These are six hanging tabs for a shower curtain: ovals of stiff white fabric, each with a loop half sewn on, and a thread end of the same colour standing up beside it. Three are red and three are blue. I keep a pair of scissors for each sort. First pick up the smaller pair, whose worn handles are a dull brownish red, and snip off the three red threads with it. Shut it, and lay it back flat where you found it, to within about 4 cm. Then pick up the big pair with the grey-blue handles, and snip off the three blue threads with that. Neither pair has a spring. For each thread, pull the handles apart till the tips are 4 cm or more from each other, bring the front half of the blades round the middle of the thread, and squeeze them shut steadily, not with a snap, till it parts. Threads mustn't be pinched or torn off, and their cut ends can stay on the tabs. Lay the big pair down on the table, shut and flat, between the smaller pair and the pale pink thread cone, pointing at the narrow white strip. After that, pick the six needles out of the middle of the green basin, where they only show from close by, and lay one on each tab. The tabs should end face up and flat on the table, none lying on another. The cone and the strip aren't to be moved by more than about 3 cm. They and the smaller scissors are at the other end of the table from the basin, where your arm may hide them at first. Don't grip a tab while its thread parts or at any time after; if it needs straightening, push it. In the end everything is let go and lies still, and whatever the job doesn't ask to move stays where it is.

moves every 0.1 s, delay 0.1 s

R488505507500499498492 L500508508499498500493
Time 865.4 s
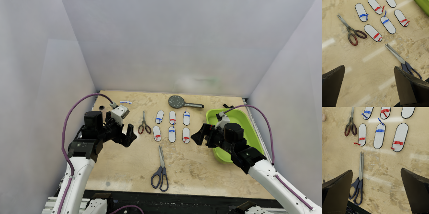C551 R551675350454546576585548522087 L466660347553552567581493442088

R476511515500497496492 L499516516498496501493
R474512519501497495494 L499519519498495501494
R468504525504497496489 L499521525498494501489
R467493530509497497490 L499519529500493501489
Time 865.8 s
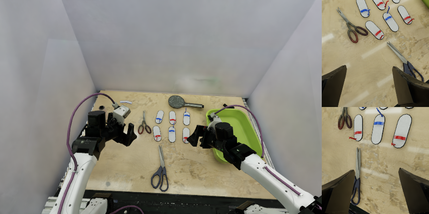C551 R546684351454554570586546521078 L466666350550556566583491445080

R464488534511497497493 L499517532502493501492
R461492535511496496490 L499520534501492501489
R462495535510496495490 L498519535502492501490
R463495534510496495493 L498517535502492501493
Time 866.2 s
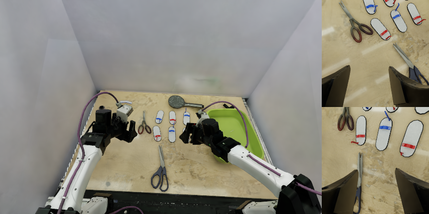C551 R535689359453556569588540527060 L466675358545560566586490451062

R462495534510496495490 L498518535502492501489
R462495533510496495491 L498518535502492501489
R462496532509496495493 L499518535502492501492
R461497532509496495490 L499519535502492500489
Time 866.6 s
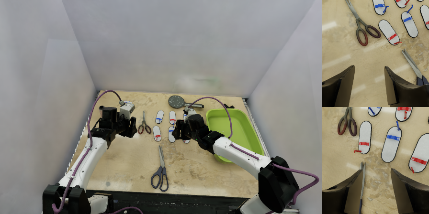C551 R524693367453557568588534532051 L465683366539564566590490457051

R461499532509496495490 L499519535502491500489
R462499531509496495493 L499517535503492500492
R462501530508496494490 L499516535503492500489
R462501530508496494490 L499515537503492500490
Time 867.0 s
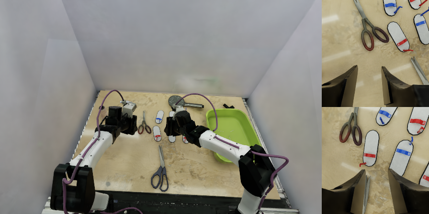C551 R513698375453558567588529537039 L465693373533568566593489464038

R464501529507496494493 L499512538504492500493
R465506526506495493491 L501509538505492500493
R466509525506495492492 L503505539506493500493
R468509522505496493494 L504502536507494499495
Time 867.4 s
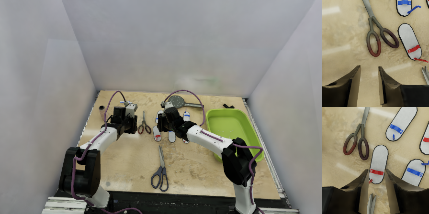C551 R501702384453557567588523542024 L465703379528572564595489471026

R472512517505497493500 L505502533507495499500
R478512513504498494500 L505502528507496499500
R483510511504498495500 L506500526507497499500
R486507510504499497500 L506496524508498499500
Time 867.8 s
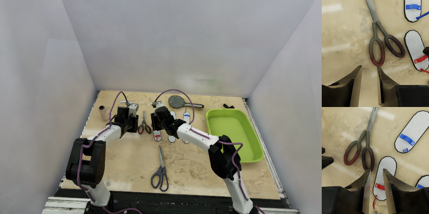C551 R494708388453559566587518545024 L466710383525573564596489474025

R490504508504499498500 L505494522508498499500
R491501506504500499500 L505492521508498499500
R490499506504500499500 L505493519507499499500
R489497507505500500500 L505495517507499499500
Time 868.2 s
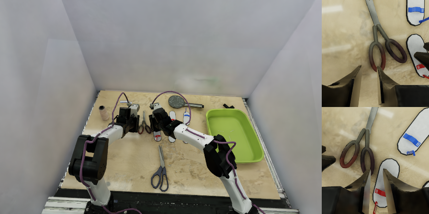C551 R493713389454560565587517546024 L466712385525572565596490475025

R489497507505500500500 L505495516506499499500
R490497507505500500500 L505495515506499499500
R490496508505500501500 L505496514506499499500
R490493509505500501500 L504495513505499499500
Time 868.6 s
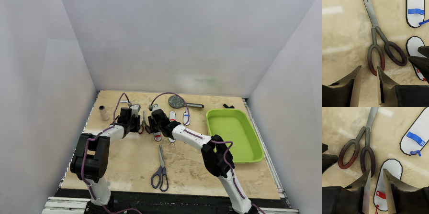C551 R492716388455561565588516546024 L468713386525571566596489475025

R491490508505500502500 L503494512505500499500
R491487508506500502500 L502493511505500499500
R492486507506500502500 L502492511505500499500
R492487507505500502500 L502492511505499500500
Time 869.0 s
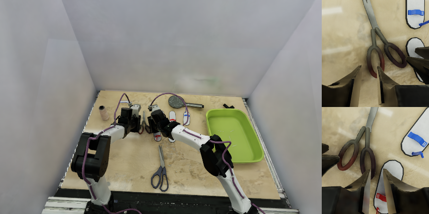C551 R491717389455561565588516546024 L468714387525570566596489475025

R493487506505500501500 L501493510505499500500
R493488506505499501500 L501493509504499500500
R495492504504499501500 L502494507503500499500
R498497503 L501496505
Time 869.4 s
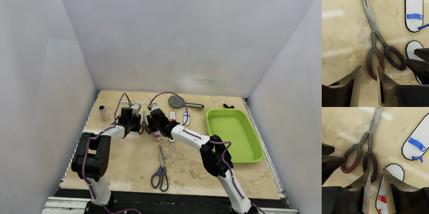C551 R490714390454558567587515546024 L468713388525569568596490475025

L501496504
R502502500 L501497503
R502502500 L500497502
R502502500
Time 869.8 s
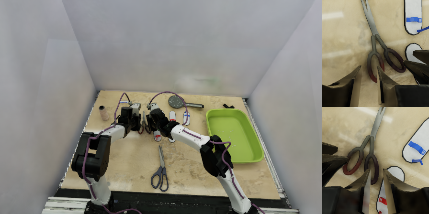C551 R489713391453557568587515547024 L468712389525568569596490475025

R501502499
R502502499
R502502499
R502502499
R502503499
R502502499
R502502499
R501502499
R501502499
R500502499
R501502499
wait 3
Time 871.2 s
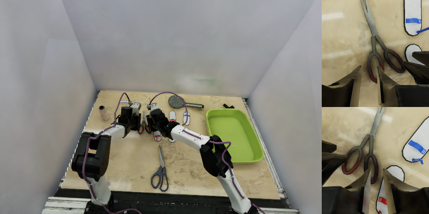C551 R489714390454557568587515547024 L468712390525567569596490475025

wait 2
R497502502 L501504501
R496505503 L501508503
R495508504 L501511504
R494510505 L501513505500500501500
R494507505 L501511505
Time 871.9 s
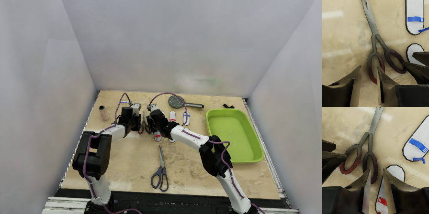C551 R490717390455559567587514547024 L468715389525569568596490475025

R493502506 L501507506
R493497507503500503500 L501506506503500500500
R493497507503500503500 L500506505503500500500
R494500506502500502500 L500508504
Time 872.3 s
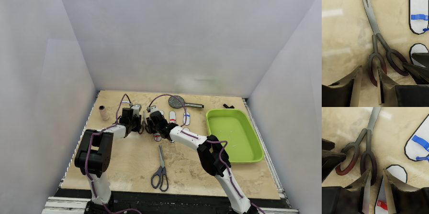C551 R489719390454559567587514547024 L469717390525569568596490475025

R495504505 L500509503
R496506504 L500510502
R496505504 L500511500
R496502504 L500510499
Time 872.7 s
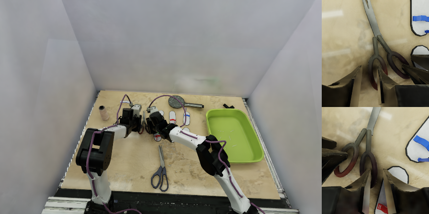C551 R489721391454559567587514547024 L469719391525569568596490475025

R496502504 L499508498
R497501503 L499508497
R497501503 L499508496
R497500503 L499508496
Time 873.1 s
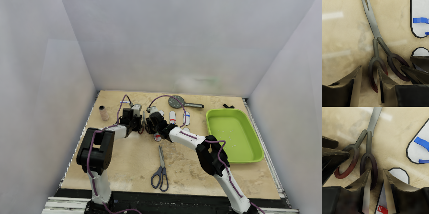C551 R489722391454558567587514547024 L469718392525568569596490475025

R497500503 L499509495
R498500502 L499508496
R498500502 L499506496
L500502499
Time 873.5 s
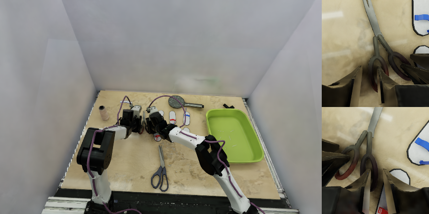C551 R488722391454558567587515547024 L469720391525568569596490475025

L499502499
L499502498
L499502498
L500502498
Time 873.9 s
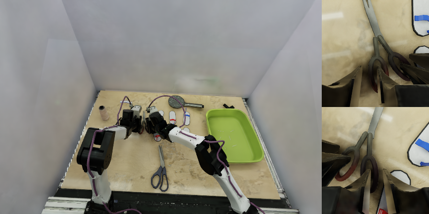C551 R488722392454558567587515547024 L469720391525567570596490475025

L500502498
L499502498
L500502498
L500502498
L500502498
L500502498
L500502498
L500502498
L500502498
L500502498
L500502498
R500499500500500500476 L500502499499500501475
R500499500500500500476 L500502498499500501475
R500499500500500500486 L500502499499500500486
R500499500500500500490 L500501499499500500492
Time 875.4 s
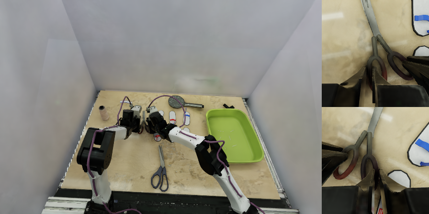C551 R488722392454558567587514547010 L469720391525567570596490475010

R501499500500500501490 L500501499499500500492
R501499500500500501490 L500501499499500500492
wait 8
R500485499 L500486499
R500470499 L500470499
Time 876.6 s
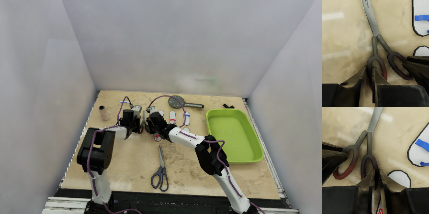C551 R488722392454557568587515547010 L469720391525567570596490475010

R500470500 L500471499
R501471500 L500472500
R501474503 L501475503504500499492
R501475505503502500490 L501476506505500499492
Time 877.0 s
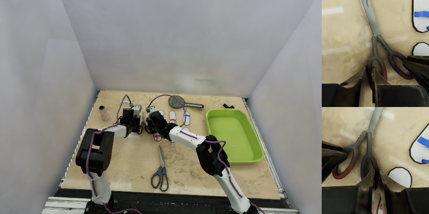C551 R488721390452559565586516548010 L468719389524571566596490476010

R500476506503502500490 L501477507506500499492
R500476506503502500490 L501477507506500499492
R503463508501499500490 L500464508503503499492
R504451510498496501490 L499452510500506498492
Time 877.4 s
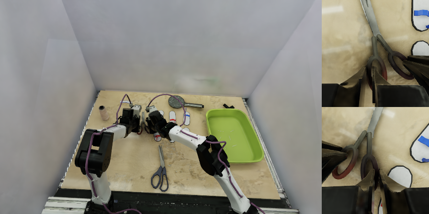C551 R487718389453561564586516549010 L468717389524572566597490476010

R511442500495491501490 L502443501496511497492
R518442488492487501490 L507443488493516496492
R522464469491486501490 L512465468492516496492
R523482458491488501490 L515483457492514496492
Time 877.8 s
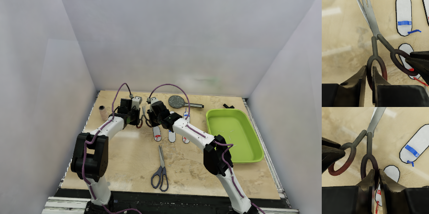C551 R492700390449563559583517554010 L470699389531573561594489467010

R521498455493490502490 L515498454493512497492
R520505456494492502491 L516506455494510498492
R518507460496492503490 L515506459496508498492
R516505463497493503491 L514504463498507498492
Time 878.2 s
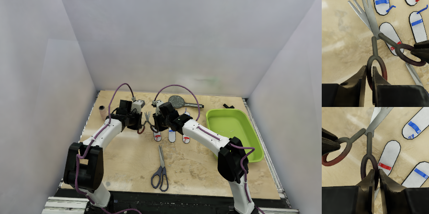C551 R499698376445567550579521558010 L474697376539576552589484458010

R516502464498493503490 L514502463499507498492
R517501464499494503490 L514501464499507498492
R517503464498494503491 L515502464499507499492
R518504463498494503491 L516503463498507499492
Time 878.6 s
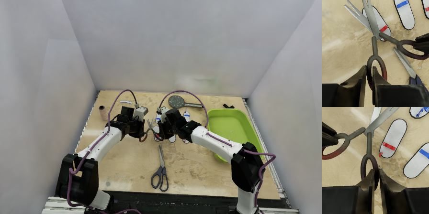C551 R505697363441567545575524562010 L479696363543576548586482452010

R518505462498494503491 L515504462498507498492
R517506462497494503491 L514505462497506498492
R516512464497495503491 L513512465496505498492
R513517470497495503491 L512516470496504498492
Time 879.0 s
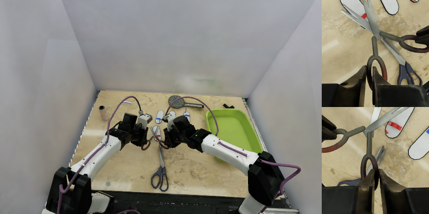C551 R513696350437567540570526566010 L484694350549576543580480443010

R509521477497496502491 L509520477496503499492
R503524487498497502491 L505523487497501499492
R499524496 L503524496
R498523500 L501522500
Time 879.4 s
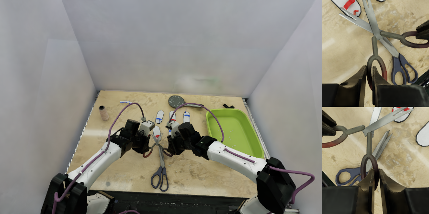C551 R515700343435567536568529567010 L486699343551577539578479441010

R497521502500501501491 L501521502
R496520503 L501520503499497500492
R496521503 L501520503499497500492
R495523503 L501522502499496500492
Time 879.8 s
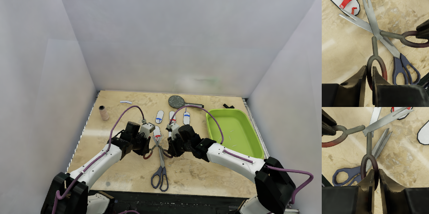C551 R516703343436567537568528568010 L487701343551576539577478440010

R494522501499505500491 L501521502498493501492
R491521499499509500491 L502520500498489502492
R492519500499509500491 L501517501498489502492
R493518501499508500490 L500516501498491502492
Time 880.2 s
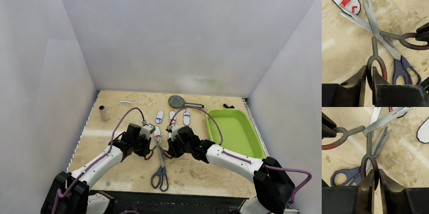C551 R516705342439568540572527564010 L488704343549577542581479445010

R494515503499504501490 L497513502498494501492
R494514504500503502491 L497512502499495501492
R494514503 L497512502498496501492
R494514503 L498512501498496501492
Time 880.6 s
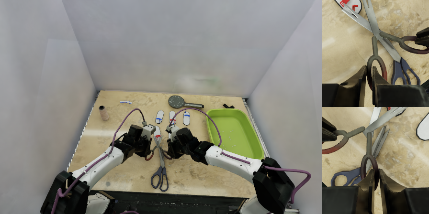C551 R516706342440568542573526563010 L488704343548577543582479446010

R495512503 L498510501498497500492
R497508503 L500507501
R499504502 L501503501
L502500500
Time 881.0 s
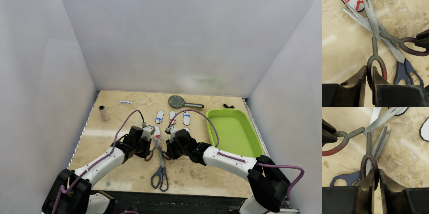C551 R514709343439568542574528561010 L487707343545578543584480449010

L502499500
L502499500
L502499500
L502499500
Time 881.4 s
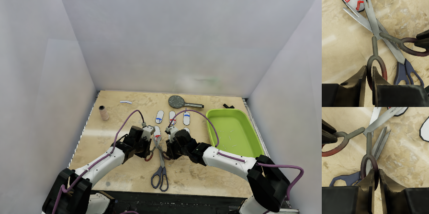C551 R514709343440567543574528561010 L487707343545578543584480450010

L502499500
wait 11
R499500499500502499491 L501500500500498500492
R498500498500504499490 L502500500500496501492
R498500499500506499491 L502501499500495501492
R498500499500507498490 L502501500500492502492
R498500499500507498491 L502500501500491502492
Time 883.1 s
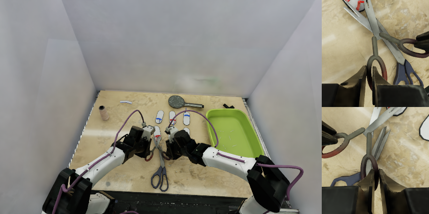C551 R514709343441568544576527559010 L487707343544578544584480451010

R498500499500507498491 L502500501500490502492
R498500500500507498490 L502500501500490502492
R497500500500507498491 L502500501500490503492
R497499500500507498491 L501500501501491503492
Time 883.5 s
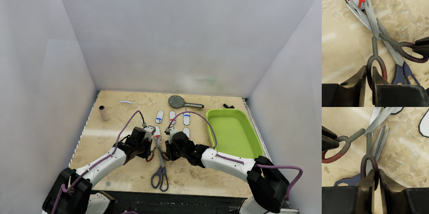C551 R513709342445568548580527554010 L489708342540579546588481456010

R497499501500506498491 L501499502501491502492
R497498501501506498490 L500498502501492502492
R497497501501505498490 L500498502501492502492
R497497501500505498491 L500497502501491502492
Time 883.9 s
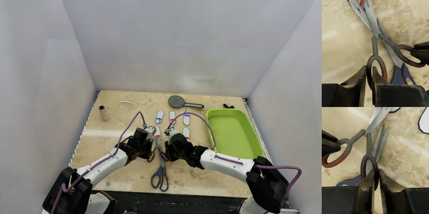C551 R513710341448569551583526550010 L489708342538580547590482459010

R497497501500505497490 L500497502501491502492
R496497501500505497491 L500497502501491502492
R496497501500506497491 L499497503501491503492
R496497501500505498491 L500497503501492503492
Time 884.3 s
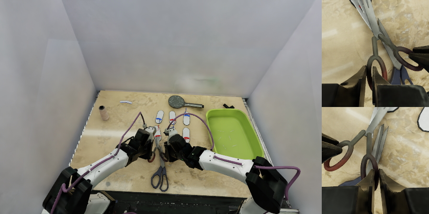C551 R512710341451569553585525547010 L490708341535580548591482464010

R497497501500505498490 L500496503501492503492
R497496501501505498490 L499495503502492503492
R496494502501505498490 L499494504502492503492
R496494502501505498490 L498494504502493503492
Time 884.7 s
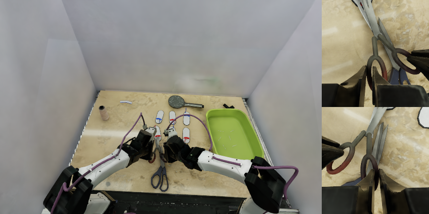C551 R512710340454570554587524543010 L491709341533581549593482467010

R496494503501503498490 L498493505502494503492
R497494503 L497493505502495503492
R498494504 L498493506502495503492
R499494504 L498494505502496502492
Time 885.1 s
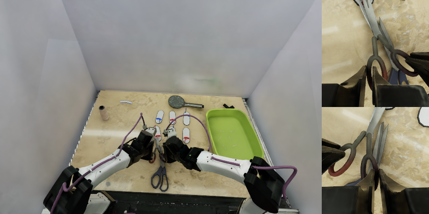C551 R511710340455570555588524542010 L491709341531581549594483470010

R500496503 L498495505502497502492
R500498501 L498497503
L498499502
hold
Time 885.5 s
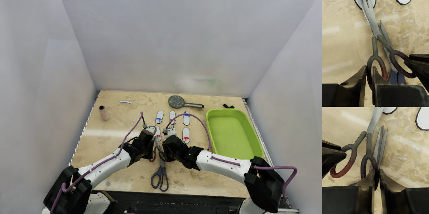C551 R511708341456570556588523541010 L491707342529581551595484472010

R501501499
R501501499
R501501499
R501501499
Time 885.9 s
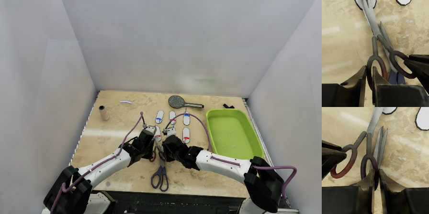C551 R511708341456570556588523541010 L491707342529581551595484472010

R501501499
R501501499
R501501499
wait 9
R503485500500496501490 L498484500501504499492
R505468502501493502491 L497468501501507498492
R519463502502492502490 L508463502501513497492
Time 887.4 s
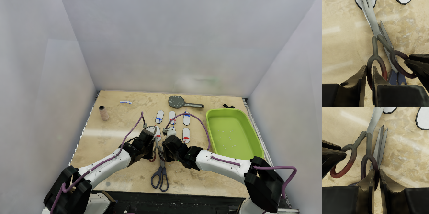C551 R511708341456571555588523542010 L490707341528581551594485471010

R532461502503491503490 L521461506503517495492
R539470500503493502491 L528470505502518494492
R544486496501495502491 L534485502500518494492
R546497493500497502491 L539496500498518495492
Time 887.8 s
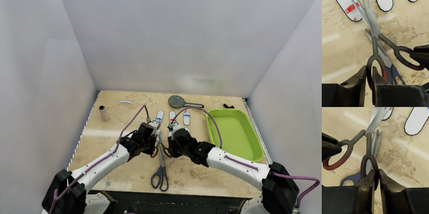C551 R519697342451568555585523548010 L496695344539578548588484455010

R549502493500498502491 L543501500498518495492
R536500496 L532500502499512496492
R536499499502498502491 L532498504500512496492
R537499499503498502491 L534498505500513496492
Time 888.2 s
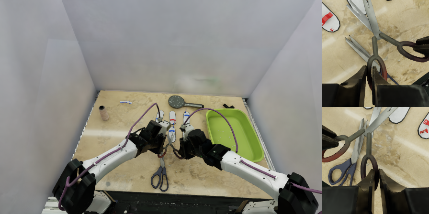C551 R532697340450568553584525548010 L506696344547579540580481443010

R546500498503499502491 L542498506500516496492
R536499498503499501491 L533498505500512496492
R533504499503498501491 L531503504500512496492
R529510499503498502491 L527508503500511496492
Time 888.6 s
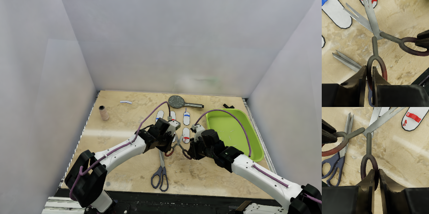C551 R543697340450568554585525547010 L516696346554577534571480433010

R530513498502498502491 L528512503499511497492
R522516499503499501491 L521515503500508497492
R512515501504499501491 L512514503501505497492
R504514502504498501491 L506512502501503497492
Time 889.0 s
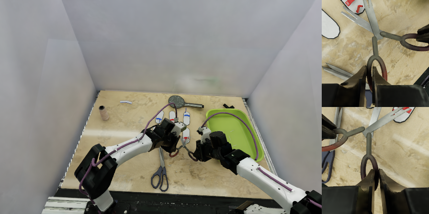C551 R550702339449568553584527547010 L523701346557577528565479427010

R503515501504499501491 L504514501
R503515501503499500491 L504514500500500498492
R502516501 L503515500
R501515501 L503514500
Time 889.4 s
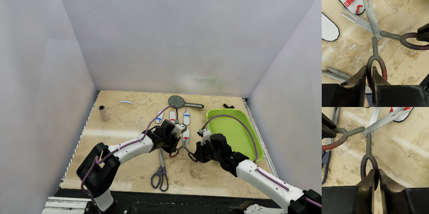C551 R551705339449567554584526547010 L523704346557577528563480425010

R501512501 L503512500499498498492
R499511500502503500491 L504510498499495498492
R497509498502507499491 L505509496499491499492
R497509498501508499491 L505508496499490499492
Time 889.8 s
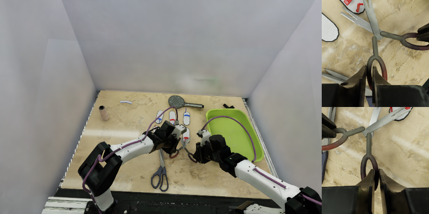C551 R551707339450567555585526546010 L523706346557577528564480426010

R499508498501507499491 L503507497499491499492
R500505500501504501491 L502505499499494498492
R500505500501503501491 L501504499499495498492
R500505500 L501503499498496498492
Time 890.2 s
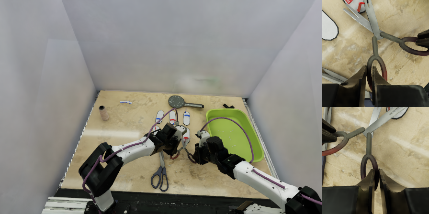C551 R550708339454568558588523542010 L524707346555577532568481429010

R500505500 L501504499498496498492
R500504500 L500503499498497498492
R500502501 L502501499498498498492
R500500502 L502499500499498498492
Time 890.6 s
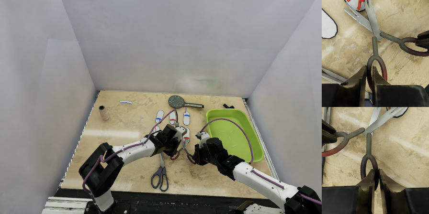C551 R550709338454567558588524542010 L524709345554578532569481430010

R501499502 L502498500
L502498501
L502499500
hold
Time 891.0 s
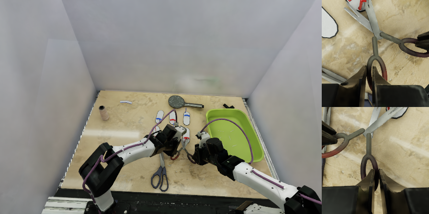C551 R550709339454567559588524541010 L524709345554577533570480432010

hold
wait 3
R500500499500501500491 L501500500500499500492
R499500499500503499491 L502501499500497501492
R499500499500504499491 L502501499500496501492
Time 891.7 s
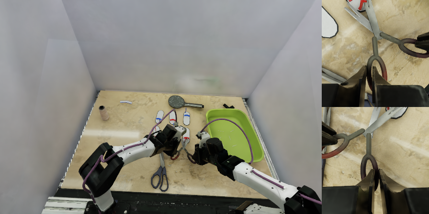C551 R550709339455567559588524540010 L524709345554577533571480433010

R499501499500505499491 L502501500500495501492
R499501499500505499491 L502502500500494502492
R499501499499505499491 L502502500500494502492
R499501499499505498491 L502502500500494502492
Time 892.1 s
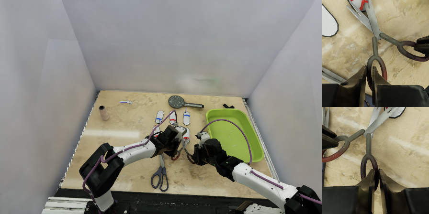C551 R549709339458567561590523536010 L525709345552578536574481436010

R499501499499505498491 L502502501500494502492
R499501499499506498491 L502502501500495502492
R499501500499505498491 L502501501500495502492
R499500500500505498491 L502500501500495502492
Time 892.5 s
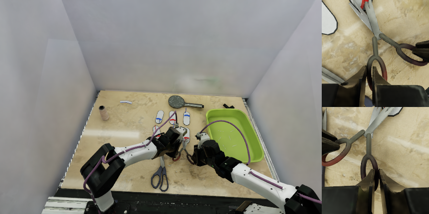C551 R549710338462568563592522532010 L526709344549578538577481439010

R499499501500505498491 L502499501500495502492
R499498501500505498491 L502498502500495502492
R498497501500505498491 L501498502500495502492
R498497501500505498491 L501497502500495502492
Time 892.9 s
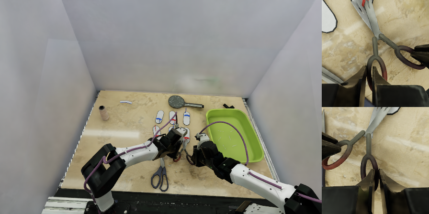C551 R549711337465568564593522529010 L526710343548579539579481442010

R498496502500505498491 L501497502500494502492
R498496502500505498491 L501496503500494502492
R498495502500505498491 L501496503500494502492
R497495503500505498491 L501495503500494502492
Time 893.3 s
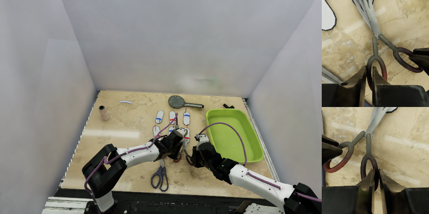C551 R548711337468569565595521524010 L527711342545579541581482445010

R497494503500505498491 L501494504501494502492
R497493503500505498491 L501494504501494503492
R497493503500505498491 L501494504501494503492
R498493503500504498491 L501494504501495502492
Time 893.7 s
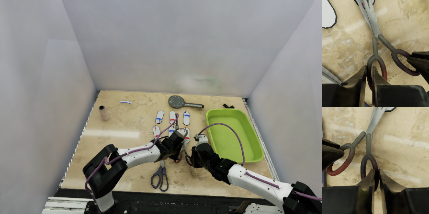C551 R547711336471569567596520521010 L527710342543579543584483448010

R498494503 L500494505501496502492
R499494503 L499495505501497502492
R499494503 L499495505
R499494503 L499495505
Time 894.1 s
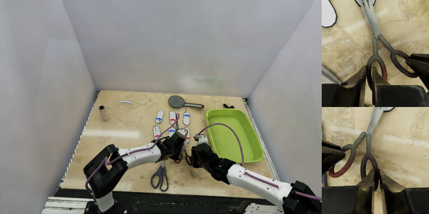C551 R547711336473569567596520519010 L527710342542580544585483450010

R499495503 L499496504
R499498501 L498498502
L498500501
R500501498 L497502500
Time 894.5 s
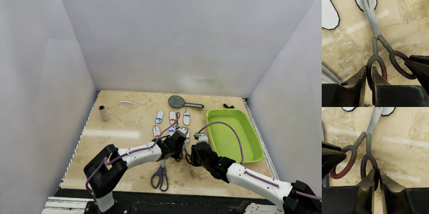C551 R547709338474569568597519518010 L528709343541579545586483451010

L498502500
L498501500
L498501500
L498501500
L498501500
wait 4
R503491505500494500491 L499492504500500499492
R505482511500489500491 L499483509500498498492
R507474520501482500491 L499476515500496496492
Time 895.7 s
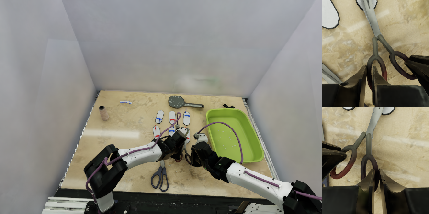C551 R547709338473570566596519520010 L528708343540580545586484451010

R508469528502477500491 L499472520500494495492
R508474531503473500491 L499476522500493494492
R506480532502471500491 L497482521499492494492
R503488533502470500491 L496491520498490494492
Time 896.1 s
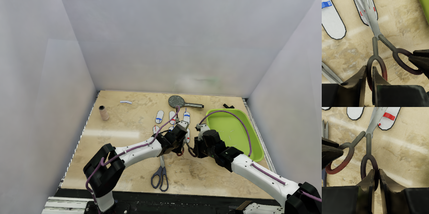C551 R551700347460570560590518539010 L529700350541576550588482456010

R502493534501470500491 L497496520498490494492
R504496536502470500491 L500499521498490494492
R504497537502470500491 L501500522499490494492
R504496539503470500491 L503500523500490494492
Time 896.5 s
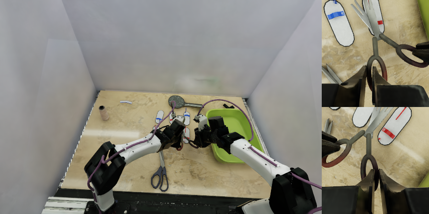C551 R552699359446571545577519561010 L527700356538575554592478466010

R504496539504470500491 L503500523501490493492
R504496539504470500491 L504500523501490493492
R504496538504471500491 L505500522501491493492
R504497526503479501491 L505499515500494494492
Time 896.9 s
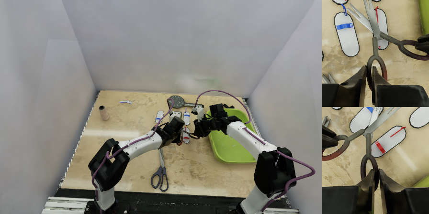C551 R553699372437572530558518580010 L527700364533572561594476477009

R503498522503481501491 L506500512500495495492
R503498518503483501491 L507500509500496495492
R502498521503483501491 L507500511500495495492
R502499518502485502491 L506501511500496495492
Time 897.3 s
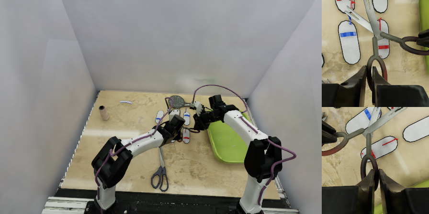C551 R553698378434572521546517587010 L528700368531571564595474482009

R502501514502488502491 L506502508499497496492
R502500511502490502491 L506501506499498496492
R501500510502491502491 L506501506499498496492
R501500510502492503491 L506501506499497496492
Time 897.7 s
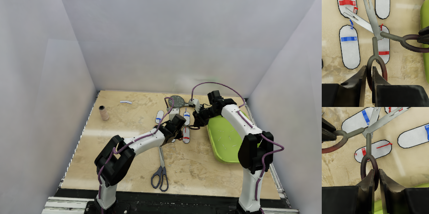C551 R553699383434573514537516591010 L528701370528570566596473487009

R500501510502492503491 L505501506499497496492
R501501510502492503491 L506502506499497496492
R501501507501493503491 L505501505499498496492
R501500505501495504491 L505500503499499496492
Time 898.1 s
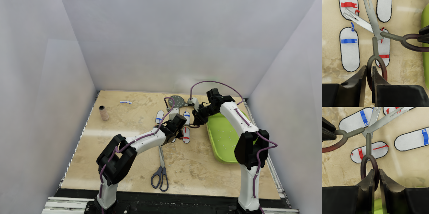C551 R553699386434574511532515593010 L529702372526569567596473491009

R501499502501497504491 L505499501499501497492
R501499501501497504491 L505498501500501497492
R501499501501498504491 L504498501500501497492
R501499501501498504491 L504498501499501497492
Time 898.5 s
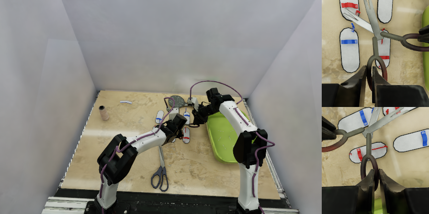C551 R553699386433574510531515594010 L529702372526569567596473491009

R501499501501498504491 L504498501499501497492
R500499500500499504491 L504499501499501497492
R499500500500499503491 L503499501
R498500499 L502499501
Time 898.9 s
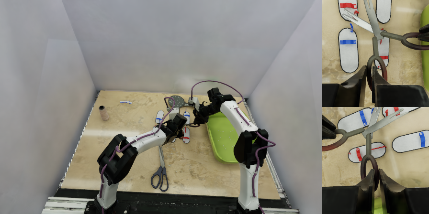C551 R554699387432572510529514595010 L529702372527569567596472491009

R497501499
R497501499
R497501499
R497501499
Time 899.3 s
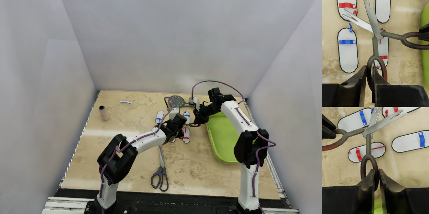C551 R554699387431572510529514595010 L529702372527569567595471491009

R497501499
R497500498
R498500498
R498500498
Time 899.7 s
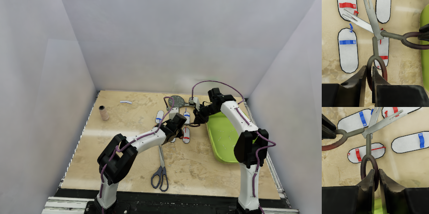C551 R554699387431572511529514595010 L529702372527570566595471491009

R498500498 L501499500
R499500498
R499500498
R499500498
R499500498
R499500498
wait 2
R500503499499501501491 L501501500501500501492
R501505500500501502491 L501504501500500502492
R501507500 L502506501
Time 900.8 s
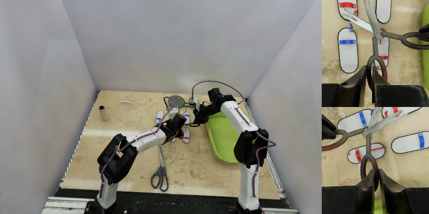C551 R554700387430571510529514595010 L529703372527570566595471492009

R500507500 L503506502
R500505501 L503505502
R500504501 L503505503
R501504502 L503506503
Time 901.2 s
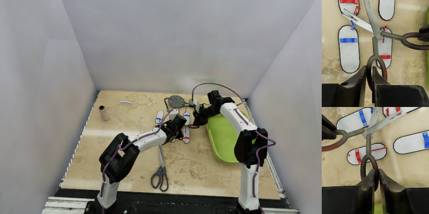C551 R554704387429570510529516594010 L529706372526572565596473492009

R501505502503500500491 L503506503
R501503502503500500491 L503504503
R501503501503501500491 L502505502503499500492
R501501500504502499491 L503503502503498500492
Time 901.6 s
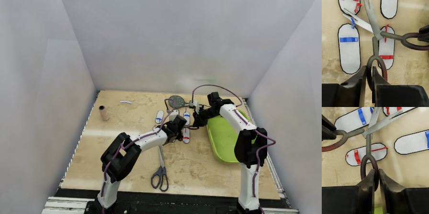C551 R554706387429569510530517594010 L529708372525573564596473492009

R500500499505504499491 L504502502503497500492
R501497498506506498491 L505499502503495500492
R502491501507505498491 L505495503504495499492
R502488503507503497491 L504491504505495499492
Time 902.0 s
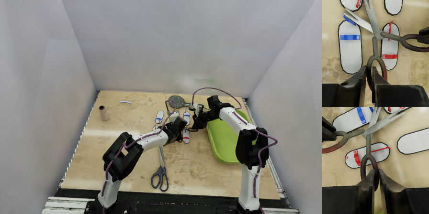C551 R554710385428568512533518593010 L529712371523574563597476494009

R502486505506502497491 L504490506505496498492
R502486505506502497491 L504490506505497498492
R503487505505501496491 L504490506505497498492
R503487505505501496491 L504491505504497499492
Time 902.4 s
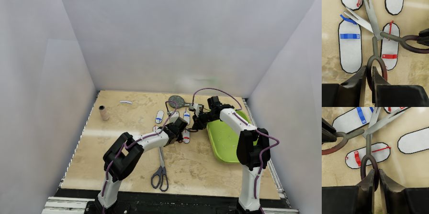C551 R553710385428568514534517593010 L529711371522574564597475495009

R503488504505501496491 L503491505504498499492
R502490503504501497491 L501492505503498499492
R501493503503501498491 L500495504
R500497501 L499498500
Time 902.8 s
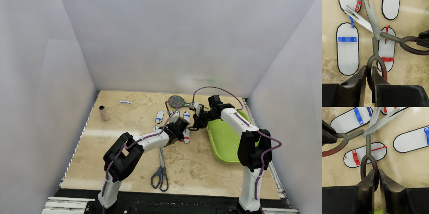C551 R554707386430569518535512593010 L531709372523571567596473496009

L498500498
R499502499 L498501498
R499502498 L498501498
R499502499 L498501497
R499501499 L498501497
R499501499 L498501498
R499501499 L498501498
R499501499 L498501498
L498501498
L498501498
L498501498
L498501498
L499501498
L499501498
L499501498
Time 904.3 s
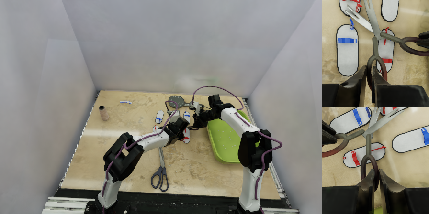C551 R554707386430569518535512593010 L530709373522571567596473497009

R500501499 L500500499500500501492
R499502498500502501491 L501500499500498501492
R499502497 L501500499500497502492
R499503497501503501491 L501500500500496502492
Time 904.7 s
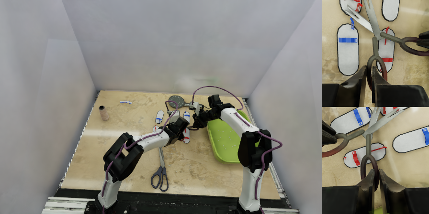C551 R554707386430569517536513593010 L530709372521572566597474497009

R501500498503504501491 L501498503501495502492
R502499500504504501491 L503498505501494501492
R502500501504504500491 L504499506502494501492
R502501502504503500491 L504501507502493500492
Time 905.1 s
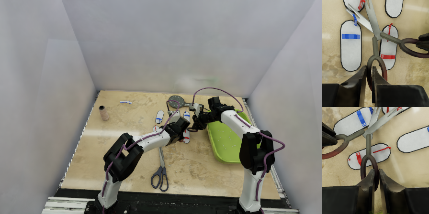C551 R553707384429567520539514591010 L529708371518574565598478498009

R502504502504503500491 L504503507502492500492
R503505502504503499491 L505504506501492500492
R503504502504504499491 L506504507502492500492
R503503503504504499491 L506503507502492500492
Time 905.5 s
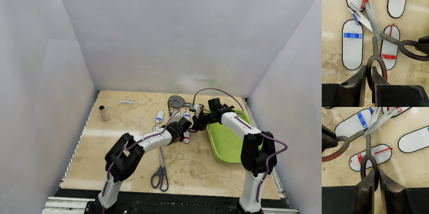C551 R552708383428566522541514590010 L529708370514575565598481502009

R503503502504504499491 L505503507502492499492
R503503503504504499491 L506503507502492499492
R503503502504504498491 L506504507502492499492
R504503503504504498491 L507504508502492498492
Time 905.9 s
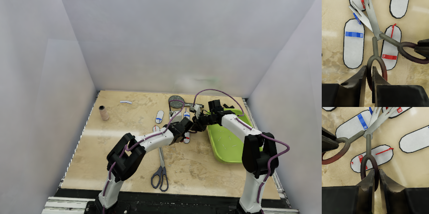C551 R551708382428565525543515589010 L529708370509576565599484505009

R504503503505505498491 L507504508502492498492
R504503503505505497491 L507503508502492498492
R504502503505505497491 L508503508502491498492
R504501504505505497491 L508503509503491497492
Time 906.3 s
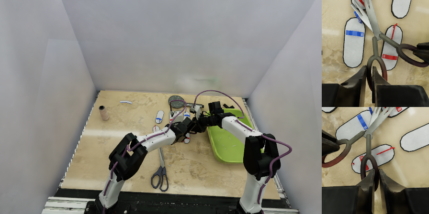C551 R551708381429564528547514587010 L530708370506576564599485508009

R504502503505505497491 L508503509503491497492
R504503502505505497491 L507504508503491497492
R504503503505505497491 L508503509502491498492
R504503503505505497491 L508503509502491498492
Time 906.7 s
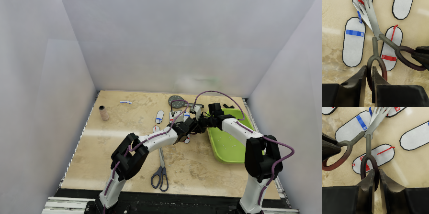C551 R551708381430564531550513585010 L531708370503576564598487511009

R504503503505505497491 L508503509503491497492
R504503503504504497491 L507504508503491497492
R503503502504504497491 L507504508503491497492
R504503503505505497491 L507503509503491497492
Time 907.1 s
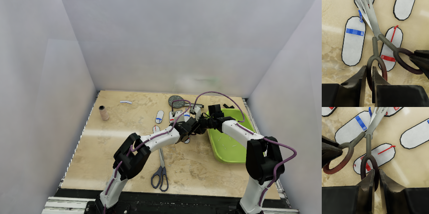C551 R551708380431564534553512584010 L531708370500577564598488515009

R504503502505505497491 L508503509503491498492
R504503502505505497491 L508503509503491498492
R503502503505507497491 L509502510503489498492
R502503501505508497491 L508503509502488497492
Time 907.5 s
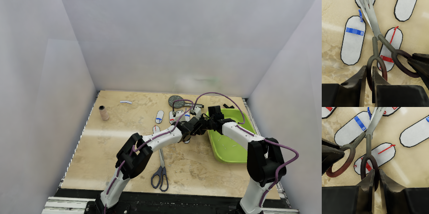C551 R551708379432563538557512582010 L532708370496577563598489518009

R502503501505506497491 L507503509503489497492
R503503503504504497491 L506503508503491497492
R503502505504502497491 L506503508504493496492
R504503505504501497491 L506503509504494496492
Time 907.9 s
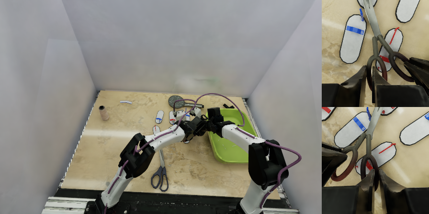C551 R550708378435563541560511579010 L533708370492578562597491524009

R505503505504501497491 L506504509504495496492
R505503505504501497491 L506503509504496496492
R505502505503501498491 L506502507504497497492
R504501504502501498491 L505501506503498497492
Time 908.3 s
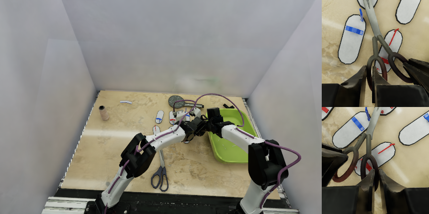C551 R551709379436564543561508579010 L534709370492577563596489526009

R502500503 L503499504502498498492
L502499503
L501498501
hold
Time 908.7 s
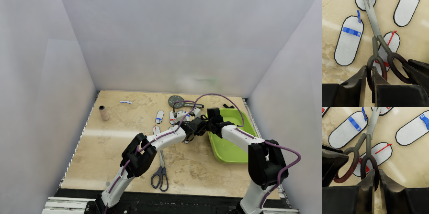C551 R551709380437564544561506579010 L535709371492576564595487527009

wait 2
R502496496503500505491 L502493498503501504492
R504491494506500509491 L503487495506501509492
R506485490509500515491 L504479492510501515492
R503480487510499519491 L503473491513501519492
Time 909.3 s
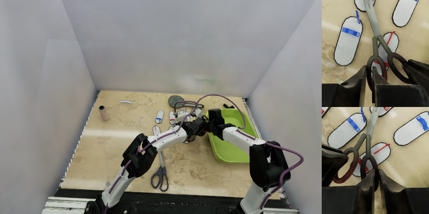C551 R553707379435559549563504578009 L537707370489573567596490526009

R498484491508498516514 L497478494510500516492
R494490495504498512513 L492485497507499512492
R490495498501497508512 L489492500503499508492
R492499497499497505500 L491496499501500506492
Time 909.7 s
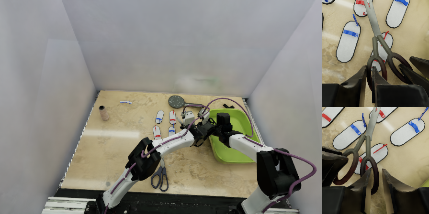C551 R555703378431548554563503578021 L539702369483566574597496525009

R493502496498497504500 L492499498500500505492
R494503495497497503500 L493500497499501505492
R495498495497498503500 L493500497499501504492
R497494496498498502500 L494500498499501504492
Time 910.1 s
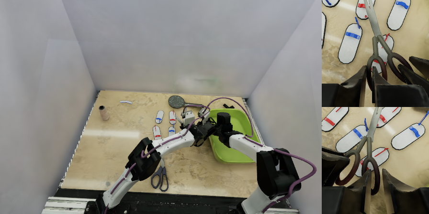C551 R554702378429545554562505578021 L538702369482564574597497526009

R498490497 L495500498499501503492
R499485497 L496500498499501503492
R500480498 L497500499
R500474500 L497500500
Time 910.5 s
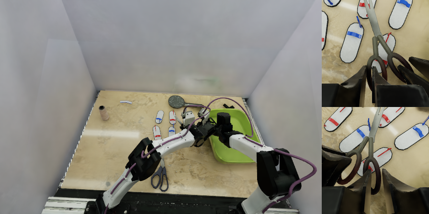C551 R553702376427545551561508579021 L538702368481565574597499525009

R497467495501503499500 L485500504503502498492
R495462492502506499500 L474501506506505494492
R490468482503510498500 L463501507508508491492
R489480476504514497500 L464489515511509485492
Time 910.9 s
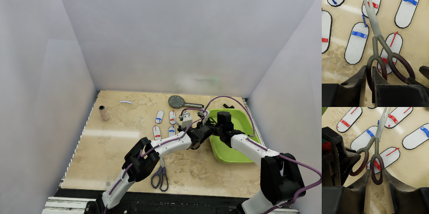C551 R549695371426545549560511579022 L530706366482562576597500522009

R491494471503517497500 L470485522512509482492
R491501473503519497500 L473490524511511481492
R491501477503520497500 L477493522510514481492
R493498483505522497500 L479494517510517482492
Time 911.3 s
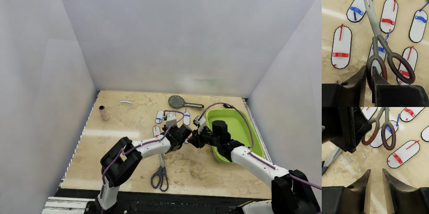C551 R541697355430549552565514575022 L514705372491555583597487520009

R494495485506523498500 L480491517509519483492
R494494485507524498500 L480488518509519483492
R495495485507525499500 L480487518509520484492
R501493497507522499500 L493487513507518487492
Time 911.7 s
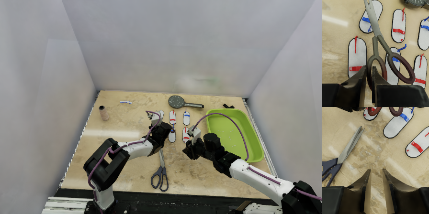C551 R535699342437551558572513568022 L500706377503551586596476512009

R502493498507523499500 L493489511505519489492
R500493496507523499500 L492489510504520491492
R497495487506524499500 L481492509503521492492
R499493492506520500500 L485493506502517494492
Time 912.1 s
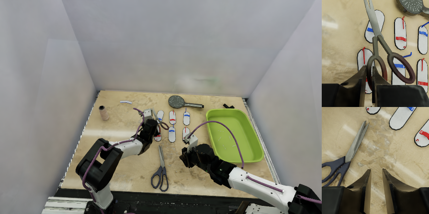C551 R530701333443552564579513560022 L491705382512549586595470503009

R503494494506522499495 L487493505501518497492
R504496492506524499495 L489493505499521499492
R500499483505525498500 L481494507497522501492
R502498489505520498500 L485493505498518500492
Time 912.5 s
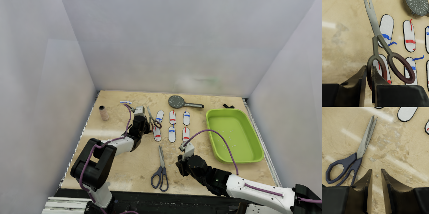C551 R525701324449551569584514553017 L480706386518552584596471497009

R503500493505523497500 L486492506497518502492
R500498493505524498500 L490495506496520503492
R494496487506525498500 L485497508495521505492
R488500484507522499500 L486507507495517508492
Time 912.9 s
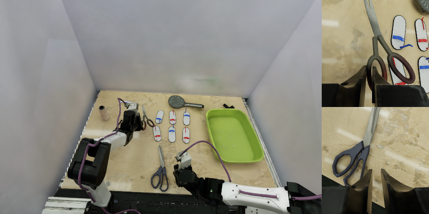C551 R521705314457555572589513543017 L470703390521555581597477491009

R492504493508523499500 L495520500494515510492
R497506502508521499500 L508529493493514509492
R499506510509518499500 L512528492494512508492
R498501516510514501500 L513521496496510506492
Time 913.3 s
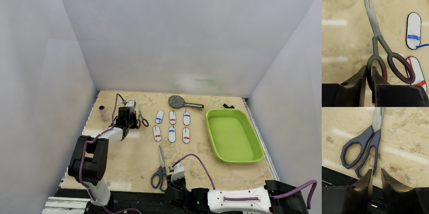C551 R518712307467558575594512532017 L465708391518561577598487487009

R496499518511511501500 L515517498498509505492
R495497518511509501500 L515515498498508504492
R494493517511508502500 L514511499499507502492
R496488517511507502500 L513510500499507502492
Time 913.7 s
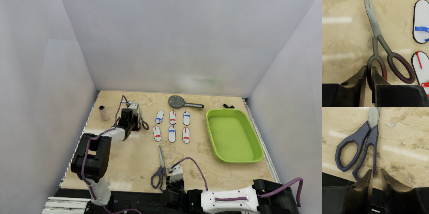C551 R517716307470558576595511528017 L465712390515564576599495485009

R497485517511507501500 L513510500500507502492
R498485516511507501500 L513512500499507502492
R499485516511506500500 L514512501500507502492
R499485516511506500500 L514512501500507502492
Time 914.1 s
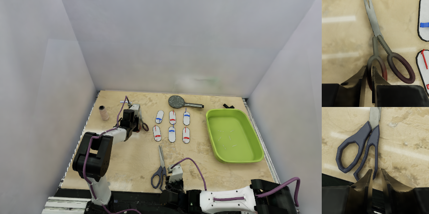C551 R516716308470557577595512527017 L465715390512565575599500485009

R499486515510506500500 L514509502500507501492
R501488513509505500500 L514506502501507499492
R503491510507504499500 L514503503501506498492
R505495507505503498500 L514501503501506497492
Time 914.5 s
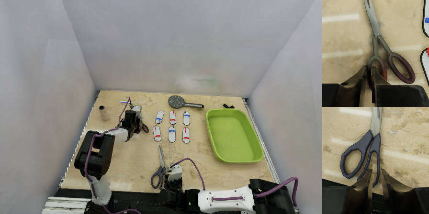C551 R515714310472553580596512525017 L465716390509566574599503485009

R504497505504502498500 L515502503501506496492
R503499502 L515502503501507496492
R502501501 L514501503501507496492
R501501499 L512499502501506497492
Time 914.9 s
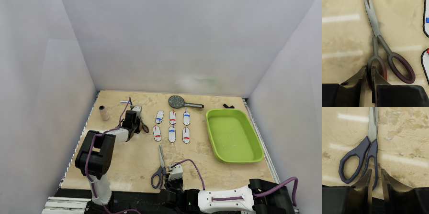C551 R516712312475549583597511523017 L466717390510566574599503484009

R501502499 L509497502501504497492
R501502499 L506497502501502498492
R501502499 L503498501
R500502499
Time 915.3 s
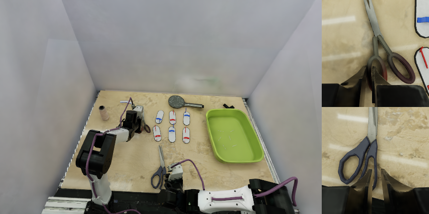C551 R516712312475549584597510523017 L469717391515565574598501480009

R500501499
R500501499
R500501499
hold
L499503500499500498492
L500505500499501497492
L500507500498501495492
L501508499497501494492
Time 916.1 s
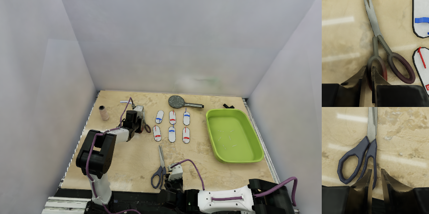C551 R516712312475549584597510523017 L469717391516565574598500478009

L500509499497500493492
L497508500497499492492
L495506501498498494492
L494504500498497495492
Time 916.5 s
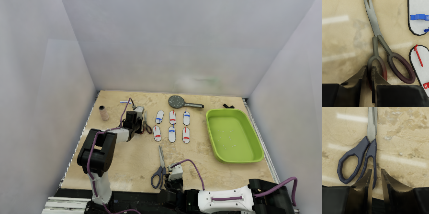C551 R516712312475549583597509523017 L471719391522566572597494476009

L494504499498497497515
L494504499498497497515
L494504499498497498514
L493504499498497498500
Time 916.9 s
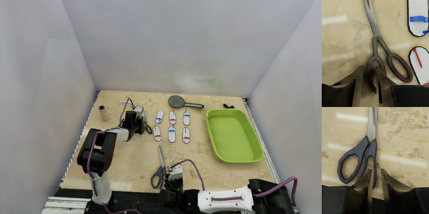C551 R516712312475549583597510523017 L471719391523565573597493476023

L493505498498498499500
L495504498
L498500497
L500494497
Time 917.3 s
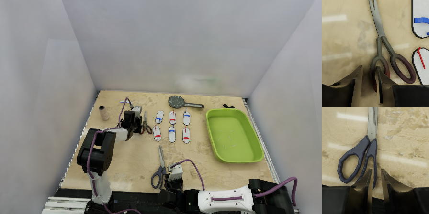C551 R516713312475550583597510523017 L469720391522565573597492478023

L500487497
L500479497
L502461490
L505445483501502500500
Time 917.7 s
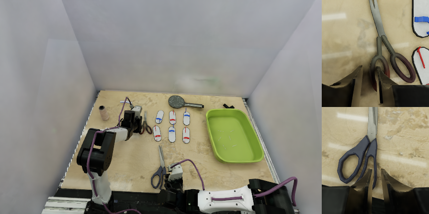C551 R516713312475550583597510523017 L469719391522567571597491478023

L509449470502503500500
L514463460502505500500
L517486449499506501500
L514507453494506502500
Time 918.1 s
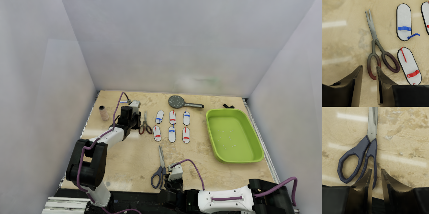C551 R516713312475550583597510523017 L471702384524561576597491476023

L513512453494506503500
L511507454496505503500
L513504446498506502500
L511499458499504502500
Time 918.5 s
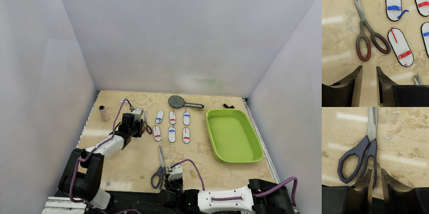C551 R516713312475550583597510523017 L475704372528564571595491471023

L511499460500504502500
L509503459499504503500
L510508448498504503500
L507506459498503503500
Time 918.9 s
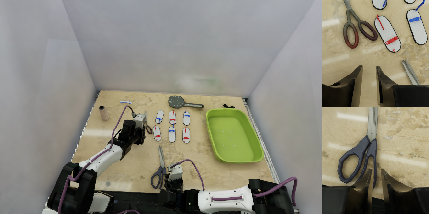C551 R516713312475550583597510523017 L479703361533562571593491465023

L507504460498503503500
L505506458498503504500
L506510448497503504500
L508510443497504504500
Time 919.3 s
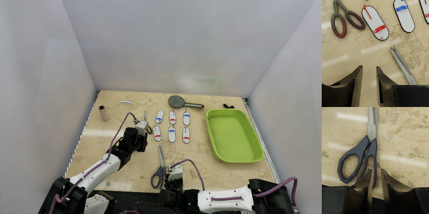C551 R516713312475550583597510523017 L483701350537561570591491460023

L507509445498504504500
L505511446497503505500
L503514446497502506505
L501514447497501506505
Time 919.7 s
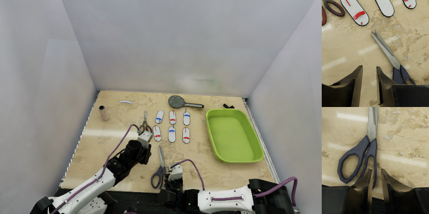C551 R516713312475550583597510523017 L489698335544558568587490452024

L499516449497500506500
L492517465497498507500
L492523472497497507500
L492527477497496508500
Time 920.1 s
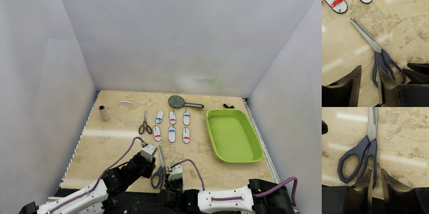C551 R516713312475550583597510523017 L493698323548558565584489447027

L495529476498497507500
L496525477499499507500
L493524488500497506500
L492523495500496506500
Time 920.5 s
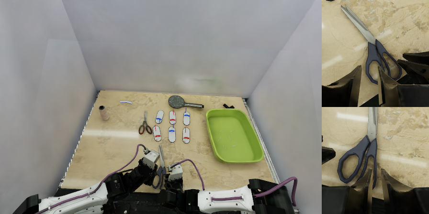C551 R516713312475550583597510523017 L496703316549560563583490445027

L492523499501496505500
L495520500501497504500
L496517500502498503500
L498514499502498502500
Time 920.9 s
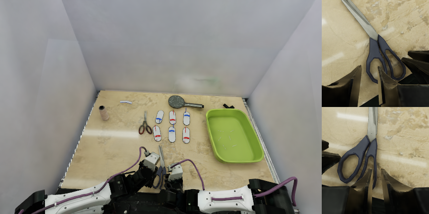C551 R516713312475550583597510523017 L495708316545563563585491448027

L499513499503499502500
L497511499503499502500
L495510500503498503500
L494507500503498502500
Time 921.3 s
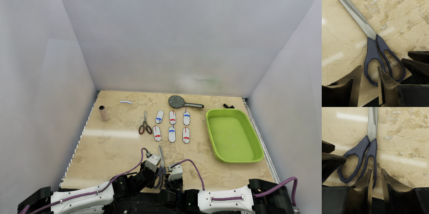C551 R516713312475550583597510523017 L496710315546563563585491448027

L493506500502498503500
L492507499502499503500
L492508499502499504500
L493507499502499503500
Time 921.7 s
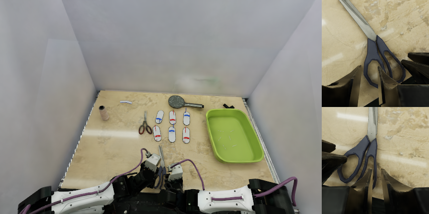C551 R516713312475550583597510523017 L496710316545562564585492449027

L495503500
L498500501
hold
hold
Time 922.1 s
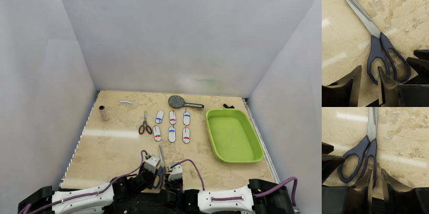C551 R516713312475550583597510523017 L495711316543562566586494450027

hold
hold
R499504501 L501504500
R498507503 L502508502
R497511503 L502512502
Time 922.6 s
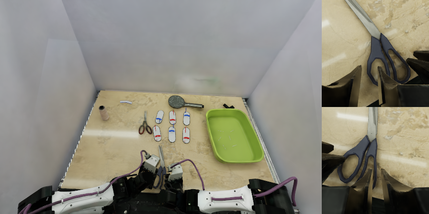C551 R516713312475550583597510523017 L495712316543561566586493450027

R497513504 L502513503
R499512504 L503511502
R500512503 L503509502
R502512502 L503507502
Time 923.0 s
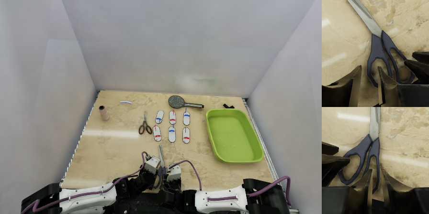C551 R514715312474549583597511524017 L495716316543562566586494450027

R504514501 L503507501
R506515501 L502508501
R507516501 L501509501
R508518501 L501509501
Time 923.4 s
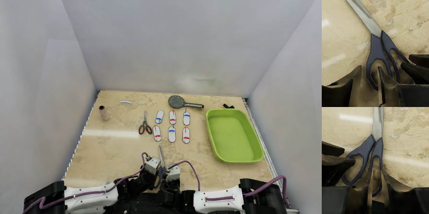C551 R513717312473548583596512524017 L495718316543562566586494450027

R509518501 L501509501
R509515501 L501506501
R509512501 L501504501
R508509501
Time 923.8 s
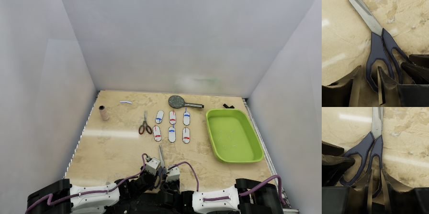C551 R513719312473548583596512524017 L496720316543561566586493450027

R509510501
R509510501 L500502500
R509510501 L499503500
R508509501499499497500 L499503500
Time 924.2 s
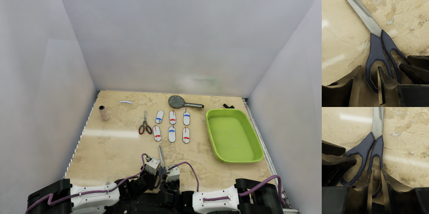C551 R513719312473548584596513524017 L496720316544561566586493449027

R509509500499500497500 L499502500
R509509500499500497500
R509509499498500496500
R509509499498500496500
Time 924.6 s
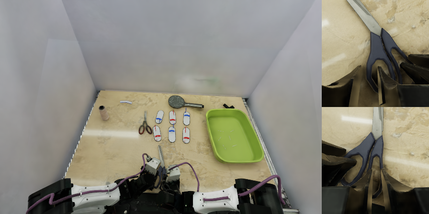C551 R513719312472547584596514524017 L496720316544562565586494449027

R509509499498500496500
R509509499498500496500
R509509499498500496500
R509509499498500496500
R509509499498500496500
R509509499498500496500
R509509499498500495500
R509509499498500495500
R509509499498500495500
R509504499498500495500 L500495500
R509500499498500495500 L500491500
R509495499498500496500 L500487500
R508491499498500496500 L501485500
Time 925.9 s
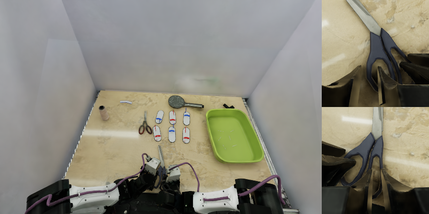C551 R513719312472547584596513524017 L495719316544561565585493448027

R507487499498500496500 L502483501
R503481500 L503482501
R497474502 L502482501
R493469503500501505500 L501482500
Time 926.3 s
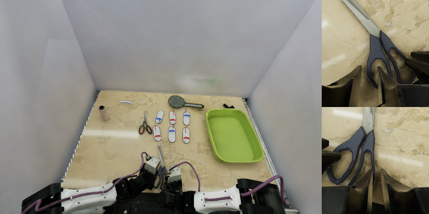C551 R518720311476551582597505525017 L495715316544561565585493448027

R491471503501501506500 L501486500
R490475503501501506500 L501490500
R491480502501501506500 L501494500
R490481503501501506500 L502495500
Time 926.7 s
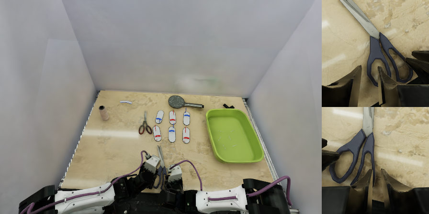C551 R518717311476552582597505525017 L495713316544562565585494448027

R489481503501501506500 L503494501
R489480503501501507500 L503496501
R490482503501501506500 L502498500
R494487502501501505500 L501500500
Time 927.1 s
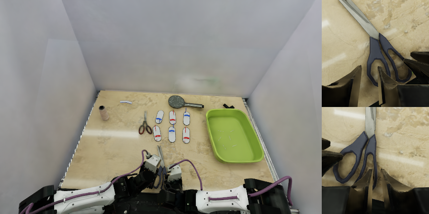C551 R516714312474550583597509525017 L495712316544562565585494448027

R498495501
hold
R501502500
R501502501
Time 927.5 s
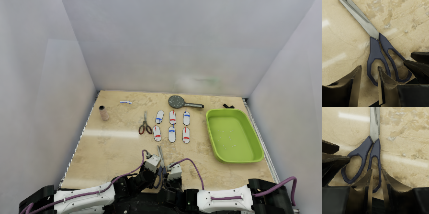C551 R515712312473550583596511525017 L495712316543562565586494449027

R501501501
R501501501
R501502500
R501501500
R501501501
R501501501
hold
R502502501
R501501500
R501501500
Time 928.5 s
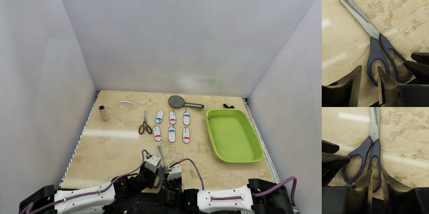C551 R515712312473550583596511524017 L495712316543562565586494449027

R501501501
R501501500
R501501500
R503505502500498499500 L500504500500498500500
R504509504500496499500 L500508500499497501500
R504512504500495499500 L500512501499497501500
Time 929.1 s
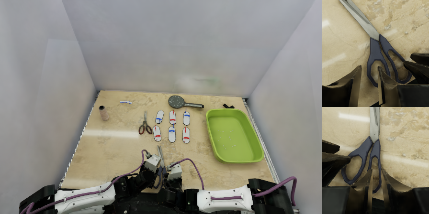C551 R515713313474549583596511524017 L496712317542562566586494450027

R503514503500494499500 L499513500500497500500
R498512499500494500500 L499511500
R495511497499494500500 L498512499
R495513496498494499500 L495514498
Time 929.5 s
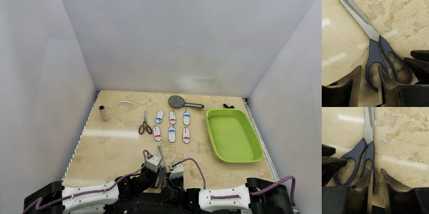C551 R517715315473547584596511525017 L497714317542561567587493452027

R496514496498495499500 L494515497
R498515496498495499500 L494515497
R499516496498496498500 L494516497
R499515496498496498500 L494516497
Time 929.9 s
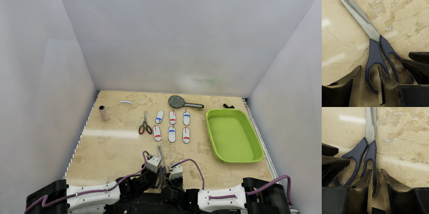C551 R516717315472547584596511526017 L497716317542561567588493452027

R498515496497496499500 L494516497
R499512496498496499500 L495513497
R499510495498496499500 L495510497
R499508495498496498500 L494508497
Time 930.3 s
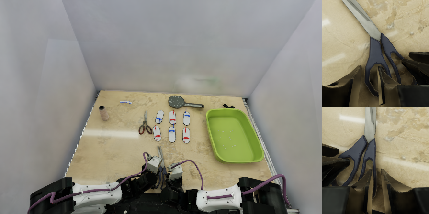C551 R516719315472547584596511526017 L497718317541561567588493452027

R499508495498496498500 L493507497
R499508495497496498500 L493508496
R499508495497496498500 L492509496499500503500
R500507496498496498500 L493508496
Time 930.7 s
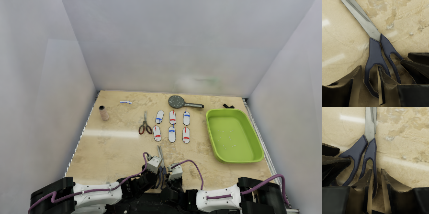C551 R516720314471548583596511527017 L497719317541561567588493452027

R500505497498497498500 L496504498
R500503498 L498502499
hold
hold
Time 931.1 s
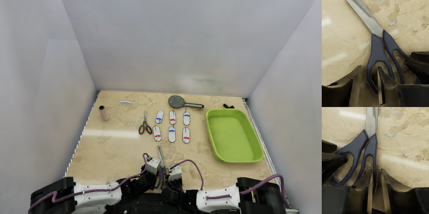C551 R516721313470550581595510529017 L496720317541562567588494452027

hold
hold
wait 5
R500499501501500501483 L499501499499500500473
R500499501501500501483 L499501499499500500473
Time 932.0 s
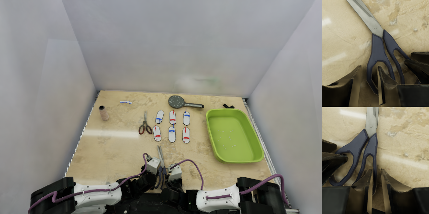C551 R516721313470550581595510529009 L496720317541562567588494452017

R500499501501500501491 L500500500499500500484
R500499500500501501494 L499500500500500500488
R500499500500501501494 L499500500500500500488
R500499500500501501494 L499500500500500500488
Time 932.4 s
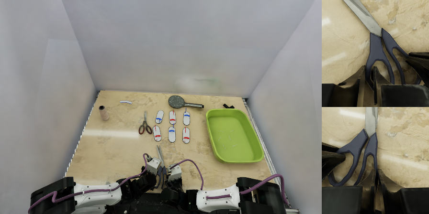C551 R516721313470550581595510530007 L496720316541562567587494452013

hold
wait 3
R501484500 L500485500
R501469499500500500494 L500470500
R502470500 L500471500
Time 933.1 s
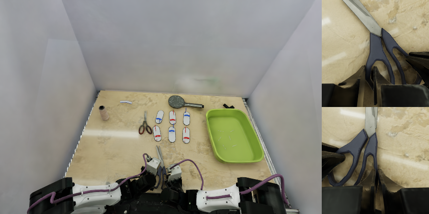C551 R515720313469550581595510530007 L495719316541563566587494451013

R504476501 L503478502
R503489501 L503490502
R502494501 L503495502
R502494501 L503495502
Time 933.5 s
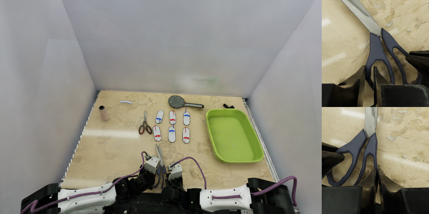C551 R516715313469550581595511530007 L495714315542562566587494451013

R502494501 L503495502
R507482504498497499494 L503484506497503500490
R512471507495494498494 L503474509495508499490
R522470516494493498494 L511474519494512498490
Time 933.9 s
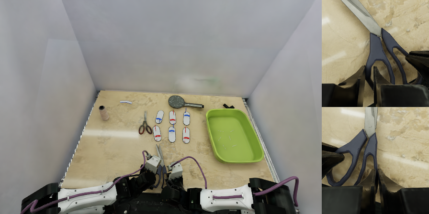C551 R517712313468552579595511531006 L496711316543564563586493449013

R528477522495493498494 L516480526495515498490
R530490523495494498494 L520491527495515500490
R528500527496494498494 L520498531496514500490
R524503532497494498494 L517501535498512500490
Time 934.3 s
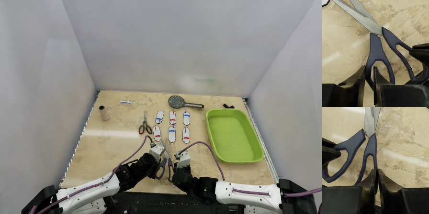C551 R525705320466555576594513532007 L502705324551566555580487442013

R520501537499493498494 L512501540500511501490
R513501527501494499494 L507501529501509501490
R512500529502494499494 L506500531502509502490
R511500532502494499494 L505500534502508502490
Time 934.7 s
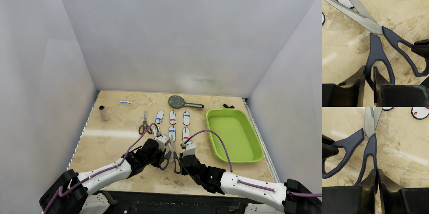C551 R531705331465559573593514534007 L507705335555568549576484437013

R513499541502495499494 L508499544502508501490
R508499532502495499494 L504499534503506501490
R505499533502495498494 L502499534503505501490
R504498533502494498494 L500498533503504501490
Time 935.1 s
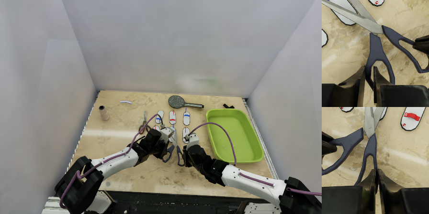C551 R536705339464560572593515535007 L510705345558568544572483433013

R506498536502495499494 L502497537503505501490
R505498533503495499494 L502498534503505501490
R502499524503495499494 L499499525503505501490
R499503519503495499494 L497503520503503501490
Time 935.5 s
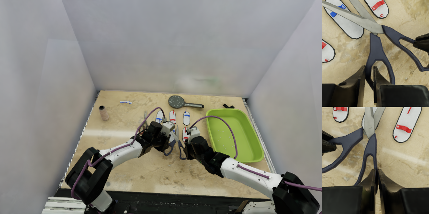C551 R539705348464560571593514535007 L513705354559568542570482431013

R498506516503495499494 L496506516503503501490
R498508515503496500494 L496507515503502501490
R498506515503496500494 L497506515504502501490
R499504516504497500494 L497503516505502500490
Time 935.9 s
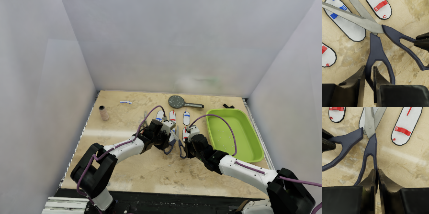C551 R539708350463562570592514536007 L513708355559570540570481431013

R497503513504500500494 L498502513506499501490
R494503511505503500494 L499502511506496501490
R494502509505505500494 L499501509506495501490
R495501509504505500494 L500500508505496501490
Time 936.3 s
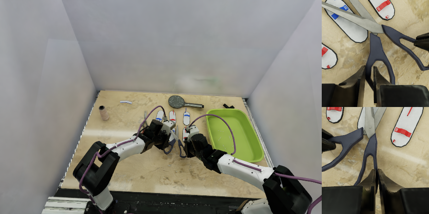C551 R539709351463561570592514536007 L513709357558570541571482432012

R498501508504504499494 L499501507505497500490
R499501508503502499494 L499501507504498500490
R498500508503501500494 L499500507504498499490
R498500508503501500494 L498501507504498499490
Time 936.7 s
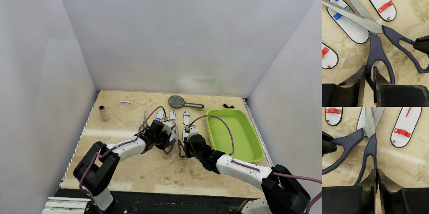C551 R539709351466561571593513534006 L514709357557570543572483433012

R497500507 L498500506504498500490
R497500506 L499500506504499500490
R499498505 L499498505503499500490
R500498503 L500498504
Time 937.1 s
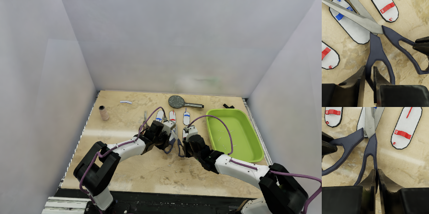C551 R538710352466560572593512534006 L513710358556569545573484434012

R500498502 L500498502
R499498501
hold
hold
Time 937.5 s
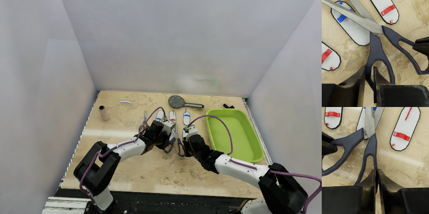C551 R538710353466559573594512533006 L513710358556568546573485433012

R499500500500501500494 L500500499500499500490
R499501499500502500494 L502501499500497501490
R498502499500504499494 L502502498500496501490
R498502498499505499494 L503502498499495501490
R498503498499505499494 L502503497499495501490
R499504498498506499494 L502504496498495501490
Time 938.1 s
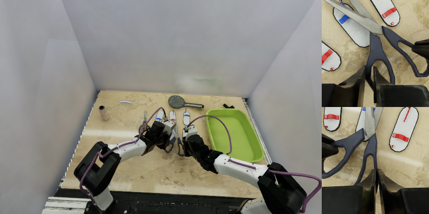C551 R538709354469559575595511531006 L514709359554568549576486436012

R499504497498506499494 L503504495498495501490
R499504497498506499494 L503505495498495501490
R500504496498506499494 L503505495498496500490
R500504496498506499494 L503505495498496500490
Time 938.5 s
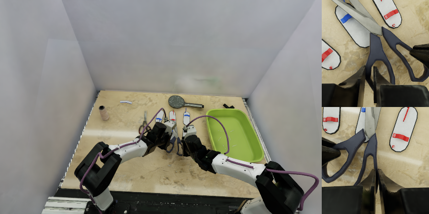C551 R537710354473559576596510527006 L515709358551568552579487440012

R499504496498505500494 L503505495498496500490
R499504496498505500494 L503504495498496501490
R499503496498505500494 L503504495498496501490
R499503495498505500494 L503504495497496501490
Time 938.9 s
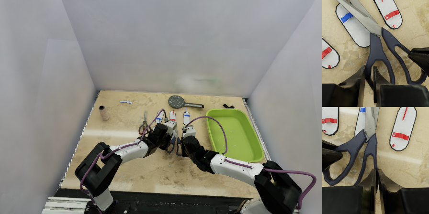C551 R536710353475559577597509524006 L515710358549568554580488442012

R499503495498505500494 L503504495497496500490
R499503495498506500494 L503503495497496500490
R498503496498506500494 L503503495497495501490
R498502497498506500494 L503503495498495501490
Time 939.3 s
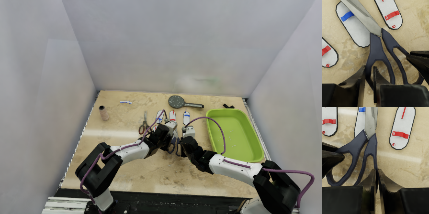C551 R536710353479559578598509520006 L516710357547568555582488444012

R499502497498506500494 L503503495497495501490
R499502496498506500494 L503503495497495501490
R499502496498504500494 L503503496497497501490
R500503496498503500494 L502503496497498501490
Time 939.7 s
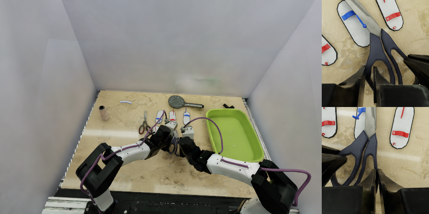C551 R535710353482559579598508517006 L516710357545568557585488448012

R500502496498502501494 L501502497
R500502497 L501502497
R500502497 L501502497
R500501498 L501501498
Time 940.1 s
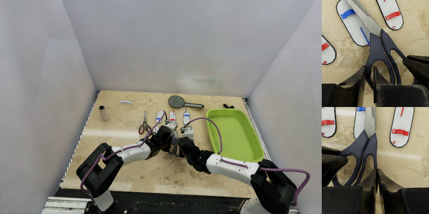C551 R535711352483560578599508515006 L517710356544569557585488449012

hold
hold
hold
hold
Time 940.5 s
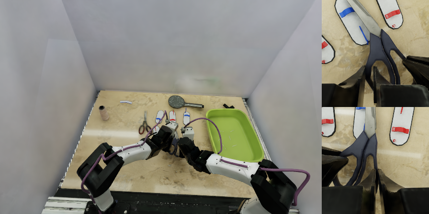C551 R535711352484560578599509514006 L517710356544570556585488449012

hold
hold
R504487502500496500494 L499488503499504499490
R508474504499493501494 L499475506499509498490
R518469513499492499494 L505472517499516495490
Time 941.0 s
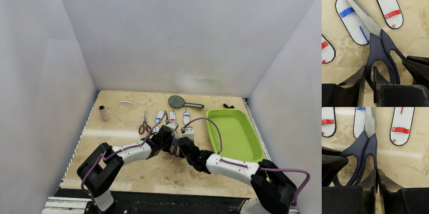C551 R535710352483561578599510514006 L517709356543571555585488449012

R528468521499491498494 L512473527500522492490
R523478517499492497494 L510482522500519493490
R523490520498494497494 L513494525499518493490
R521496522497494496494 L512500527498517494490
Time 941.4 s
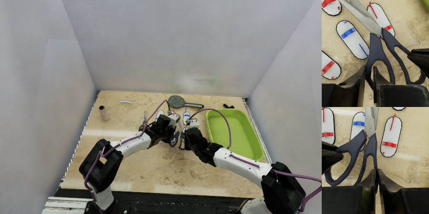C551 R542702359480561577598509518007 L520703365555568549576484437012

R523495529498495496494 L515500535499518493490
R520496536499494496494 L513500541500516494490
R516497537499493497494 L509502541500515494490
R514497537499492497494 L507502540500514495490
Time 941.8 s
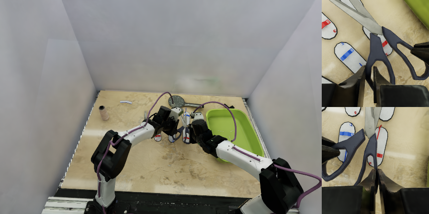C551 R550701370483563576598505517007 L527703378565565540566479428012

R512499535499492498494 L505503537500513495490
R509500529499492498494 L503505532500512496490
R507502523499492498494 L501506525500510497490
R505502518499493499494 L500506520500509497490
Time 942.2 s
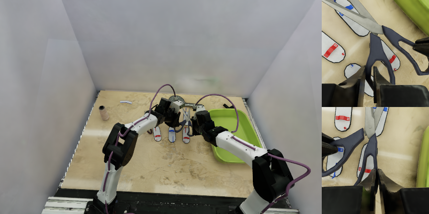C551 R554702380484564575598504518007 L531704389570562535560476423012

R502501512499493499494 L498503513500507498490
R499503507500493500494 L496506507500506498490
R498506503500493500494 L494508503501505498490
R497508502501493500494 L494510501501505498490
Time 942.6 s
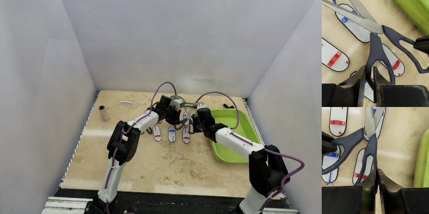C551 R556703383484565574598503518007 L532706392571562532558475422012

R497509502501494500494 L495511502501505498490
R498509502501494500494 L495511502502505498490
R497510500501497499494 L497511499501502499490
R495509499502500499494 L498510498501499499490
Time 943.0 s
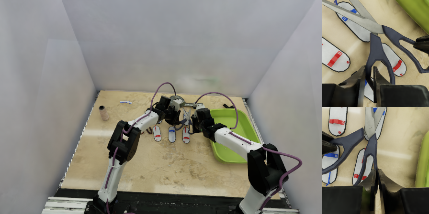C551 R555704384484565574598503519007 L531707393571563532558474423012

R494509498502501498494 L498510497501498500490
R496507499 L498508497
R499504500 L498504498
L498502498
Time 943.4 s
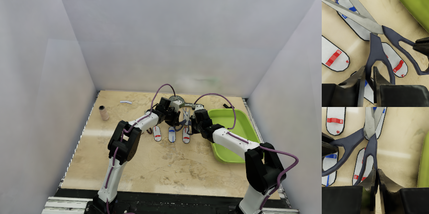C551 R555706383486566574599502517007 L531709392571563533559474424012

L497502498
L497501498
L497499499
R499496502 L497496501
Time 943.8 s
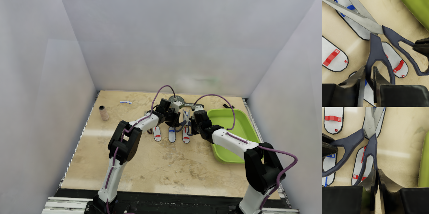C551 R555708383487566574599501516007 L531711392571562533559473424012

R498495502 L497495501
R498495502 L497495501
R499496502 L498496500
R500497501 L499497500
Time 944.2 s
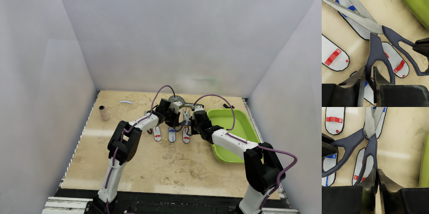C551 R554707383486565575599502517006 L531710392570562535560475424012

R500498500
R499498499
R500498499
R500498499
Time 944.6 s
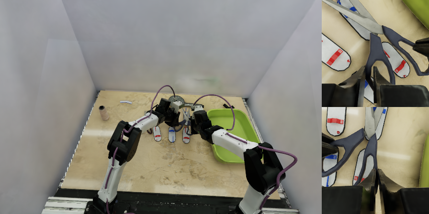C551 R554707383486564575599502517006 L531710392570562535560476424012

L500500498
L501500498
L501500498
L501500498
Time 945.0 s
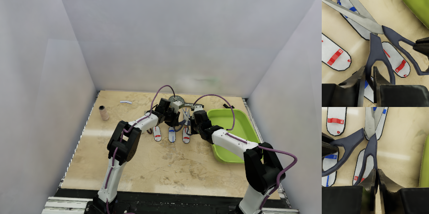C551 R554707383486564575598501517006 L531710392570562535560476423012

L501500498
hold
hold
hold
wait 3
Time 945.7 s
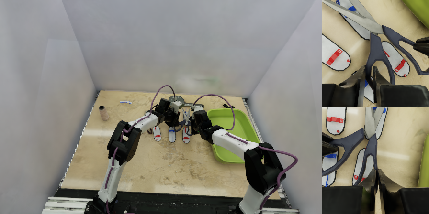C551 R554707383486565575598501518006 L531710392570562534559475423012

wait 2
R499500500500501500494 L501500499500499500490
R498501499500502500494 L501500499500498501490
R497501499500504499494 L501501498500496501490
R498502500500505499494 L501501498499495501490
R499502501500507499494 L502501498499494501490
R500502502501508498494 L504501499500494501490
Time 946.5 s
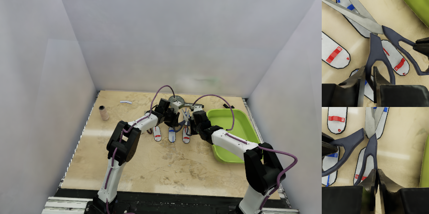C551 R553707382487565575599501517006 L530710391570563535560475424012

R500503502500508498494 L505501499500493501490
R500503503500508498494 L504502499500492501490
R500503504500508499494 L505502501500492501490
R500503505501509499494 L505502502500492501490
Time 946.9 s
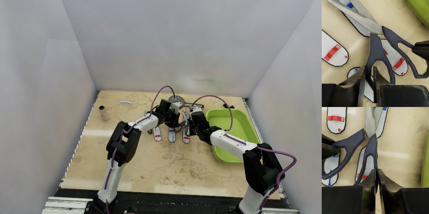C551 R552707381490565575599500514006 L530710390568564536563475426012

R500503506501509499494 L505502503501492501490
R499503506501509499494 L504502502501492501490
R498503507501509499494 L503502503501491501490
R497504507501509499494 L503503503500491501490
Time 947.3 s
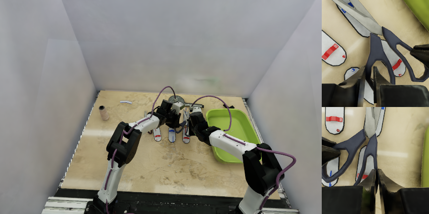C551 R552707381493565576599498510006 L531710389566565538565475428012

R497505507501509499494 L503504503500491501490
R497507507500509499494 L503505503500491501490
R497507507500509499494 L503505502500491501490
R497506507500509499494 L503505503500491501490
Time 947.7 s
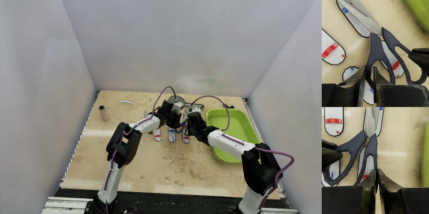C551 R551707381497564576600497506006 L532709389564565540568475431012

R497506507501509500494 L503504503501491502490
R497506507501509500494 L504504503501491502490
R498506506501508500494 L503505503501492502490
R498507506500507500494 L502505503501493501490
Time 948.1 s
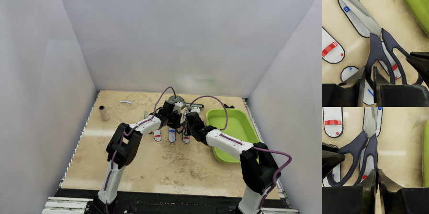C551 R551706381500564577600496503006 L532709388563566542570476433012

R498506506500506500494 L501505503501494501490
R498506506500506500494 L501505503501495501490
R499506507500506500494 L501505504501495501490
R500505506501505501494 L500504504501497501490
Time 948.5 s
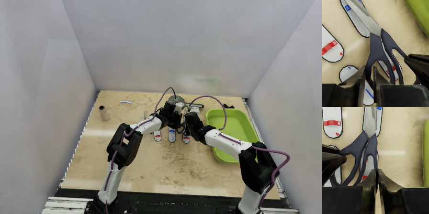C551 R550707382502564577600496501006 L532709388560566545574476437012

R502504504500504501494 L501503503
R502503501 L502503502
R502502501 L502502502
R502502501 L502502502
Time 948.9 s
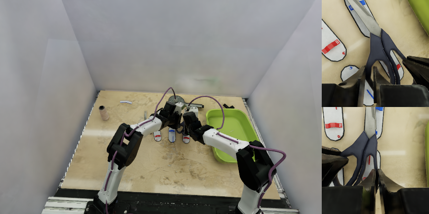C551 R549708382503564577600496500006 L532710389559567546575477438012

R502502500 L502502502
R502502500 L502502501
R502502500 L502502501
R502502500 L502502501
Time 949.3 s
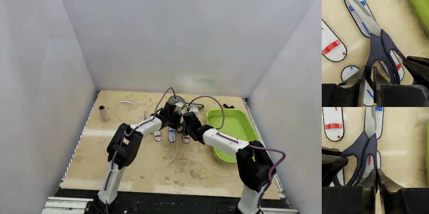C551 R549708382503564577600496499006 L532710389559567546575477438012

R502501500 L502501501
L502500501
hold
hold
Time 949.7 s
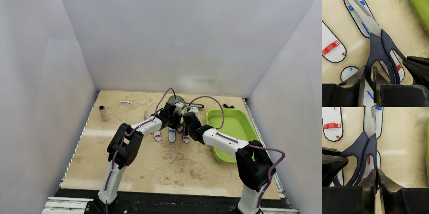C551 R550708382504564577600496498006 L532710389559566546575477437012

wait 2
R502485499501497500494 L499485501501503499490
R503471499501495501494 L498471501502505499490
R495461492502489502494 L484460494503507499490
R486452485502483504494 L471451486504508500490
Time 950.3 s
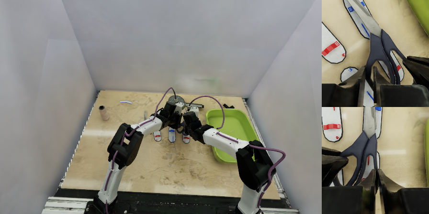C551 R550707382504564577600497498006 L533709389560566546574477437012

R473459478502479505494 L457458478504506501490
R464471475502478505494 L449469472503504502490
R462486473502480504494 L449484470501502503490
R464497473501481503494 L452495468500502503490
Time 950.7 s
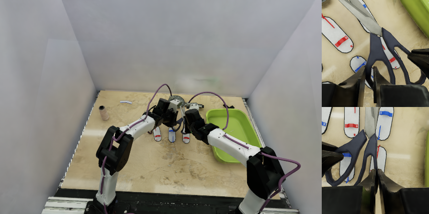C551 R542696378488562577599502513007 L521698385561564547572481433012

R466501472501482503494 L455498468500502503490
R466498474502482503494 L455495469500502503490
R466495475503482503494 L455492470501502503490
R466495476503481503494 L455491470502502503490
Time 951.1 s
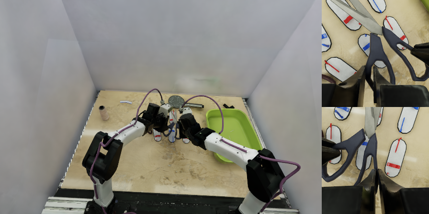C551 R532698371476562574597507525007 L509700377558566548574482435012

R467496475503481503494 L456492469501502502490
R470504477503482503494 L460500471501503502490
R475510480503484502494 L466506474501503502490
R482511484503487501494 L475508479500503501490
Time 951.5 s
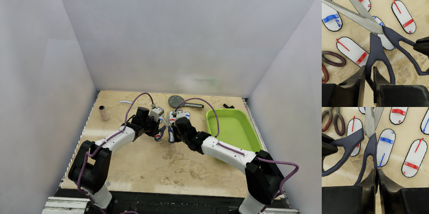C551 R522700366464561571592511537007 L497700370556566549574485435012

R488514489503490500494 L484512485
R492516494503492500494 L490513491
R494515496503493500494 L492512492
R493517496502494500494 L492513493
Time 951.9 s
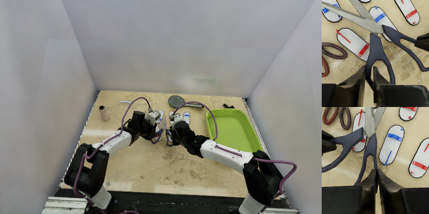C551 R521703364461560570591511541007 L495704368557566549574485434012

R494517497502494499494 L493514493
R495518496502495499494 L494515493
R495519495501495499494 L495516493
R496516495501495499494 L495513492
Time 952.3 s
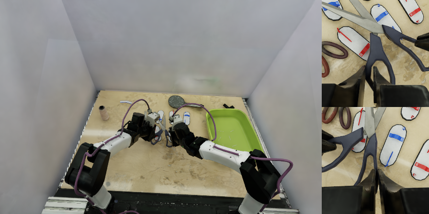C551 R520706364461559570591511541007 L494706369557565550574486434012

R494514494501498499494 L496511491498498501490
R492514493501501498494 L498511490498495501490
R492513492 L498510490497495501490
R495510494 L498507490497496502490
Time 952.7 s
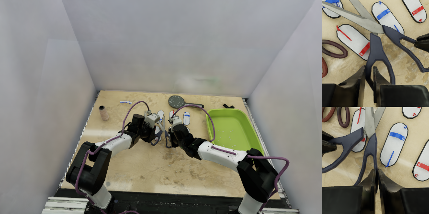C551 R520708364463560571591511539007 L494709368555565551576486436012

R497507496 L498503492498498501490
R497506496 L498503493
R496506495 L497503493
R496506495 L497503492
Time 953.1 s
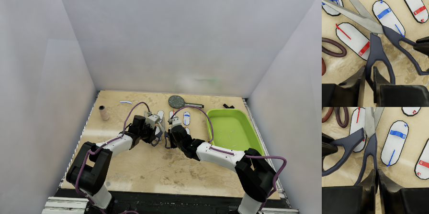C551 R519708364464560572592510538007 L494709368555566552576486437012

R497505496 L497503492
R499504497 L498502493
R500503498 L498500494
R500502499 L499500495
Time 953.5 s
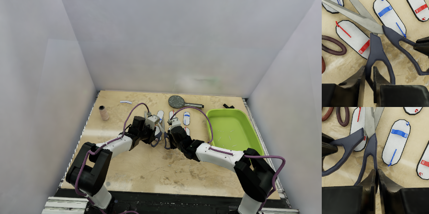C551 R519709363463559572592511538007 L494710367554566553577487438012

R500502499 L500500496
R501502499 L500500496
R501502498 L501500496
R501502499 L501500497
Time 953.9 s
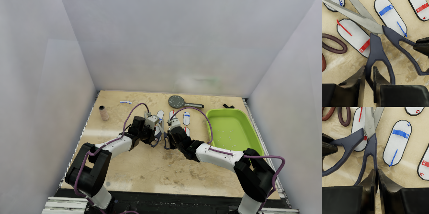C551 R518709363463559572591510539007 L493710366553567552578487438012

L502500498
L502499499
L502499499
hold
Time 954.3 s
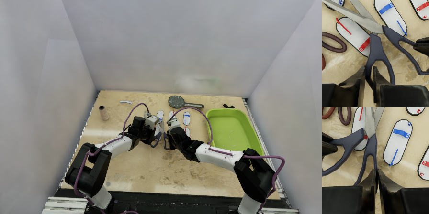C551 R518710363462559571591509540006 L493710366553567552578486439012

R499501499500502500494 L501500499500499500490
R498500499 L502500499500497500490
R498501498500504500494 L502500499500496501490
R498501499500506499494 L503500498500495500490
R499501500500508499494 L503500499500495500490
R499501500500508499494 L503500499500494500490
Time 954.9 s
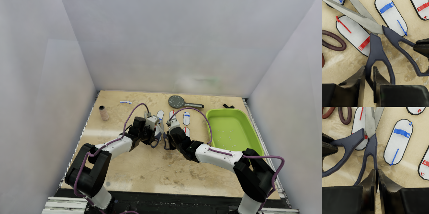C551 R518710362463559572591509540006 L493710365551568553579486441012

R500499502500509500494 L504498501501494500490
R500498503500509500494 L504497502501494500490
R499497503500510500494 L504496503502494500490
R499497503500510499494 L504496503502494499490
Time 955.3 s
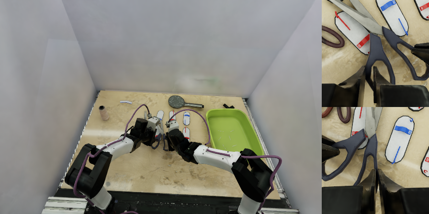C551 R517711361466559573593508537006 L494711364548570554582487445012

R499496503500510499494 L504496502502495499490
R500496503500509500494 L503496503502495499490
R500496503501509500494 L504495503502495499490
R500496503501509500494 L504495503502495499490
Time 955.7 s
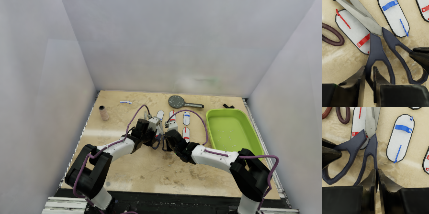C551 R516711361469560574594507533006 L494711364545570555584487448012

R499495503501509500494 L504495503502495499490
R499495504500509500494 L504495503502495499490
R499495504500509500494 L505495502502495499490
R499495503500509500494 L505495502502495499490
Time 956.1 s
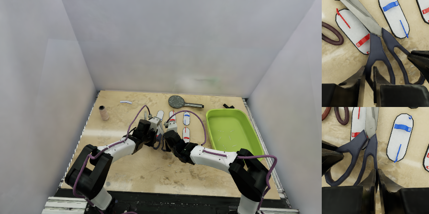C551 R516711361472560575595506530006 L495711363543570557586488451012

R499496503500510500494 L504495502502495499490
R500496503500510500494 L504495502502494499490
R500497503500509500494 L503496503502495499490
R502496503501508501494 L503495503502497499490
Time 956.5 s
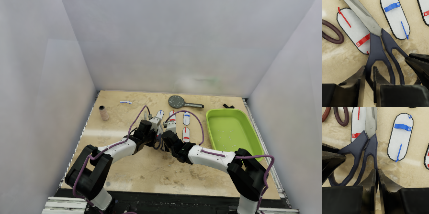C551 R515711360476560576596506526006 L495711363540571558588488455012

R502496503501507501494 L503495504503498499490
R502496503501506501494 L503495504503499499490
R502496503501506501494 L503495504503499499490
R501496503500505501494 L501496504
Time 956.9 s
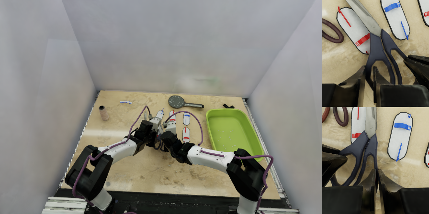C551 R515711360477560577597505524006 L496711363539571559589488455012

R500496503500504501494 L502496504
R500497503 L502497504
R501498503 L502497503
R501498502 L501498503
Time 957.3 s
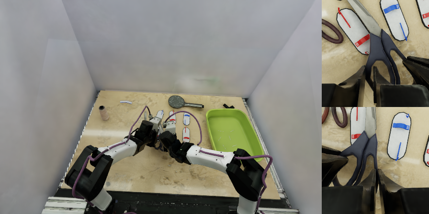C551 R514710360479560577597505523006 L496711363539570559589488456012

R500499502 L501498503
R500498502 L501498503
R500498502 L501498502
R500499502 L501498502
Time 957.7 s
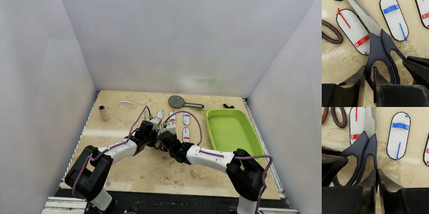C551 R515710360480560578598505521006 L496711363539570560589488456012

L500498502
L500498502
L501499502
L501499501
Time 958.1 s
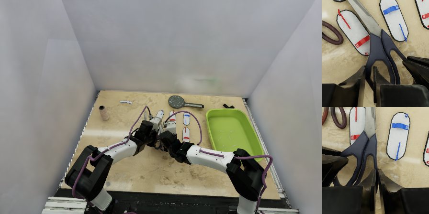C551 R515710360480560578598505521006 L496710363539569560589488455012

hold
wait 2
R500500497503500501494 L501499498503500501490
R501501494507500502494 L501499495507500502490
R502501490512500503494 L501498492512500503490
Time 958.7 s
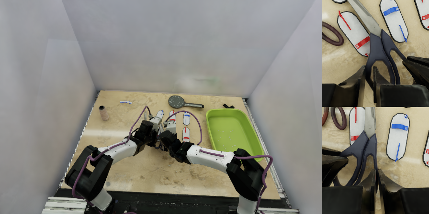C551 R514710361479558579598507521007 L496710364539568562589490456012

R504501486517500503494 L501496489516501504490
R505496490515501501514 L504492493513502502490
R505491496512501500513 L505489500510502501490
R506489501508501498511 L505488505506502499490
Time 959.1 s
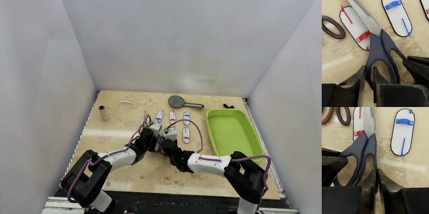C551 R514713358478549584597509521012 L495712360535564569590497456012

R503494496504497497500 L504492504505502500490
R502499491501495495500 L504495502503503500490
R502501489500494495500 L503496501503503500490
R501496489499494495500 L503497500502503500490
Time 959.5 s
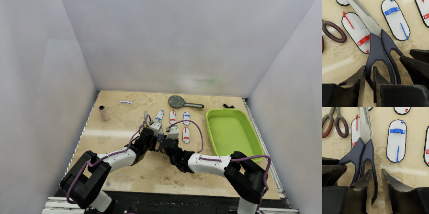C551 R515710360481544587598509517019 L496710361536561571590498456012

R500490492500495496500 L503498500
R498485495499496497500 L503499499
R498486494499496497500 L502500499
R498485495498497497500
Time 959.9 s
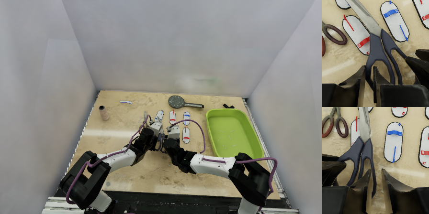C551 R517707359480544588598508518019 L496709361536560572589500455012

R496483496498497497500
R502474499497497498500 L490501505502500495490
R510468501496498498500 L478502510504499490490
R524473503494499497500 L469503515506499486490
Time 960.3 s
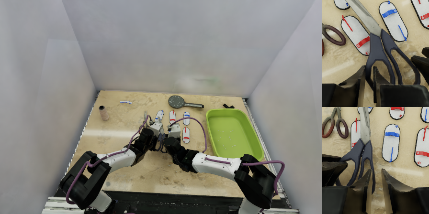C551 R518702359481545587598507518019 L496710361538559571589498454012

R534482506491500497500 L463500522508498484490
R540494508489500496500 L467495525510499483490
R527503502489498495500 L484493519509502486490
R525506500489496495500 L483497519508503487490
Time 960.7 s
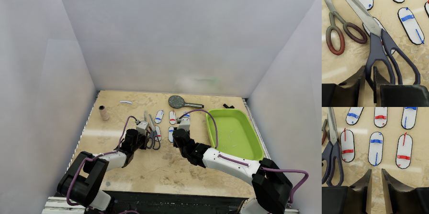C551 R529695362486548587599508512019 L483711366541549577590489459012

R527505499488496496500 L479501519507504487490
R534501502488497497500 L468503522507502486490
R527499501490497498500 L474504516504502489490
R526500500490497498500 L477501515504503490490
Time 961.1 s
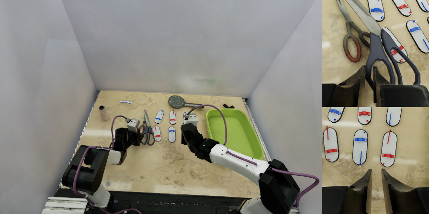C551 R543694365491555583600506507019 L472713373545539580589481459012

R525501499489496498500 L478498516504504491490
R531501502487496498500 L468501520503502490490
R525498502490497499500 L473501519501501492490
R524495503490496500500 L473497522500501495490
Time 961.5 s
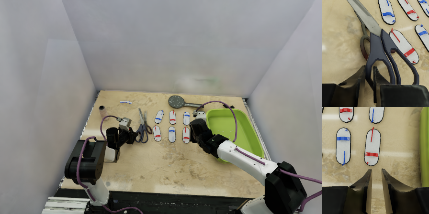C551 R554695367495562578600504503019 L463714377547534581588476459012

R523495502490496500500 L474495522499502498490
R530494504489496500500 L465498524496501500490
R523495503491497500500 L470507516494500501490
R523495502490496500500 L470515511489500502490
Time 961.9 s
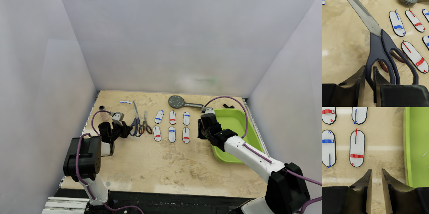C551 R566694369498568574600504500019 L454708386546530584589479459012

R523496501489496500500 L471519509486501504490
R530495504488496501500 L464518514485500506490
R524499503490497501500 L469516511487499504490
R524504502489496500500 L478522503487499506490
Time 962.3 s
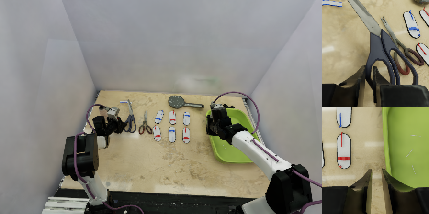C551 R577690371500571571600504496019 L445707392542537583591483461012

R522509501486495500500 L488529496485500508490
R526508504486496501500 L489530496485500511490
R523507504488497501500 L490524499488499510490
R518508500488496501500 L492521499490499509490
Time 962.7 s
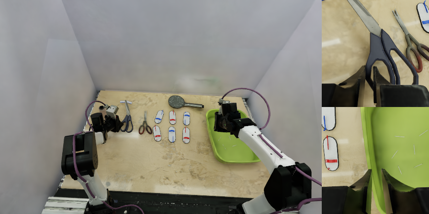C551 R587689373502576566600503493019 L441711392538547580592488463012

R511508498488495502500 L496521498490499508490
R510507500489495502500 L499520498491499508490
R510508501490496502500 L499517499492499507490
R508508499491496502500 L498516499493499506490
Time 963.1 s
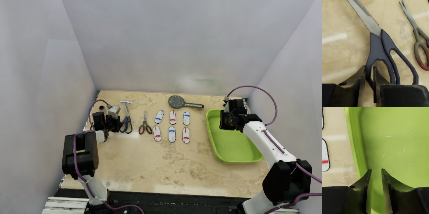C551 R592689374503579562600502493019 L441713391534552578593494463012

R503508499492496503500 L496514499493499504490
R501508499492496503500 L496512500494499504490
R501507500493496503500 L497511501494499503490
R501507501493496503500 L499512501494499503490
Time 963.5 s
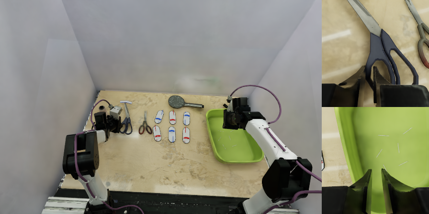C551 R596689374503581559600502492019 L441715391531555577593499464012

R502508501493496503500 L499512501494499503490
R499508500494496503500 L499511500494499502490
R496508500494496503500 L498511500494500501490
R493508499495496503500 L498510500495500500490
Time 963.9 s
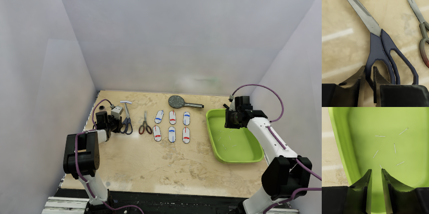C551 R599689374504582557600501492019 L441715391529557577593501464012

R492507499495496503500 L498510500495500500490
R492507499495496503500 L498510500495499499490
R492507499495496503500 L499509499495499499490
R493507500496496503500 L499506499497499499490
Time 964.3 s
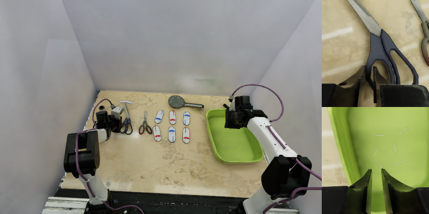C551 R598689374503583556600502493019 L441717391529559575593500464012

R495505499497497502500 L500503499
R497502499
hold
hold
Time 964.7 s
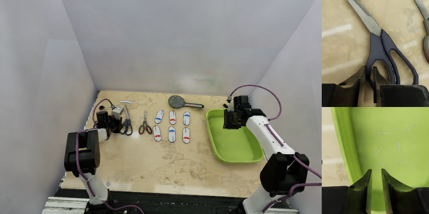C551 R597691374500585553600504495019 L441718391529560574593499464012

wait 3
L500501500499500500490
L501503499
L501505499498500499490
L500506498497500499490
L500507498496500499490
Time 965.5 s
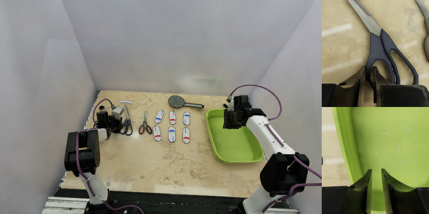C551 R597691374499584554600504495019 L441719391529561574593499464012

L501506498496501499490
L502504498497501499490
L501504497
L502504496498501499518
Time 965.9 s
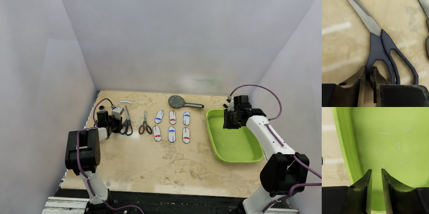C551 R597691374499584554600504495019 L441719391529562573593498464012

L502504496498501499518
L502504496498501499517
L502504496
L503504495
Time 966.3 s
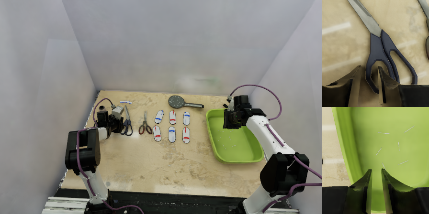C551 R597691374499584554600504495019 L441719392529562573593498464029

L503504495
L502504496
L502504496
L501503497
L501502498
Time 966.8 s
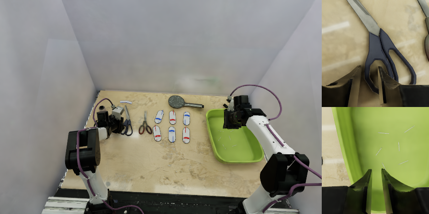C551 R597691374499584554600504495019 L441720391530563572593497463029

L500502498
L500497499
L500493499
L500485499
L500478499
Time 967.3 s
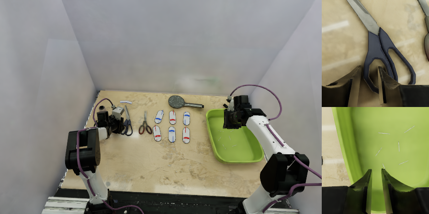C551 R597691374499584554600504495019 L441720391531563571593496463029

L500464495
L500450492
L499443493504499501500
L499448483505498502500
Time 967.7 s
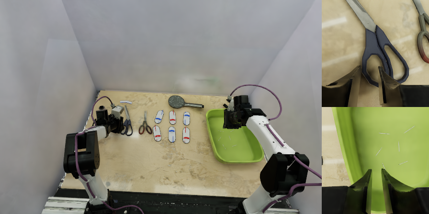C551 R597691374499584554600504495019 L442712388531565570593495463029

L498459471503497502500
L498471459501497502500
R507509499501499500500 L497480451499496502505
R515517498502497500500 L494484450498495502505
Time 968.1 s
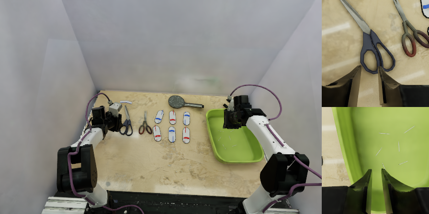C551 R597690375499584554600504495019 L443699380530562573593498463030

R522526497502495499500 L491485451498494502500
R528531495503493499500 L490485452499493503500
R528528498506491499500 L490486451499493503500
R528527500508489500500 L491488450498493503500
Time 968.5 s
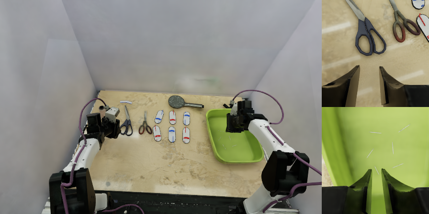C551 R604700373499585553600503496019 L443693368528561574594499465033

R525525502509489500500 L491489450497493503505
R522523504509489499500 L491491450497493503505
R517522505508489499500 L491494452496494503500
R510517504506491499500 L491501462495495503500
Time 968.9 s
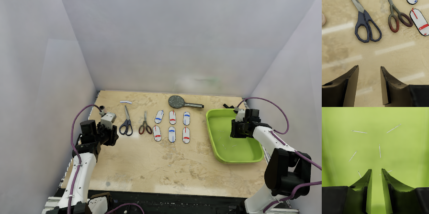C551 R614709372496582557600503503019 L442686355525559577595500469038

R504516503504493500500 L492504467495495503500
R499515501502495501500 L494507471495496503500
R497515499501496501500 L494505472496496503500
R498515497500497501500 L492503475497496503500
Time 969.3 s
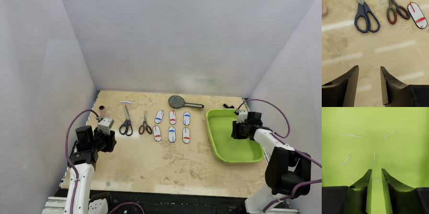C551 R616712373494579561600502507019 L442683346522560577596500472038

R498515496499497501500 L492504479497497503500
R499514495498498501500 L492506482497497503500
R499513495 L494505485497498503500
R498512494 L495503486498498503500
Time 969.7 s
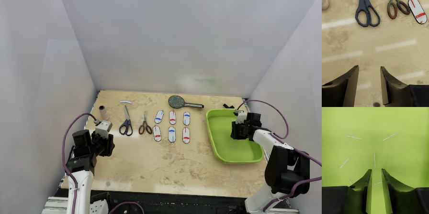C551 R616714374493579561600502508019 L441682341520561576596501474038

R498513494 L494502487498498503500
R498513493 L494501488499498503500
R498513493 L493501491500498503500
R498511493498498501500 L494500494500498503500
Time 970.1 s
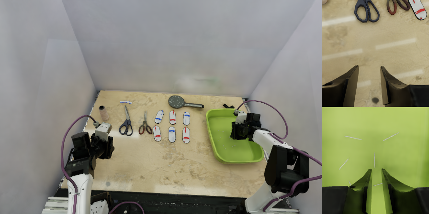C551 R616715374494579562600502508019 L441682338520563575597501474038

R498510494 L494501497
R498509493 L495501498
R498509493498498501500 L495501499
R498508493 L494501499
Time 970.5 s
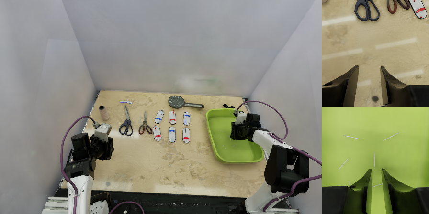C551 R616716374493579561600502509019 L441682337519563575597501475038

R499505497 L495501499
R499502499 L495501499
L496501499
L497502499
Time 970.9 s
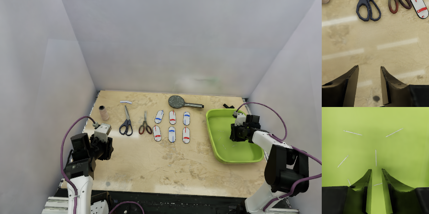C551 R616717373492579560599503510019 L440682337517562576597503475038

L499502500
L500502500
L501502500
L501502500
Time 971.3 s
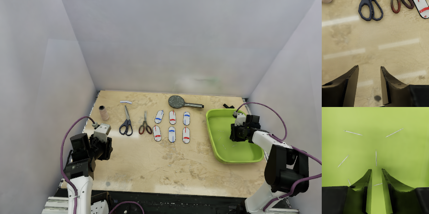C551 R616717373492579560599503511019 L439682337516563576597504476038

L501502500
L501502500
hold
hold
hold
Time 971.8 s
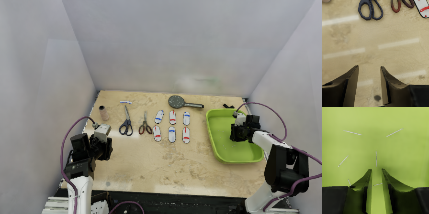C551 R616717373492579560599503511019 L439682337516563576597504476038

hold
R500502505500500500494
R499504510500501500494
R498507514500501500495
R498505517
R500498519
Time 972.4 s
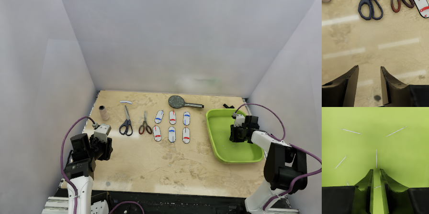C551 R616722372491582557599504510012 L439682337516563576597504476038

R501493518504501499500
R501494516504501499500
R500496513503501499500
R500499512503501500500
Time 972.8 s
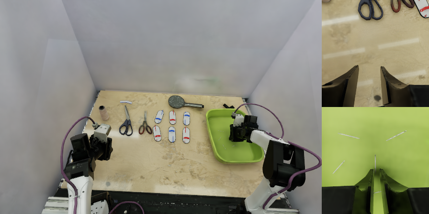C551 R616723374491581558599503510012 L439682337516563576597504476038

R499499509
R499501507
R499501505
R498501503
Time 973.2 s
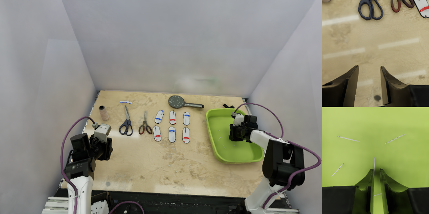C551 R616723376492580560599503510012 L439682337516563576597504476038

R498501502
R497501501
R497502500
R497502500
R498502500
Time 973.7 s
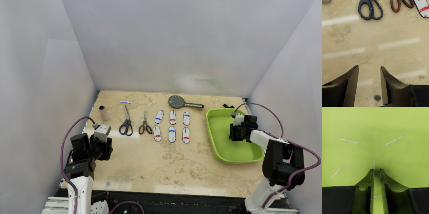C551 R617723376492579561599502510012 L439682337517563576597503476038

R498501500
R498501500
R498501500
hold
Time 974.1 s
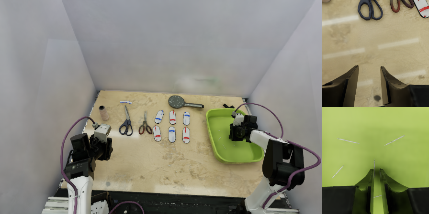C551 R616723376492579561599503510012 L439682337517563576597503476038

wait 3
R500503498
R500504496
R500504496
R500504496
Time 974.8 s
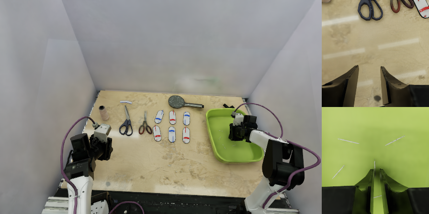C551 R616723377492579561599503510012 L439682337517563576597504476038

R500504495
R500504495
R500504494
R500504494
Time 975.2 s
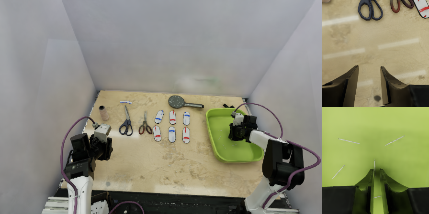C551 R616723377492578562600502510012 L439682337517563576597504476038

R500504494
R499504494
R499504494
R499504494497500500487
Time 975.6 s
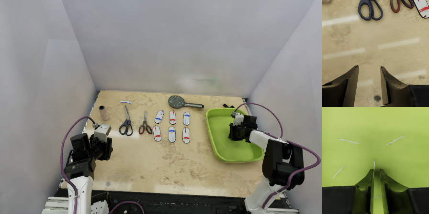C551 R616723377492578562600502510012 L439682337517563576597504476038

R499504493497500500487
R499504493497500500494
R499504493497500500500
R499504493497500500500
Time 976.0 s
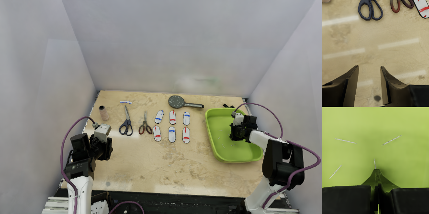C551 R616723377493578562600502509000 L439682337517563576597504476038

R499504493497500500500
R499504493497500500500
R498504493497500500500
R498490493497500500500
R498476493497500500500
R499477493497500500500
R499477496
R502477503
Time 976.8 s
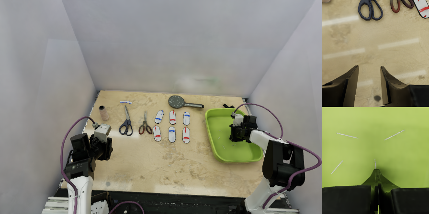C551 R615723374492581558599504509000 L439682337517563576597504476038

R503477507504500499500
R503477508504500499500
R503477509504500499500
R490466514508499499500
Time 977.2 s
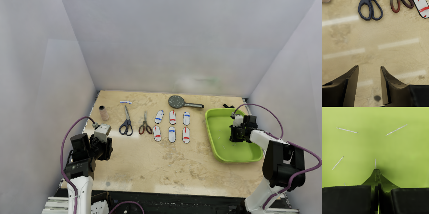C551 R615722373491582556599504509000 L439682337517563576597503476038

R478458520511498499500
R462451522513497500500
R452450523512497501500
R450452522512498502500
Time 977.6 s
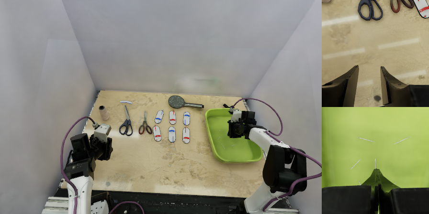C551 R605709378488577563599503515000 L439682337517563576597503476038

R451453522511499502500
R457460520510500502500
R462466519510501502500
R466471518509502502500
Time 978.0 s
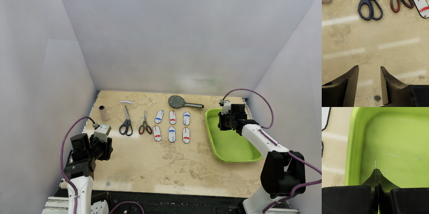C551 R588697384483570569598503520000 L439682337517563576597503476038

R466476518509502502500
R464475521510501502500
R462478523510501502500
R461484525510501502500
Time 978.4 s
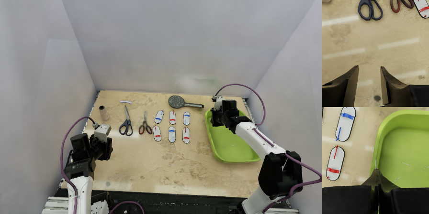C551 R576691387480566573597504523000 L439682337517563576597503476038

R460491527510501502500
R460498528510501502500
R459502528509501502500
R458501530510501502500
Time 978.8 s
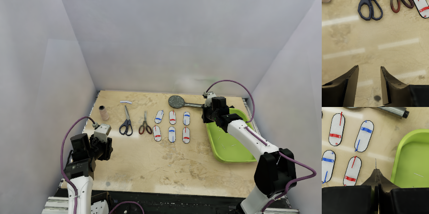C551 R563688391477561576597503526000 L439682337517563576597503476038

R457498531511501503500
R457499532512502503500
R457501531511502503500
R457503531511502503500
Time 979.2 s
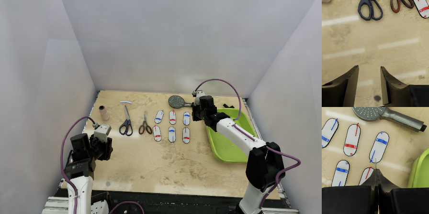C551 R550689396475557579596503528000 L439682337517563576597503476038

R457506530510502503500
R458509529510502503500
R458510529510502503500
R459514528509502503500
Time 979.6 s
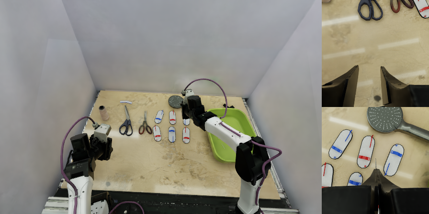C551 R535692402472551581595502531000 L439682337517563576597503476038

R459515528509502504500
R459517527509502504500
R460519527508502503500
R460520526508502503500
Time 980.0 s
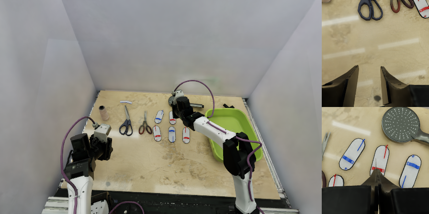C551 R524696407471548583595502532000 L439682337517563576597503476038

R460521525508502503500
R463523523507502503500
R467524522507502503500
R472522520506503503500
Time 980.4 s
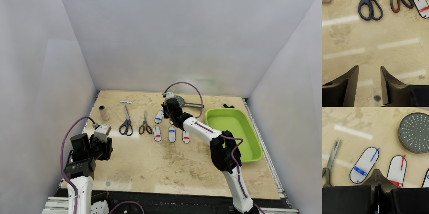C551 R510704413469544584594502534000 L439682337517563576597503476038

R479519517506503503500
R486517514505503503500
R492516511505503502500
R495516511505503502500
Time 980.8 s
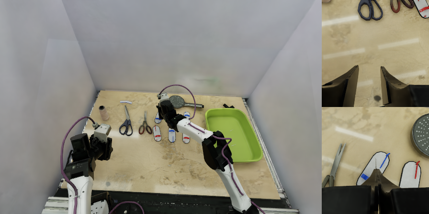C551 R505708415469543585594502534000 L439682337517563576597503476038

R496514510505503502500
R496514509504502503500
R496514508504502502500
R496514508504502502500
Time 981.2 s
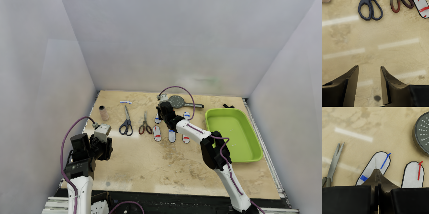C551 R505711416469542585594502533000 L439682337517563576597503476038

R497517507503502502500
R498518506503502502500
R498515506503502502500
R498513506503502502500
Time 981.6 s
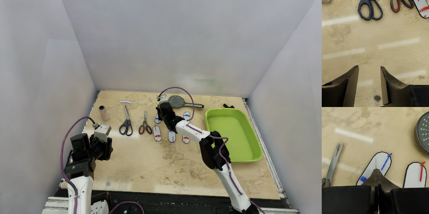C551 R505712416469541586594502533000 L439682337517563576597503476038

R499513505503502501500
R499514505
R499515504
R499515504
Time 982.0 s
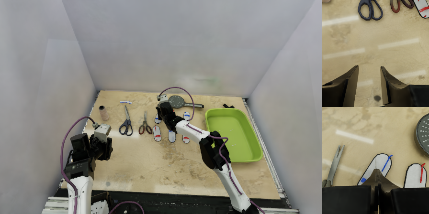C551 R504712417469540586594503533000 L439682337517563576597503476038

R500515503
R500509502
R500502501
R500498500
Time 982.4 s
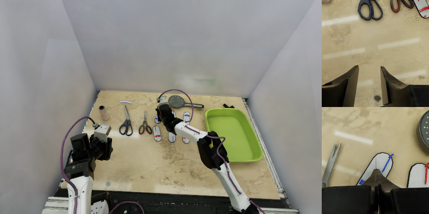C551 R504716418470539587595502531000 L439682337517563576597503476038

hold
hold
hold
R501498500
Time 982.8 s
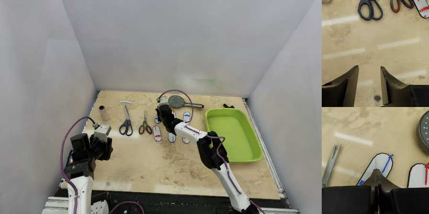C551 R504716418470538587595502531000 L439682337517563576597503476038

R500498500
R500498500
R500498500
R500498500
R500498500
R500498500
R500498500
R500498500
R500498500
R500497500
R500497500
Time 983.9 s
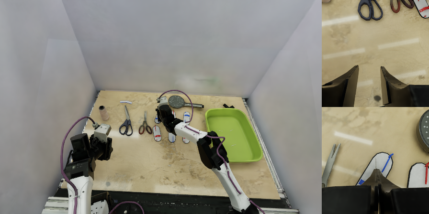C551 R504717417471539587595502531000 L439682337517563576597503476038

R500497501
R500500501
R500502501
R500502501500500501514
R500502501500499501510
R500502501500499501508
R500502501
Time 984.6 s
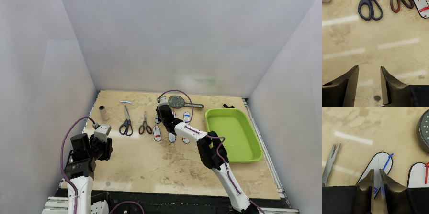C551 R504717417471539587595502531011 L439682337517563576597503476038

R500502501
R500502501
R500502501
R500502500
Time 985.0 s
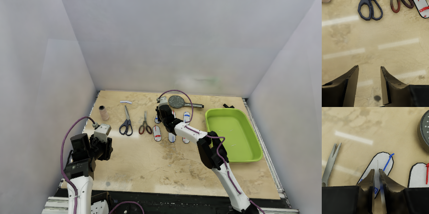C551 R504717417470539587595502532009 L439682337517563576597503476038

hold
R504489499499499500500
R507475498499498499500
R522463494495491497500
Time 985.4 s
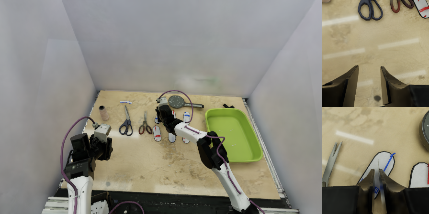C551 R503718417468540586594503533009 L439682337517563576597503476038

R538451490492485496500
R551442489491481494500
R557438490491478494500
R550451486491477492500
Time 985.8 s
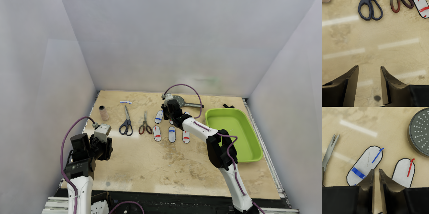C551 R514707415461547579591504542009 L439682337517563576597503476038

R542471478489475490500
R530485475489477490500
R530486476490477490500
R532478477492477491500
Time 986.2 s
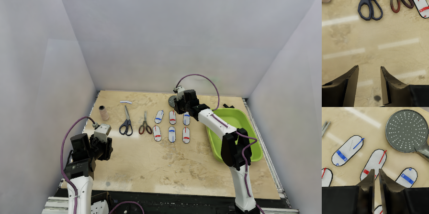C551 R530700413452557567583504556009 L439682337517563576597503476038

R530471480495479492500
R538468482496480492500
R542471481496479492500
R537475479496480492500
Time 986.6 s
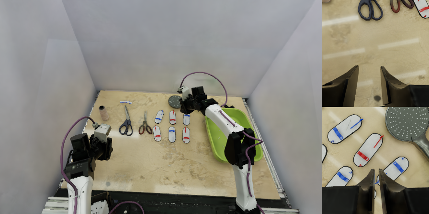C551 R539697409446566553573504569009 L439682337517563576597503476038

R538480477495479492500
R539487475494479491500
R536491475493479492500
R540501475492479491500
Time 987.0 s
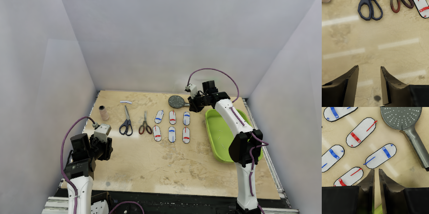C551 R551690407444570544562500578009 L439682337517563576597503476038

R542514474490479490500
R542523472488479490500
R543526471488480490500
R542524471489480491500
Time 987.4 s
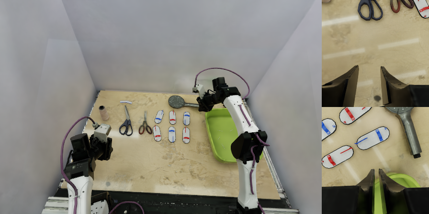C551 R566690403446578532548498588009 L439682337517563576597503476038

R542522470490480491500
R528516476492484495500
R528519477493485496505
R529522477493486496505
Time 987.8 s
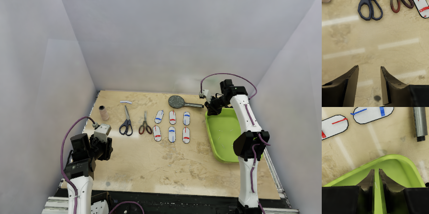C551 R578694399449583522537498593010 L439682337517563576597503476038

R535526476493486495500
R528520478493489496500
R529517480495489496500
R530516481496489496500
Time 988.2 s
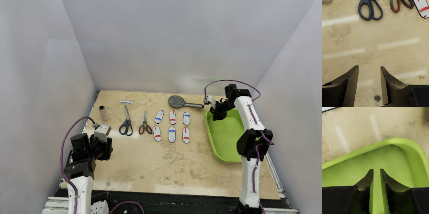C551 R587701396451586515530501595014 L439682337517563576597503476038

R535522478496488495500
R529514482497491496500
R528510485499491496500
R522504489501491497500
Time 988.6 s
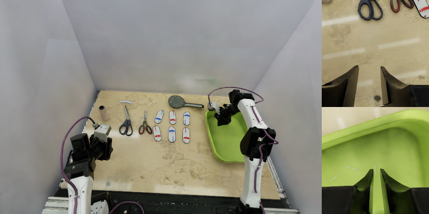C551 R597710392453588508524504597014 L439682337517563576597503476038

R519506488500491497500
R518505487499492497500
R517502489500494497500
R512499489499495498500
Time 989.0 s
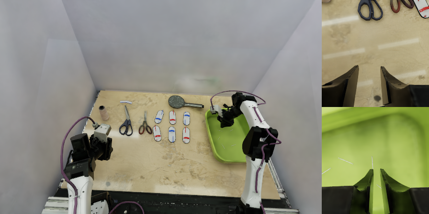C551 R602714391455589506518502598014 L439682337517563576597503476038

R507499490499496499500
R503497491499496499500
R502500491499497500500
R502500490498497500500
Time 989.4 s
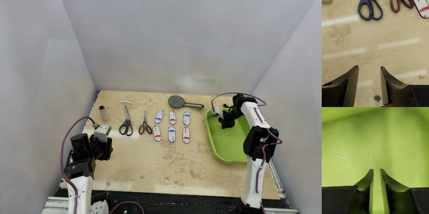C551 R603717391455589506517502599014 L439682337517563576597503476038

R502500491
R502499491
R502498491
R502497490
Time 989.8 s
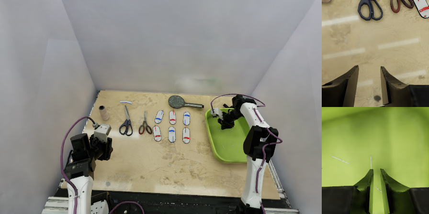C551 R603719391455589506516501599014 L439682337517563576597503476038

R502493491
R502493490
R502493490
R502493489
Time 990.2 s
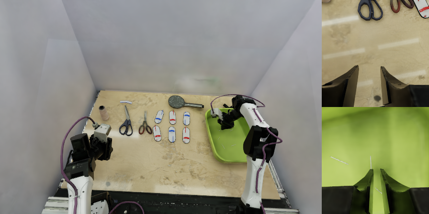C551 R603719391456589506516501599014 L439682337517563576597503476038

R502493489
R501493490
R500494493
R499497496
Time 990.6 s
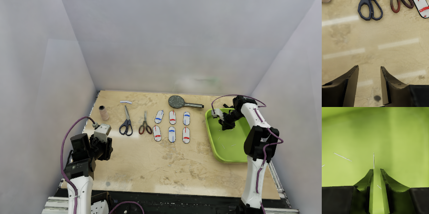C551 R604718389455589504515502599014 L439682337517563576597503476038

R499500498
R499502499
hold
R499502501
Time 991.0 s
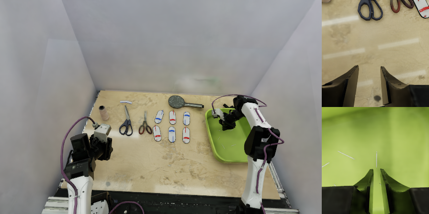C551 R604717388455589503514504599014 L439682337517563576597503476038

R499501502
R500500502
R500500502
R500500502
R500500502
R500500502
R500500502
R500500502
R500500502
R500500502
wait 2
R496504503
R493508503
R492509503
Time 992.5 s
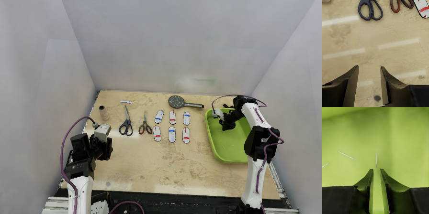C551 R604717389455589504514502599014 L439682337517563576597503476038

R494512500500501500500
R493515497
R494514495
R495510497
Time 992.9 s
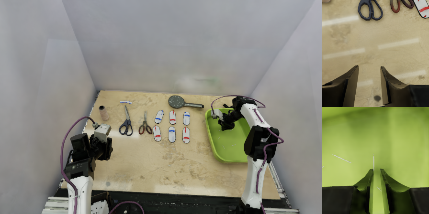C551 R603720390455589505514502599014 L439682337517563576597503476038

R496509498
R496511496
R497512494
R496510494
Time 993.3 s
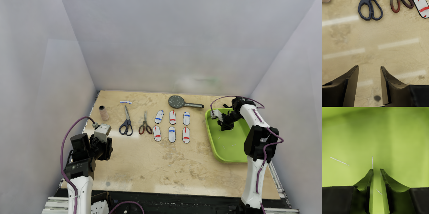C551 R603721390456589506514500599014 L439682337517563576597503476038

R496508494
R497505495
R497504495
R496504494
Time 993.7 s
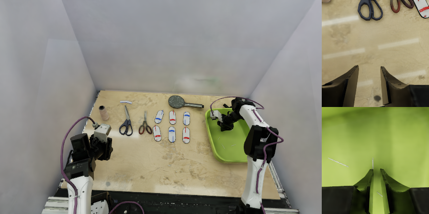C551 R603723390456589506515500599014 L439682337517563576597503476038

R497503495
R497502497
R497502497
R497502497
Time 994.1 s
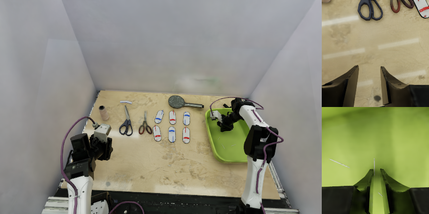C551 R603723390456589506515501599014 L439682337517563576597503476038

R498501497
R499501498
R499501498
R499501498
R500501498
R500501498
R499501498
R500501498
R500501498
R500501498
R500501498
R500501498
R499501498
R500501498
R500501498
R500501498
R500501498499500501486
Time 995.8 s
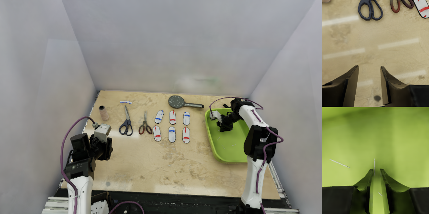C551 R602723389456590505515502599014 L439682337517563576597503476038

R500501499500500501486
R500501500500500501492
hold
hold
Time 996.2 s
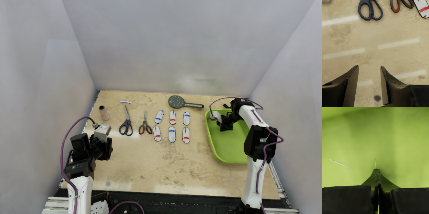C551 R602723389455589505515503599000 L439682337517563576597503476038

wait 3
R500487501
R499473501
R499473502
R500476508504500499500
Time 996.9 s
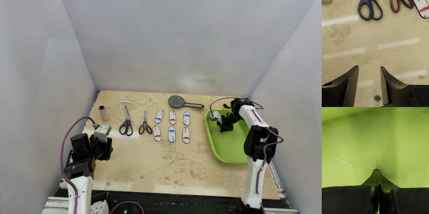C551 R602720387454589502515506599000 L439682337517563576597503476038

R501484507504500499500
R502488507504500499500
R502489508504500499500
R502489509505500499500
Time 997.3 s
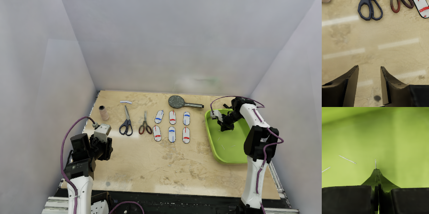C551 R602719386454589501515507599000 L439682337517563576597503476038

R497474511505505501500
R493461512505509504500
R484446513506515507500
R477438511505520511500
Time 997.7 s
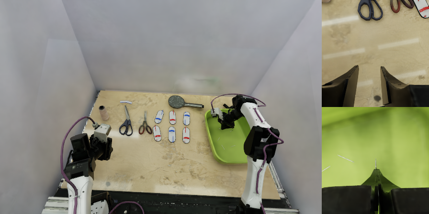C551 R601713389453588507520504598000 L439682337517563576597503476038

R467438511505522513500
R459441514506523514500
R453454516506523513500
R451465520507523513500
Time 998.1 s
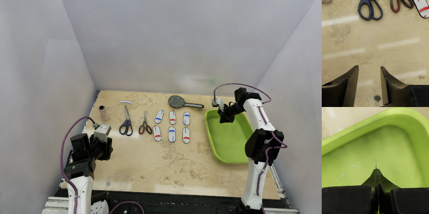C551 R593699391448583518537503593000 L439682337517563576597503476038

R460477518506519511500
R461486521506519510500
R461489525508519510500
R461491525508518509500
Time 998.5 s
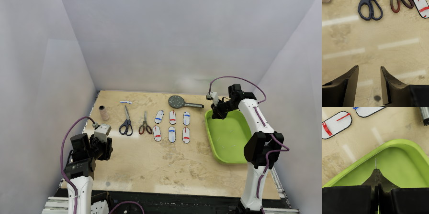C551 R579694394444577530554506584000 L439682337517563576597503476038

R457488528510518508500
R458486531512519507500
R461486532513520506500
R461488532513521506500
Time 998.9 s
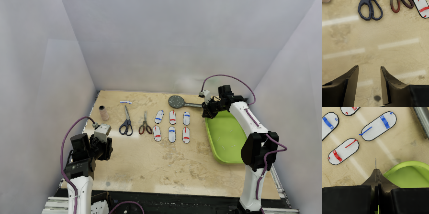C551 R564695397443572539564508577000 L439682337517563576597503476038

R460489533514521506500
R461490534514521506500
R461493533514520506500
R461495534514519506500
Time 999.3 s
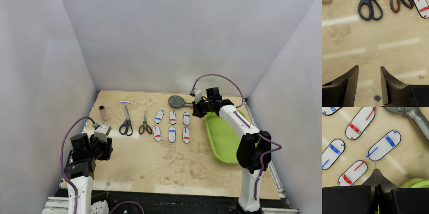C551 R553696401446568549572507569000 L439682337517563576597503476038

R463502534513519505500
R464513533511518504500
R465526532509516503500
R466532532508515503500
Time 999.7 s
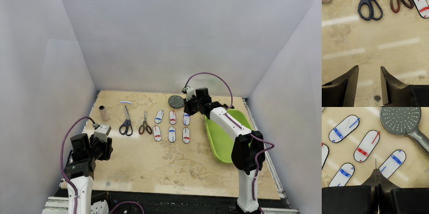C551 R538697407450562561580505560000 L439682337517563576597503476038

R468529532509514503500
R471519532510513503500
R475509532512512504500
R480502530512511504500
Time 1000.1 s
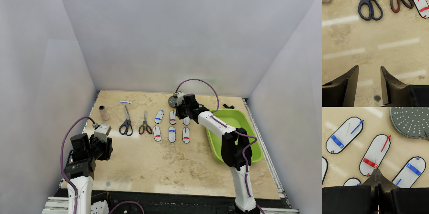C551 R529709409455562564584505554000 L439682337517563576597503476038

R487503527511509504500
R493506524510508503500
R496507521509507502500
R497506519508506502500
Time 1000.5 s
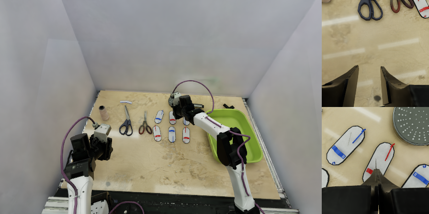C551 R526711412456559568586505551000 L439682337517563576597503476038

R497508516507505501500
R497510514506505501500
R498512513506504501500
R498514513506504501500
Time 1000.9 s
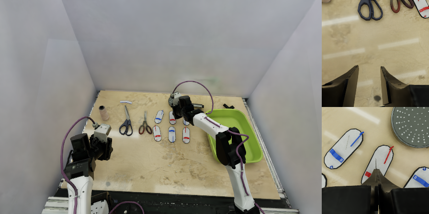C551 R526712413457558569586505550000 L439682337517563576597503476038

R498513512506504501500
R499513510505504501500
R499513509504504500500
R499512508504504500500
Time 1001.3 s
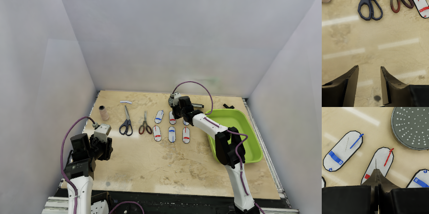C551 R525713414456557570586504550000 L439682337517563576597503476038

R499511509504504500500
R500510509504504500500
R500509508504504500500
R500505506503503500500
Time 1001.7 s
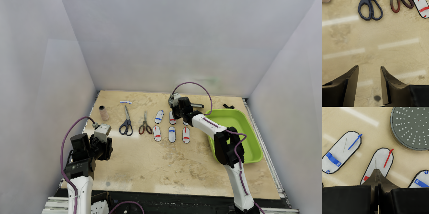C551 R526716415458556571587503548000 L439682337517563576597503476038

R499498505503502501500
R499493504503501501500
R499493503
R500496501
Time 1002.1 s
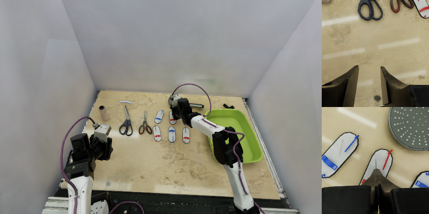C551 R525716416460554574588502547000 L439682337517563576597503476038

R500498499
R500498499
R500498499
R500498499
R500498499
R500498499
R500498499
R500498499
R500498499
hold
R500498499
R500498499
R500498499
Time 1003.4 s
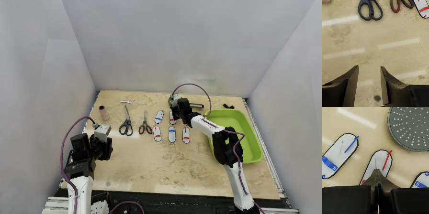C551 R526716417460554574588502547000 L439682337517563576597503476038

R500498500
R500497500
R500500499
R501503498
R501503498500500500514
R500499500501500501510
R499494503502500502508
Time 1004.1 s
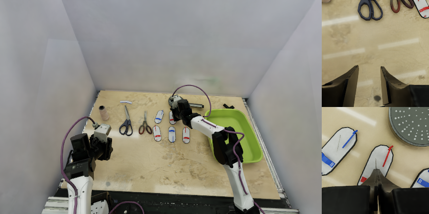C551 R526719415460556572588502547006 L439682337517563576597503476038

R498493503503500502500
R498493503503500501500
R498493503503500502500
R498491504503500502500
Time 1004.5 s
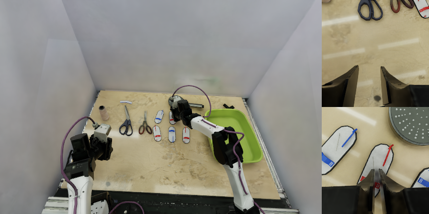C551 R526719415460556572588502547009 L439682337517563576597503476038

R498492503
R499493502
R509486499499505500500
R518479496497511499500
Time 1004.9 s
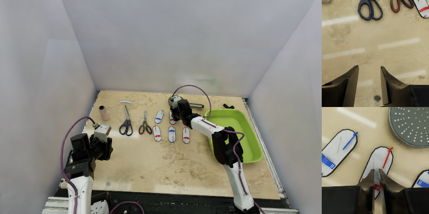C551 R526718416460555574588502547009 L439682337517563576597503476038

R529471493494518498500
R539468491492524497500
R546471488489527496500
R549476487487529496500
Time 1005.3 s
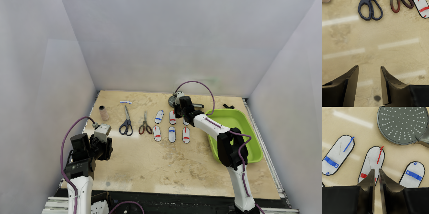C551 R530708414468556577593504536009 L439682337517563576597503476038

R550478487487529496500
R553477488487530496500
R558478488487531497500
R560479487487531497500
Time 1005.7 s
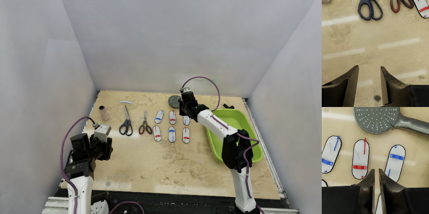C551 R542698410489564576599506510009 L439682337517563576597503476038

R562483484487531497500
R562487481487531498500
R562492479487531498500
R563494478487530499500
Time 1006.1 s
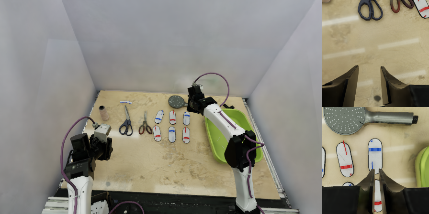C551 R554693407505570571599507486009 L439682337517563576597503476038

R549496482490523498500
R549499482490522498500
R549500481490523499500
R541499484492519499500
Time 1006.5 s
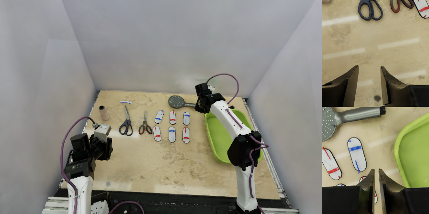C551 R567692402518577562593507464009 L439682337517563576597503476038

R548501484492521499500
R551504482492522499500
R546503483492520499500
R549505482492520499505
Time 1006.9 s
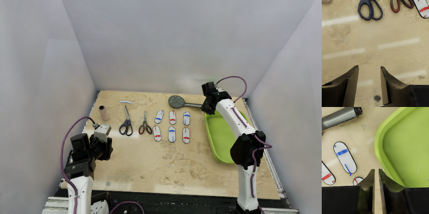C551 R577692400525580555586508450009 L439682337517563576597503476038

R551509480492520499505
R549510480492519499500
R550516477491519500500
R550521477491518500500
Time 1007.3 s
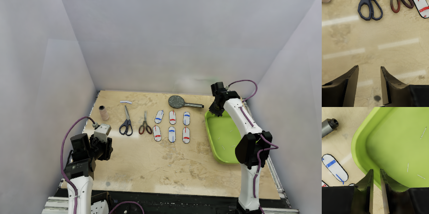C551 R589693397531582548576509436013 L439682337517563576597503476038

R550526476491517501500
R536521481492512500500
R533521485494511501500
R532522487496510501500
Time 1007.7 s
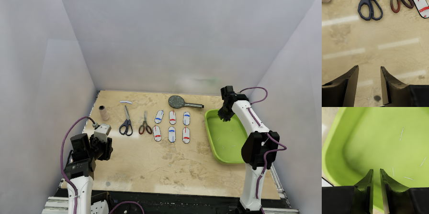C551 R603699392536585537565506424013 L439682337517563576597503476038

R537529484495511502500
R531524486495509501500
R531522490496509501500
R524520491497508501500
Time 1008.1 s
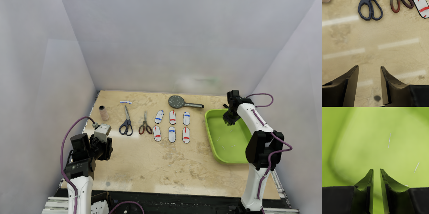C551 R610705388537587533559505419013 L439682337517563576597503476038

R522523490496507501500
R520523488495506501500
R520519490496506501500
R515515491496505500500
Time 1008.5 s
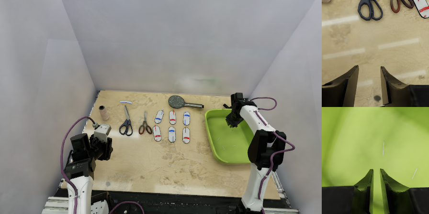C551 R616710387537587531554507416013 L439682337517563576597503476038

R510516491495504500500
R506516492495503500500
R506519491495502500500
R506522490494502500500
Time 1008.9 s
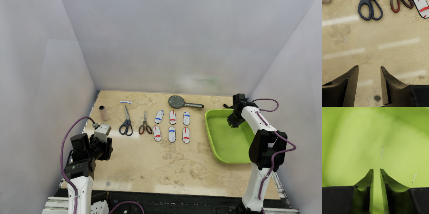C551 R617711388538587532553508415013 L439682337517563576597503476038

R506523489494502500500
R507522490494502500500
R507520490494502500500
R507517490494502499500
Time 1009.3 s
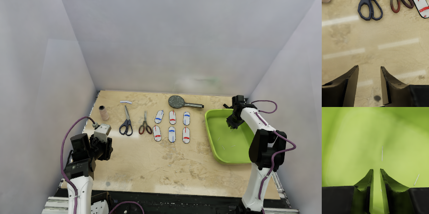C551 R616713388537587532553508416013 L439682337517563576597503476038

R507516490494502499500
R507515489493502499500
R507515489493502499500
R507514488493502499500
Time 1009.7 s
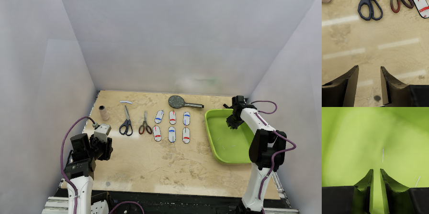C551 R617714388537587533553509416013 L439682337517563576597503476038

R506514489493502499500
R505514489493502499500
R503513491494501499500
R502510494495501499500
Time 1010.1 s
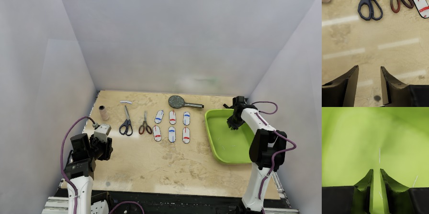C551 R618716386537588529552506415013 L439682337517563576597503476038

R502505497
R502499500
R502496502
R501496504
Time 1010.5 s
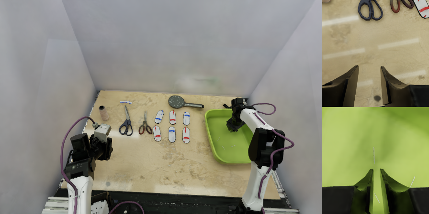C551 R618718384538589525551502414013 L439682337517563576597503476038

R501496504
R500496504
R500496504
R500496504
R500497503
R500498502
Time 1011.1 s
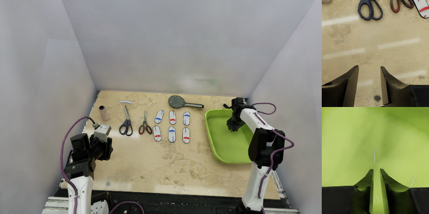C551 R618717385538589526551503414013 L439682337517563576597503476038

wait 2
R504502504
R508505507
R509506507
R508511506500498500500
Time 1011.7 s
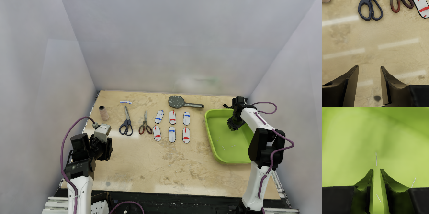C551 R619717386539588527550504414013 L439682337517563576597503476038

R506513504
R503512504499497500500
R501513503499496501500
R500514502499496501500
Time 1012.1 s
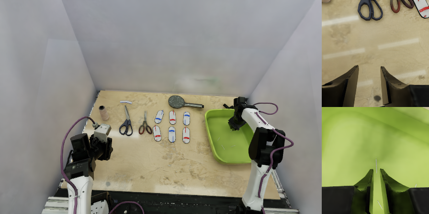C551 R622719387539588526550504413013 L439682337517563576597503476038

R499513501499496501500
R497514499499497501500
R496514497498497501500
R496515496497497501500
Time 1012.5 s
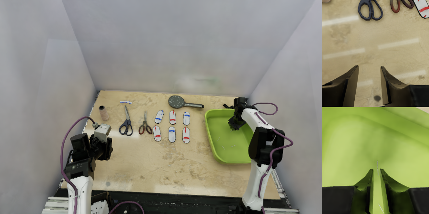C551 R622720389540587528550506413013 L439682337517563576597503476038

R496514494497497501500
R496514494497497501500
R496514494497497501500
R496513494497497501500
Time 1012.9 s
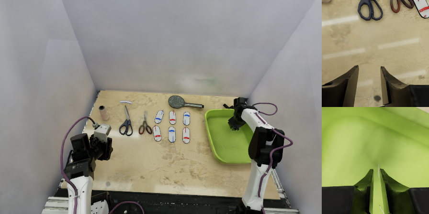C551 R622720389540587528550505413013 L439682337517563576597503476038

R496511494497497501500
R496507497498497501500
R497504499
R497501500
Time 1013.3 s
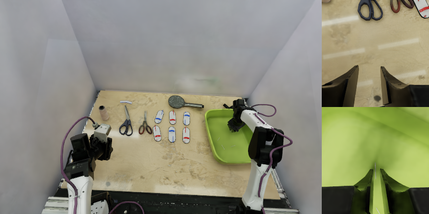C551 R622723387539588527552503414013 L439682337517563576597503476038

R497501500
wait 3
R504500501
R509500503
R508500503
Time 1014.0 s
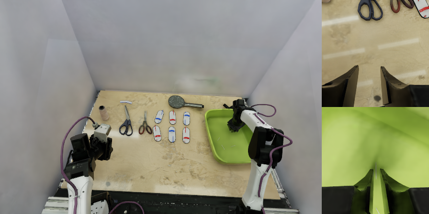C551 R622723387538588527553503415013 L439682337517563576597503476038

R507500504
R507500503500501500486
R507500503500501500486
R506499503500502500493
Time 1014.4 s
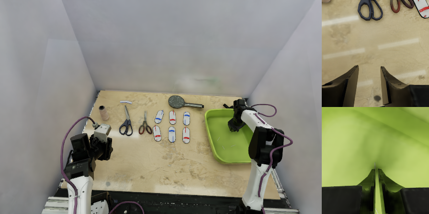C551 R622723387537589527553504415003 L439682337517563576597503476038

R505499504
R505499503
R504500501
R502500499
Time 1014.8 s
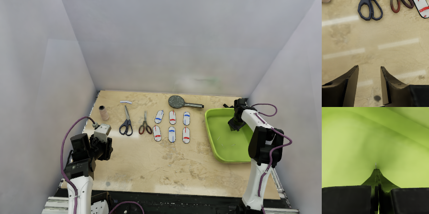C551 R623723389537589528553504415000 L439682337517563576597503476038

hold
R501486498
R501472498
R501472498
R500476500
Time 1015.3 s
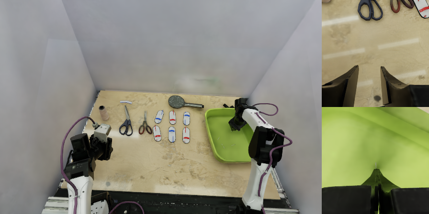C551 R624720388537589526552503415000 L439682337517563576597503476038

R499485498
R498488498
R499487501
R499487502
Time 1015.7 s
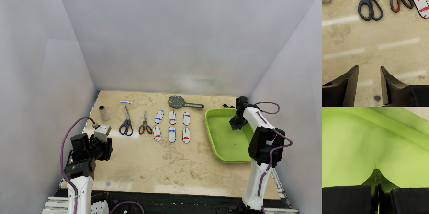C551 R624720387537590524552502415000 L439682337517563576597503476038

R491477505504494498500
R482468509504489497500
R472456512505482497500
R463449514505476496500
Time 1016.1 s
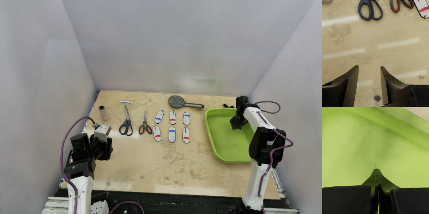C551 R622715388537589527556502417000 L439682337517563576597503476038

R457449513505472496500
R455451511504471496500
R455457511503471497500
R455462511503471497500
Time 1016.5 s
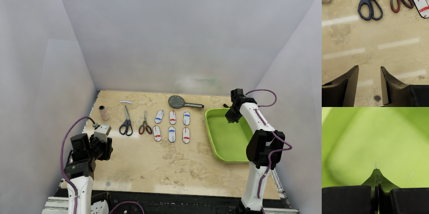C551 R610701393532586540574503433000 L439682337517563576597503476038

R453469511503471498500
R452474510502471498500
R462480507502477499500
R461485509503478499500
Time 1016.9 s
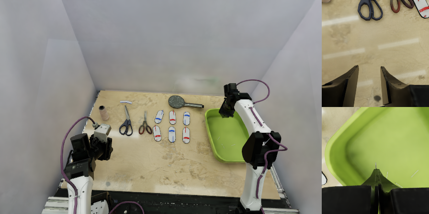C551 R598693397523584549588503453000 L439682337517563576597503476038

R459493510502478499500
R463495510502480499500
R456498514503479499500
R454508514502478499500
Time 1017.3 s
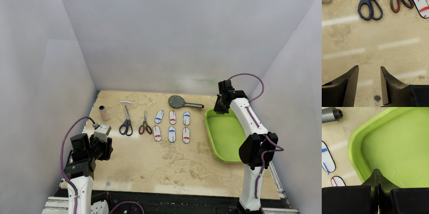C551 R590689399516583554594503466000 L439682337517563576597503476038

R457514514502480499500
R454521517502480500500
R452524519503481500500
R450526522503481500500
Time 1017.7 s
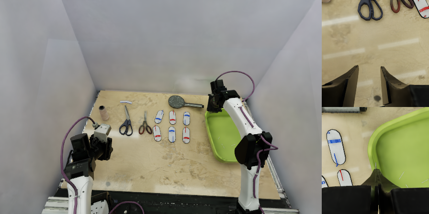C551 R579690401508582556598503482000 L439682337517563576597503476038

R450529522504481500500
R450531522504482501500
R453533520504484501500
R455535520504486501500
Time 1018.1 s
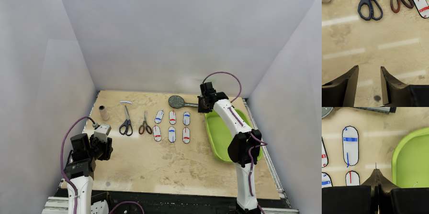C551 R565698405499582558600502498000 L439682337517563576597503476038

R459534519504487501500
R463531517504488501500
R469524516504490502500
R476521514505492502500
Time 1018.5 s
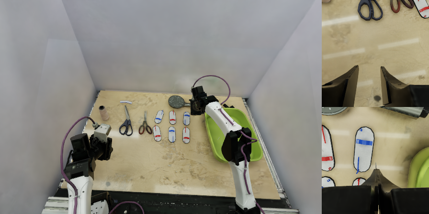C551 R557707408495582557600502507000 L439682337517563576597503476038

R481520513504494502500
R485520510504495502500
R487524506502495501500
R488528503500495500500
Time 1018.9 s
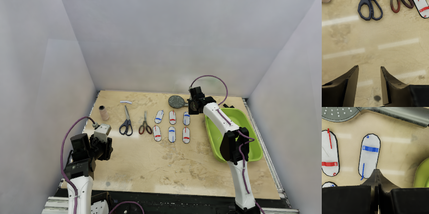C551 R555708411493579560600503508000 L439682337517563576597503476038

R488527502500495500500
R488526502500495500500
R489529501499495500500
R489528500499495500500
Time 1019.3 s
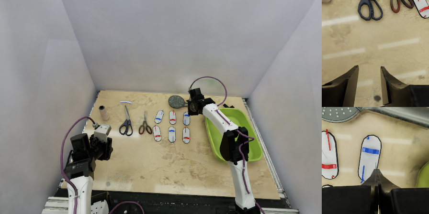C551 R555711411493579561600503509000 L439682337517563576597503476038

R489526501499495500500
R490524500499496500500
R489522500499496500500
R490521500499496500500
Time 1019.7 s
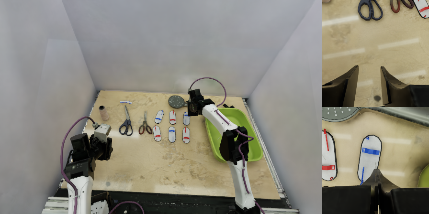C551 R555712411492579561600503509000 L439682337517563576597503476038

R490521500499496500500
R491519499499496500500
R494514499499497500500
R497504500
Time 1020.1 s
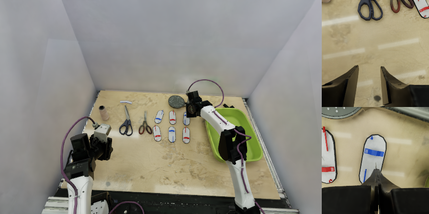C551 R552718411491580559599503512000 L439682337517563576597503476038

R499496502
R501495502
R501495501
R501496500
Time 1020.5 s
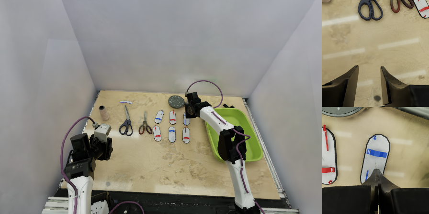C551 R552718411490579560599503513000 L439682337517563576597503476038

R501496500
R502496500
R501496500
R501496500
R501496500
R501496500
R501496500
R501497500
R501496500
R501496501
R500496501
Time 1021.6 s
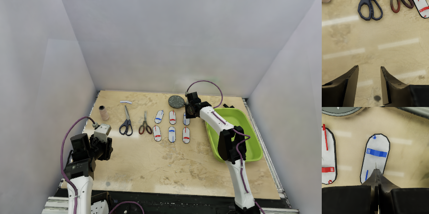C551 R552718411490580559599503513000 L439682337517563576597503476038

R500496501
R500496501
R500496502
R500499501
R499502500
R499502500501500501514
R500502500501500500510
R500502500501500500508
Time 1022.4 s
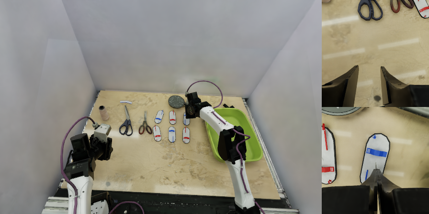C551 R552719411490580559599503513006 L439682337517563576597503476038

hold
hold
hold
hold
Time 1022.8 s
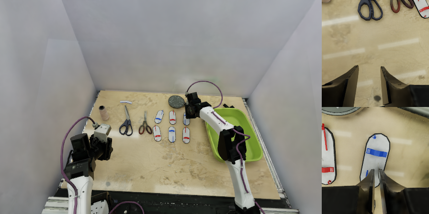C551 R552719411490580559599503513009 L439682337517563576597503476038

R500498501
R500496502
R502482499
R504469496500500500500
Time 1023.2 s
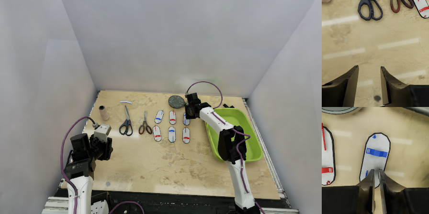C551 R552719411490579560599503513009 L439682337517563576597503476038

R515456484498498500500
R525446474496496499500
R532442465495494499500
R540447459492493499500
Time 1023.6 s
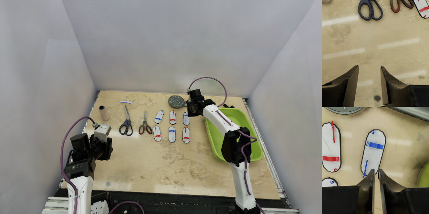C551 R554706407489579561599503515009 L439682337517563576597503476038

R540467458490493498500
R535486457488492497500
R531499457487492497500
R519509467488493498500
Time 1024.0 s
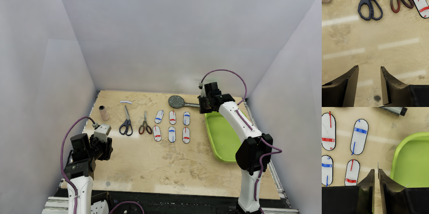C551 R568688396487580559598502518009 L439682337517563576597503476038

R520508468490493498500
R524507468491494499500
R530508461491493499500
R524505472493495499500
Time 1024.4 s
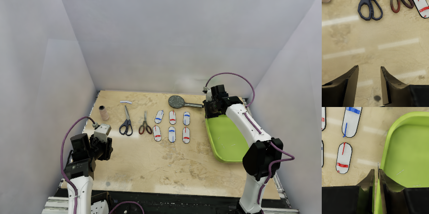C551 R575688387486584553597502522009 L439682337517563576597503476038

R523508473494495500500
R521514473494494500500
R526523465492493500500
R521518476494495500500
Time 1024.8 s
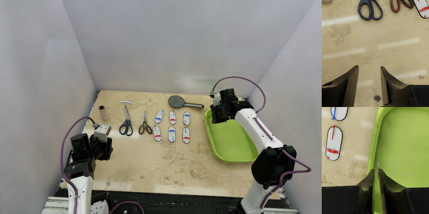C551 R583689377486586549597502525009 L439682337517563576597503476038

R520518481496495500504
R517522483497494501500
R521532476496494501500
R517526482496495501500
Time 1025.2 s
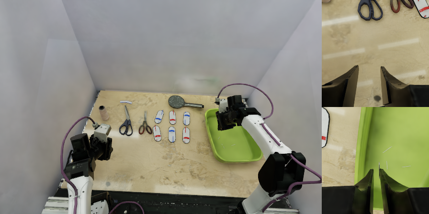C551 R590694370486587547596501527013 L439682337517563576597503476038

R516526486498495501500
R513528488499494502500
R517537482497495502500
R514530486497496502500
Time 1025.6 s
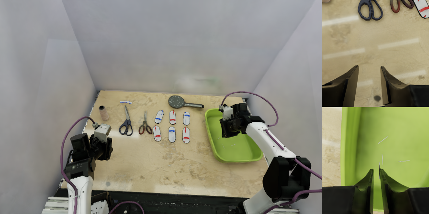C551 R597701363485588545596501529013 L439682337517563576597503476038

R511527491498496501500
R507524495499495502500
R507526493499496502500
R507525492498496502500
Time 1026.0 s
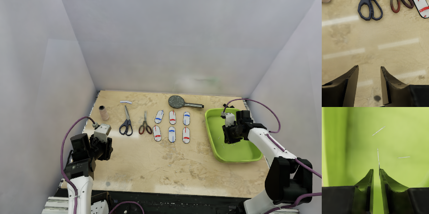C551 R600707360485589544595501530013 L439682337517563576597503476038

R505522493498497502500
R502515496499497502500
R500514499499497503500
R498514499498497503500
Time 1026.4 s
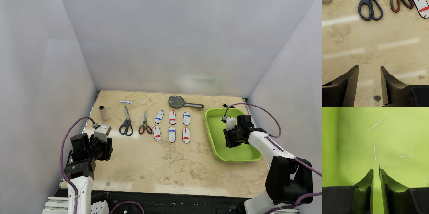C551 R603712358486589544595500531013 L439682337517563576597503476038

R498516499498498503500
R497519497497498503500
R497521496496498503500
R498521496496498503500
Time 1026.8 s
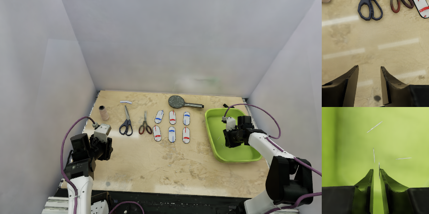C551 R603714359485588546595500532013 L439682337517563576597503476038

R498519497495498503500
R498518496495499503500
R497517496494499503500
R497517495494499503500
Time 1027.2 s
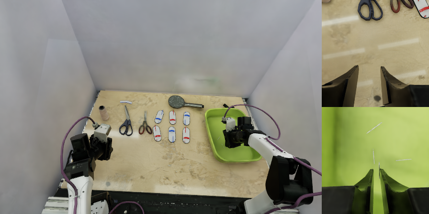C551 R603714359485587547595499532013 L439682337517563576597503476038

R497517494494499503500
R497517494494499503500
R497516494494499503500
R498512495495499502500
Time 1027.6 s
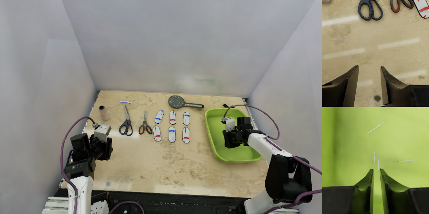C551 R603716359484588545595501532013 L439682337517563576597503476038

R499506497497499501500
R499501498
hold
hold
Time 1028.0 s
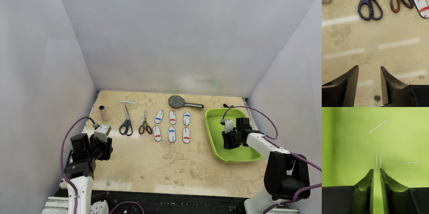C551 R602718358482589543594503533013 L439682337517563576597503476038

hold
hold
hold
hold
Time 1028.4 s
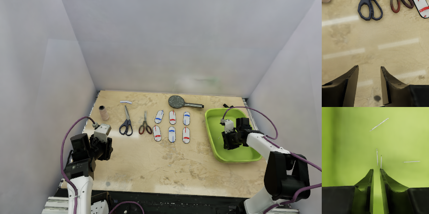C551 R602719357482589542594504533013 L439682337517563576597503476038

R501498501
R501498502
R501498502
R501498502
R501498502
R501498502
R501498502
R501498502
R500498502
R500498502
R498501508501499500500
R497503512501498500500
R497505512
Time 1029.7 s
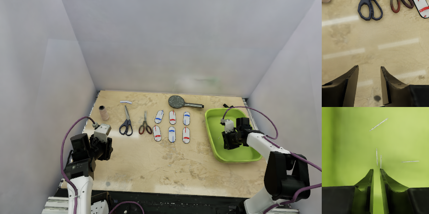C551 R602718358482589542594503533013 L439682337517563576597503476038

R496509510500497500500
R495510509501497500500
R495508509502497500500
R496508509502498500500
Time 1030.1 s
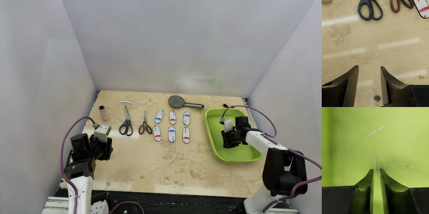C551 R603720360482590541594503534013 L439682337517563576597503476038

R496508507
R496510505
R496510503
R496509501
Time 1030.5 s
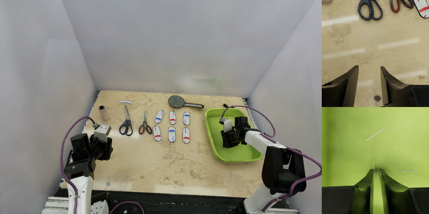C551 R603721362482589542594503534013 L439682337517563576597503476038

R496509499
R496509497
R496510496
R496510496
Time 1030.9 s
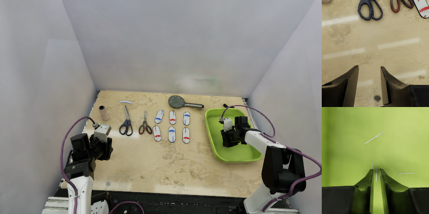C551 R603721363482588544594502534013 L439682337517563576597503476038

R496509495
R496507495
R496503498
R497502498
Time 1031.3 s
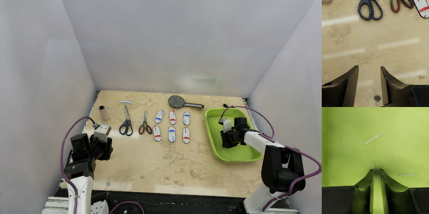C551 R603723362482589543594502535013 L439682337517563576597503476038

R497502497
R498502497
R498502497
R502502494
R505502491
R505503491
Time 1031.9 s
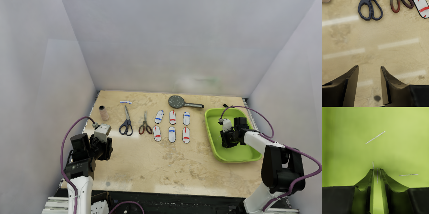C551 R602723363482588544593502536013 L439682337517563576597503476038

R504503491
R502503491497500500487
R502503491497500500487
R504503491497501500493
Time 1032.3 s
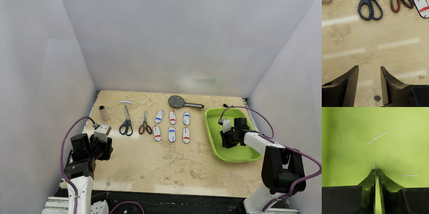C551 R602723363481588544593502537001 L439682337517563576597503476038

R505503491497501500500
R504503491497501500500
R504503491497501500500
R504503491497501500499
R504503491496501500499
R504489491496502500499
R504475490496502500499
R504475491497502500499
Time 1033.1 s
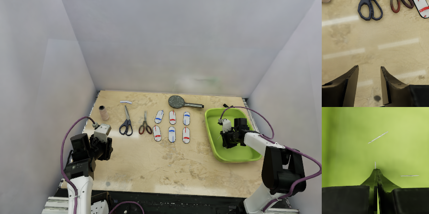C551 R602723361480588543593502538001 L439682337517563576597503476038

R504476495
R505477504
R506478509504502499499
R506478511505502499499
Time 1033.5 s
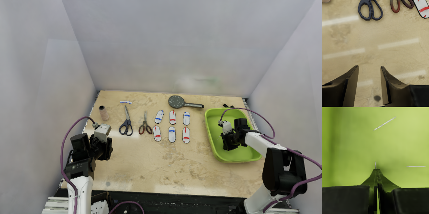C551 R601722357480591537593505537001 L439682337517563576597503476038

R506478512506502499499
R500465513507502499499
R492457510507502500499
R479448508506502501499
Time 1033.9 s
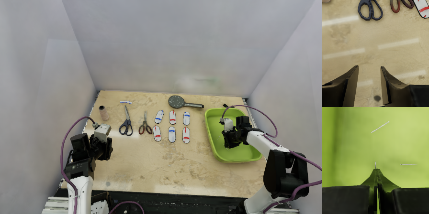C551 R602716360480589542593503537001 L439682337517563576597503476038

R470444505505503503499
R455450504504503504499
R447457504504504504499
R448474503502505504499
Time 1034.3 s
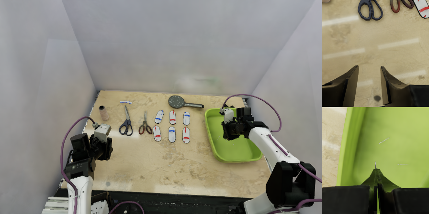C551 R590695365478583552592501539001 L439682337517563576597503476038

R451487505501506503499
R457494507502507503499
R473498507501508501499
R471502511502507501499
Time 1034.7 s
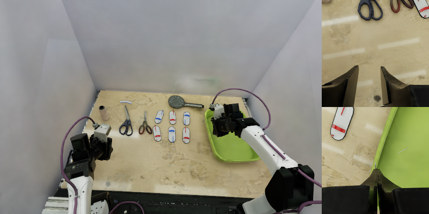C551 R575690365475581553592503539001 L439682337517563576597503476038

R467503516503507501499
R458505519504506502499
R466507517503505502499
R467507517504506502499
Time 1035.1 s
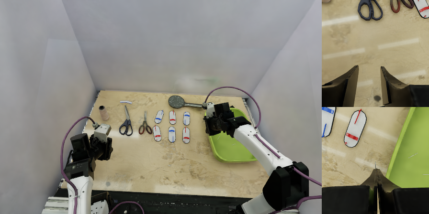C551 R564690367474579555592504538001 L439682337517563576597503476038

R466505519505507502499
R457503522506506502499
R463504519505505501499
R464506518505505501499
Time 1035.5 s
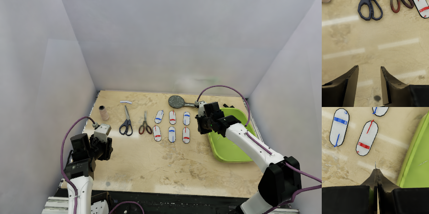C551 R554689370474577558593504537001 L439682337517563576597503476038

R465507519505506501499
R457507521506506502499
R464507517505505502499
R463510516504505502499
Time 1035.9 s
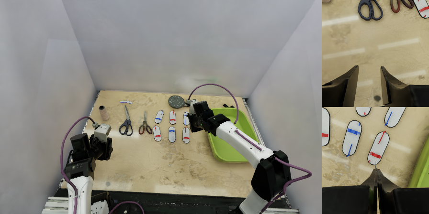C551 R543690373473575561593503537001 L439682337517563576597503476038

R464511518505506502499
R456513521505506502499
R464513516504505501499
R464516515504505501499
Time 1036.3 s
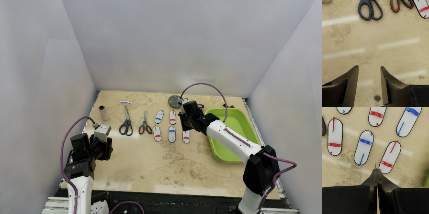C551 R532692376473573563593504536001 L439682337517563576597503476038

R465517516505506501499
R458519519505506502499
R464518515504505501499
R465522514504505501499
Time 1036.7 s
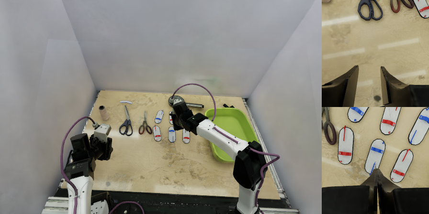C551 R524694379473572564594503535001 L439682337517563576597503476038

R466523515504505501499
R460525518505505502499
R467522514504505501499
R467526511503504501499
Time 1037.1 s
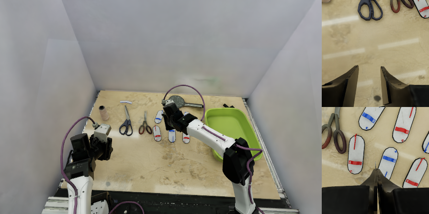C551 R513700382473570566594504535001 L439682337517563576597503476038

R470525511503505501499
R469524514504505501499
R472525511504505501499
R480527507503504500499
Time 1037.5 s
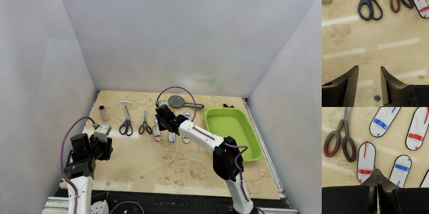C551 R505705385473569567594504534001 L439682337517563576597503476038

R487526506503504500499
R491523507503504501499
R492521507503504501499
R493522505502504500499
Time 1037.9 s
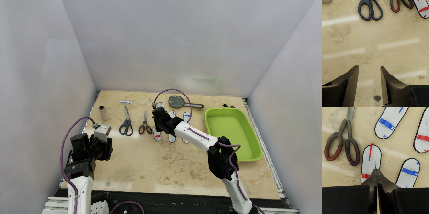C551 R503708385473569567594504534001 L439682337517563576597503476038

R495525504502504500499
R496527503501504499499
R497528502501504499499
R498529501501503499499
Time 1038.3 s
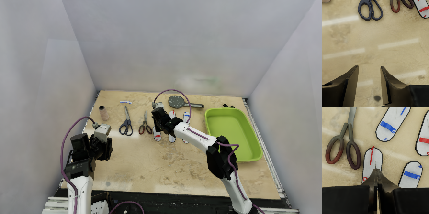C551 R502709386473567569594504533001 L439682337517563576597503476038

R498528500500503499499
R499527499500503498499
R499524499500503498499
R499523499500503498499
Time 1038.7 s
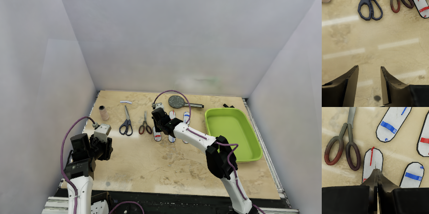C551 R502710387472567569594505533001 L439682337517563576597503476038

R499523499500503498499
R499523499500503498499
R499522498500503498499
R500516498
R500506499
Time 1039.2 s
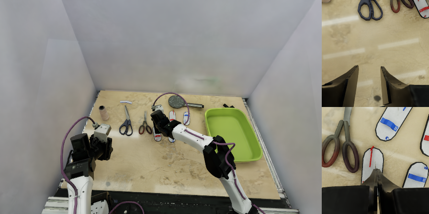C551 R502716386475568569595503531001 L439682337517563576597503476038

R499496502
R499493503
R500495502
R500495501
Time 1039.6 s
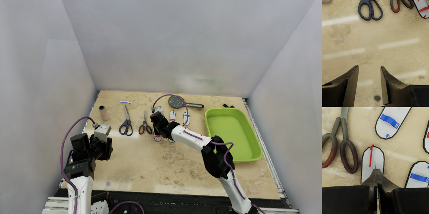C551 R502717386476568570595502530001 L439682337517563576597503476038

R500495501
R500495501
R500495501
R500496501
R500496501
R500496501
R500496501
R500496501
R500496500
R499496500
R499496500
R499496500
R505483500499500500499
R511470500
R529458500497500500499
R545450501496500500499
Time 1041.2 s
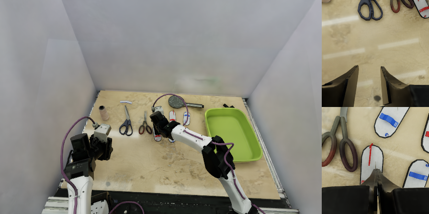C551 R503714385477569568595502530001 L439682337517563576597503476038

R554452503495501499499
R557466500494500497499
R551485493491499495499
R533505487490497494499
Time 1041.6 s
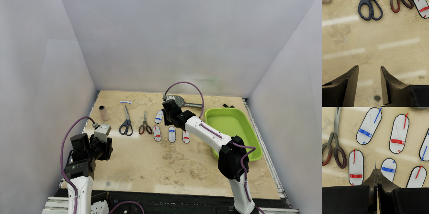C551 R519694390478567570597505525001 L439682337517563576597503476038

R532509486490496494499
R535505487491496495499
R544498489491497496499
R537494494494498497499
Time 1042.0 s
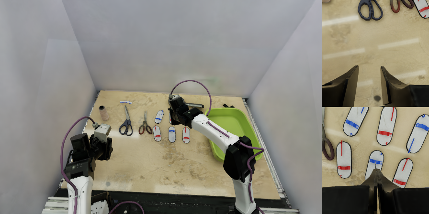C551 R528695387480574565597504526001 L439682337517563576597503476038

R538494495494498497499
R537500492493497497499
R543504490491497496499
R533506490492496497499
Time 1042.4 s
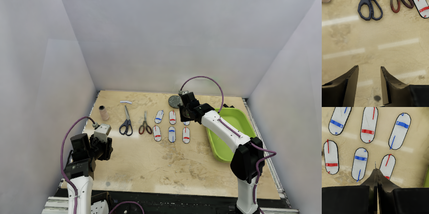C551 R539690388481575563597504524001 L439682337517563576597503476038

R538506492493497497499
R538507491493497497499
R543509490492497497499
R534508492493497498499
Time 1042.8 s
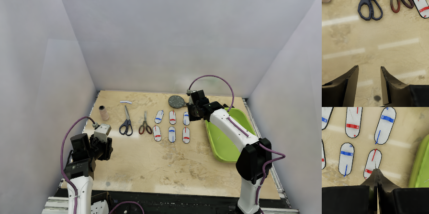C551 R552689388483578560597503523001 L439682337517563576597503476038

R536508493493497498499
R536509491493496498499
R541510490492496498499
R533510490493497498499
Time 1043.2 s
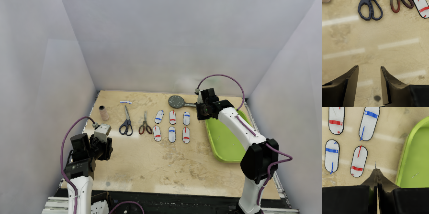C551 R563689388485580558598503522001 L439682337517563576597503476038

R534509491493497498499
R534509491492496498499
R540510491491496498499
R532508492493496499499
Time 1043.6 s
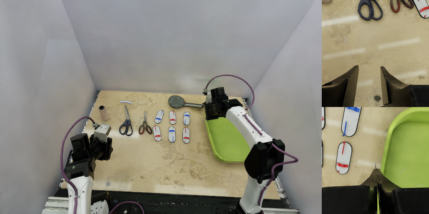C551 R575690388487583554598502521001 L439682337517563576597503476038

R534507494494497499499
R532507496494496500499
R538508497494496500499
R529507498495496500499
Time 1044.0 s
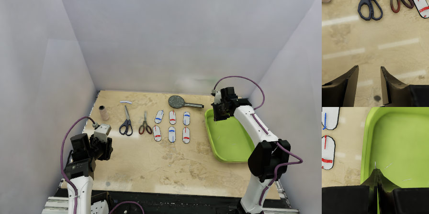C551 R586690387489585551598501519001 L439682337517563576597503476038

R530516498494497500499
R528525497493496500499
R532532498492496501499
R524532498492496501499
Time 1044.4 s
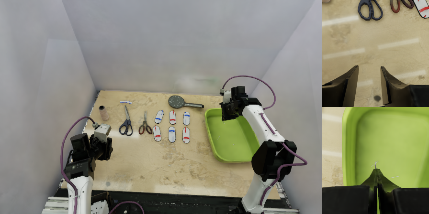C551 R598690387490586551598500518001 L439682337517563576597503476038

R523542498493496501499
R517549499494495501499
R518557499494495502499
R513550499495496502499
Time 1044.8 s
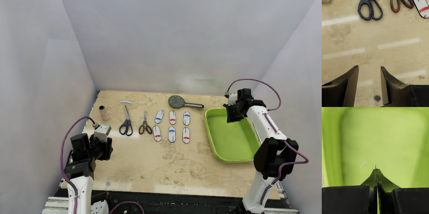C551 R606697387491587548598500519001 L439682337517563576597503476038

R513553501496497502499
R510555501497496502499
R505548501497496502499
R502548500496496502499
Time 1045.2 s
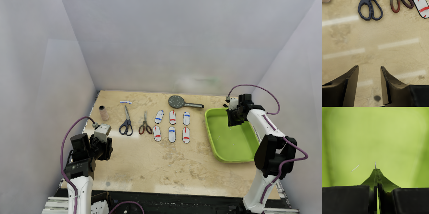C551 R611707387491588547598500519001 L439682337517563576597503476038

R500544499496497502499
R498540499497497502499
R498538497497497503499
R497536495496497503499
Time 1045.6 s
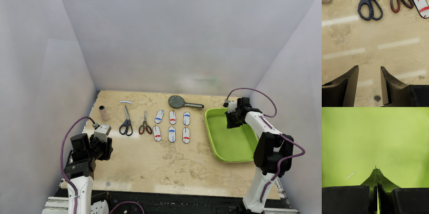C551 R611712388491587548598499519001 L439682337517563576597503476038

R497534495496497503499
R497530495496497502499
R497528493495498502499
R497526492495498502515
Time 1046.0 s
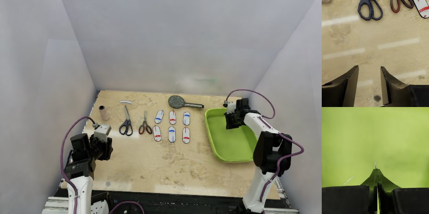C551 R611715389491587549598499519001 L439682337517563576597503476038

R497526492494498503515
R497526491494498503513
R497526491494498503500
R498523491495498502500
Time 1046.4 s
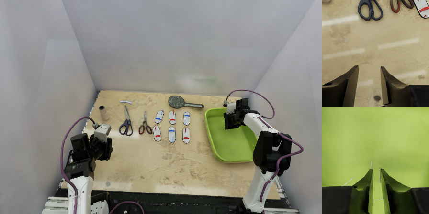C551 R611718388490588547598501520015 L439682337517563576597503476038

R499514494497498501500
R500504498
R500497502
R500497502
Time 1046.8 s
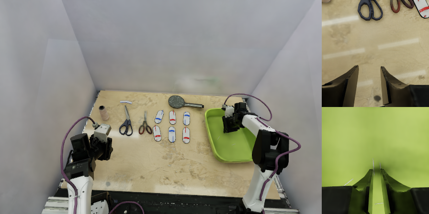C551 R610722386488589544598502521015 L439682337517563576597503476038

R500497501
R500497500
R500492499
R501486497
R503485490504500501500
R504484485506500502500
R504483482508500502500
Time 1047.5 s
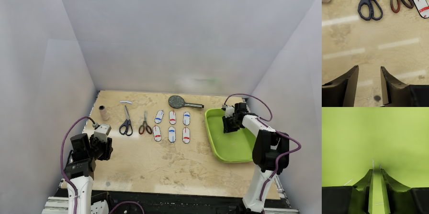C551 R611723385487589544598503522015 L439682337517563576597503476038

R503482492508500501500
R501483499509500501500
R500484501509499500500
R501485497509500501500
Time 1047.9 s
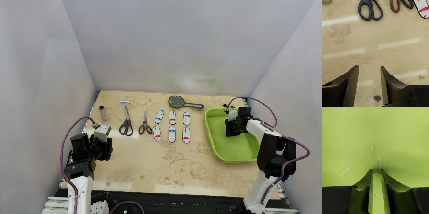C551 R612722379486587548598504521015 L439682337517563576597503476038

R503484497509500500500
R503482499509500500500
R503483500509500500500
R501484501508499500500
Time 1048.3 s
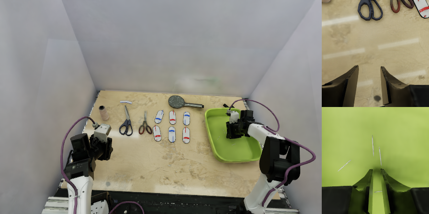C551 R612721376486585551598504521015 L439682337517563576597503476038

R500486503506499500500
R500486505505499500500
R500487505505500500500
R500487505504500500500
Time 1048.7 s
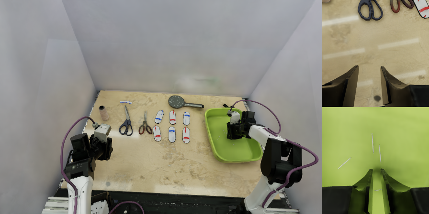C551 R612721376485584553598504522015 L439682337517563576597503476038

R500487504504500500500
R500488503504500500500
R500491503
R500496502
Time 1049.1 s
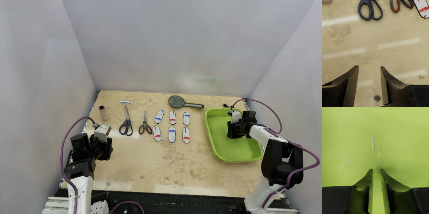C551 R613717377485581556598503522015 L439682337517563576597503476038

hold
R500504498
R500504498
R500503498
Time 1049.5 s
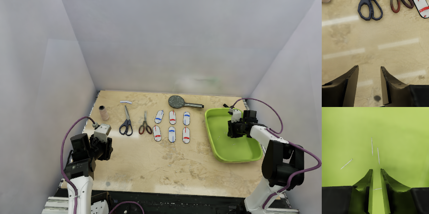C551 R613717378485581557598502522015 L439682337517563576597503476038

R500503499
R500503499
R500502499
R500502499
R500502500
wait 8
R500504505498498498500
R500507509497496497500
R500508514496494496500
R501505515497493495500
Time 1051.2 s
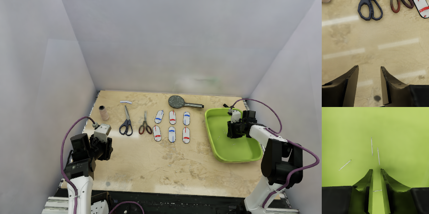C551 R613720379485583554597503523015 L439682337517563576597503476038

R501501512498494495500
R501501507499495495500
R500502504499496496500
R499503503499497496500
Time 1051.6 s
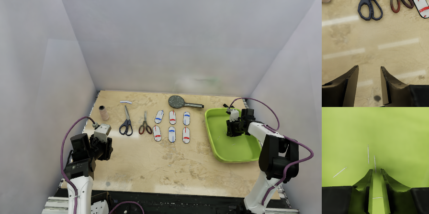C551 R614722381484584552597502526015 L439682337517563576597503476038

R499504504499497496500
R499503503500498496500
R499503502501498496500
R499503502500498497500
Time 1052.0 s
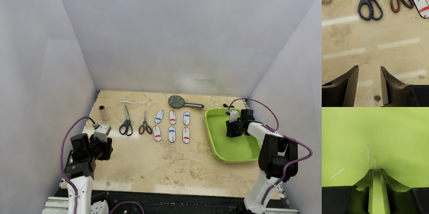C551 R614723381484584552596502526015 L439682337517563576597503476038

R499503502500498497500
R499503500500498497500
R499503500500498497500
R499503500500498497500
R499503500499498497500
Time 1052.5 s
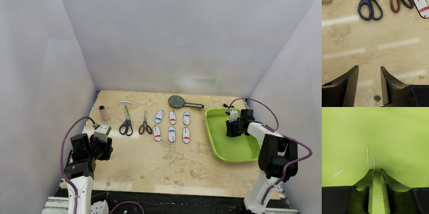C551 R614723382485584552596501527015 L439682337517563576597503476038

R498503499499498497500
R499503499
R499503498
R499503498
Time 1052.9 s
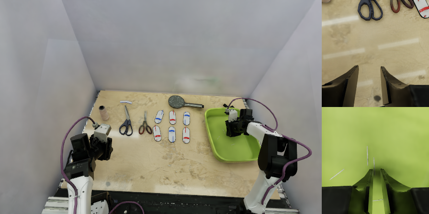C551 R614723382486584553596499528015 L439682337517563576597503476038

R499503497
R499503497
R499503497499500501484
R499503497499500501484
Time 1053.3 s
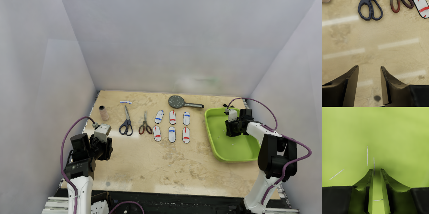C551 R614723382486584552596498529008 L439682337517563576597503476038

R500503497499500501492
R501503497
R501503497
R501503497
R501503497
R500503497
R499489497
R498475496
R499475496
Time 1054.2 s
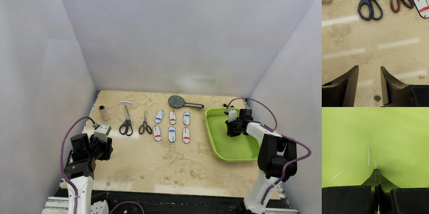C551 R614723382486584552596498529000 L439682337517563576597503476038

R499476497
R500476501
R500476503
R500476504
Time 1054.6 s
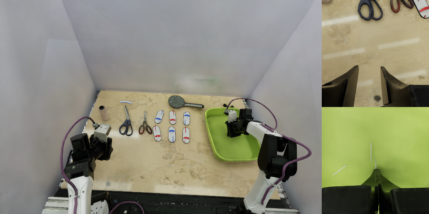C551 R613723380485586549596500529000 L439682337517563576597503476038

R500476505503500500500
R491464511504501500500
R482453517506502500500
R470444521507504501500
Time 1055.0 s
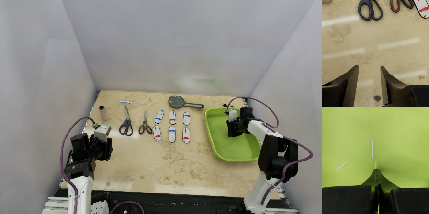C551 R613718380485586548596501529000 L439682337517563576597503476038

R459443519505506502500
R452449519503508503500
R450454519501509503500
R454468517500510503500
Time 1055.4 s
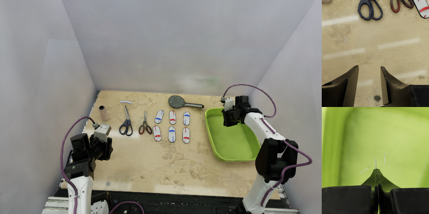C551 R598698389484582556596499529000 L439682337517563576597503476038

R457483515499510503500
R462500514496511502500
R477515509494510501500
R476517512495509501500
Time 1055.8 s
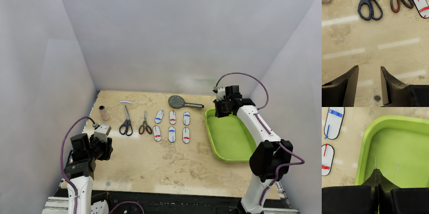C551 R583688394484580558597501526000 L439682337517563576597503476038

R473514515497509501500
R465510522499509501500
R470510519500507501500
R469515517499507501500
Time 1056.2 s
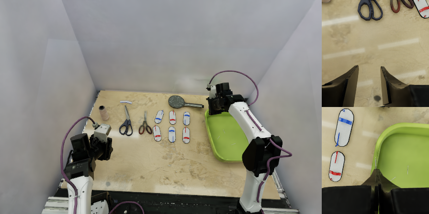C551 R576688397485580558597502522000 L439682337517563576597503476038

R471519517499508501500
R465519523500508501500
R474520518500507500500
R473528516499507500500
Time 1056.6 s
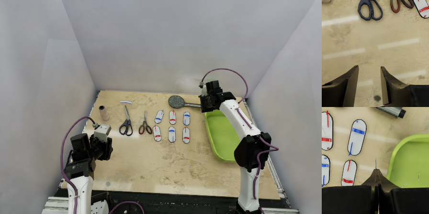C551 R564690403486579559598503520000 L439682337517563576597503476038

R475534515499507500500
R473538520500508500500
R475547519501507500500
R479548517502506501500
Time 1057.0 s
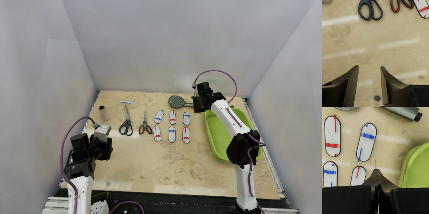C551 R557698405487581557598503518000 L439682337517563576597503476038

R486544517503505501500
R492539516503505501500
R495539515502505500500
R496539511501505500500
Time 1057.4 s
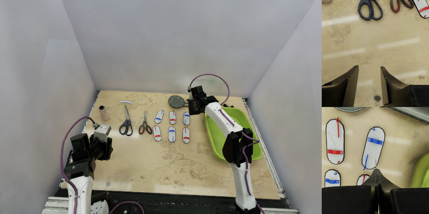C551 R553704407487580559599504517000 L439682337517563576597503476038

R496537508501504500500
R497534507501504499500
R497531507501504499500
R497529507501503500500
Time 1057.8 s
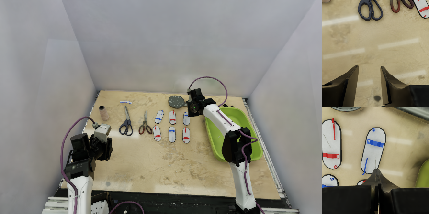C551 R553709408488580559599503516000 L439682337517563576597503476038

R497530506501503500500
R498533504500503500500
R498531505500503500500
R498526505500503500500
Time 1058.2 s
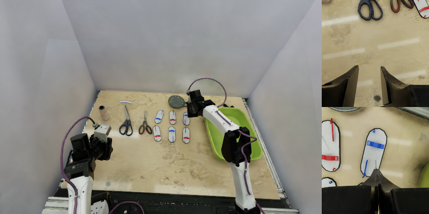C551 R553711408488579560599503516000 L439682337517563576597503476038

R498524505500503500500
R498523504500503499500
R498523504500503499500
R498523504499503499500
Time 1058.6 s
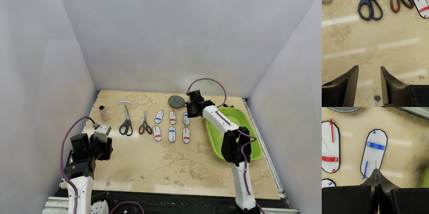C551 R553712409488579560599503516000 L439682337517563576597503476038

R499522502499503499500
R500515500
R500504501
R500494503
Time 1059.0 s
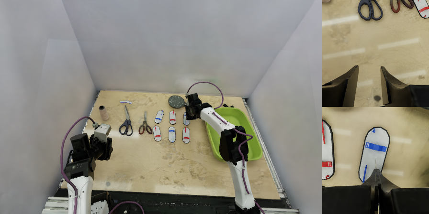C551 R553719408490581558599503514000 L439682337517563576597503476038

R499493503
R500494502
R500494501
R500495501
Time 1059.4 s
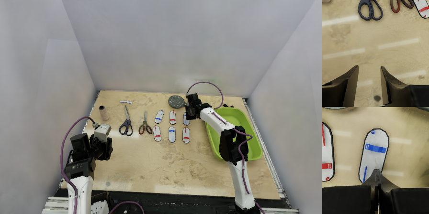C551 R553719409490580559599502513000 L439682337517563576597503476038

R500495501
R500495501
R500495501
R500495501
R500495501
R499495501
R500495500
R500496500
R500498499
R500498499
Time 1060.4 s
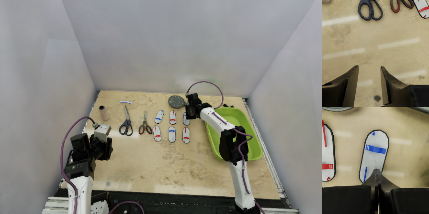C551 R553718409490580560599503513000 L439682337517563576597503476038

R500498499
R500498500
R500498500
R499500500
R498502499
R497503499
R497505498
R497505498500500501514
R497505498500500501510
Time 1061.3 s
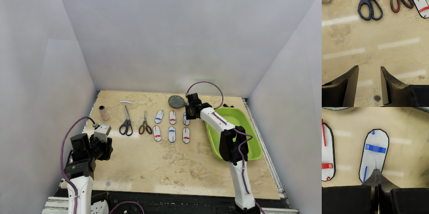C551 R553718409490580560599502513001 L439682337517563576597503476038

R497505498500500501508
R497506498
R497505498
R498505498
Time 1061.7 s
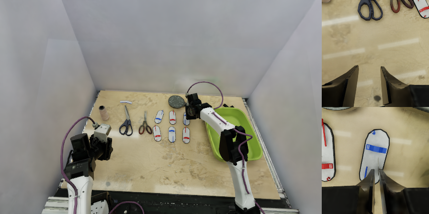C551 R552719409490580560599503513009 L439682337517563576597503476038

R498502499
hold
R499498501
hold
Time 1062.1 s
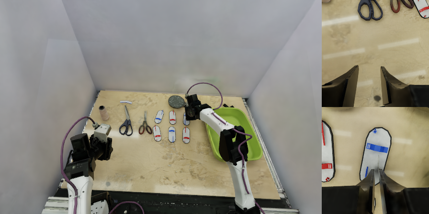C551 R552720409490580560599503513009 L439682337517563576597503476038

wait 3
R501492497
R501485495
R501486495
R501490495
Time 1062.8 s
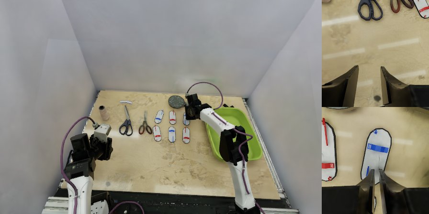C551 R552717409489579561599504513009 L439682337517563576597503476038

R501498495
R502505494497500498500
R502507494497500498500
R502506496498500498500
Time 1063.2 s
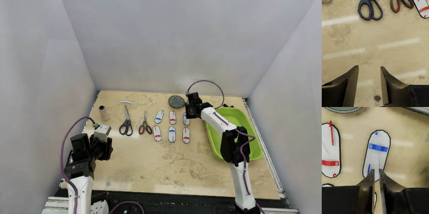C551 R551715408489578561599504513009 L439682337517563576597503476038

R502505497
R502504498
R503504499
R502502500
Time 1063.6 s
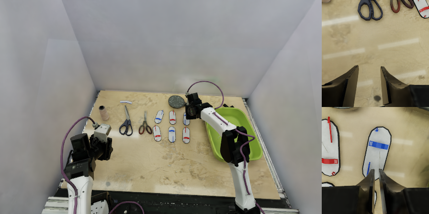C551 R551716407489579560599504513009 L439682337517563576597503476038

R502501501
R502500501
R501500502
hold
hold
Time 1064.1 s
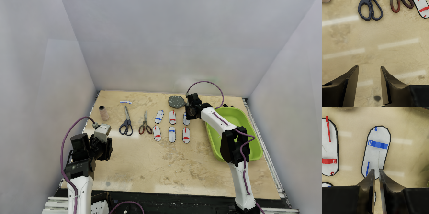C551 R552716407490579560599503513009 L439682337517563576597503476038

hold
hold
R504486499499499500500
R507471498498498500500
R517451494496497499500
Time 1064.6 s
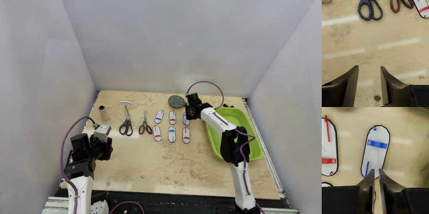C551 R552716406491581558599502513009 L439682337517563576597503476038

R524435493497496499500
R539436485495495499500
R554444477493495498500
R558461473492495498500
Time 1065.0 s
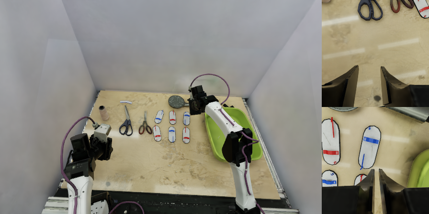C551 R558701405491582557599501515009 L439682337517563576597503476038

R553474475493495499500
R545485476494494500500
R541498475494493500500
R540505477494493500500
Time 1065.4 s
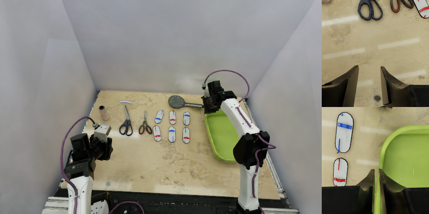C551 R577693398493585552599499515009 L439682337517563576597503476038

R541505480496493500500
R541506485498494501505
R539508488500494501505
R537510489501494501500
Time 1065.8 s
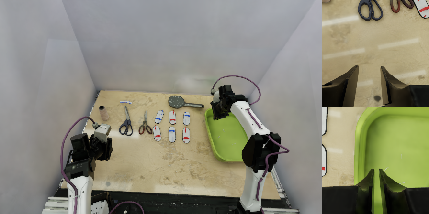C551 R591697390493589545599499517014 L439682337517563576597503476038

R533516492502494501500
R531521494502494502500
R529523496503494502500
R519515500504495502500
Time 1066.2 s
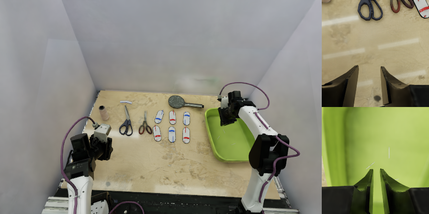C551 R602705385493591542598499519014 L439682337517563576597503476038

R515513502504495502500
R511510504505495502500
R511511503505496503500
R512512501504497502500
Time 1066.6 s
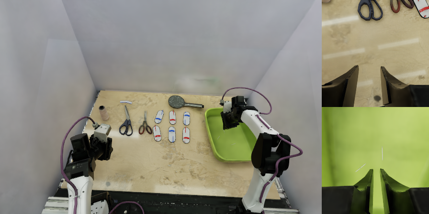C551 R606712384493591542598498521014 L439682337517563576597503476038

R511509502503497502500
R506506504504497502500
R502505505504497503500
R501508503502497503500
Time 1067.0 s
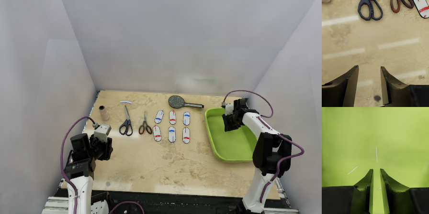C551 R609715384493590543598497521014 L439682337517563576597503476038

R501508503502498503500
R501509503502498503500
R501512501501498503500
R500510500500498503500
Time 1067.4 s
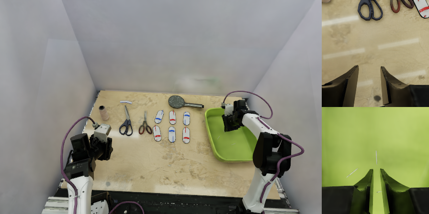C551 R609716384493589544598497522014 L439682337517563576597503476038

R500508501500498503500
R500506501500498503500
R500507501500498503500
R500507500500498503500
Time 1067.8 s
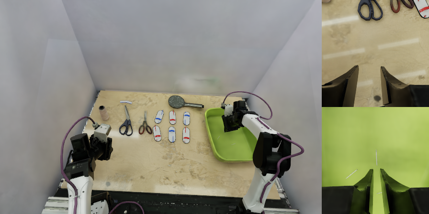C551 R609717384493589545598497522014 L439682337517563576597503476038

R500507500500498503500
R500507499499499503500
R500506499
R499505499
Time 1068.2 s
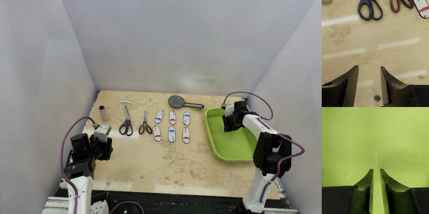C551 R609717385490589545597499523014 L439682337517563576597503476038

R499505499
R500505499
R500503500
hold
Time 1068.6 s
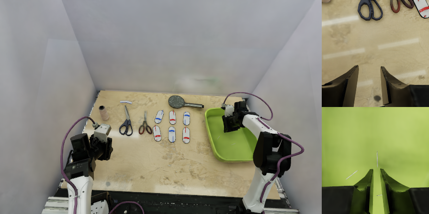C551 R609718384489589544597500523014 L439682337517563576597503476038

hold
hold
hold
R501498501
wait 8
R499501506
R498503510
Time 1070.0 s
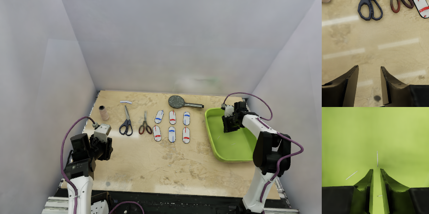C551 R609718385489589544597500523014 L439682337517563576597503476038

R498504511
R497508508500500499500
R496509505
R496507504
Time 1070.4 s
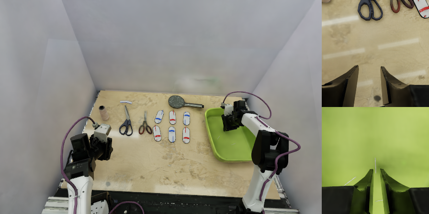C551 R609720387489589544597500523014 L439682337517563576597503476038

R497507505
R498506505
R498507504
R498507503
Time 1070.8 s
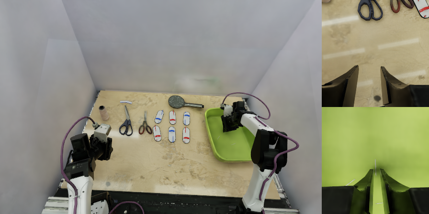C551 R610722388489589544597500523014 L439682337517563576597503476038

R498507501
R497508499
R497508497
R497509496
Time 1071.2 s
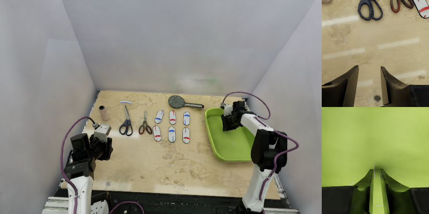C551 R610721389490588546597499523014 L439682337517563576597503476038

R497509496
R497509495
R497508495
R497505497
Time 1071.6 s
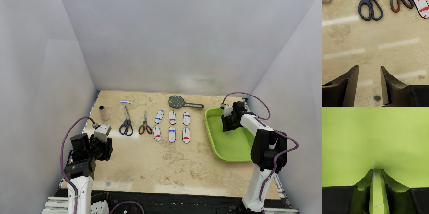C551 R610723388490589545597499523014 L439682337517563576597503476038

R497502500
R497502499
R497502499
R498502499
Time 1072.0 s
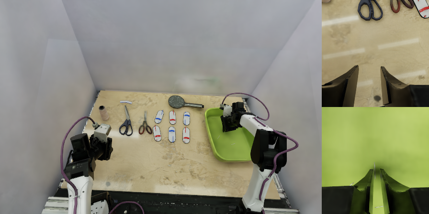C551 R610723388491589546597498523014 L439682337517563576597503476038

R499502498
R499502498
R499502498
R499502498
R499502498
R499502498
R499502498
R502502493
R504502488
R504502489
R504502489
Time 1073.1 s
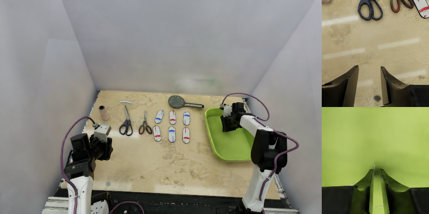C551 R610723389491587548597497523014 L439682337517563576597503476038

R502502489497500501486
R502503489496500501486
R504502490496500500492
R505502490496500499500
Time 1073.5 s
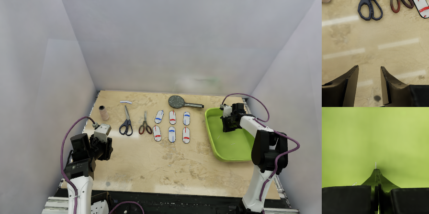C551 R609723388489587548597499523000 L439682337517563576597503476038

R504502490496500499500
R504502490496500499500
R504502490496500499500
R504502490496500499500
R504488490496500499500
R504474490496500499500
R504474491497500499500
R504475493
R505475500
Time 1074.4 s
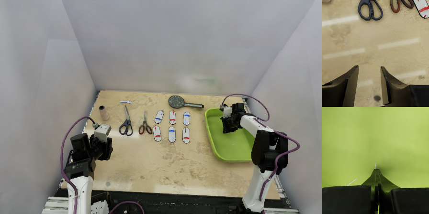C551 R608723385489590542597501523000 L439682337517563576597503476038

R505475503503500498500
R506475505504500498500
R506475505504500498500
R492463507507500499500
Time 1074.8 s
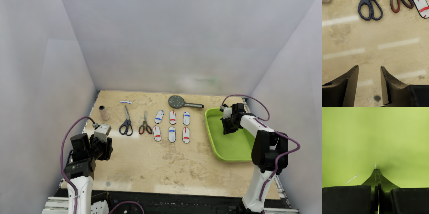C551 R608723382488591540597502523000 L439682337517563576597503476038

R479452510510499500500
R463442510511499501500
R450439508511498502500
R442442506510499503500
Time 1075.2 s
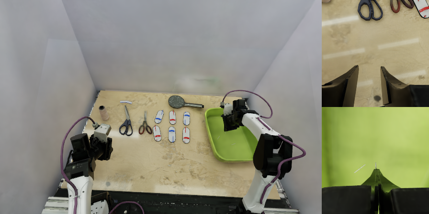C551 R601708384488588546597500525000 L439682337517563576597503476038

R442446502509500504500
R449456502507502504500
R456465502507503504500
R459471503506503503500
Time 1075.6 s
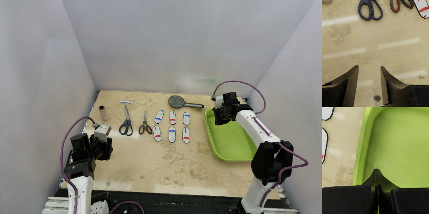C551 R583694385484584552596501529000 L439682337517563576597503476038

R472481503505503502500
R469481505506503502500
R466482506507503503500
R459480506508502503500
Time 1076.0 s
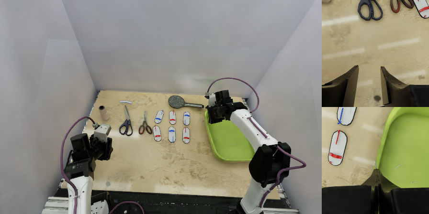C551 R574691383484583553596501528000 L439682337517563576597503476038

R465481507508502503500
R464484508508502503500
R463487509508503503500
R456488510509503504500
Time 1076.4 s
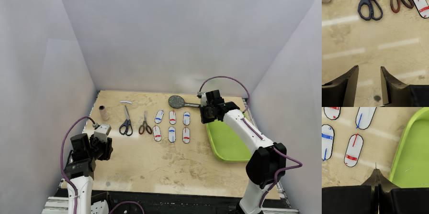C551 R563688383482581556596501529000 L439682337517563576597503476038

R462490511508502504500
R460496512508502504500
R460501515508503503500
R454504516508503503500
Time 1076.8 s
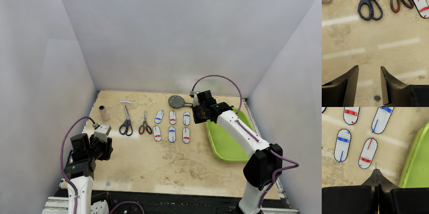C551 R552685382480578559595502530000 L439682337517563576597503476038

R460507516507502503500
R458511515507502503500
R460513515507503503500
R453515516507503504500
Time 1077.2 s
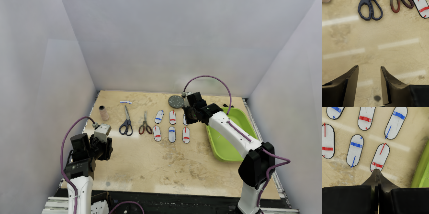C551 R541686382478576561595502532000 L439682337517563576597503476038

R460513515507503504500
R459516515507503504500
R460518515507503504500
R455521516507503504500
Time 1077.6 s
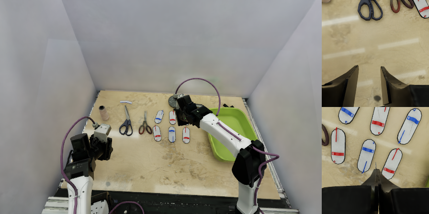C551 R530690382477574563595502532000 L439682337517563576597503476038

R461519514506503503500
R460521513506503503500
R461522514507503504500
R456525515507503504500
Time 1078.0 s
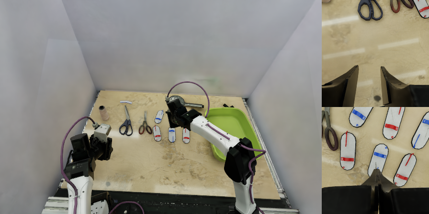C551 R520696383477573564595502532000 L439682337517563576597503476038

R463522513506503504500
R462524512506502504500
R465523512506503504500
R464522514507503504500
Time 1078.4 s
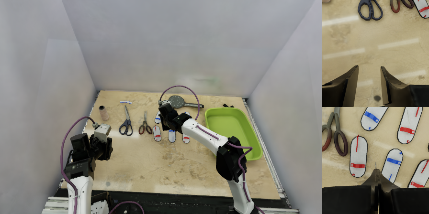C551 R511703383476572565594502533000 L439682337517563576597503476038

R466522512506503504500
R474523510505503503500
R482521510505503503500
R487519512505503503500
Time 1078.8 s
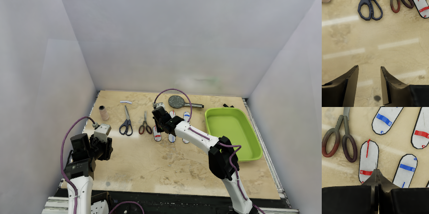C551 R504708383476571566594502533000 L439682337517563576597503476038

R489517512505503503500
R490519509504502503500
R492522507503502502500
R493525506502502501500
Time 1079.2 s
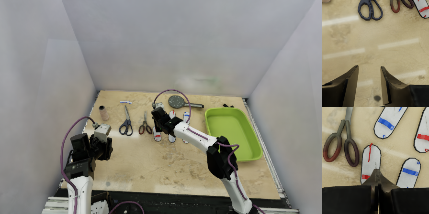C551 R503709385475569568595503532000 L439682337517563576597503476038

R494528505
R495529504
R496527503
R496523503
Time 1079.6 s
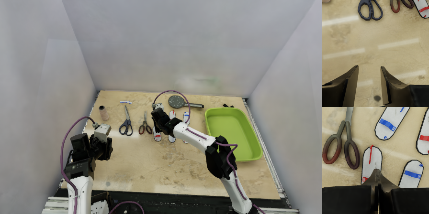C551 R502711386475569568595503532000 L439682337517563576597503476038

R496520503
R495519503
R496519503
R496520503
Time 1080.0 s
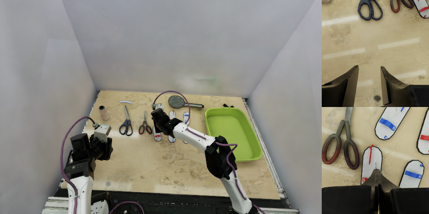C551 R502712386475568568595503532000 L439682337517563576597503476038

R497519502
R497513501
R497503501
R497495502
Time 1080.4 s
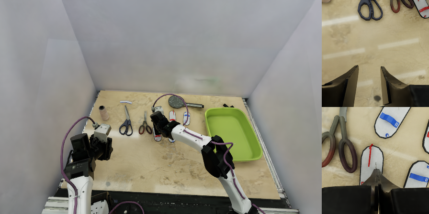C551 R502718386476569568595502531000 L439682337517563576597503476038

R498493502
R500494502
R500495501
R500495501
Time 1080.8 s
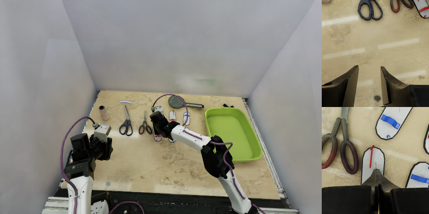C551 R501718386476568569595503531000 L439682337517563576597503476038

R500495501
R500495501
R500496501
R500496501
R500496501
R500496500
R500496500
R500496501
R500496501
R500496501
R500497500
hold
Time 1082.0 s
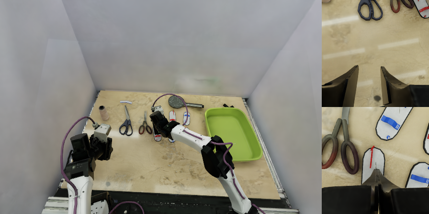C551 R501717386476568569595503531000 L439682337517563576597503476038

hold
R499501498
R498503497
R498504497
R499503497501500501514
R499503497501500501510
R499504497501500501508
R499503497
R498501497
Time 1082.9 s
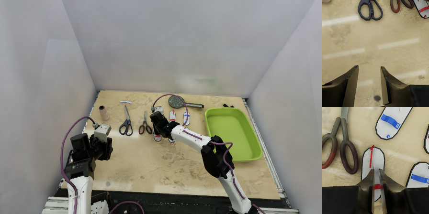C551 R501718386476568569595503531009 L439682337517563576597503476038

R498500497
R498498498
R498496499
R499496501
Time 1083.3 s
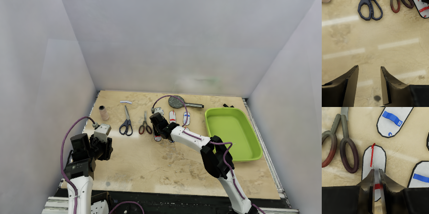C551 R501719385475568569595503531009 L439682337517563576597503476038

R501498501
hold
hold
R502496498
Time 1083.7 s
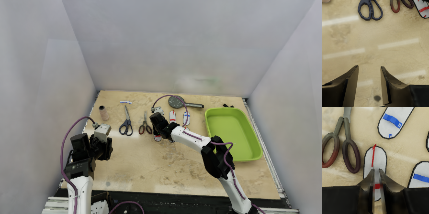C551 R501718386475567570595503531009 L439682337517563576597503476038

R503490496
R503490496
R503493496
R503499496
R503505495497500497500
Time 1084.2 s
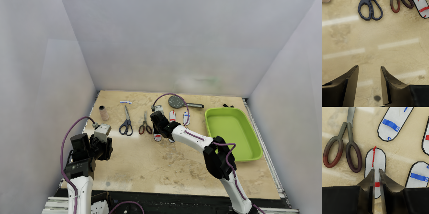C551 R500713386474565571595505530009 L439682337517563576597503476038

R503508495497500497500
R502507495497499497500
R501505497
R500504498
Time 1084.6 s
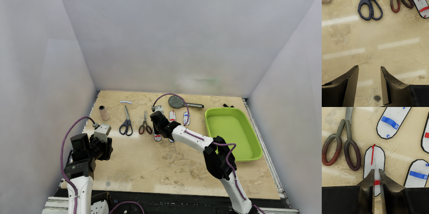C551 R501714385475567570595503530009 L439682337517563576597503476038

R499503500
R498502501
R498501502
R498501502
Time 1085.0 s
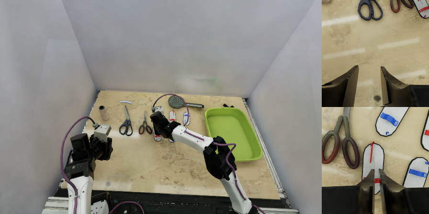C551 R502715384476568569595503530009 L439682337517563576597503476038

R498501501
R498503501
R499503500
R499503500
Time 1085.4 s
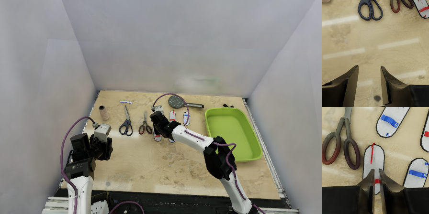C551 R501714385476567570595503530009 L439682337517563576597503476038

R500505499
R500505499
R500505499
R500505500
R500505500
R500505500
R500502500
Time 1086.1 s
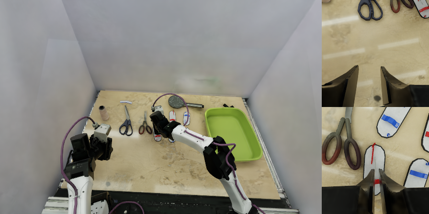C551 R501715384475568569595503531009 L439682337517563576597503476038

hold
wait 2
R512490499499506500500
R525481497498513499500
R541469495496520499500
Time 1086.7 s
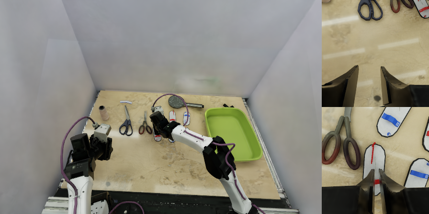C551 R502716384477569569595503530009 L439682337517563576597503476038

R553456493496526499500
R560442493496530500500
R549447498499525501500
R552448498499526501500
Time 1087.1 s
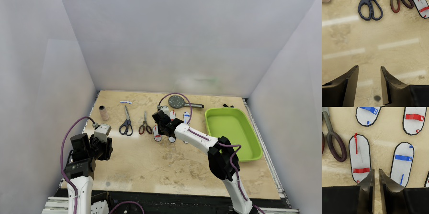C551 R513708381491573567599502511009 L439682337517563576597503476038

R551457495498525500500
R556460491496527499500
R552460493498525500500
R554459493499525500500
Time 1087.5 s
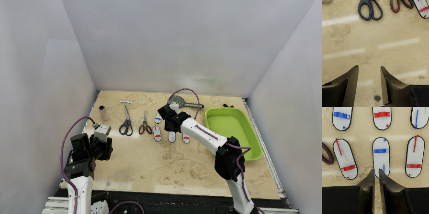C551 R524701380504577564600502492009 L439682337517563576597503476038

R556461491499525500500
R551465491499523500500
R554467491499524500500
R557470490499525500500
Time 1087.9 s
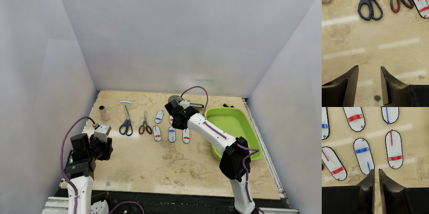C551 R535696378514579559597502474009 L439682337517563576597503476038

R553472489499523500500
R556474489499524500500
R557478487499524500500
R554481487499522500500
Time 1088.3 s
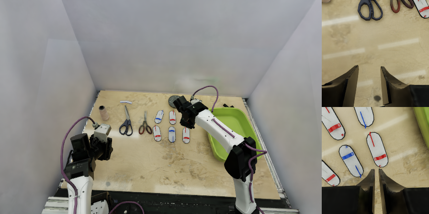C551 R547692377523581553590503456009 L439682337517563576597503476038

R557486484498522499500
R559490482497523499500
R555492482496522499500
R556495482496522500500
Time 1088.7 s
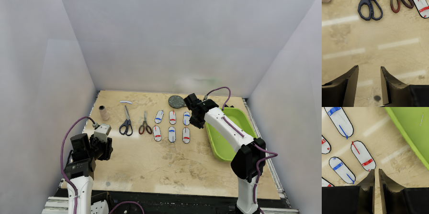C551 R561691375532583546580503440009 L439682337517563576597503476038

R556497481496521500500
R556499478496521501500
R555501479497520502505
R552503480497519502505
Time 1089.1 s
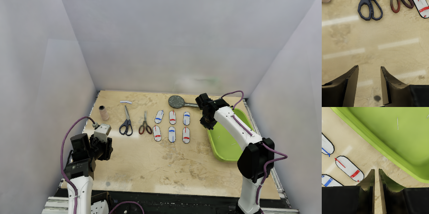C551 R574693373538584538569501428009 L439682337517563576597503476038

R550506481498518502500
R535503486499514502500
R534506487500512502500
R534508488500512502500
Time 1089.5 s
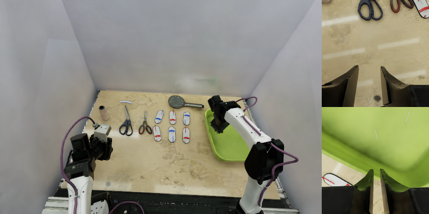C551 R588697369542586528557499418013 L439682337517563576597503476038

R541513485500513502500
R535508488500511502500
R534509489501510501500
R532510490501509501500
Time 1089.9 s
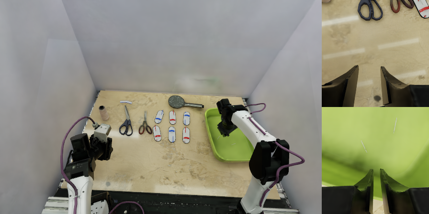C551 R599702367543588523548499412013 L439682337517563576597503476038

R538515487501510501500
R531510488500508501500
R529510489500507501500
R523508492501505501500
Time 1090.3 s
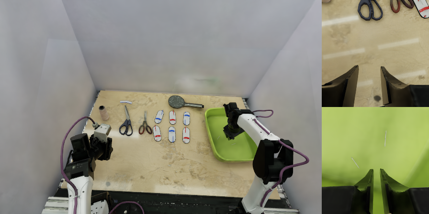C551 R608708365543588519540500408013 L439682337517563576597503476038

R522511490500505501500
R521512488499505500500
R520509489499505500500
R513506490499503500500
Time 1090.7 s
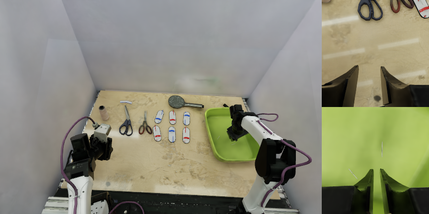C551 R612712365543588518537502407013 L439682337517563576597503476038

R508507490
R505509489
R505510488497501500500
R505511488496501499500
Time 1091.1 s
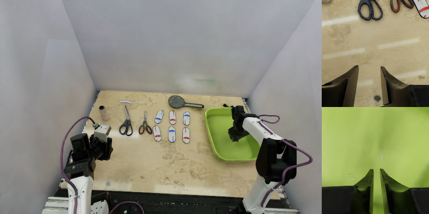C551 R614714365543588520536503407013 L439682337517563576597503476038

R505511489496501499500
R506513488496502499500
R506514486495502499500
R505513486495502499500
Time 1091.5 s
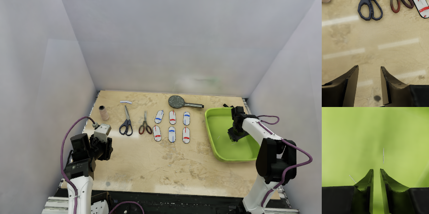C551 R614715366543588521536505407013 L439682337517563576597503476038

R505510486495502499500
R505508486495502499500
R505507486495502499500
R505508485495502499500
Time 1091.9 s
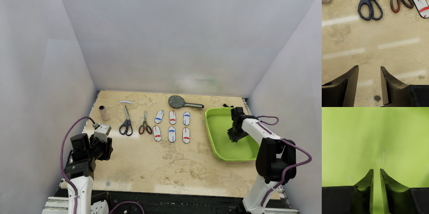C551 R614716366543588521536504407013 L439682337517563576597503476038

R505506487495502499500
R505504490496501499500
R503500494
R502500496
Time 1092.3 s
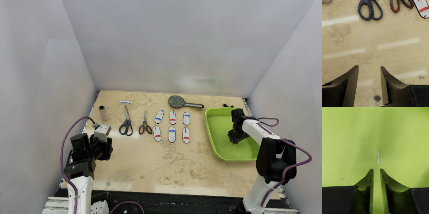C551 R615718363543589518535502406013 L439682337517563576597503476038

R501500497
R501500498
hold
hold
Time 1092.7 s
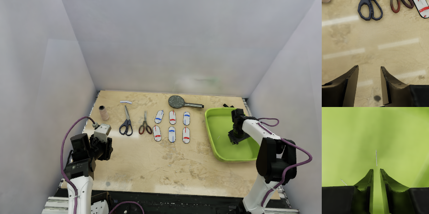C551 R615718363543589517535501406013 L439682337517563576597503476038

hold
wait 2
R504503503
R508506505500501501500
R509507505
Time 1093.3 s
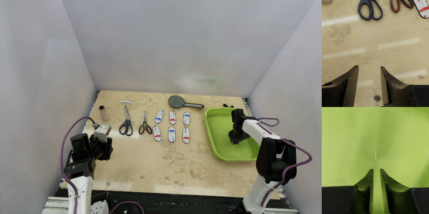C551 R615718362544589516535500406013 L439682337517563576597503476038

R509507506
R507504509
R504503511504499500500
R503504511504499501500
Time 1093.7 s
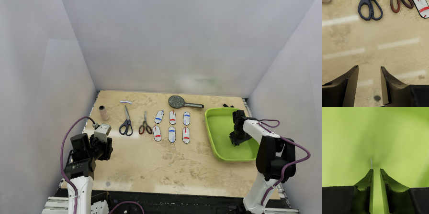C551 R618721362544589513533497406013 L439682337517563576597503476038

R502505510504500501500
R500507506
R499508504
R499506504
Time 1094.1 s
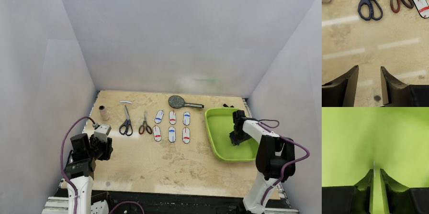C551 R618723362544589514533498406013 L439682337517563576597503476038

R499503505
R499502506
R499502506
R499502506
R499502506
R499502506
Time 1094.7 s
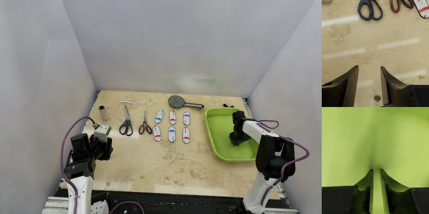C551 R618723362544589514533499406013 L439682337517563576597503476038

R499502504
R499502502
R498502501
R498502500
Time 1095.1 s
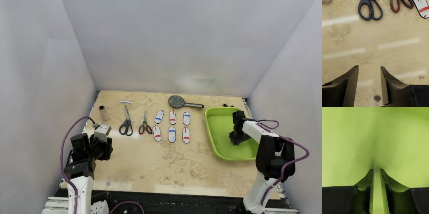C551 R619723364544588517533501406013 L439682337517563576597503476038

R498502499
R498502499
R498502498
R498502498
R498502498
R501502493
R504502488
R504502488
R504502488
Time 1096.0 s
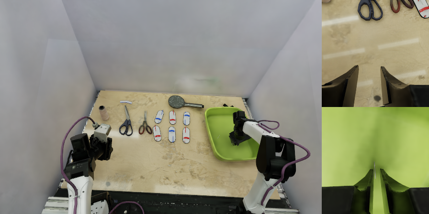C551 R619723364543588519533504406013 L439682337517563576597503476038

R504502489496499499486
R504502488496499499486
R503502490496499499493
R501502492497499499500
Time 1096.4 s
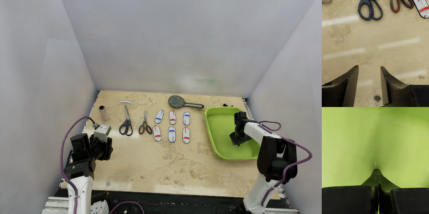C551 R619723363543588518533503406000 L439682337517563576597503476038

R501502492497499499500
R501502492497499500500
R501502492497499500500
R501502492497499499500
R501488491497499499500
R501474491497499500500
R501475491497499500500
R501475493
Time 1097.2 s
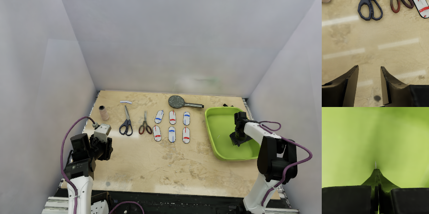C551 R619723361543589515533501406000 L439682337517563576597503476038

R502475499
R502475503502499498500
R502475505503499498500
R502475506504499498500
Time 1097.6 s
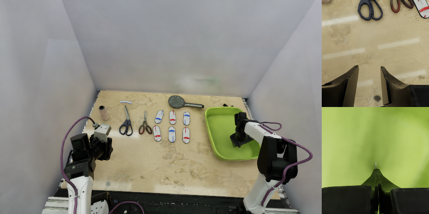C551 R619722359542590513533498405000 L439682337517563576597503476038

R491468508504493498500
R479464508504488498500
R464460507502482499500
R452460507500477499500
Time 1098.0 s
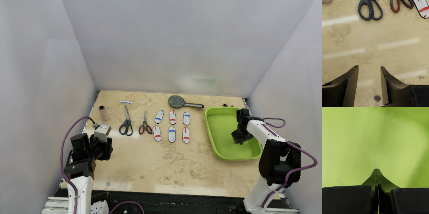C551 R616712362542588521539503408000 L439682337517563576597503476038

R447462506499475499500
R447463505498474500500
R450470502498476500500
R453476501498478500500
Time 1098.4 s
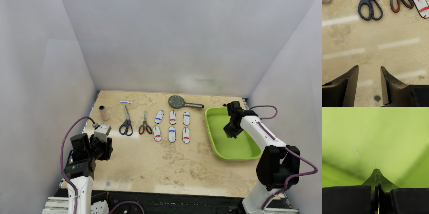C551 R602701366537588530559503419000 L439682337517563576597503476038

R460483500498482500500
R459487501498482500500
R458489504498482500500
R459492504498483500500
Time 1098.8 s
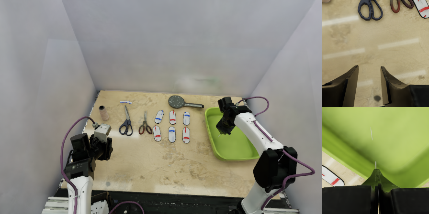C551 R589693367530588538575503434000 L439682337517563576597503476038

R456498505498482500500
R454506505497482500500
R455512505496483499500
R452515507496483499500
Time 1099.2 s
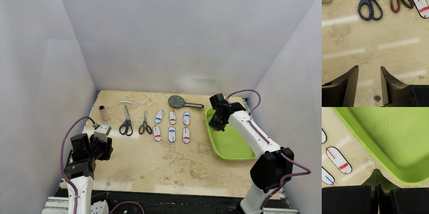C551 R576689369522587544585504448000 L439682337517563576597503476038

R452515508496483500500
R452515509497483500500
R451518508497483500500
R450521507497484499500
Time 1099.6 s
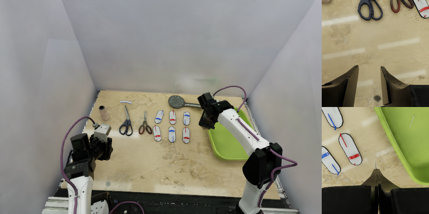C551 R564689371516587546592504460000 L439682337517563576597503476038

R449523507497484499500
R449526508498486500500
R451529508498487500500
R452530508498488500500
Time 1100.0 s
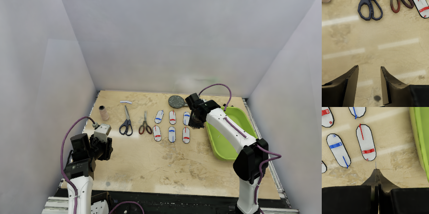C551 R549693373509588546597503476000 L439682337517563576597503476038

R451532511499489501500
R450534511500489501500
R451535510500490501500
R454537509500491501500
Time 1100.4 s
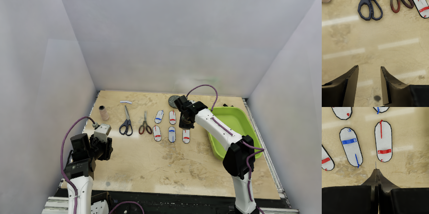C551 R537700375505589546599502486000 L439682337517563576597503476038

R457536509500492501500
R463533508500493501500
R469529507501494501500
R477528505501496501500
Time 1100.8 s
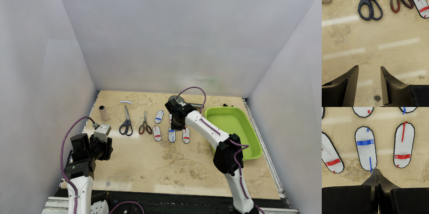C551 R528707377502589546600502492000 L439682337517563576597503476038

R483527504501497501500
R486527504
R489529502
R491533499
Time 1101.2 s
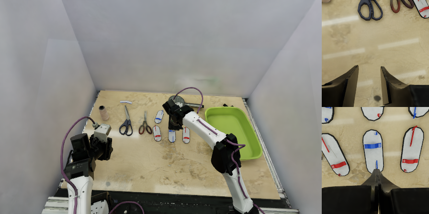C551 R525708379499587549600505493000 L439682337517563576597503476038

R492535497497498499500
R493536497497498499500
R492535497497498499500
R493533497497498499500
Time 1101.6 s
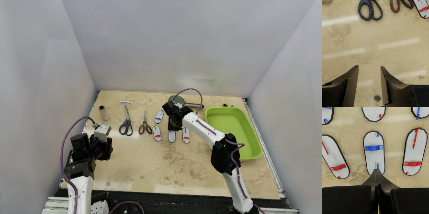C551 R525710379499588548600504494000 L439682337517563576597503476038

R493530497
R493527497
R494526496
R494526496
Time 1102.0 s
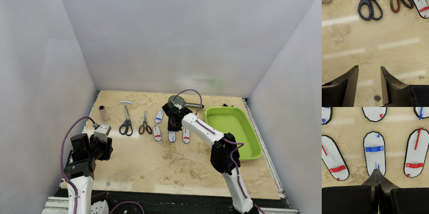C551 R525712379499588548600505494000 L439682337517563576597503476038

R494525496
R495523496
R495515497
R497505499
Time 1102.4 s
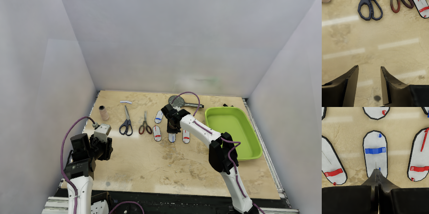C551 R524719378500589545600503495000 L439682337517563576597503476038

R498497501
R500495502
R501496501
R501496500
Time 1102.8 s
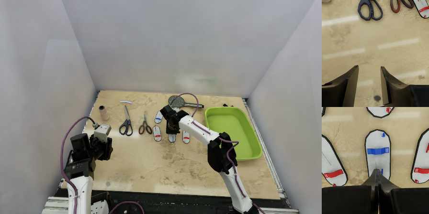C551 R523719378499589546600503495000 L439682337517563576597503476038

R501496500
R501496500
R501496500
R501496500
R501496500
R501496500
R501496500
R501496500
R501496500
R501497500
R501497500
R501497500
R501497500
R500498500
R500501500
R499504500
R499507500
R498505501501501500514
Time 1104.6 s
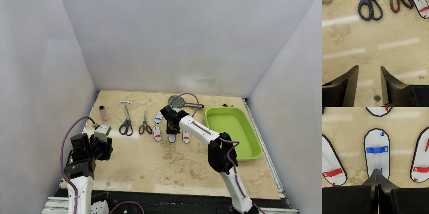C551 R524719378499589545600503495000 L439682337517563576597503476038

R498504502501501500510
R497503502502501501508
R496502503
R496502503
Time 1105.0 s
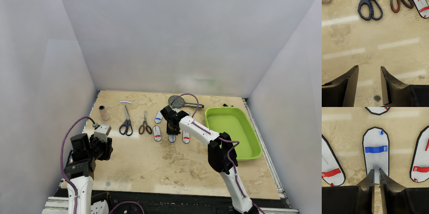C551 R524720377500590544600502495009 L439682337517563576597503476038

R496500504
R496499504
R497500503
R498500501
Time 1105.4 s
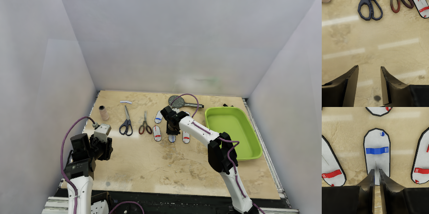C551 R523720378499589546600503496009 L439682337517563576597503476038

hold
hold
R501495498
R501489496
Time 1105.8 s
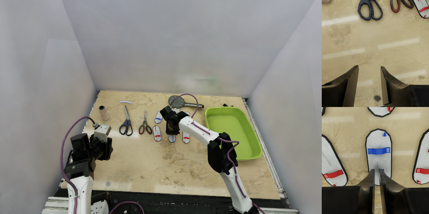C551 R523720378499588547600504495009 L439682337517563576597503476038

R501489496
R501490496
R501492497
R502494498
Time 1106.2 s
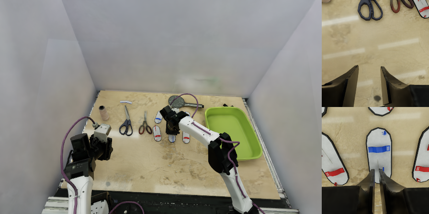C551 R523719378499588547600504495009 L439682337517563576597503476038

R502495498
R502495498
R502495498
R500495500
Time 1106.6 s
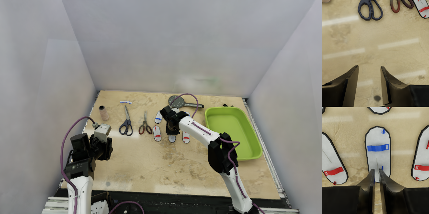C551 R523719377500589546600503495009 L439682337517563576597503476038

R500495501
R499497501
R499498501
R499499501
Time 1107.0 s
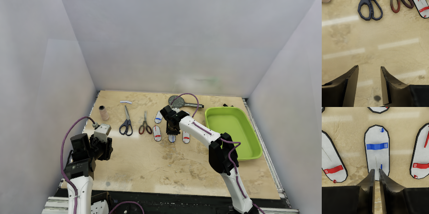C551 R523717377499589546600503495009 L439682337517563576597503476038

R499499501
R499499501
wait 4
R511489501500503500500
R521479500500506500500
R537466500500511499500
R549459499499515499500
R564463498497518497500
R571472496495520496500
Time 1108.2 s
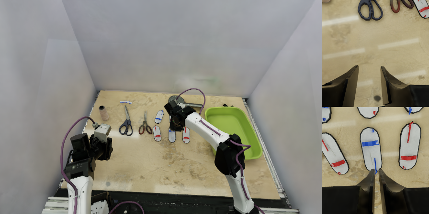C551 R532702378501587550599507485009 L439682337517563576597503476038

R568487493494518495500
R562499490493516495500
R555506488492513495500
R552510490493512496500
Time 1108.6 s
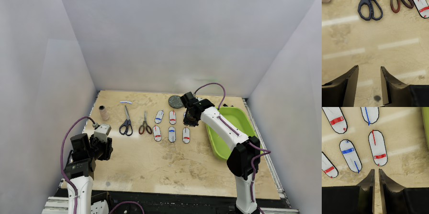C551 R548693378509587549595507470009 L439682337517563576597503476038

R553511492494512496500
R552512492494512496500
R553512494495512497500
R552514495495512497500
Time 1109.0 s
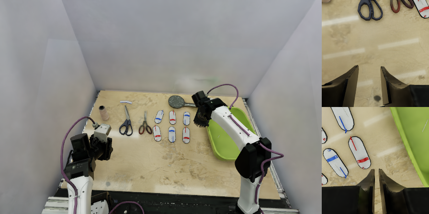C551 R564691376517587546591505458009 L439682337517563576597503476038

R551516494495512497500
R550519496496511498505
R549522497496511498505
R548523498497510498500
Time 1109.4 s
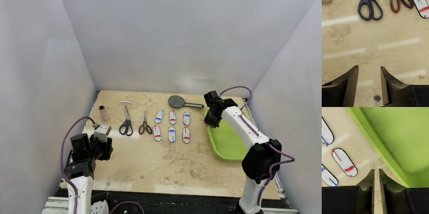C551 R578693375523588541585503447013 L439682337517563576597503476038

R543531499497508499500
R539539499497506499500
R533543499497504499500
R525544501
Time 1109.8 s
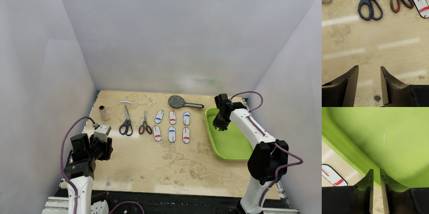C551 R591700374528589537579501438013 L439682337517563576597503476038

R517541502
R511539502
R508536501
R508534500497498500500
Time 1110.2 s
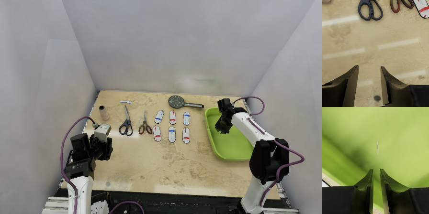C551 R595706375529588539578502437013 L439682337517563576597503476038

R507533499496499500500
R506533497495499500500
R504534495494498500500
R504537493493498500500
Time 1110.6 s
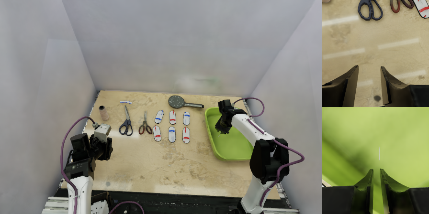C551 R595708377529586541578504437013 L439682337517563576597503476038

R505539492493498500500
R505539492493498500500
R504536492492499500500
R504533492492499500500
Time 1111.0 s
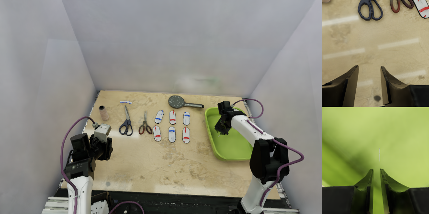C551 R595710376529586542578504437013 L439682337517563576597503476038

R504531492492499500500
R504530492492499500500
R504530492492499500500
R504530492492499500500
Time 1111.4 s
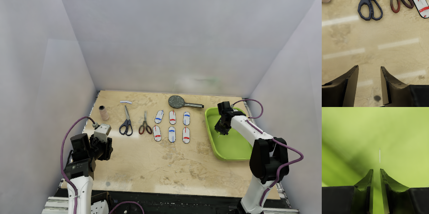C551 R596711377529586542578504437013 L439682337517563576597503476038

R504527492493498500500
R502518492495498500500
R500507496
R498499501
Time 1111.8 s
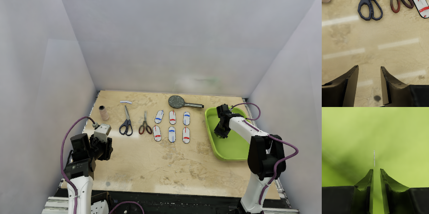C551 R597718374529589536578499438013 L439682337517563576597503476038

R498497502
R499498501
R499498500
R499498500
R499498500
R499498500
hold
R499498500
hold
R500498500
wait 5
R503501506
R506504511
R506507513500501500500
R507511515
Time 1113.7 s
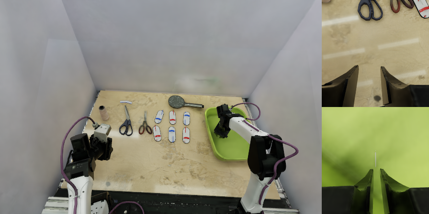C551 R597718375528589537579500438013 L439682337517563576597503476038

R506515511
R504516508
R503513506
R502512504
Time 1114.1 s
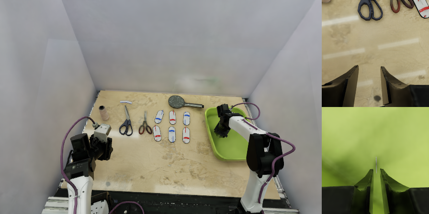C551 R598720377529589536578500437013 L439682337517563576597503476038

R502512500
R503512496
R503512493
R504508494
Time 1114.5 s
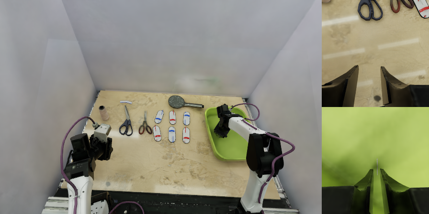C551 R598722376529589536578500437013 L439682337517563576597503476038

R504505495
R504502495
R504503494
R505503492
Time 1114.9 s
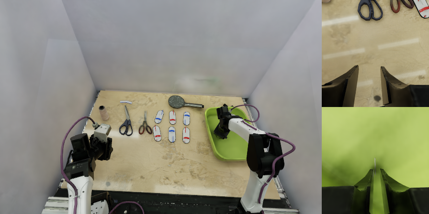C551 R598723375529588537578501438014 L439682337517563576597503476038

R505503492
R505503492
R504503493
R504503494
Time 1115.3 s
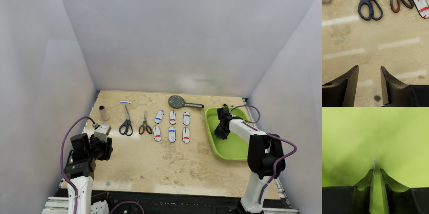C551 R598723375529588538578501437014 L439682337517563576597503476038

R504503494
R504503494
R503503495
R502502496
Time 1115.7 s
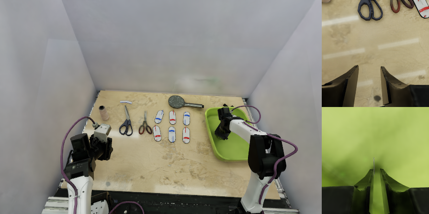C551 R599723374528588538578501438014 L439682337517563576597503476038

R501503496
R501502497
R501502497
R501502497
R501502498
R500502498
R500502498
R500502498
R500502498
R500502498
R501502498
R501502498
R500502499
R500502498499500500486
R500502499499500500486
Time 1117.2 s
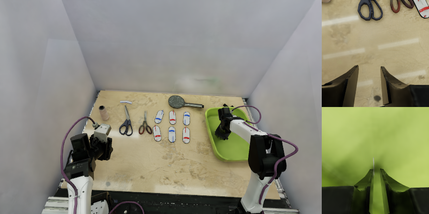C551 R599723374528588538578501438007 L439682337517563576597503476038

R500502499499500500492
R499502500
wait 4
R499487500
R499473500
R499474499
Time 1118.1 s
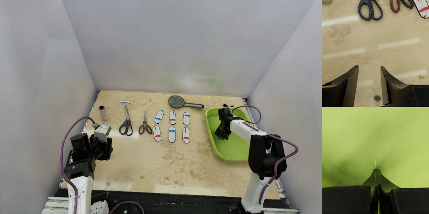C551 R599723372529589535578499438000 L439682337517563576597503476038

R499474505
R498475514507500501500
R498475518509500501500
R498475520510500501500
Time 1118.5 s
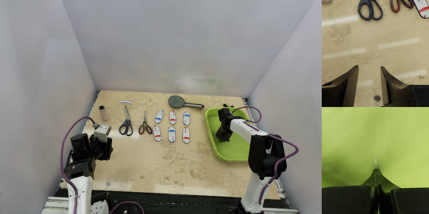C551 R600723368529591528578494438000 L439682337517563576597503476038

R498475521511500501500
R494462521511498501500
R491451517509497501500
R481441513507493502500
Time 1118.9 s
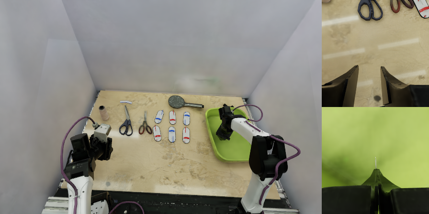C551 R599715372529589534579499438000 L439682337517563576597503476038

R472440505503491502500
R462454499500489501500
R455468496498489501500
R455481494496490501500
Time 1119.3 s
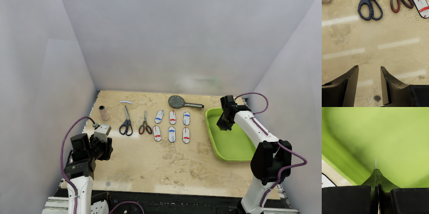C551 R591697377525587543583504445000 L439682337517563576597503476038

R455492495496492501500
R454500499497493501500
R453509501496494501500
R452520502495496500500
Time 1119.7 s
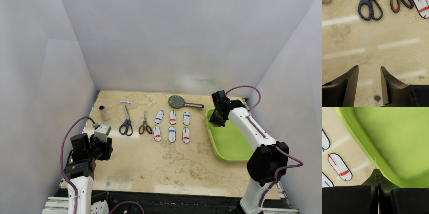C551 R578691377519587545589505454000 L439682337517563576597503476038

R452525504496497500500
R454526504497498500500
R457530505498498500500
R459534507
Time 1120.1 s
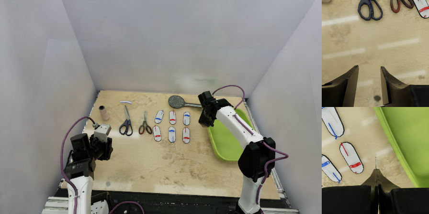C551 R566694377516588544591504459000 L439682337517563576597503476038

R462537507499500499500
R465540510
R469538511502501499500
R474535511503501500500
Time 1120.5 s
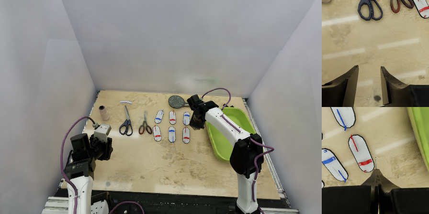C551 R554704377514590541593503462000 L439682337517563576597503476038

R480529511503502500500
R486529509503502499500
R491530506502502499500
R493531504
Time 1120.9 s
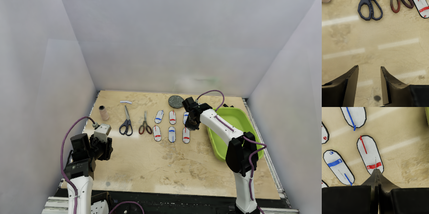C551 R550708380512589544593506463000 L439682337517563576597503476038

R495530502500502498500
R496529501499502497500
R496529501499502497500
R496531500499502497500
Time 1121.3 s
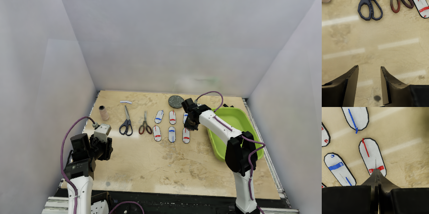C551 R550710380512589544593506463000 L439682337517563576597503476038

R496531499499502497500
R497530498499502497500
R497527498499502497500
R498525498499501497500
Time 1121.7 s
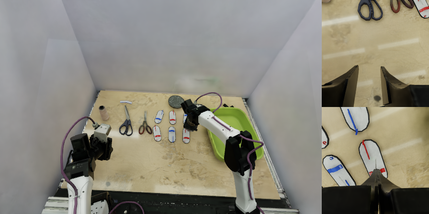C551 R550712381512589545592506462000 L439682337517563576597503476038

R498523498499501497500
R498523497499501497500
R498522497499501497500
R498520497498501498500
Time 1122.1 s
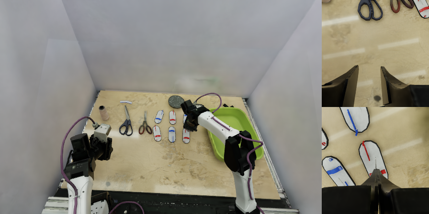C551 R549715381513588545592505462000 L439682337517563576597503476038

R498513498
R500504501
R501498501
R501497501
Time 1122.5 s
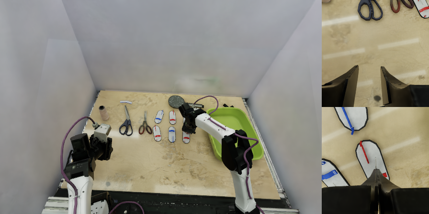C551 R549719380514589543592504462000 L439682337517563576597503476038

R501497500
R501497500
R501497500
R501497500
R501497500
R501497500
R501498500
R500498499
R500498499
R500498499
R500498499
R500498499
R500498499
R500498499
R500498499
R499500500
R499502500
R498503500
R497505501
R497504502501500500514
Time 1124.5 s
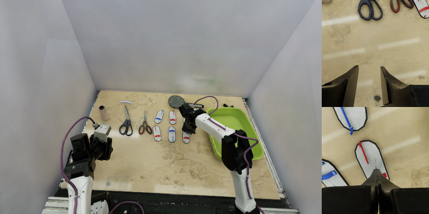C551 R549720380515589543592503461000 L439682337517563576597503476038

R497503503501500500510
R497503503501500500508
R497503503
R497503503
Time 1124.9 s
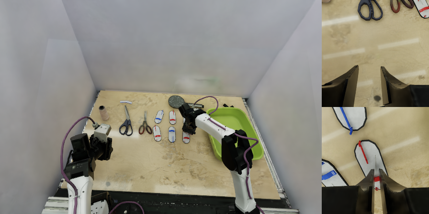C551 R549720380515589543592503461009 L439682337517563576597503476038

R497503503
R497503503
R497503503
R498503502
R499503501
R499503501
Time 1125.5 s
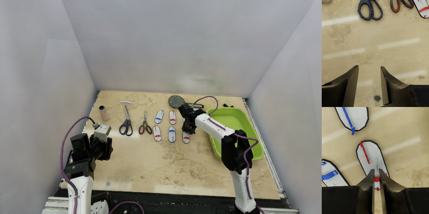C551 R548719380514589544592504462009 L439682337517563576597503476038

R500497498
R499492496
R499492496
R500492496
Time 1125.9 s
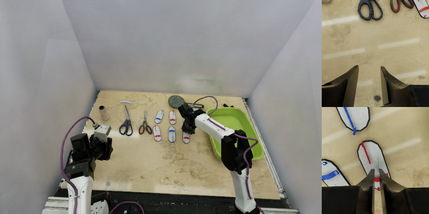C551 R548719380515589544592504462009 L439682337517563576597503476038

R501492498
R501492499
R501492500
R501492500
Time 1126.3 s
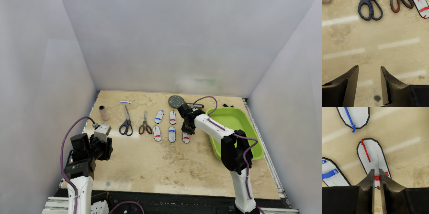C551 R548719379515589543592503462009 L439682337517563576597503476038

R501492500
R501493500
R501495500
R500495501
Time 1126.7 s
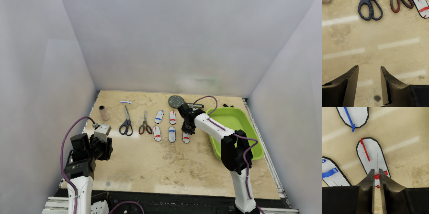C551 R548719379515589543592503462009 L439682337517563576597503476038

R500495502
R499495502
R500495501
R500496501
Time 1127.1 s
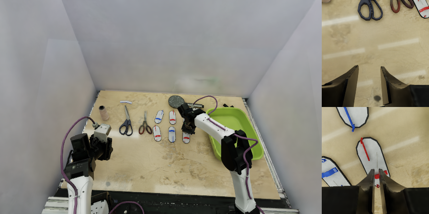C551 R548718379515589543592503462009 L439682337517563576597503476038

R500496501
R500497501
hold
hold
hold
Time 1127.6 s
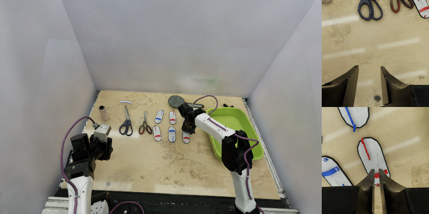C551 R548717379515589543592503462009 L439682337517563576597503476038

hold
R499487499
R499475498501500500500
R490460494507496498514
R482452488512493496514
R474452481516489494526
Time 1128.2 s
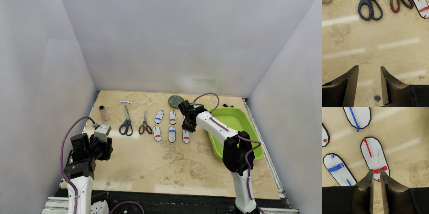C551 R547710380515587547592505462018 L439682337517563576597503476038

R470458477517487492516
R473468478517486491526
R476473483518487490516
R477474486519487491527
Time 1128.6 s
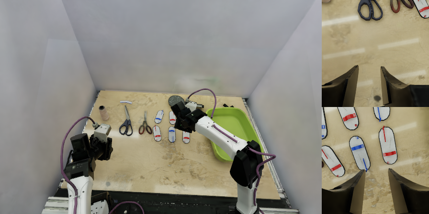C551 R535691372510575566597508477053 L439682337517563576597503476038

R475470488520487492517
R483479494515490494511
R491491501510494495500
R499504505504498495500
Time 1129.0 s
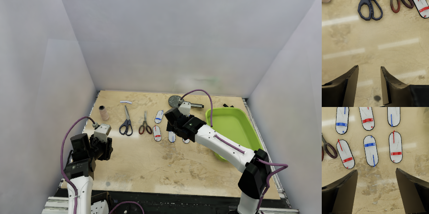C551 R527680368503562578599508489070 L439682337517563576597503476038

R502513505501499495500
R502515503500499495500
R501515502499499495500
R501514502499499496500
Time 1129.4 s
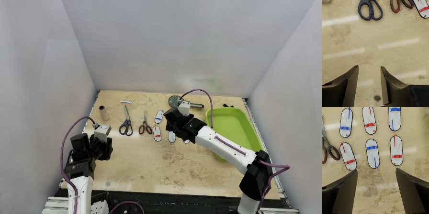C551 R528681369505561579599506490070 L439682337517563576597503476038

R500511502499499497500
R499511501
R500510501
R500508500
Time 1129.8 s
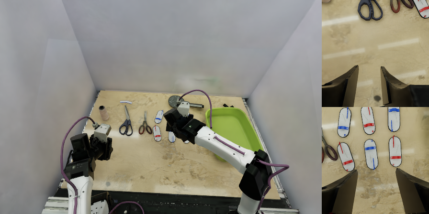C551 R528682369505560580599504490070 L439682337517563576597503476038

R500505500
hold
hold
hold
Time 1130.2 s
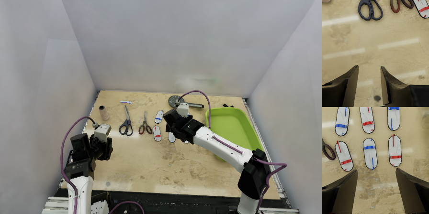C551 R528684369506561579600503491070 L439682337517563576597503476038

hold
hold
hold
hold
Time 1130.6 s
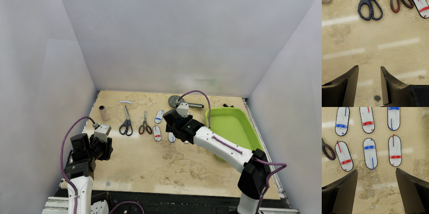C551 R528684369506561579600503491070 L439682337517563576597503476038

hold
hold
hold
hold
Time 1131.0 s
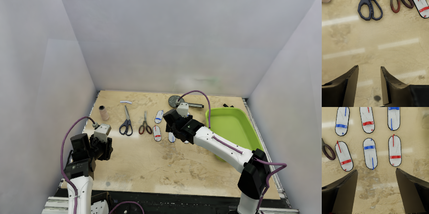C551 R528684369506561579600503491070 L439682337517563576597503476038

hold
hold
hold
hold
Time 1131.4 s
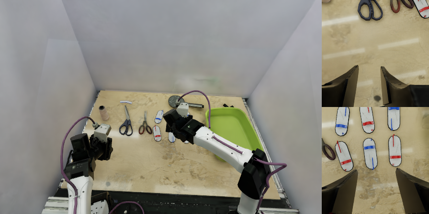C551 R528684369506561579600503491070 L439682337517563576597503476038

done
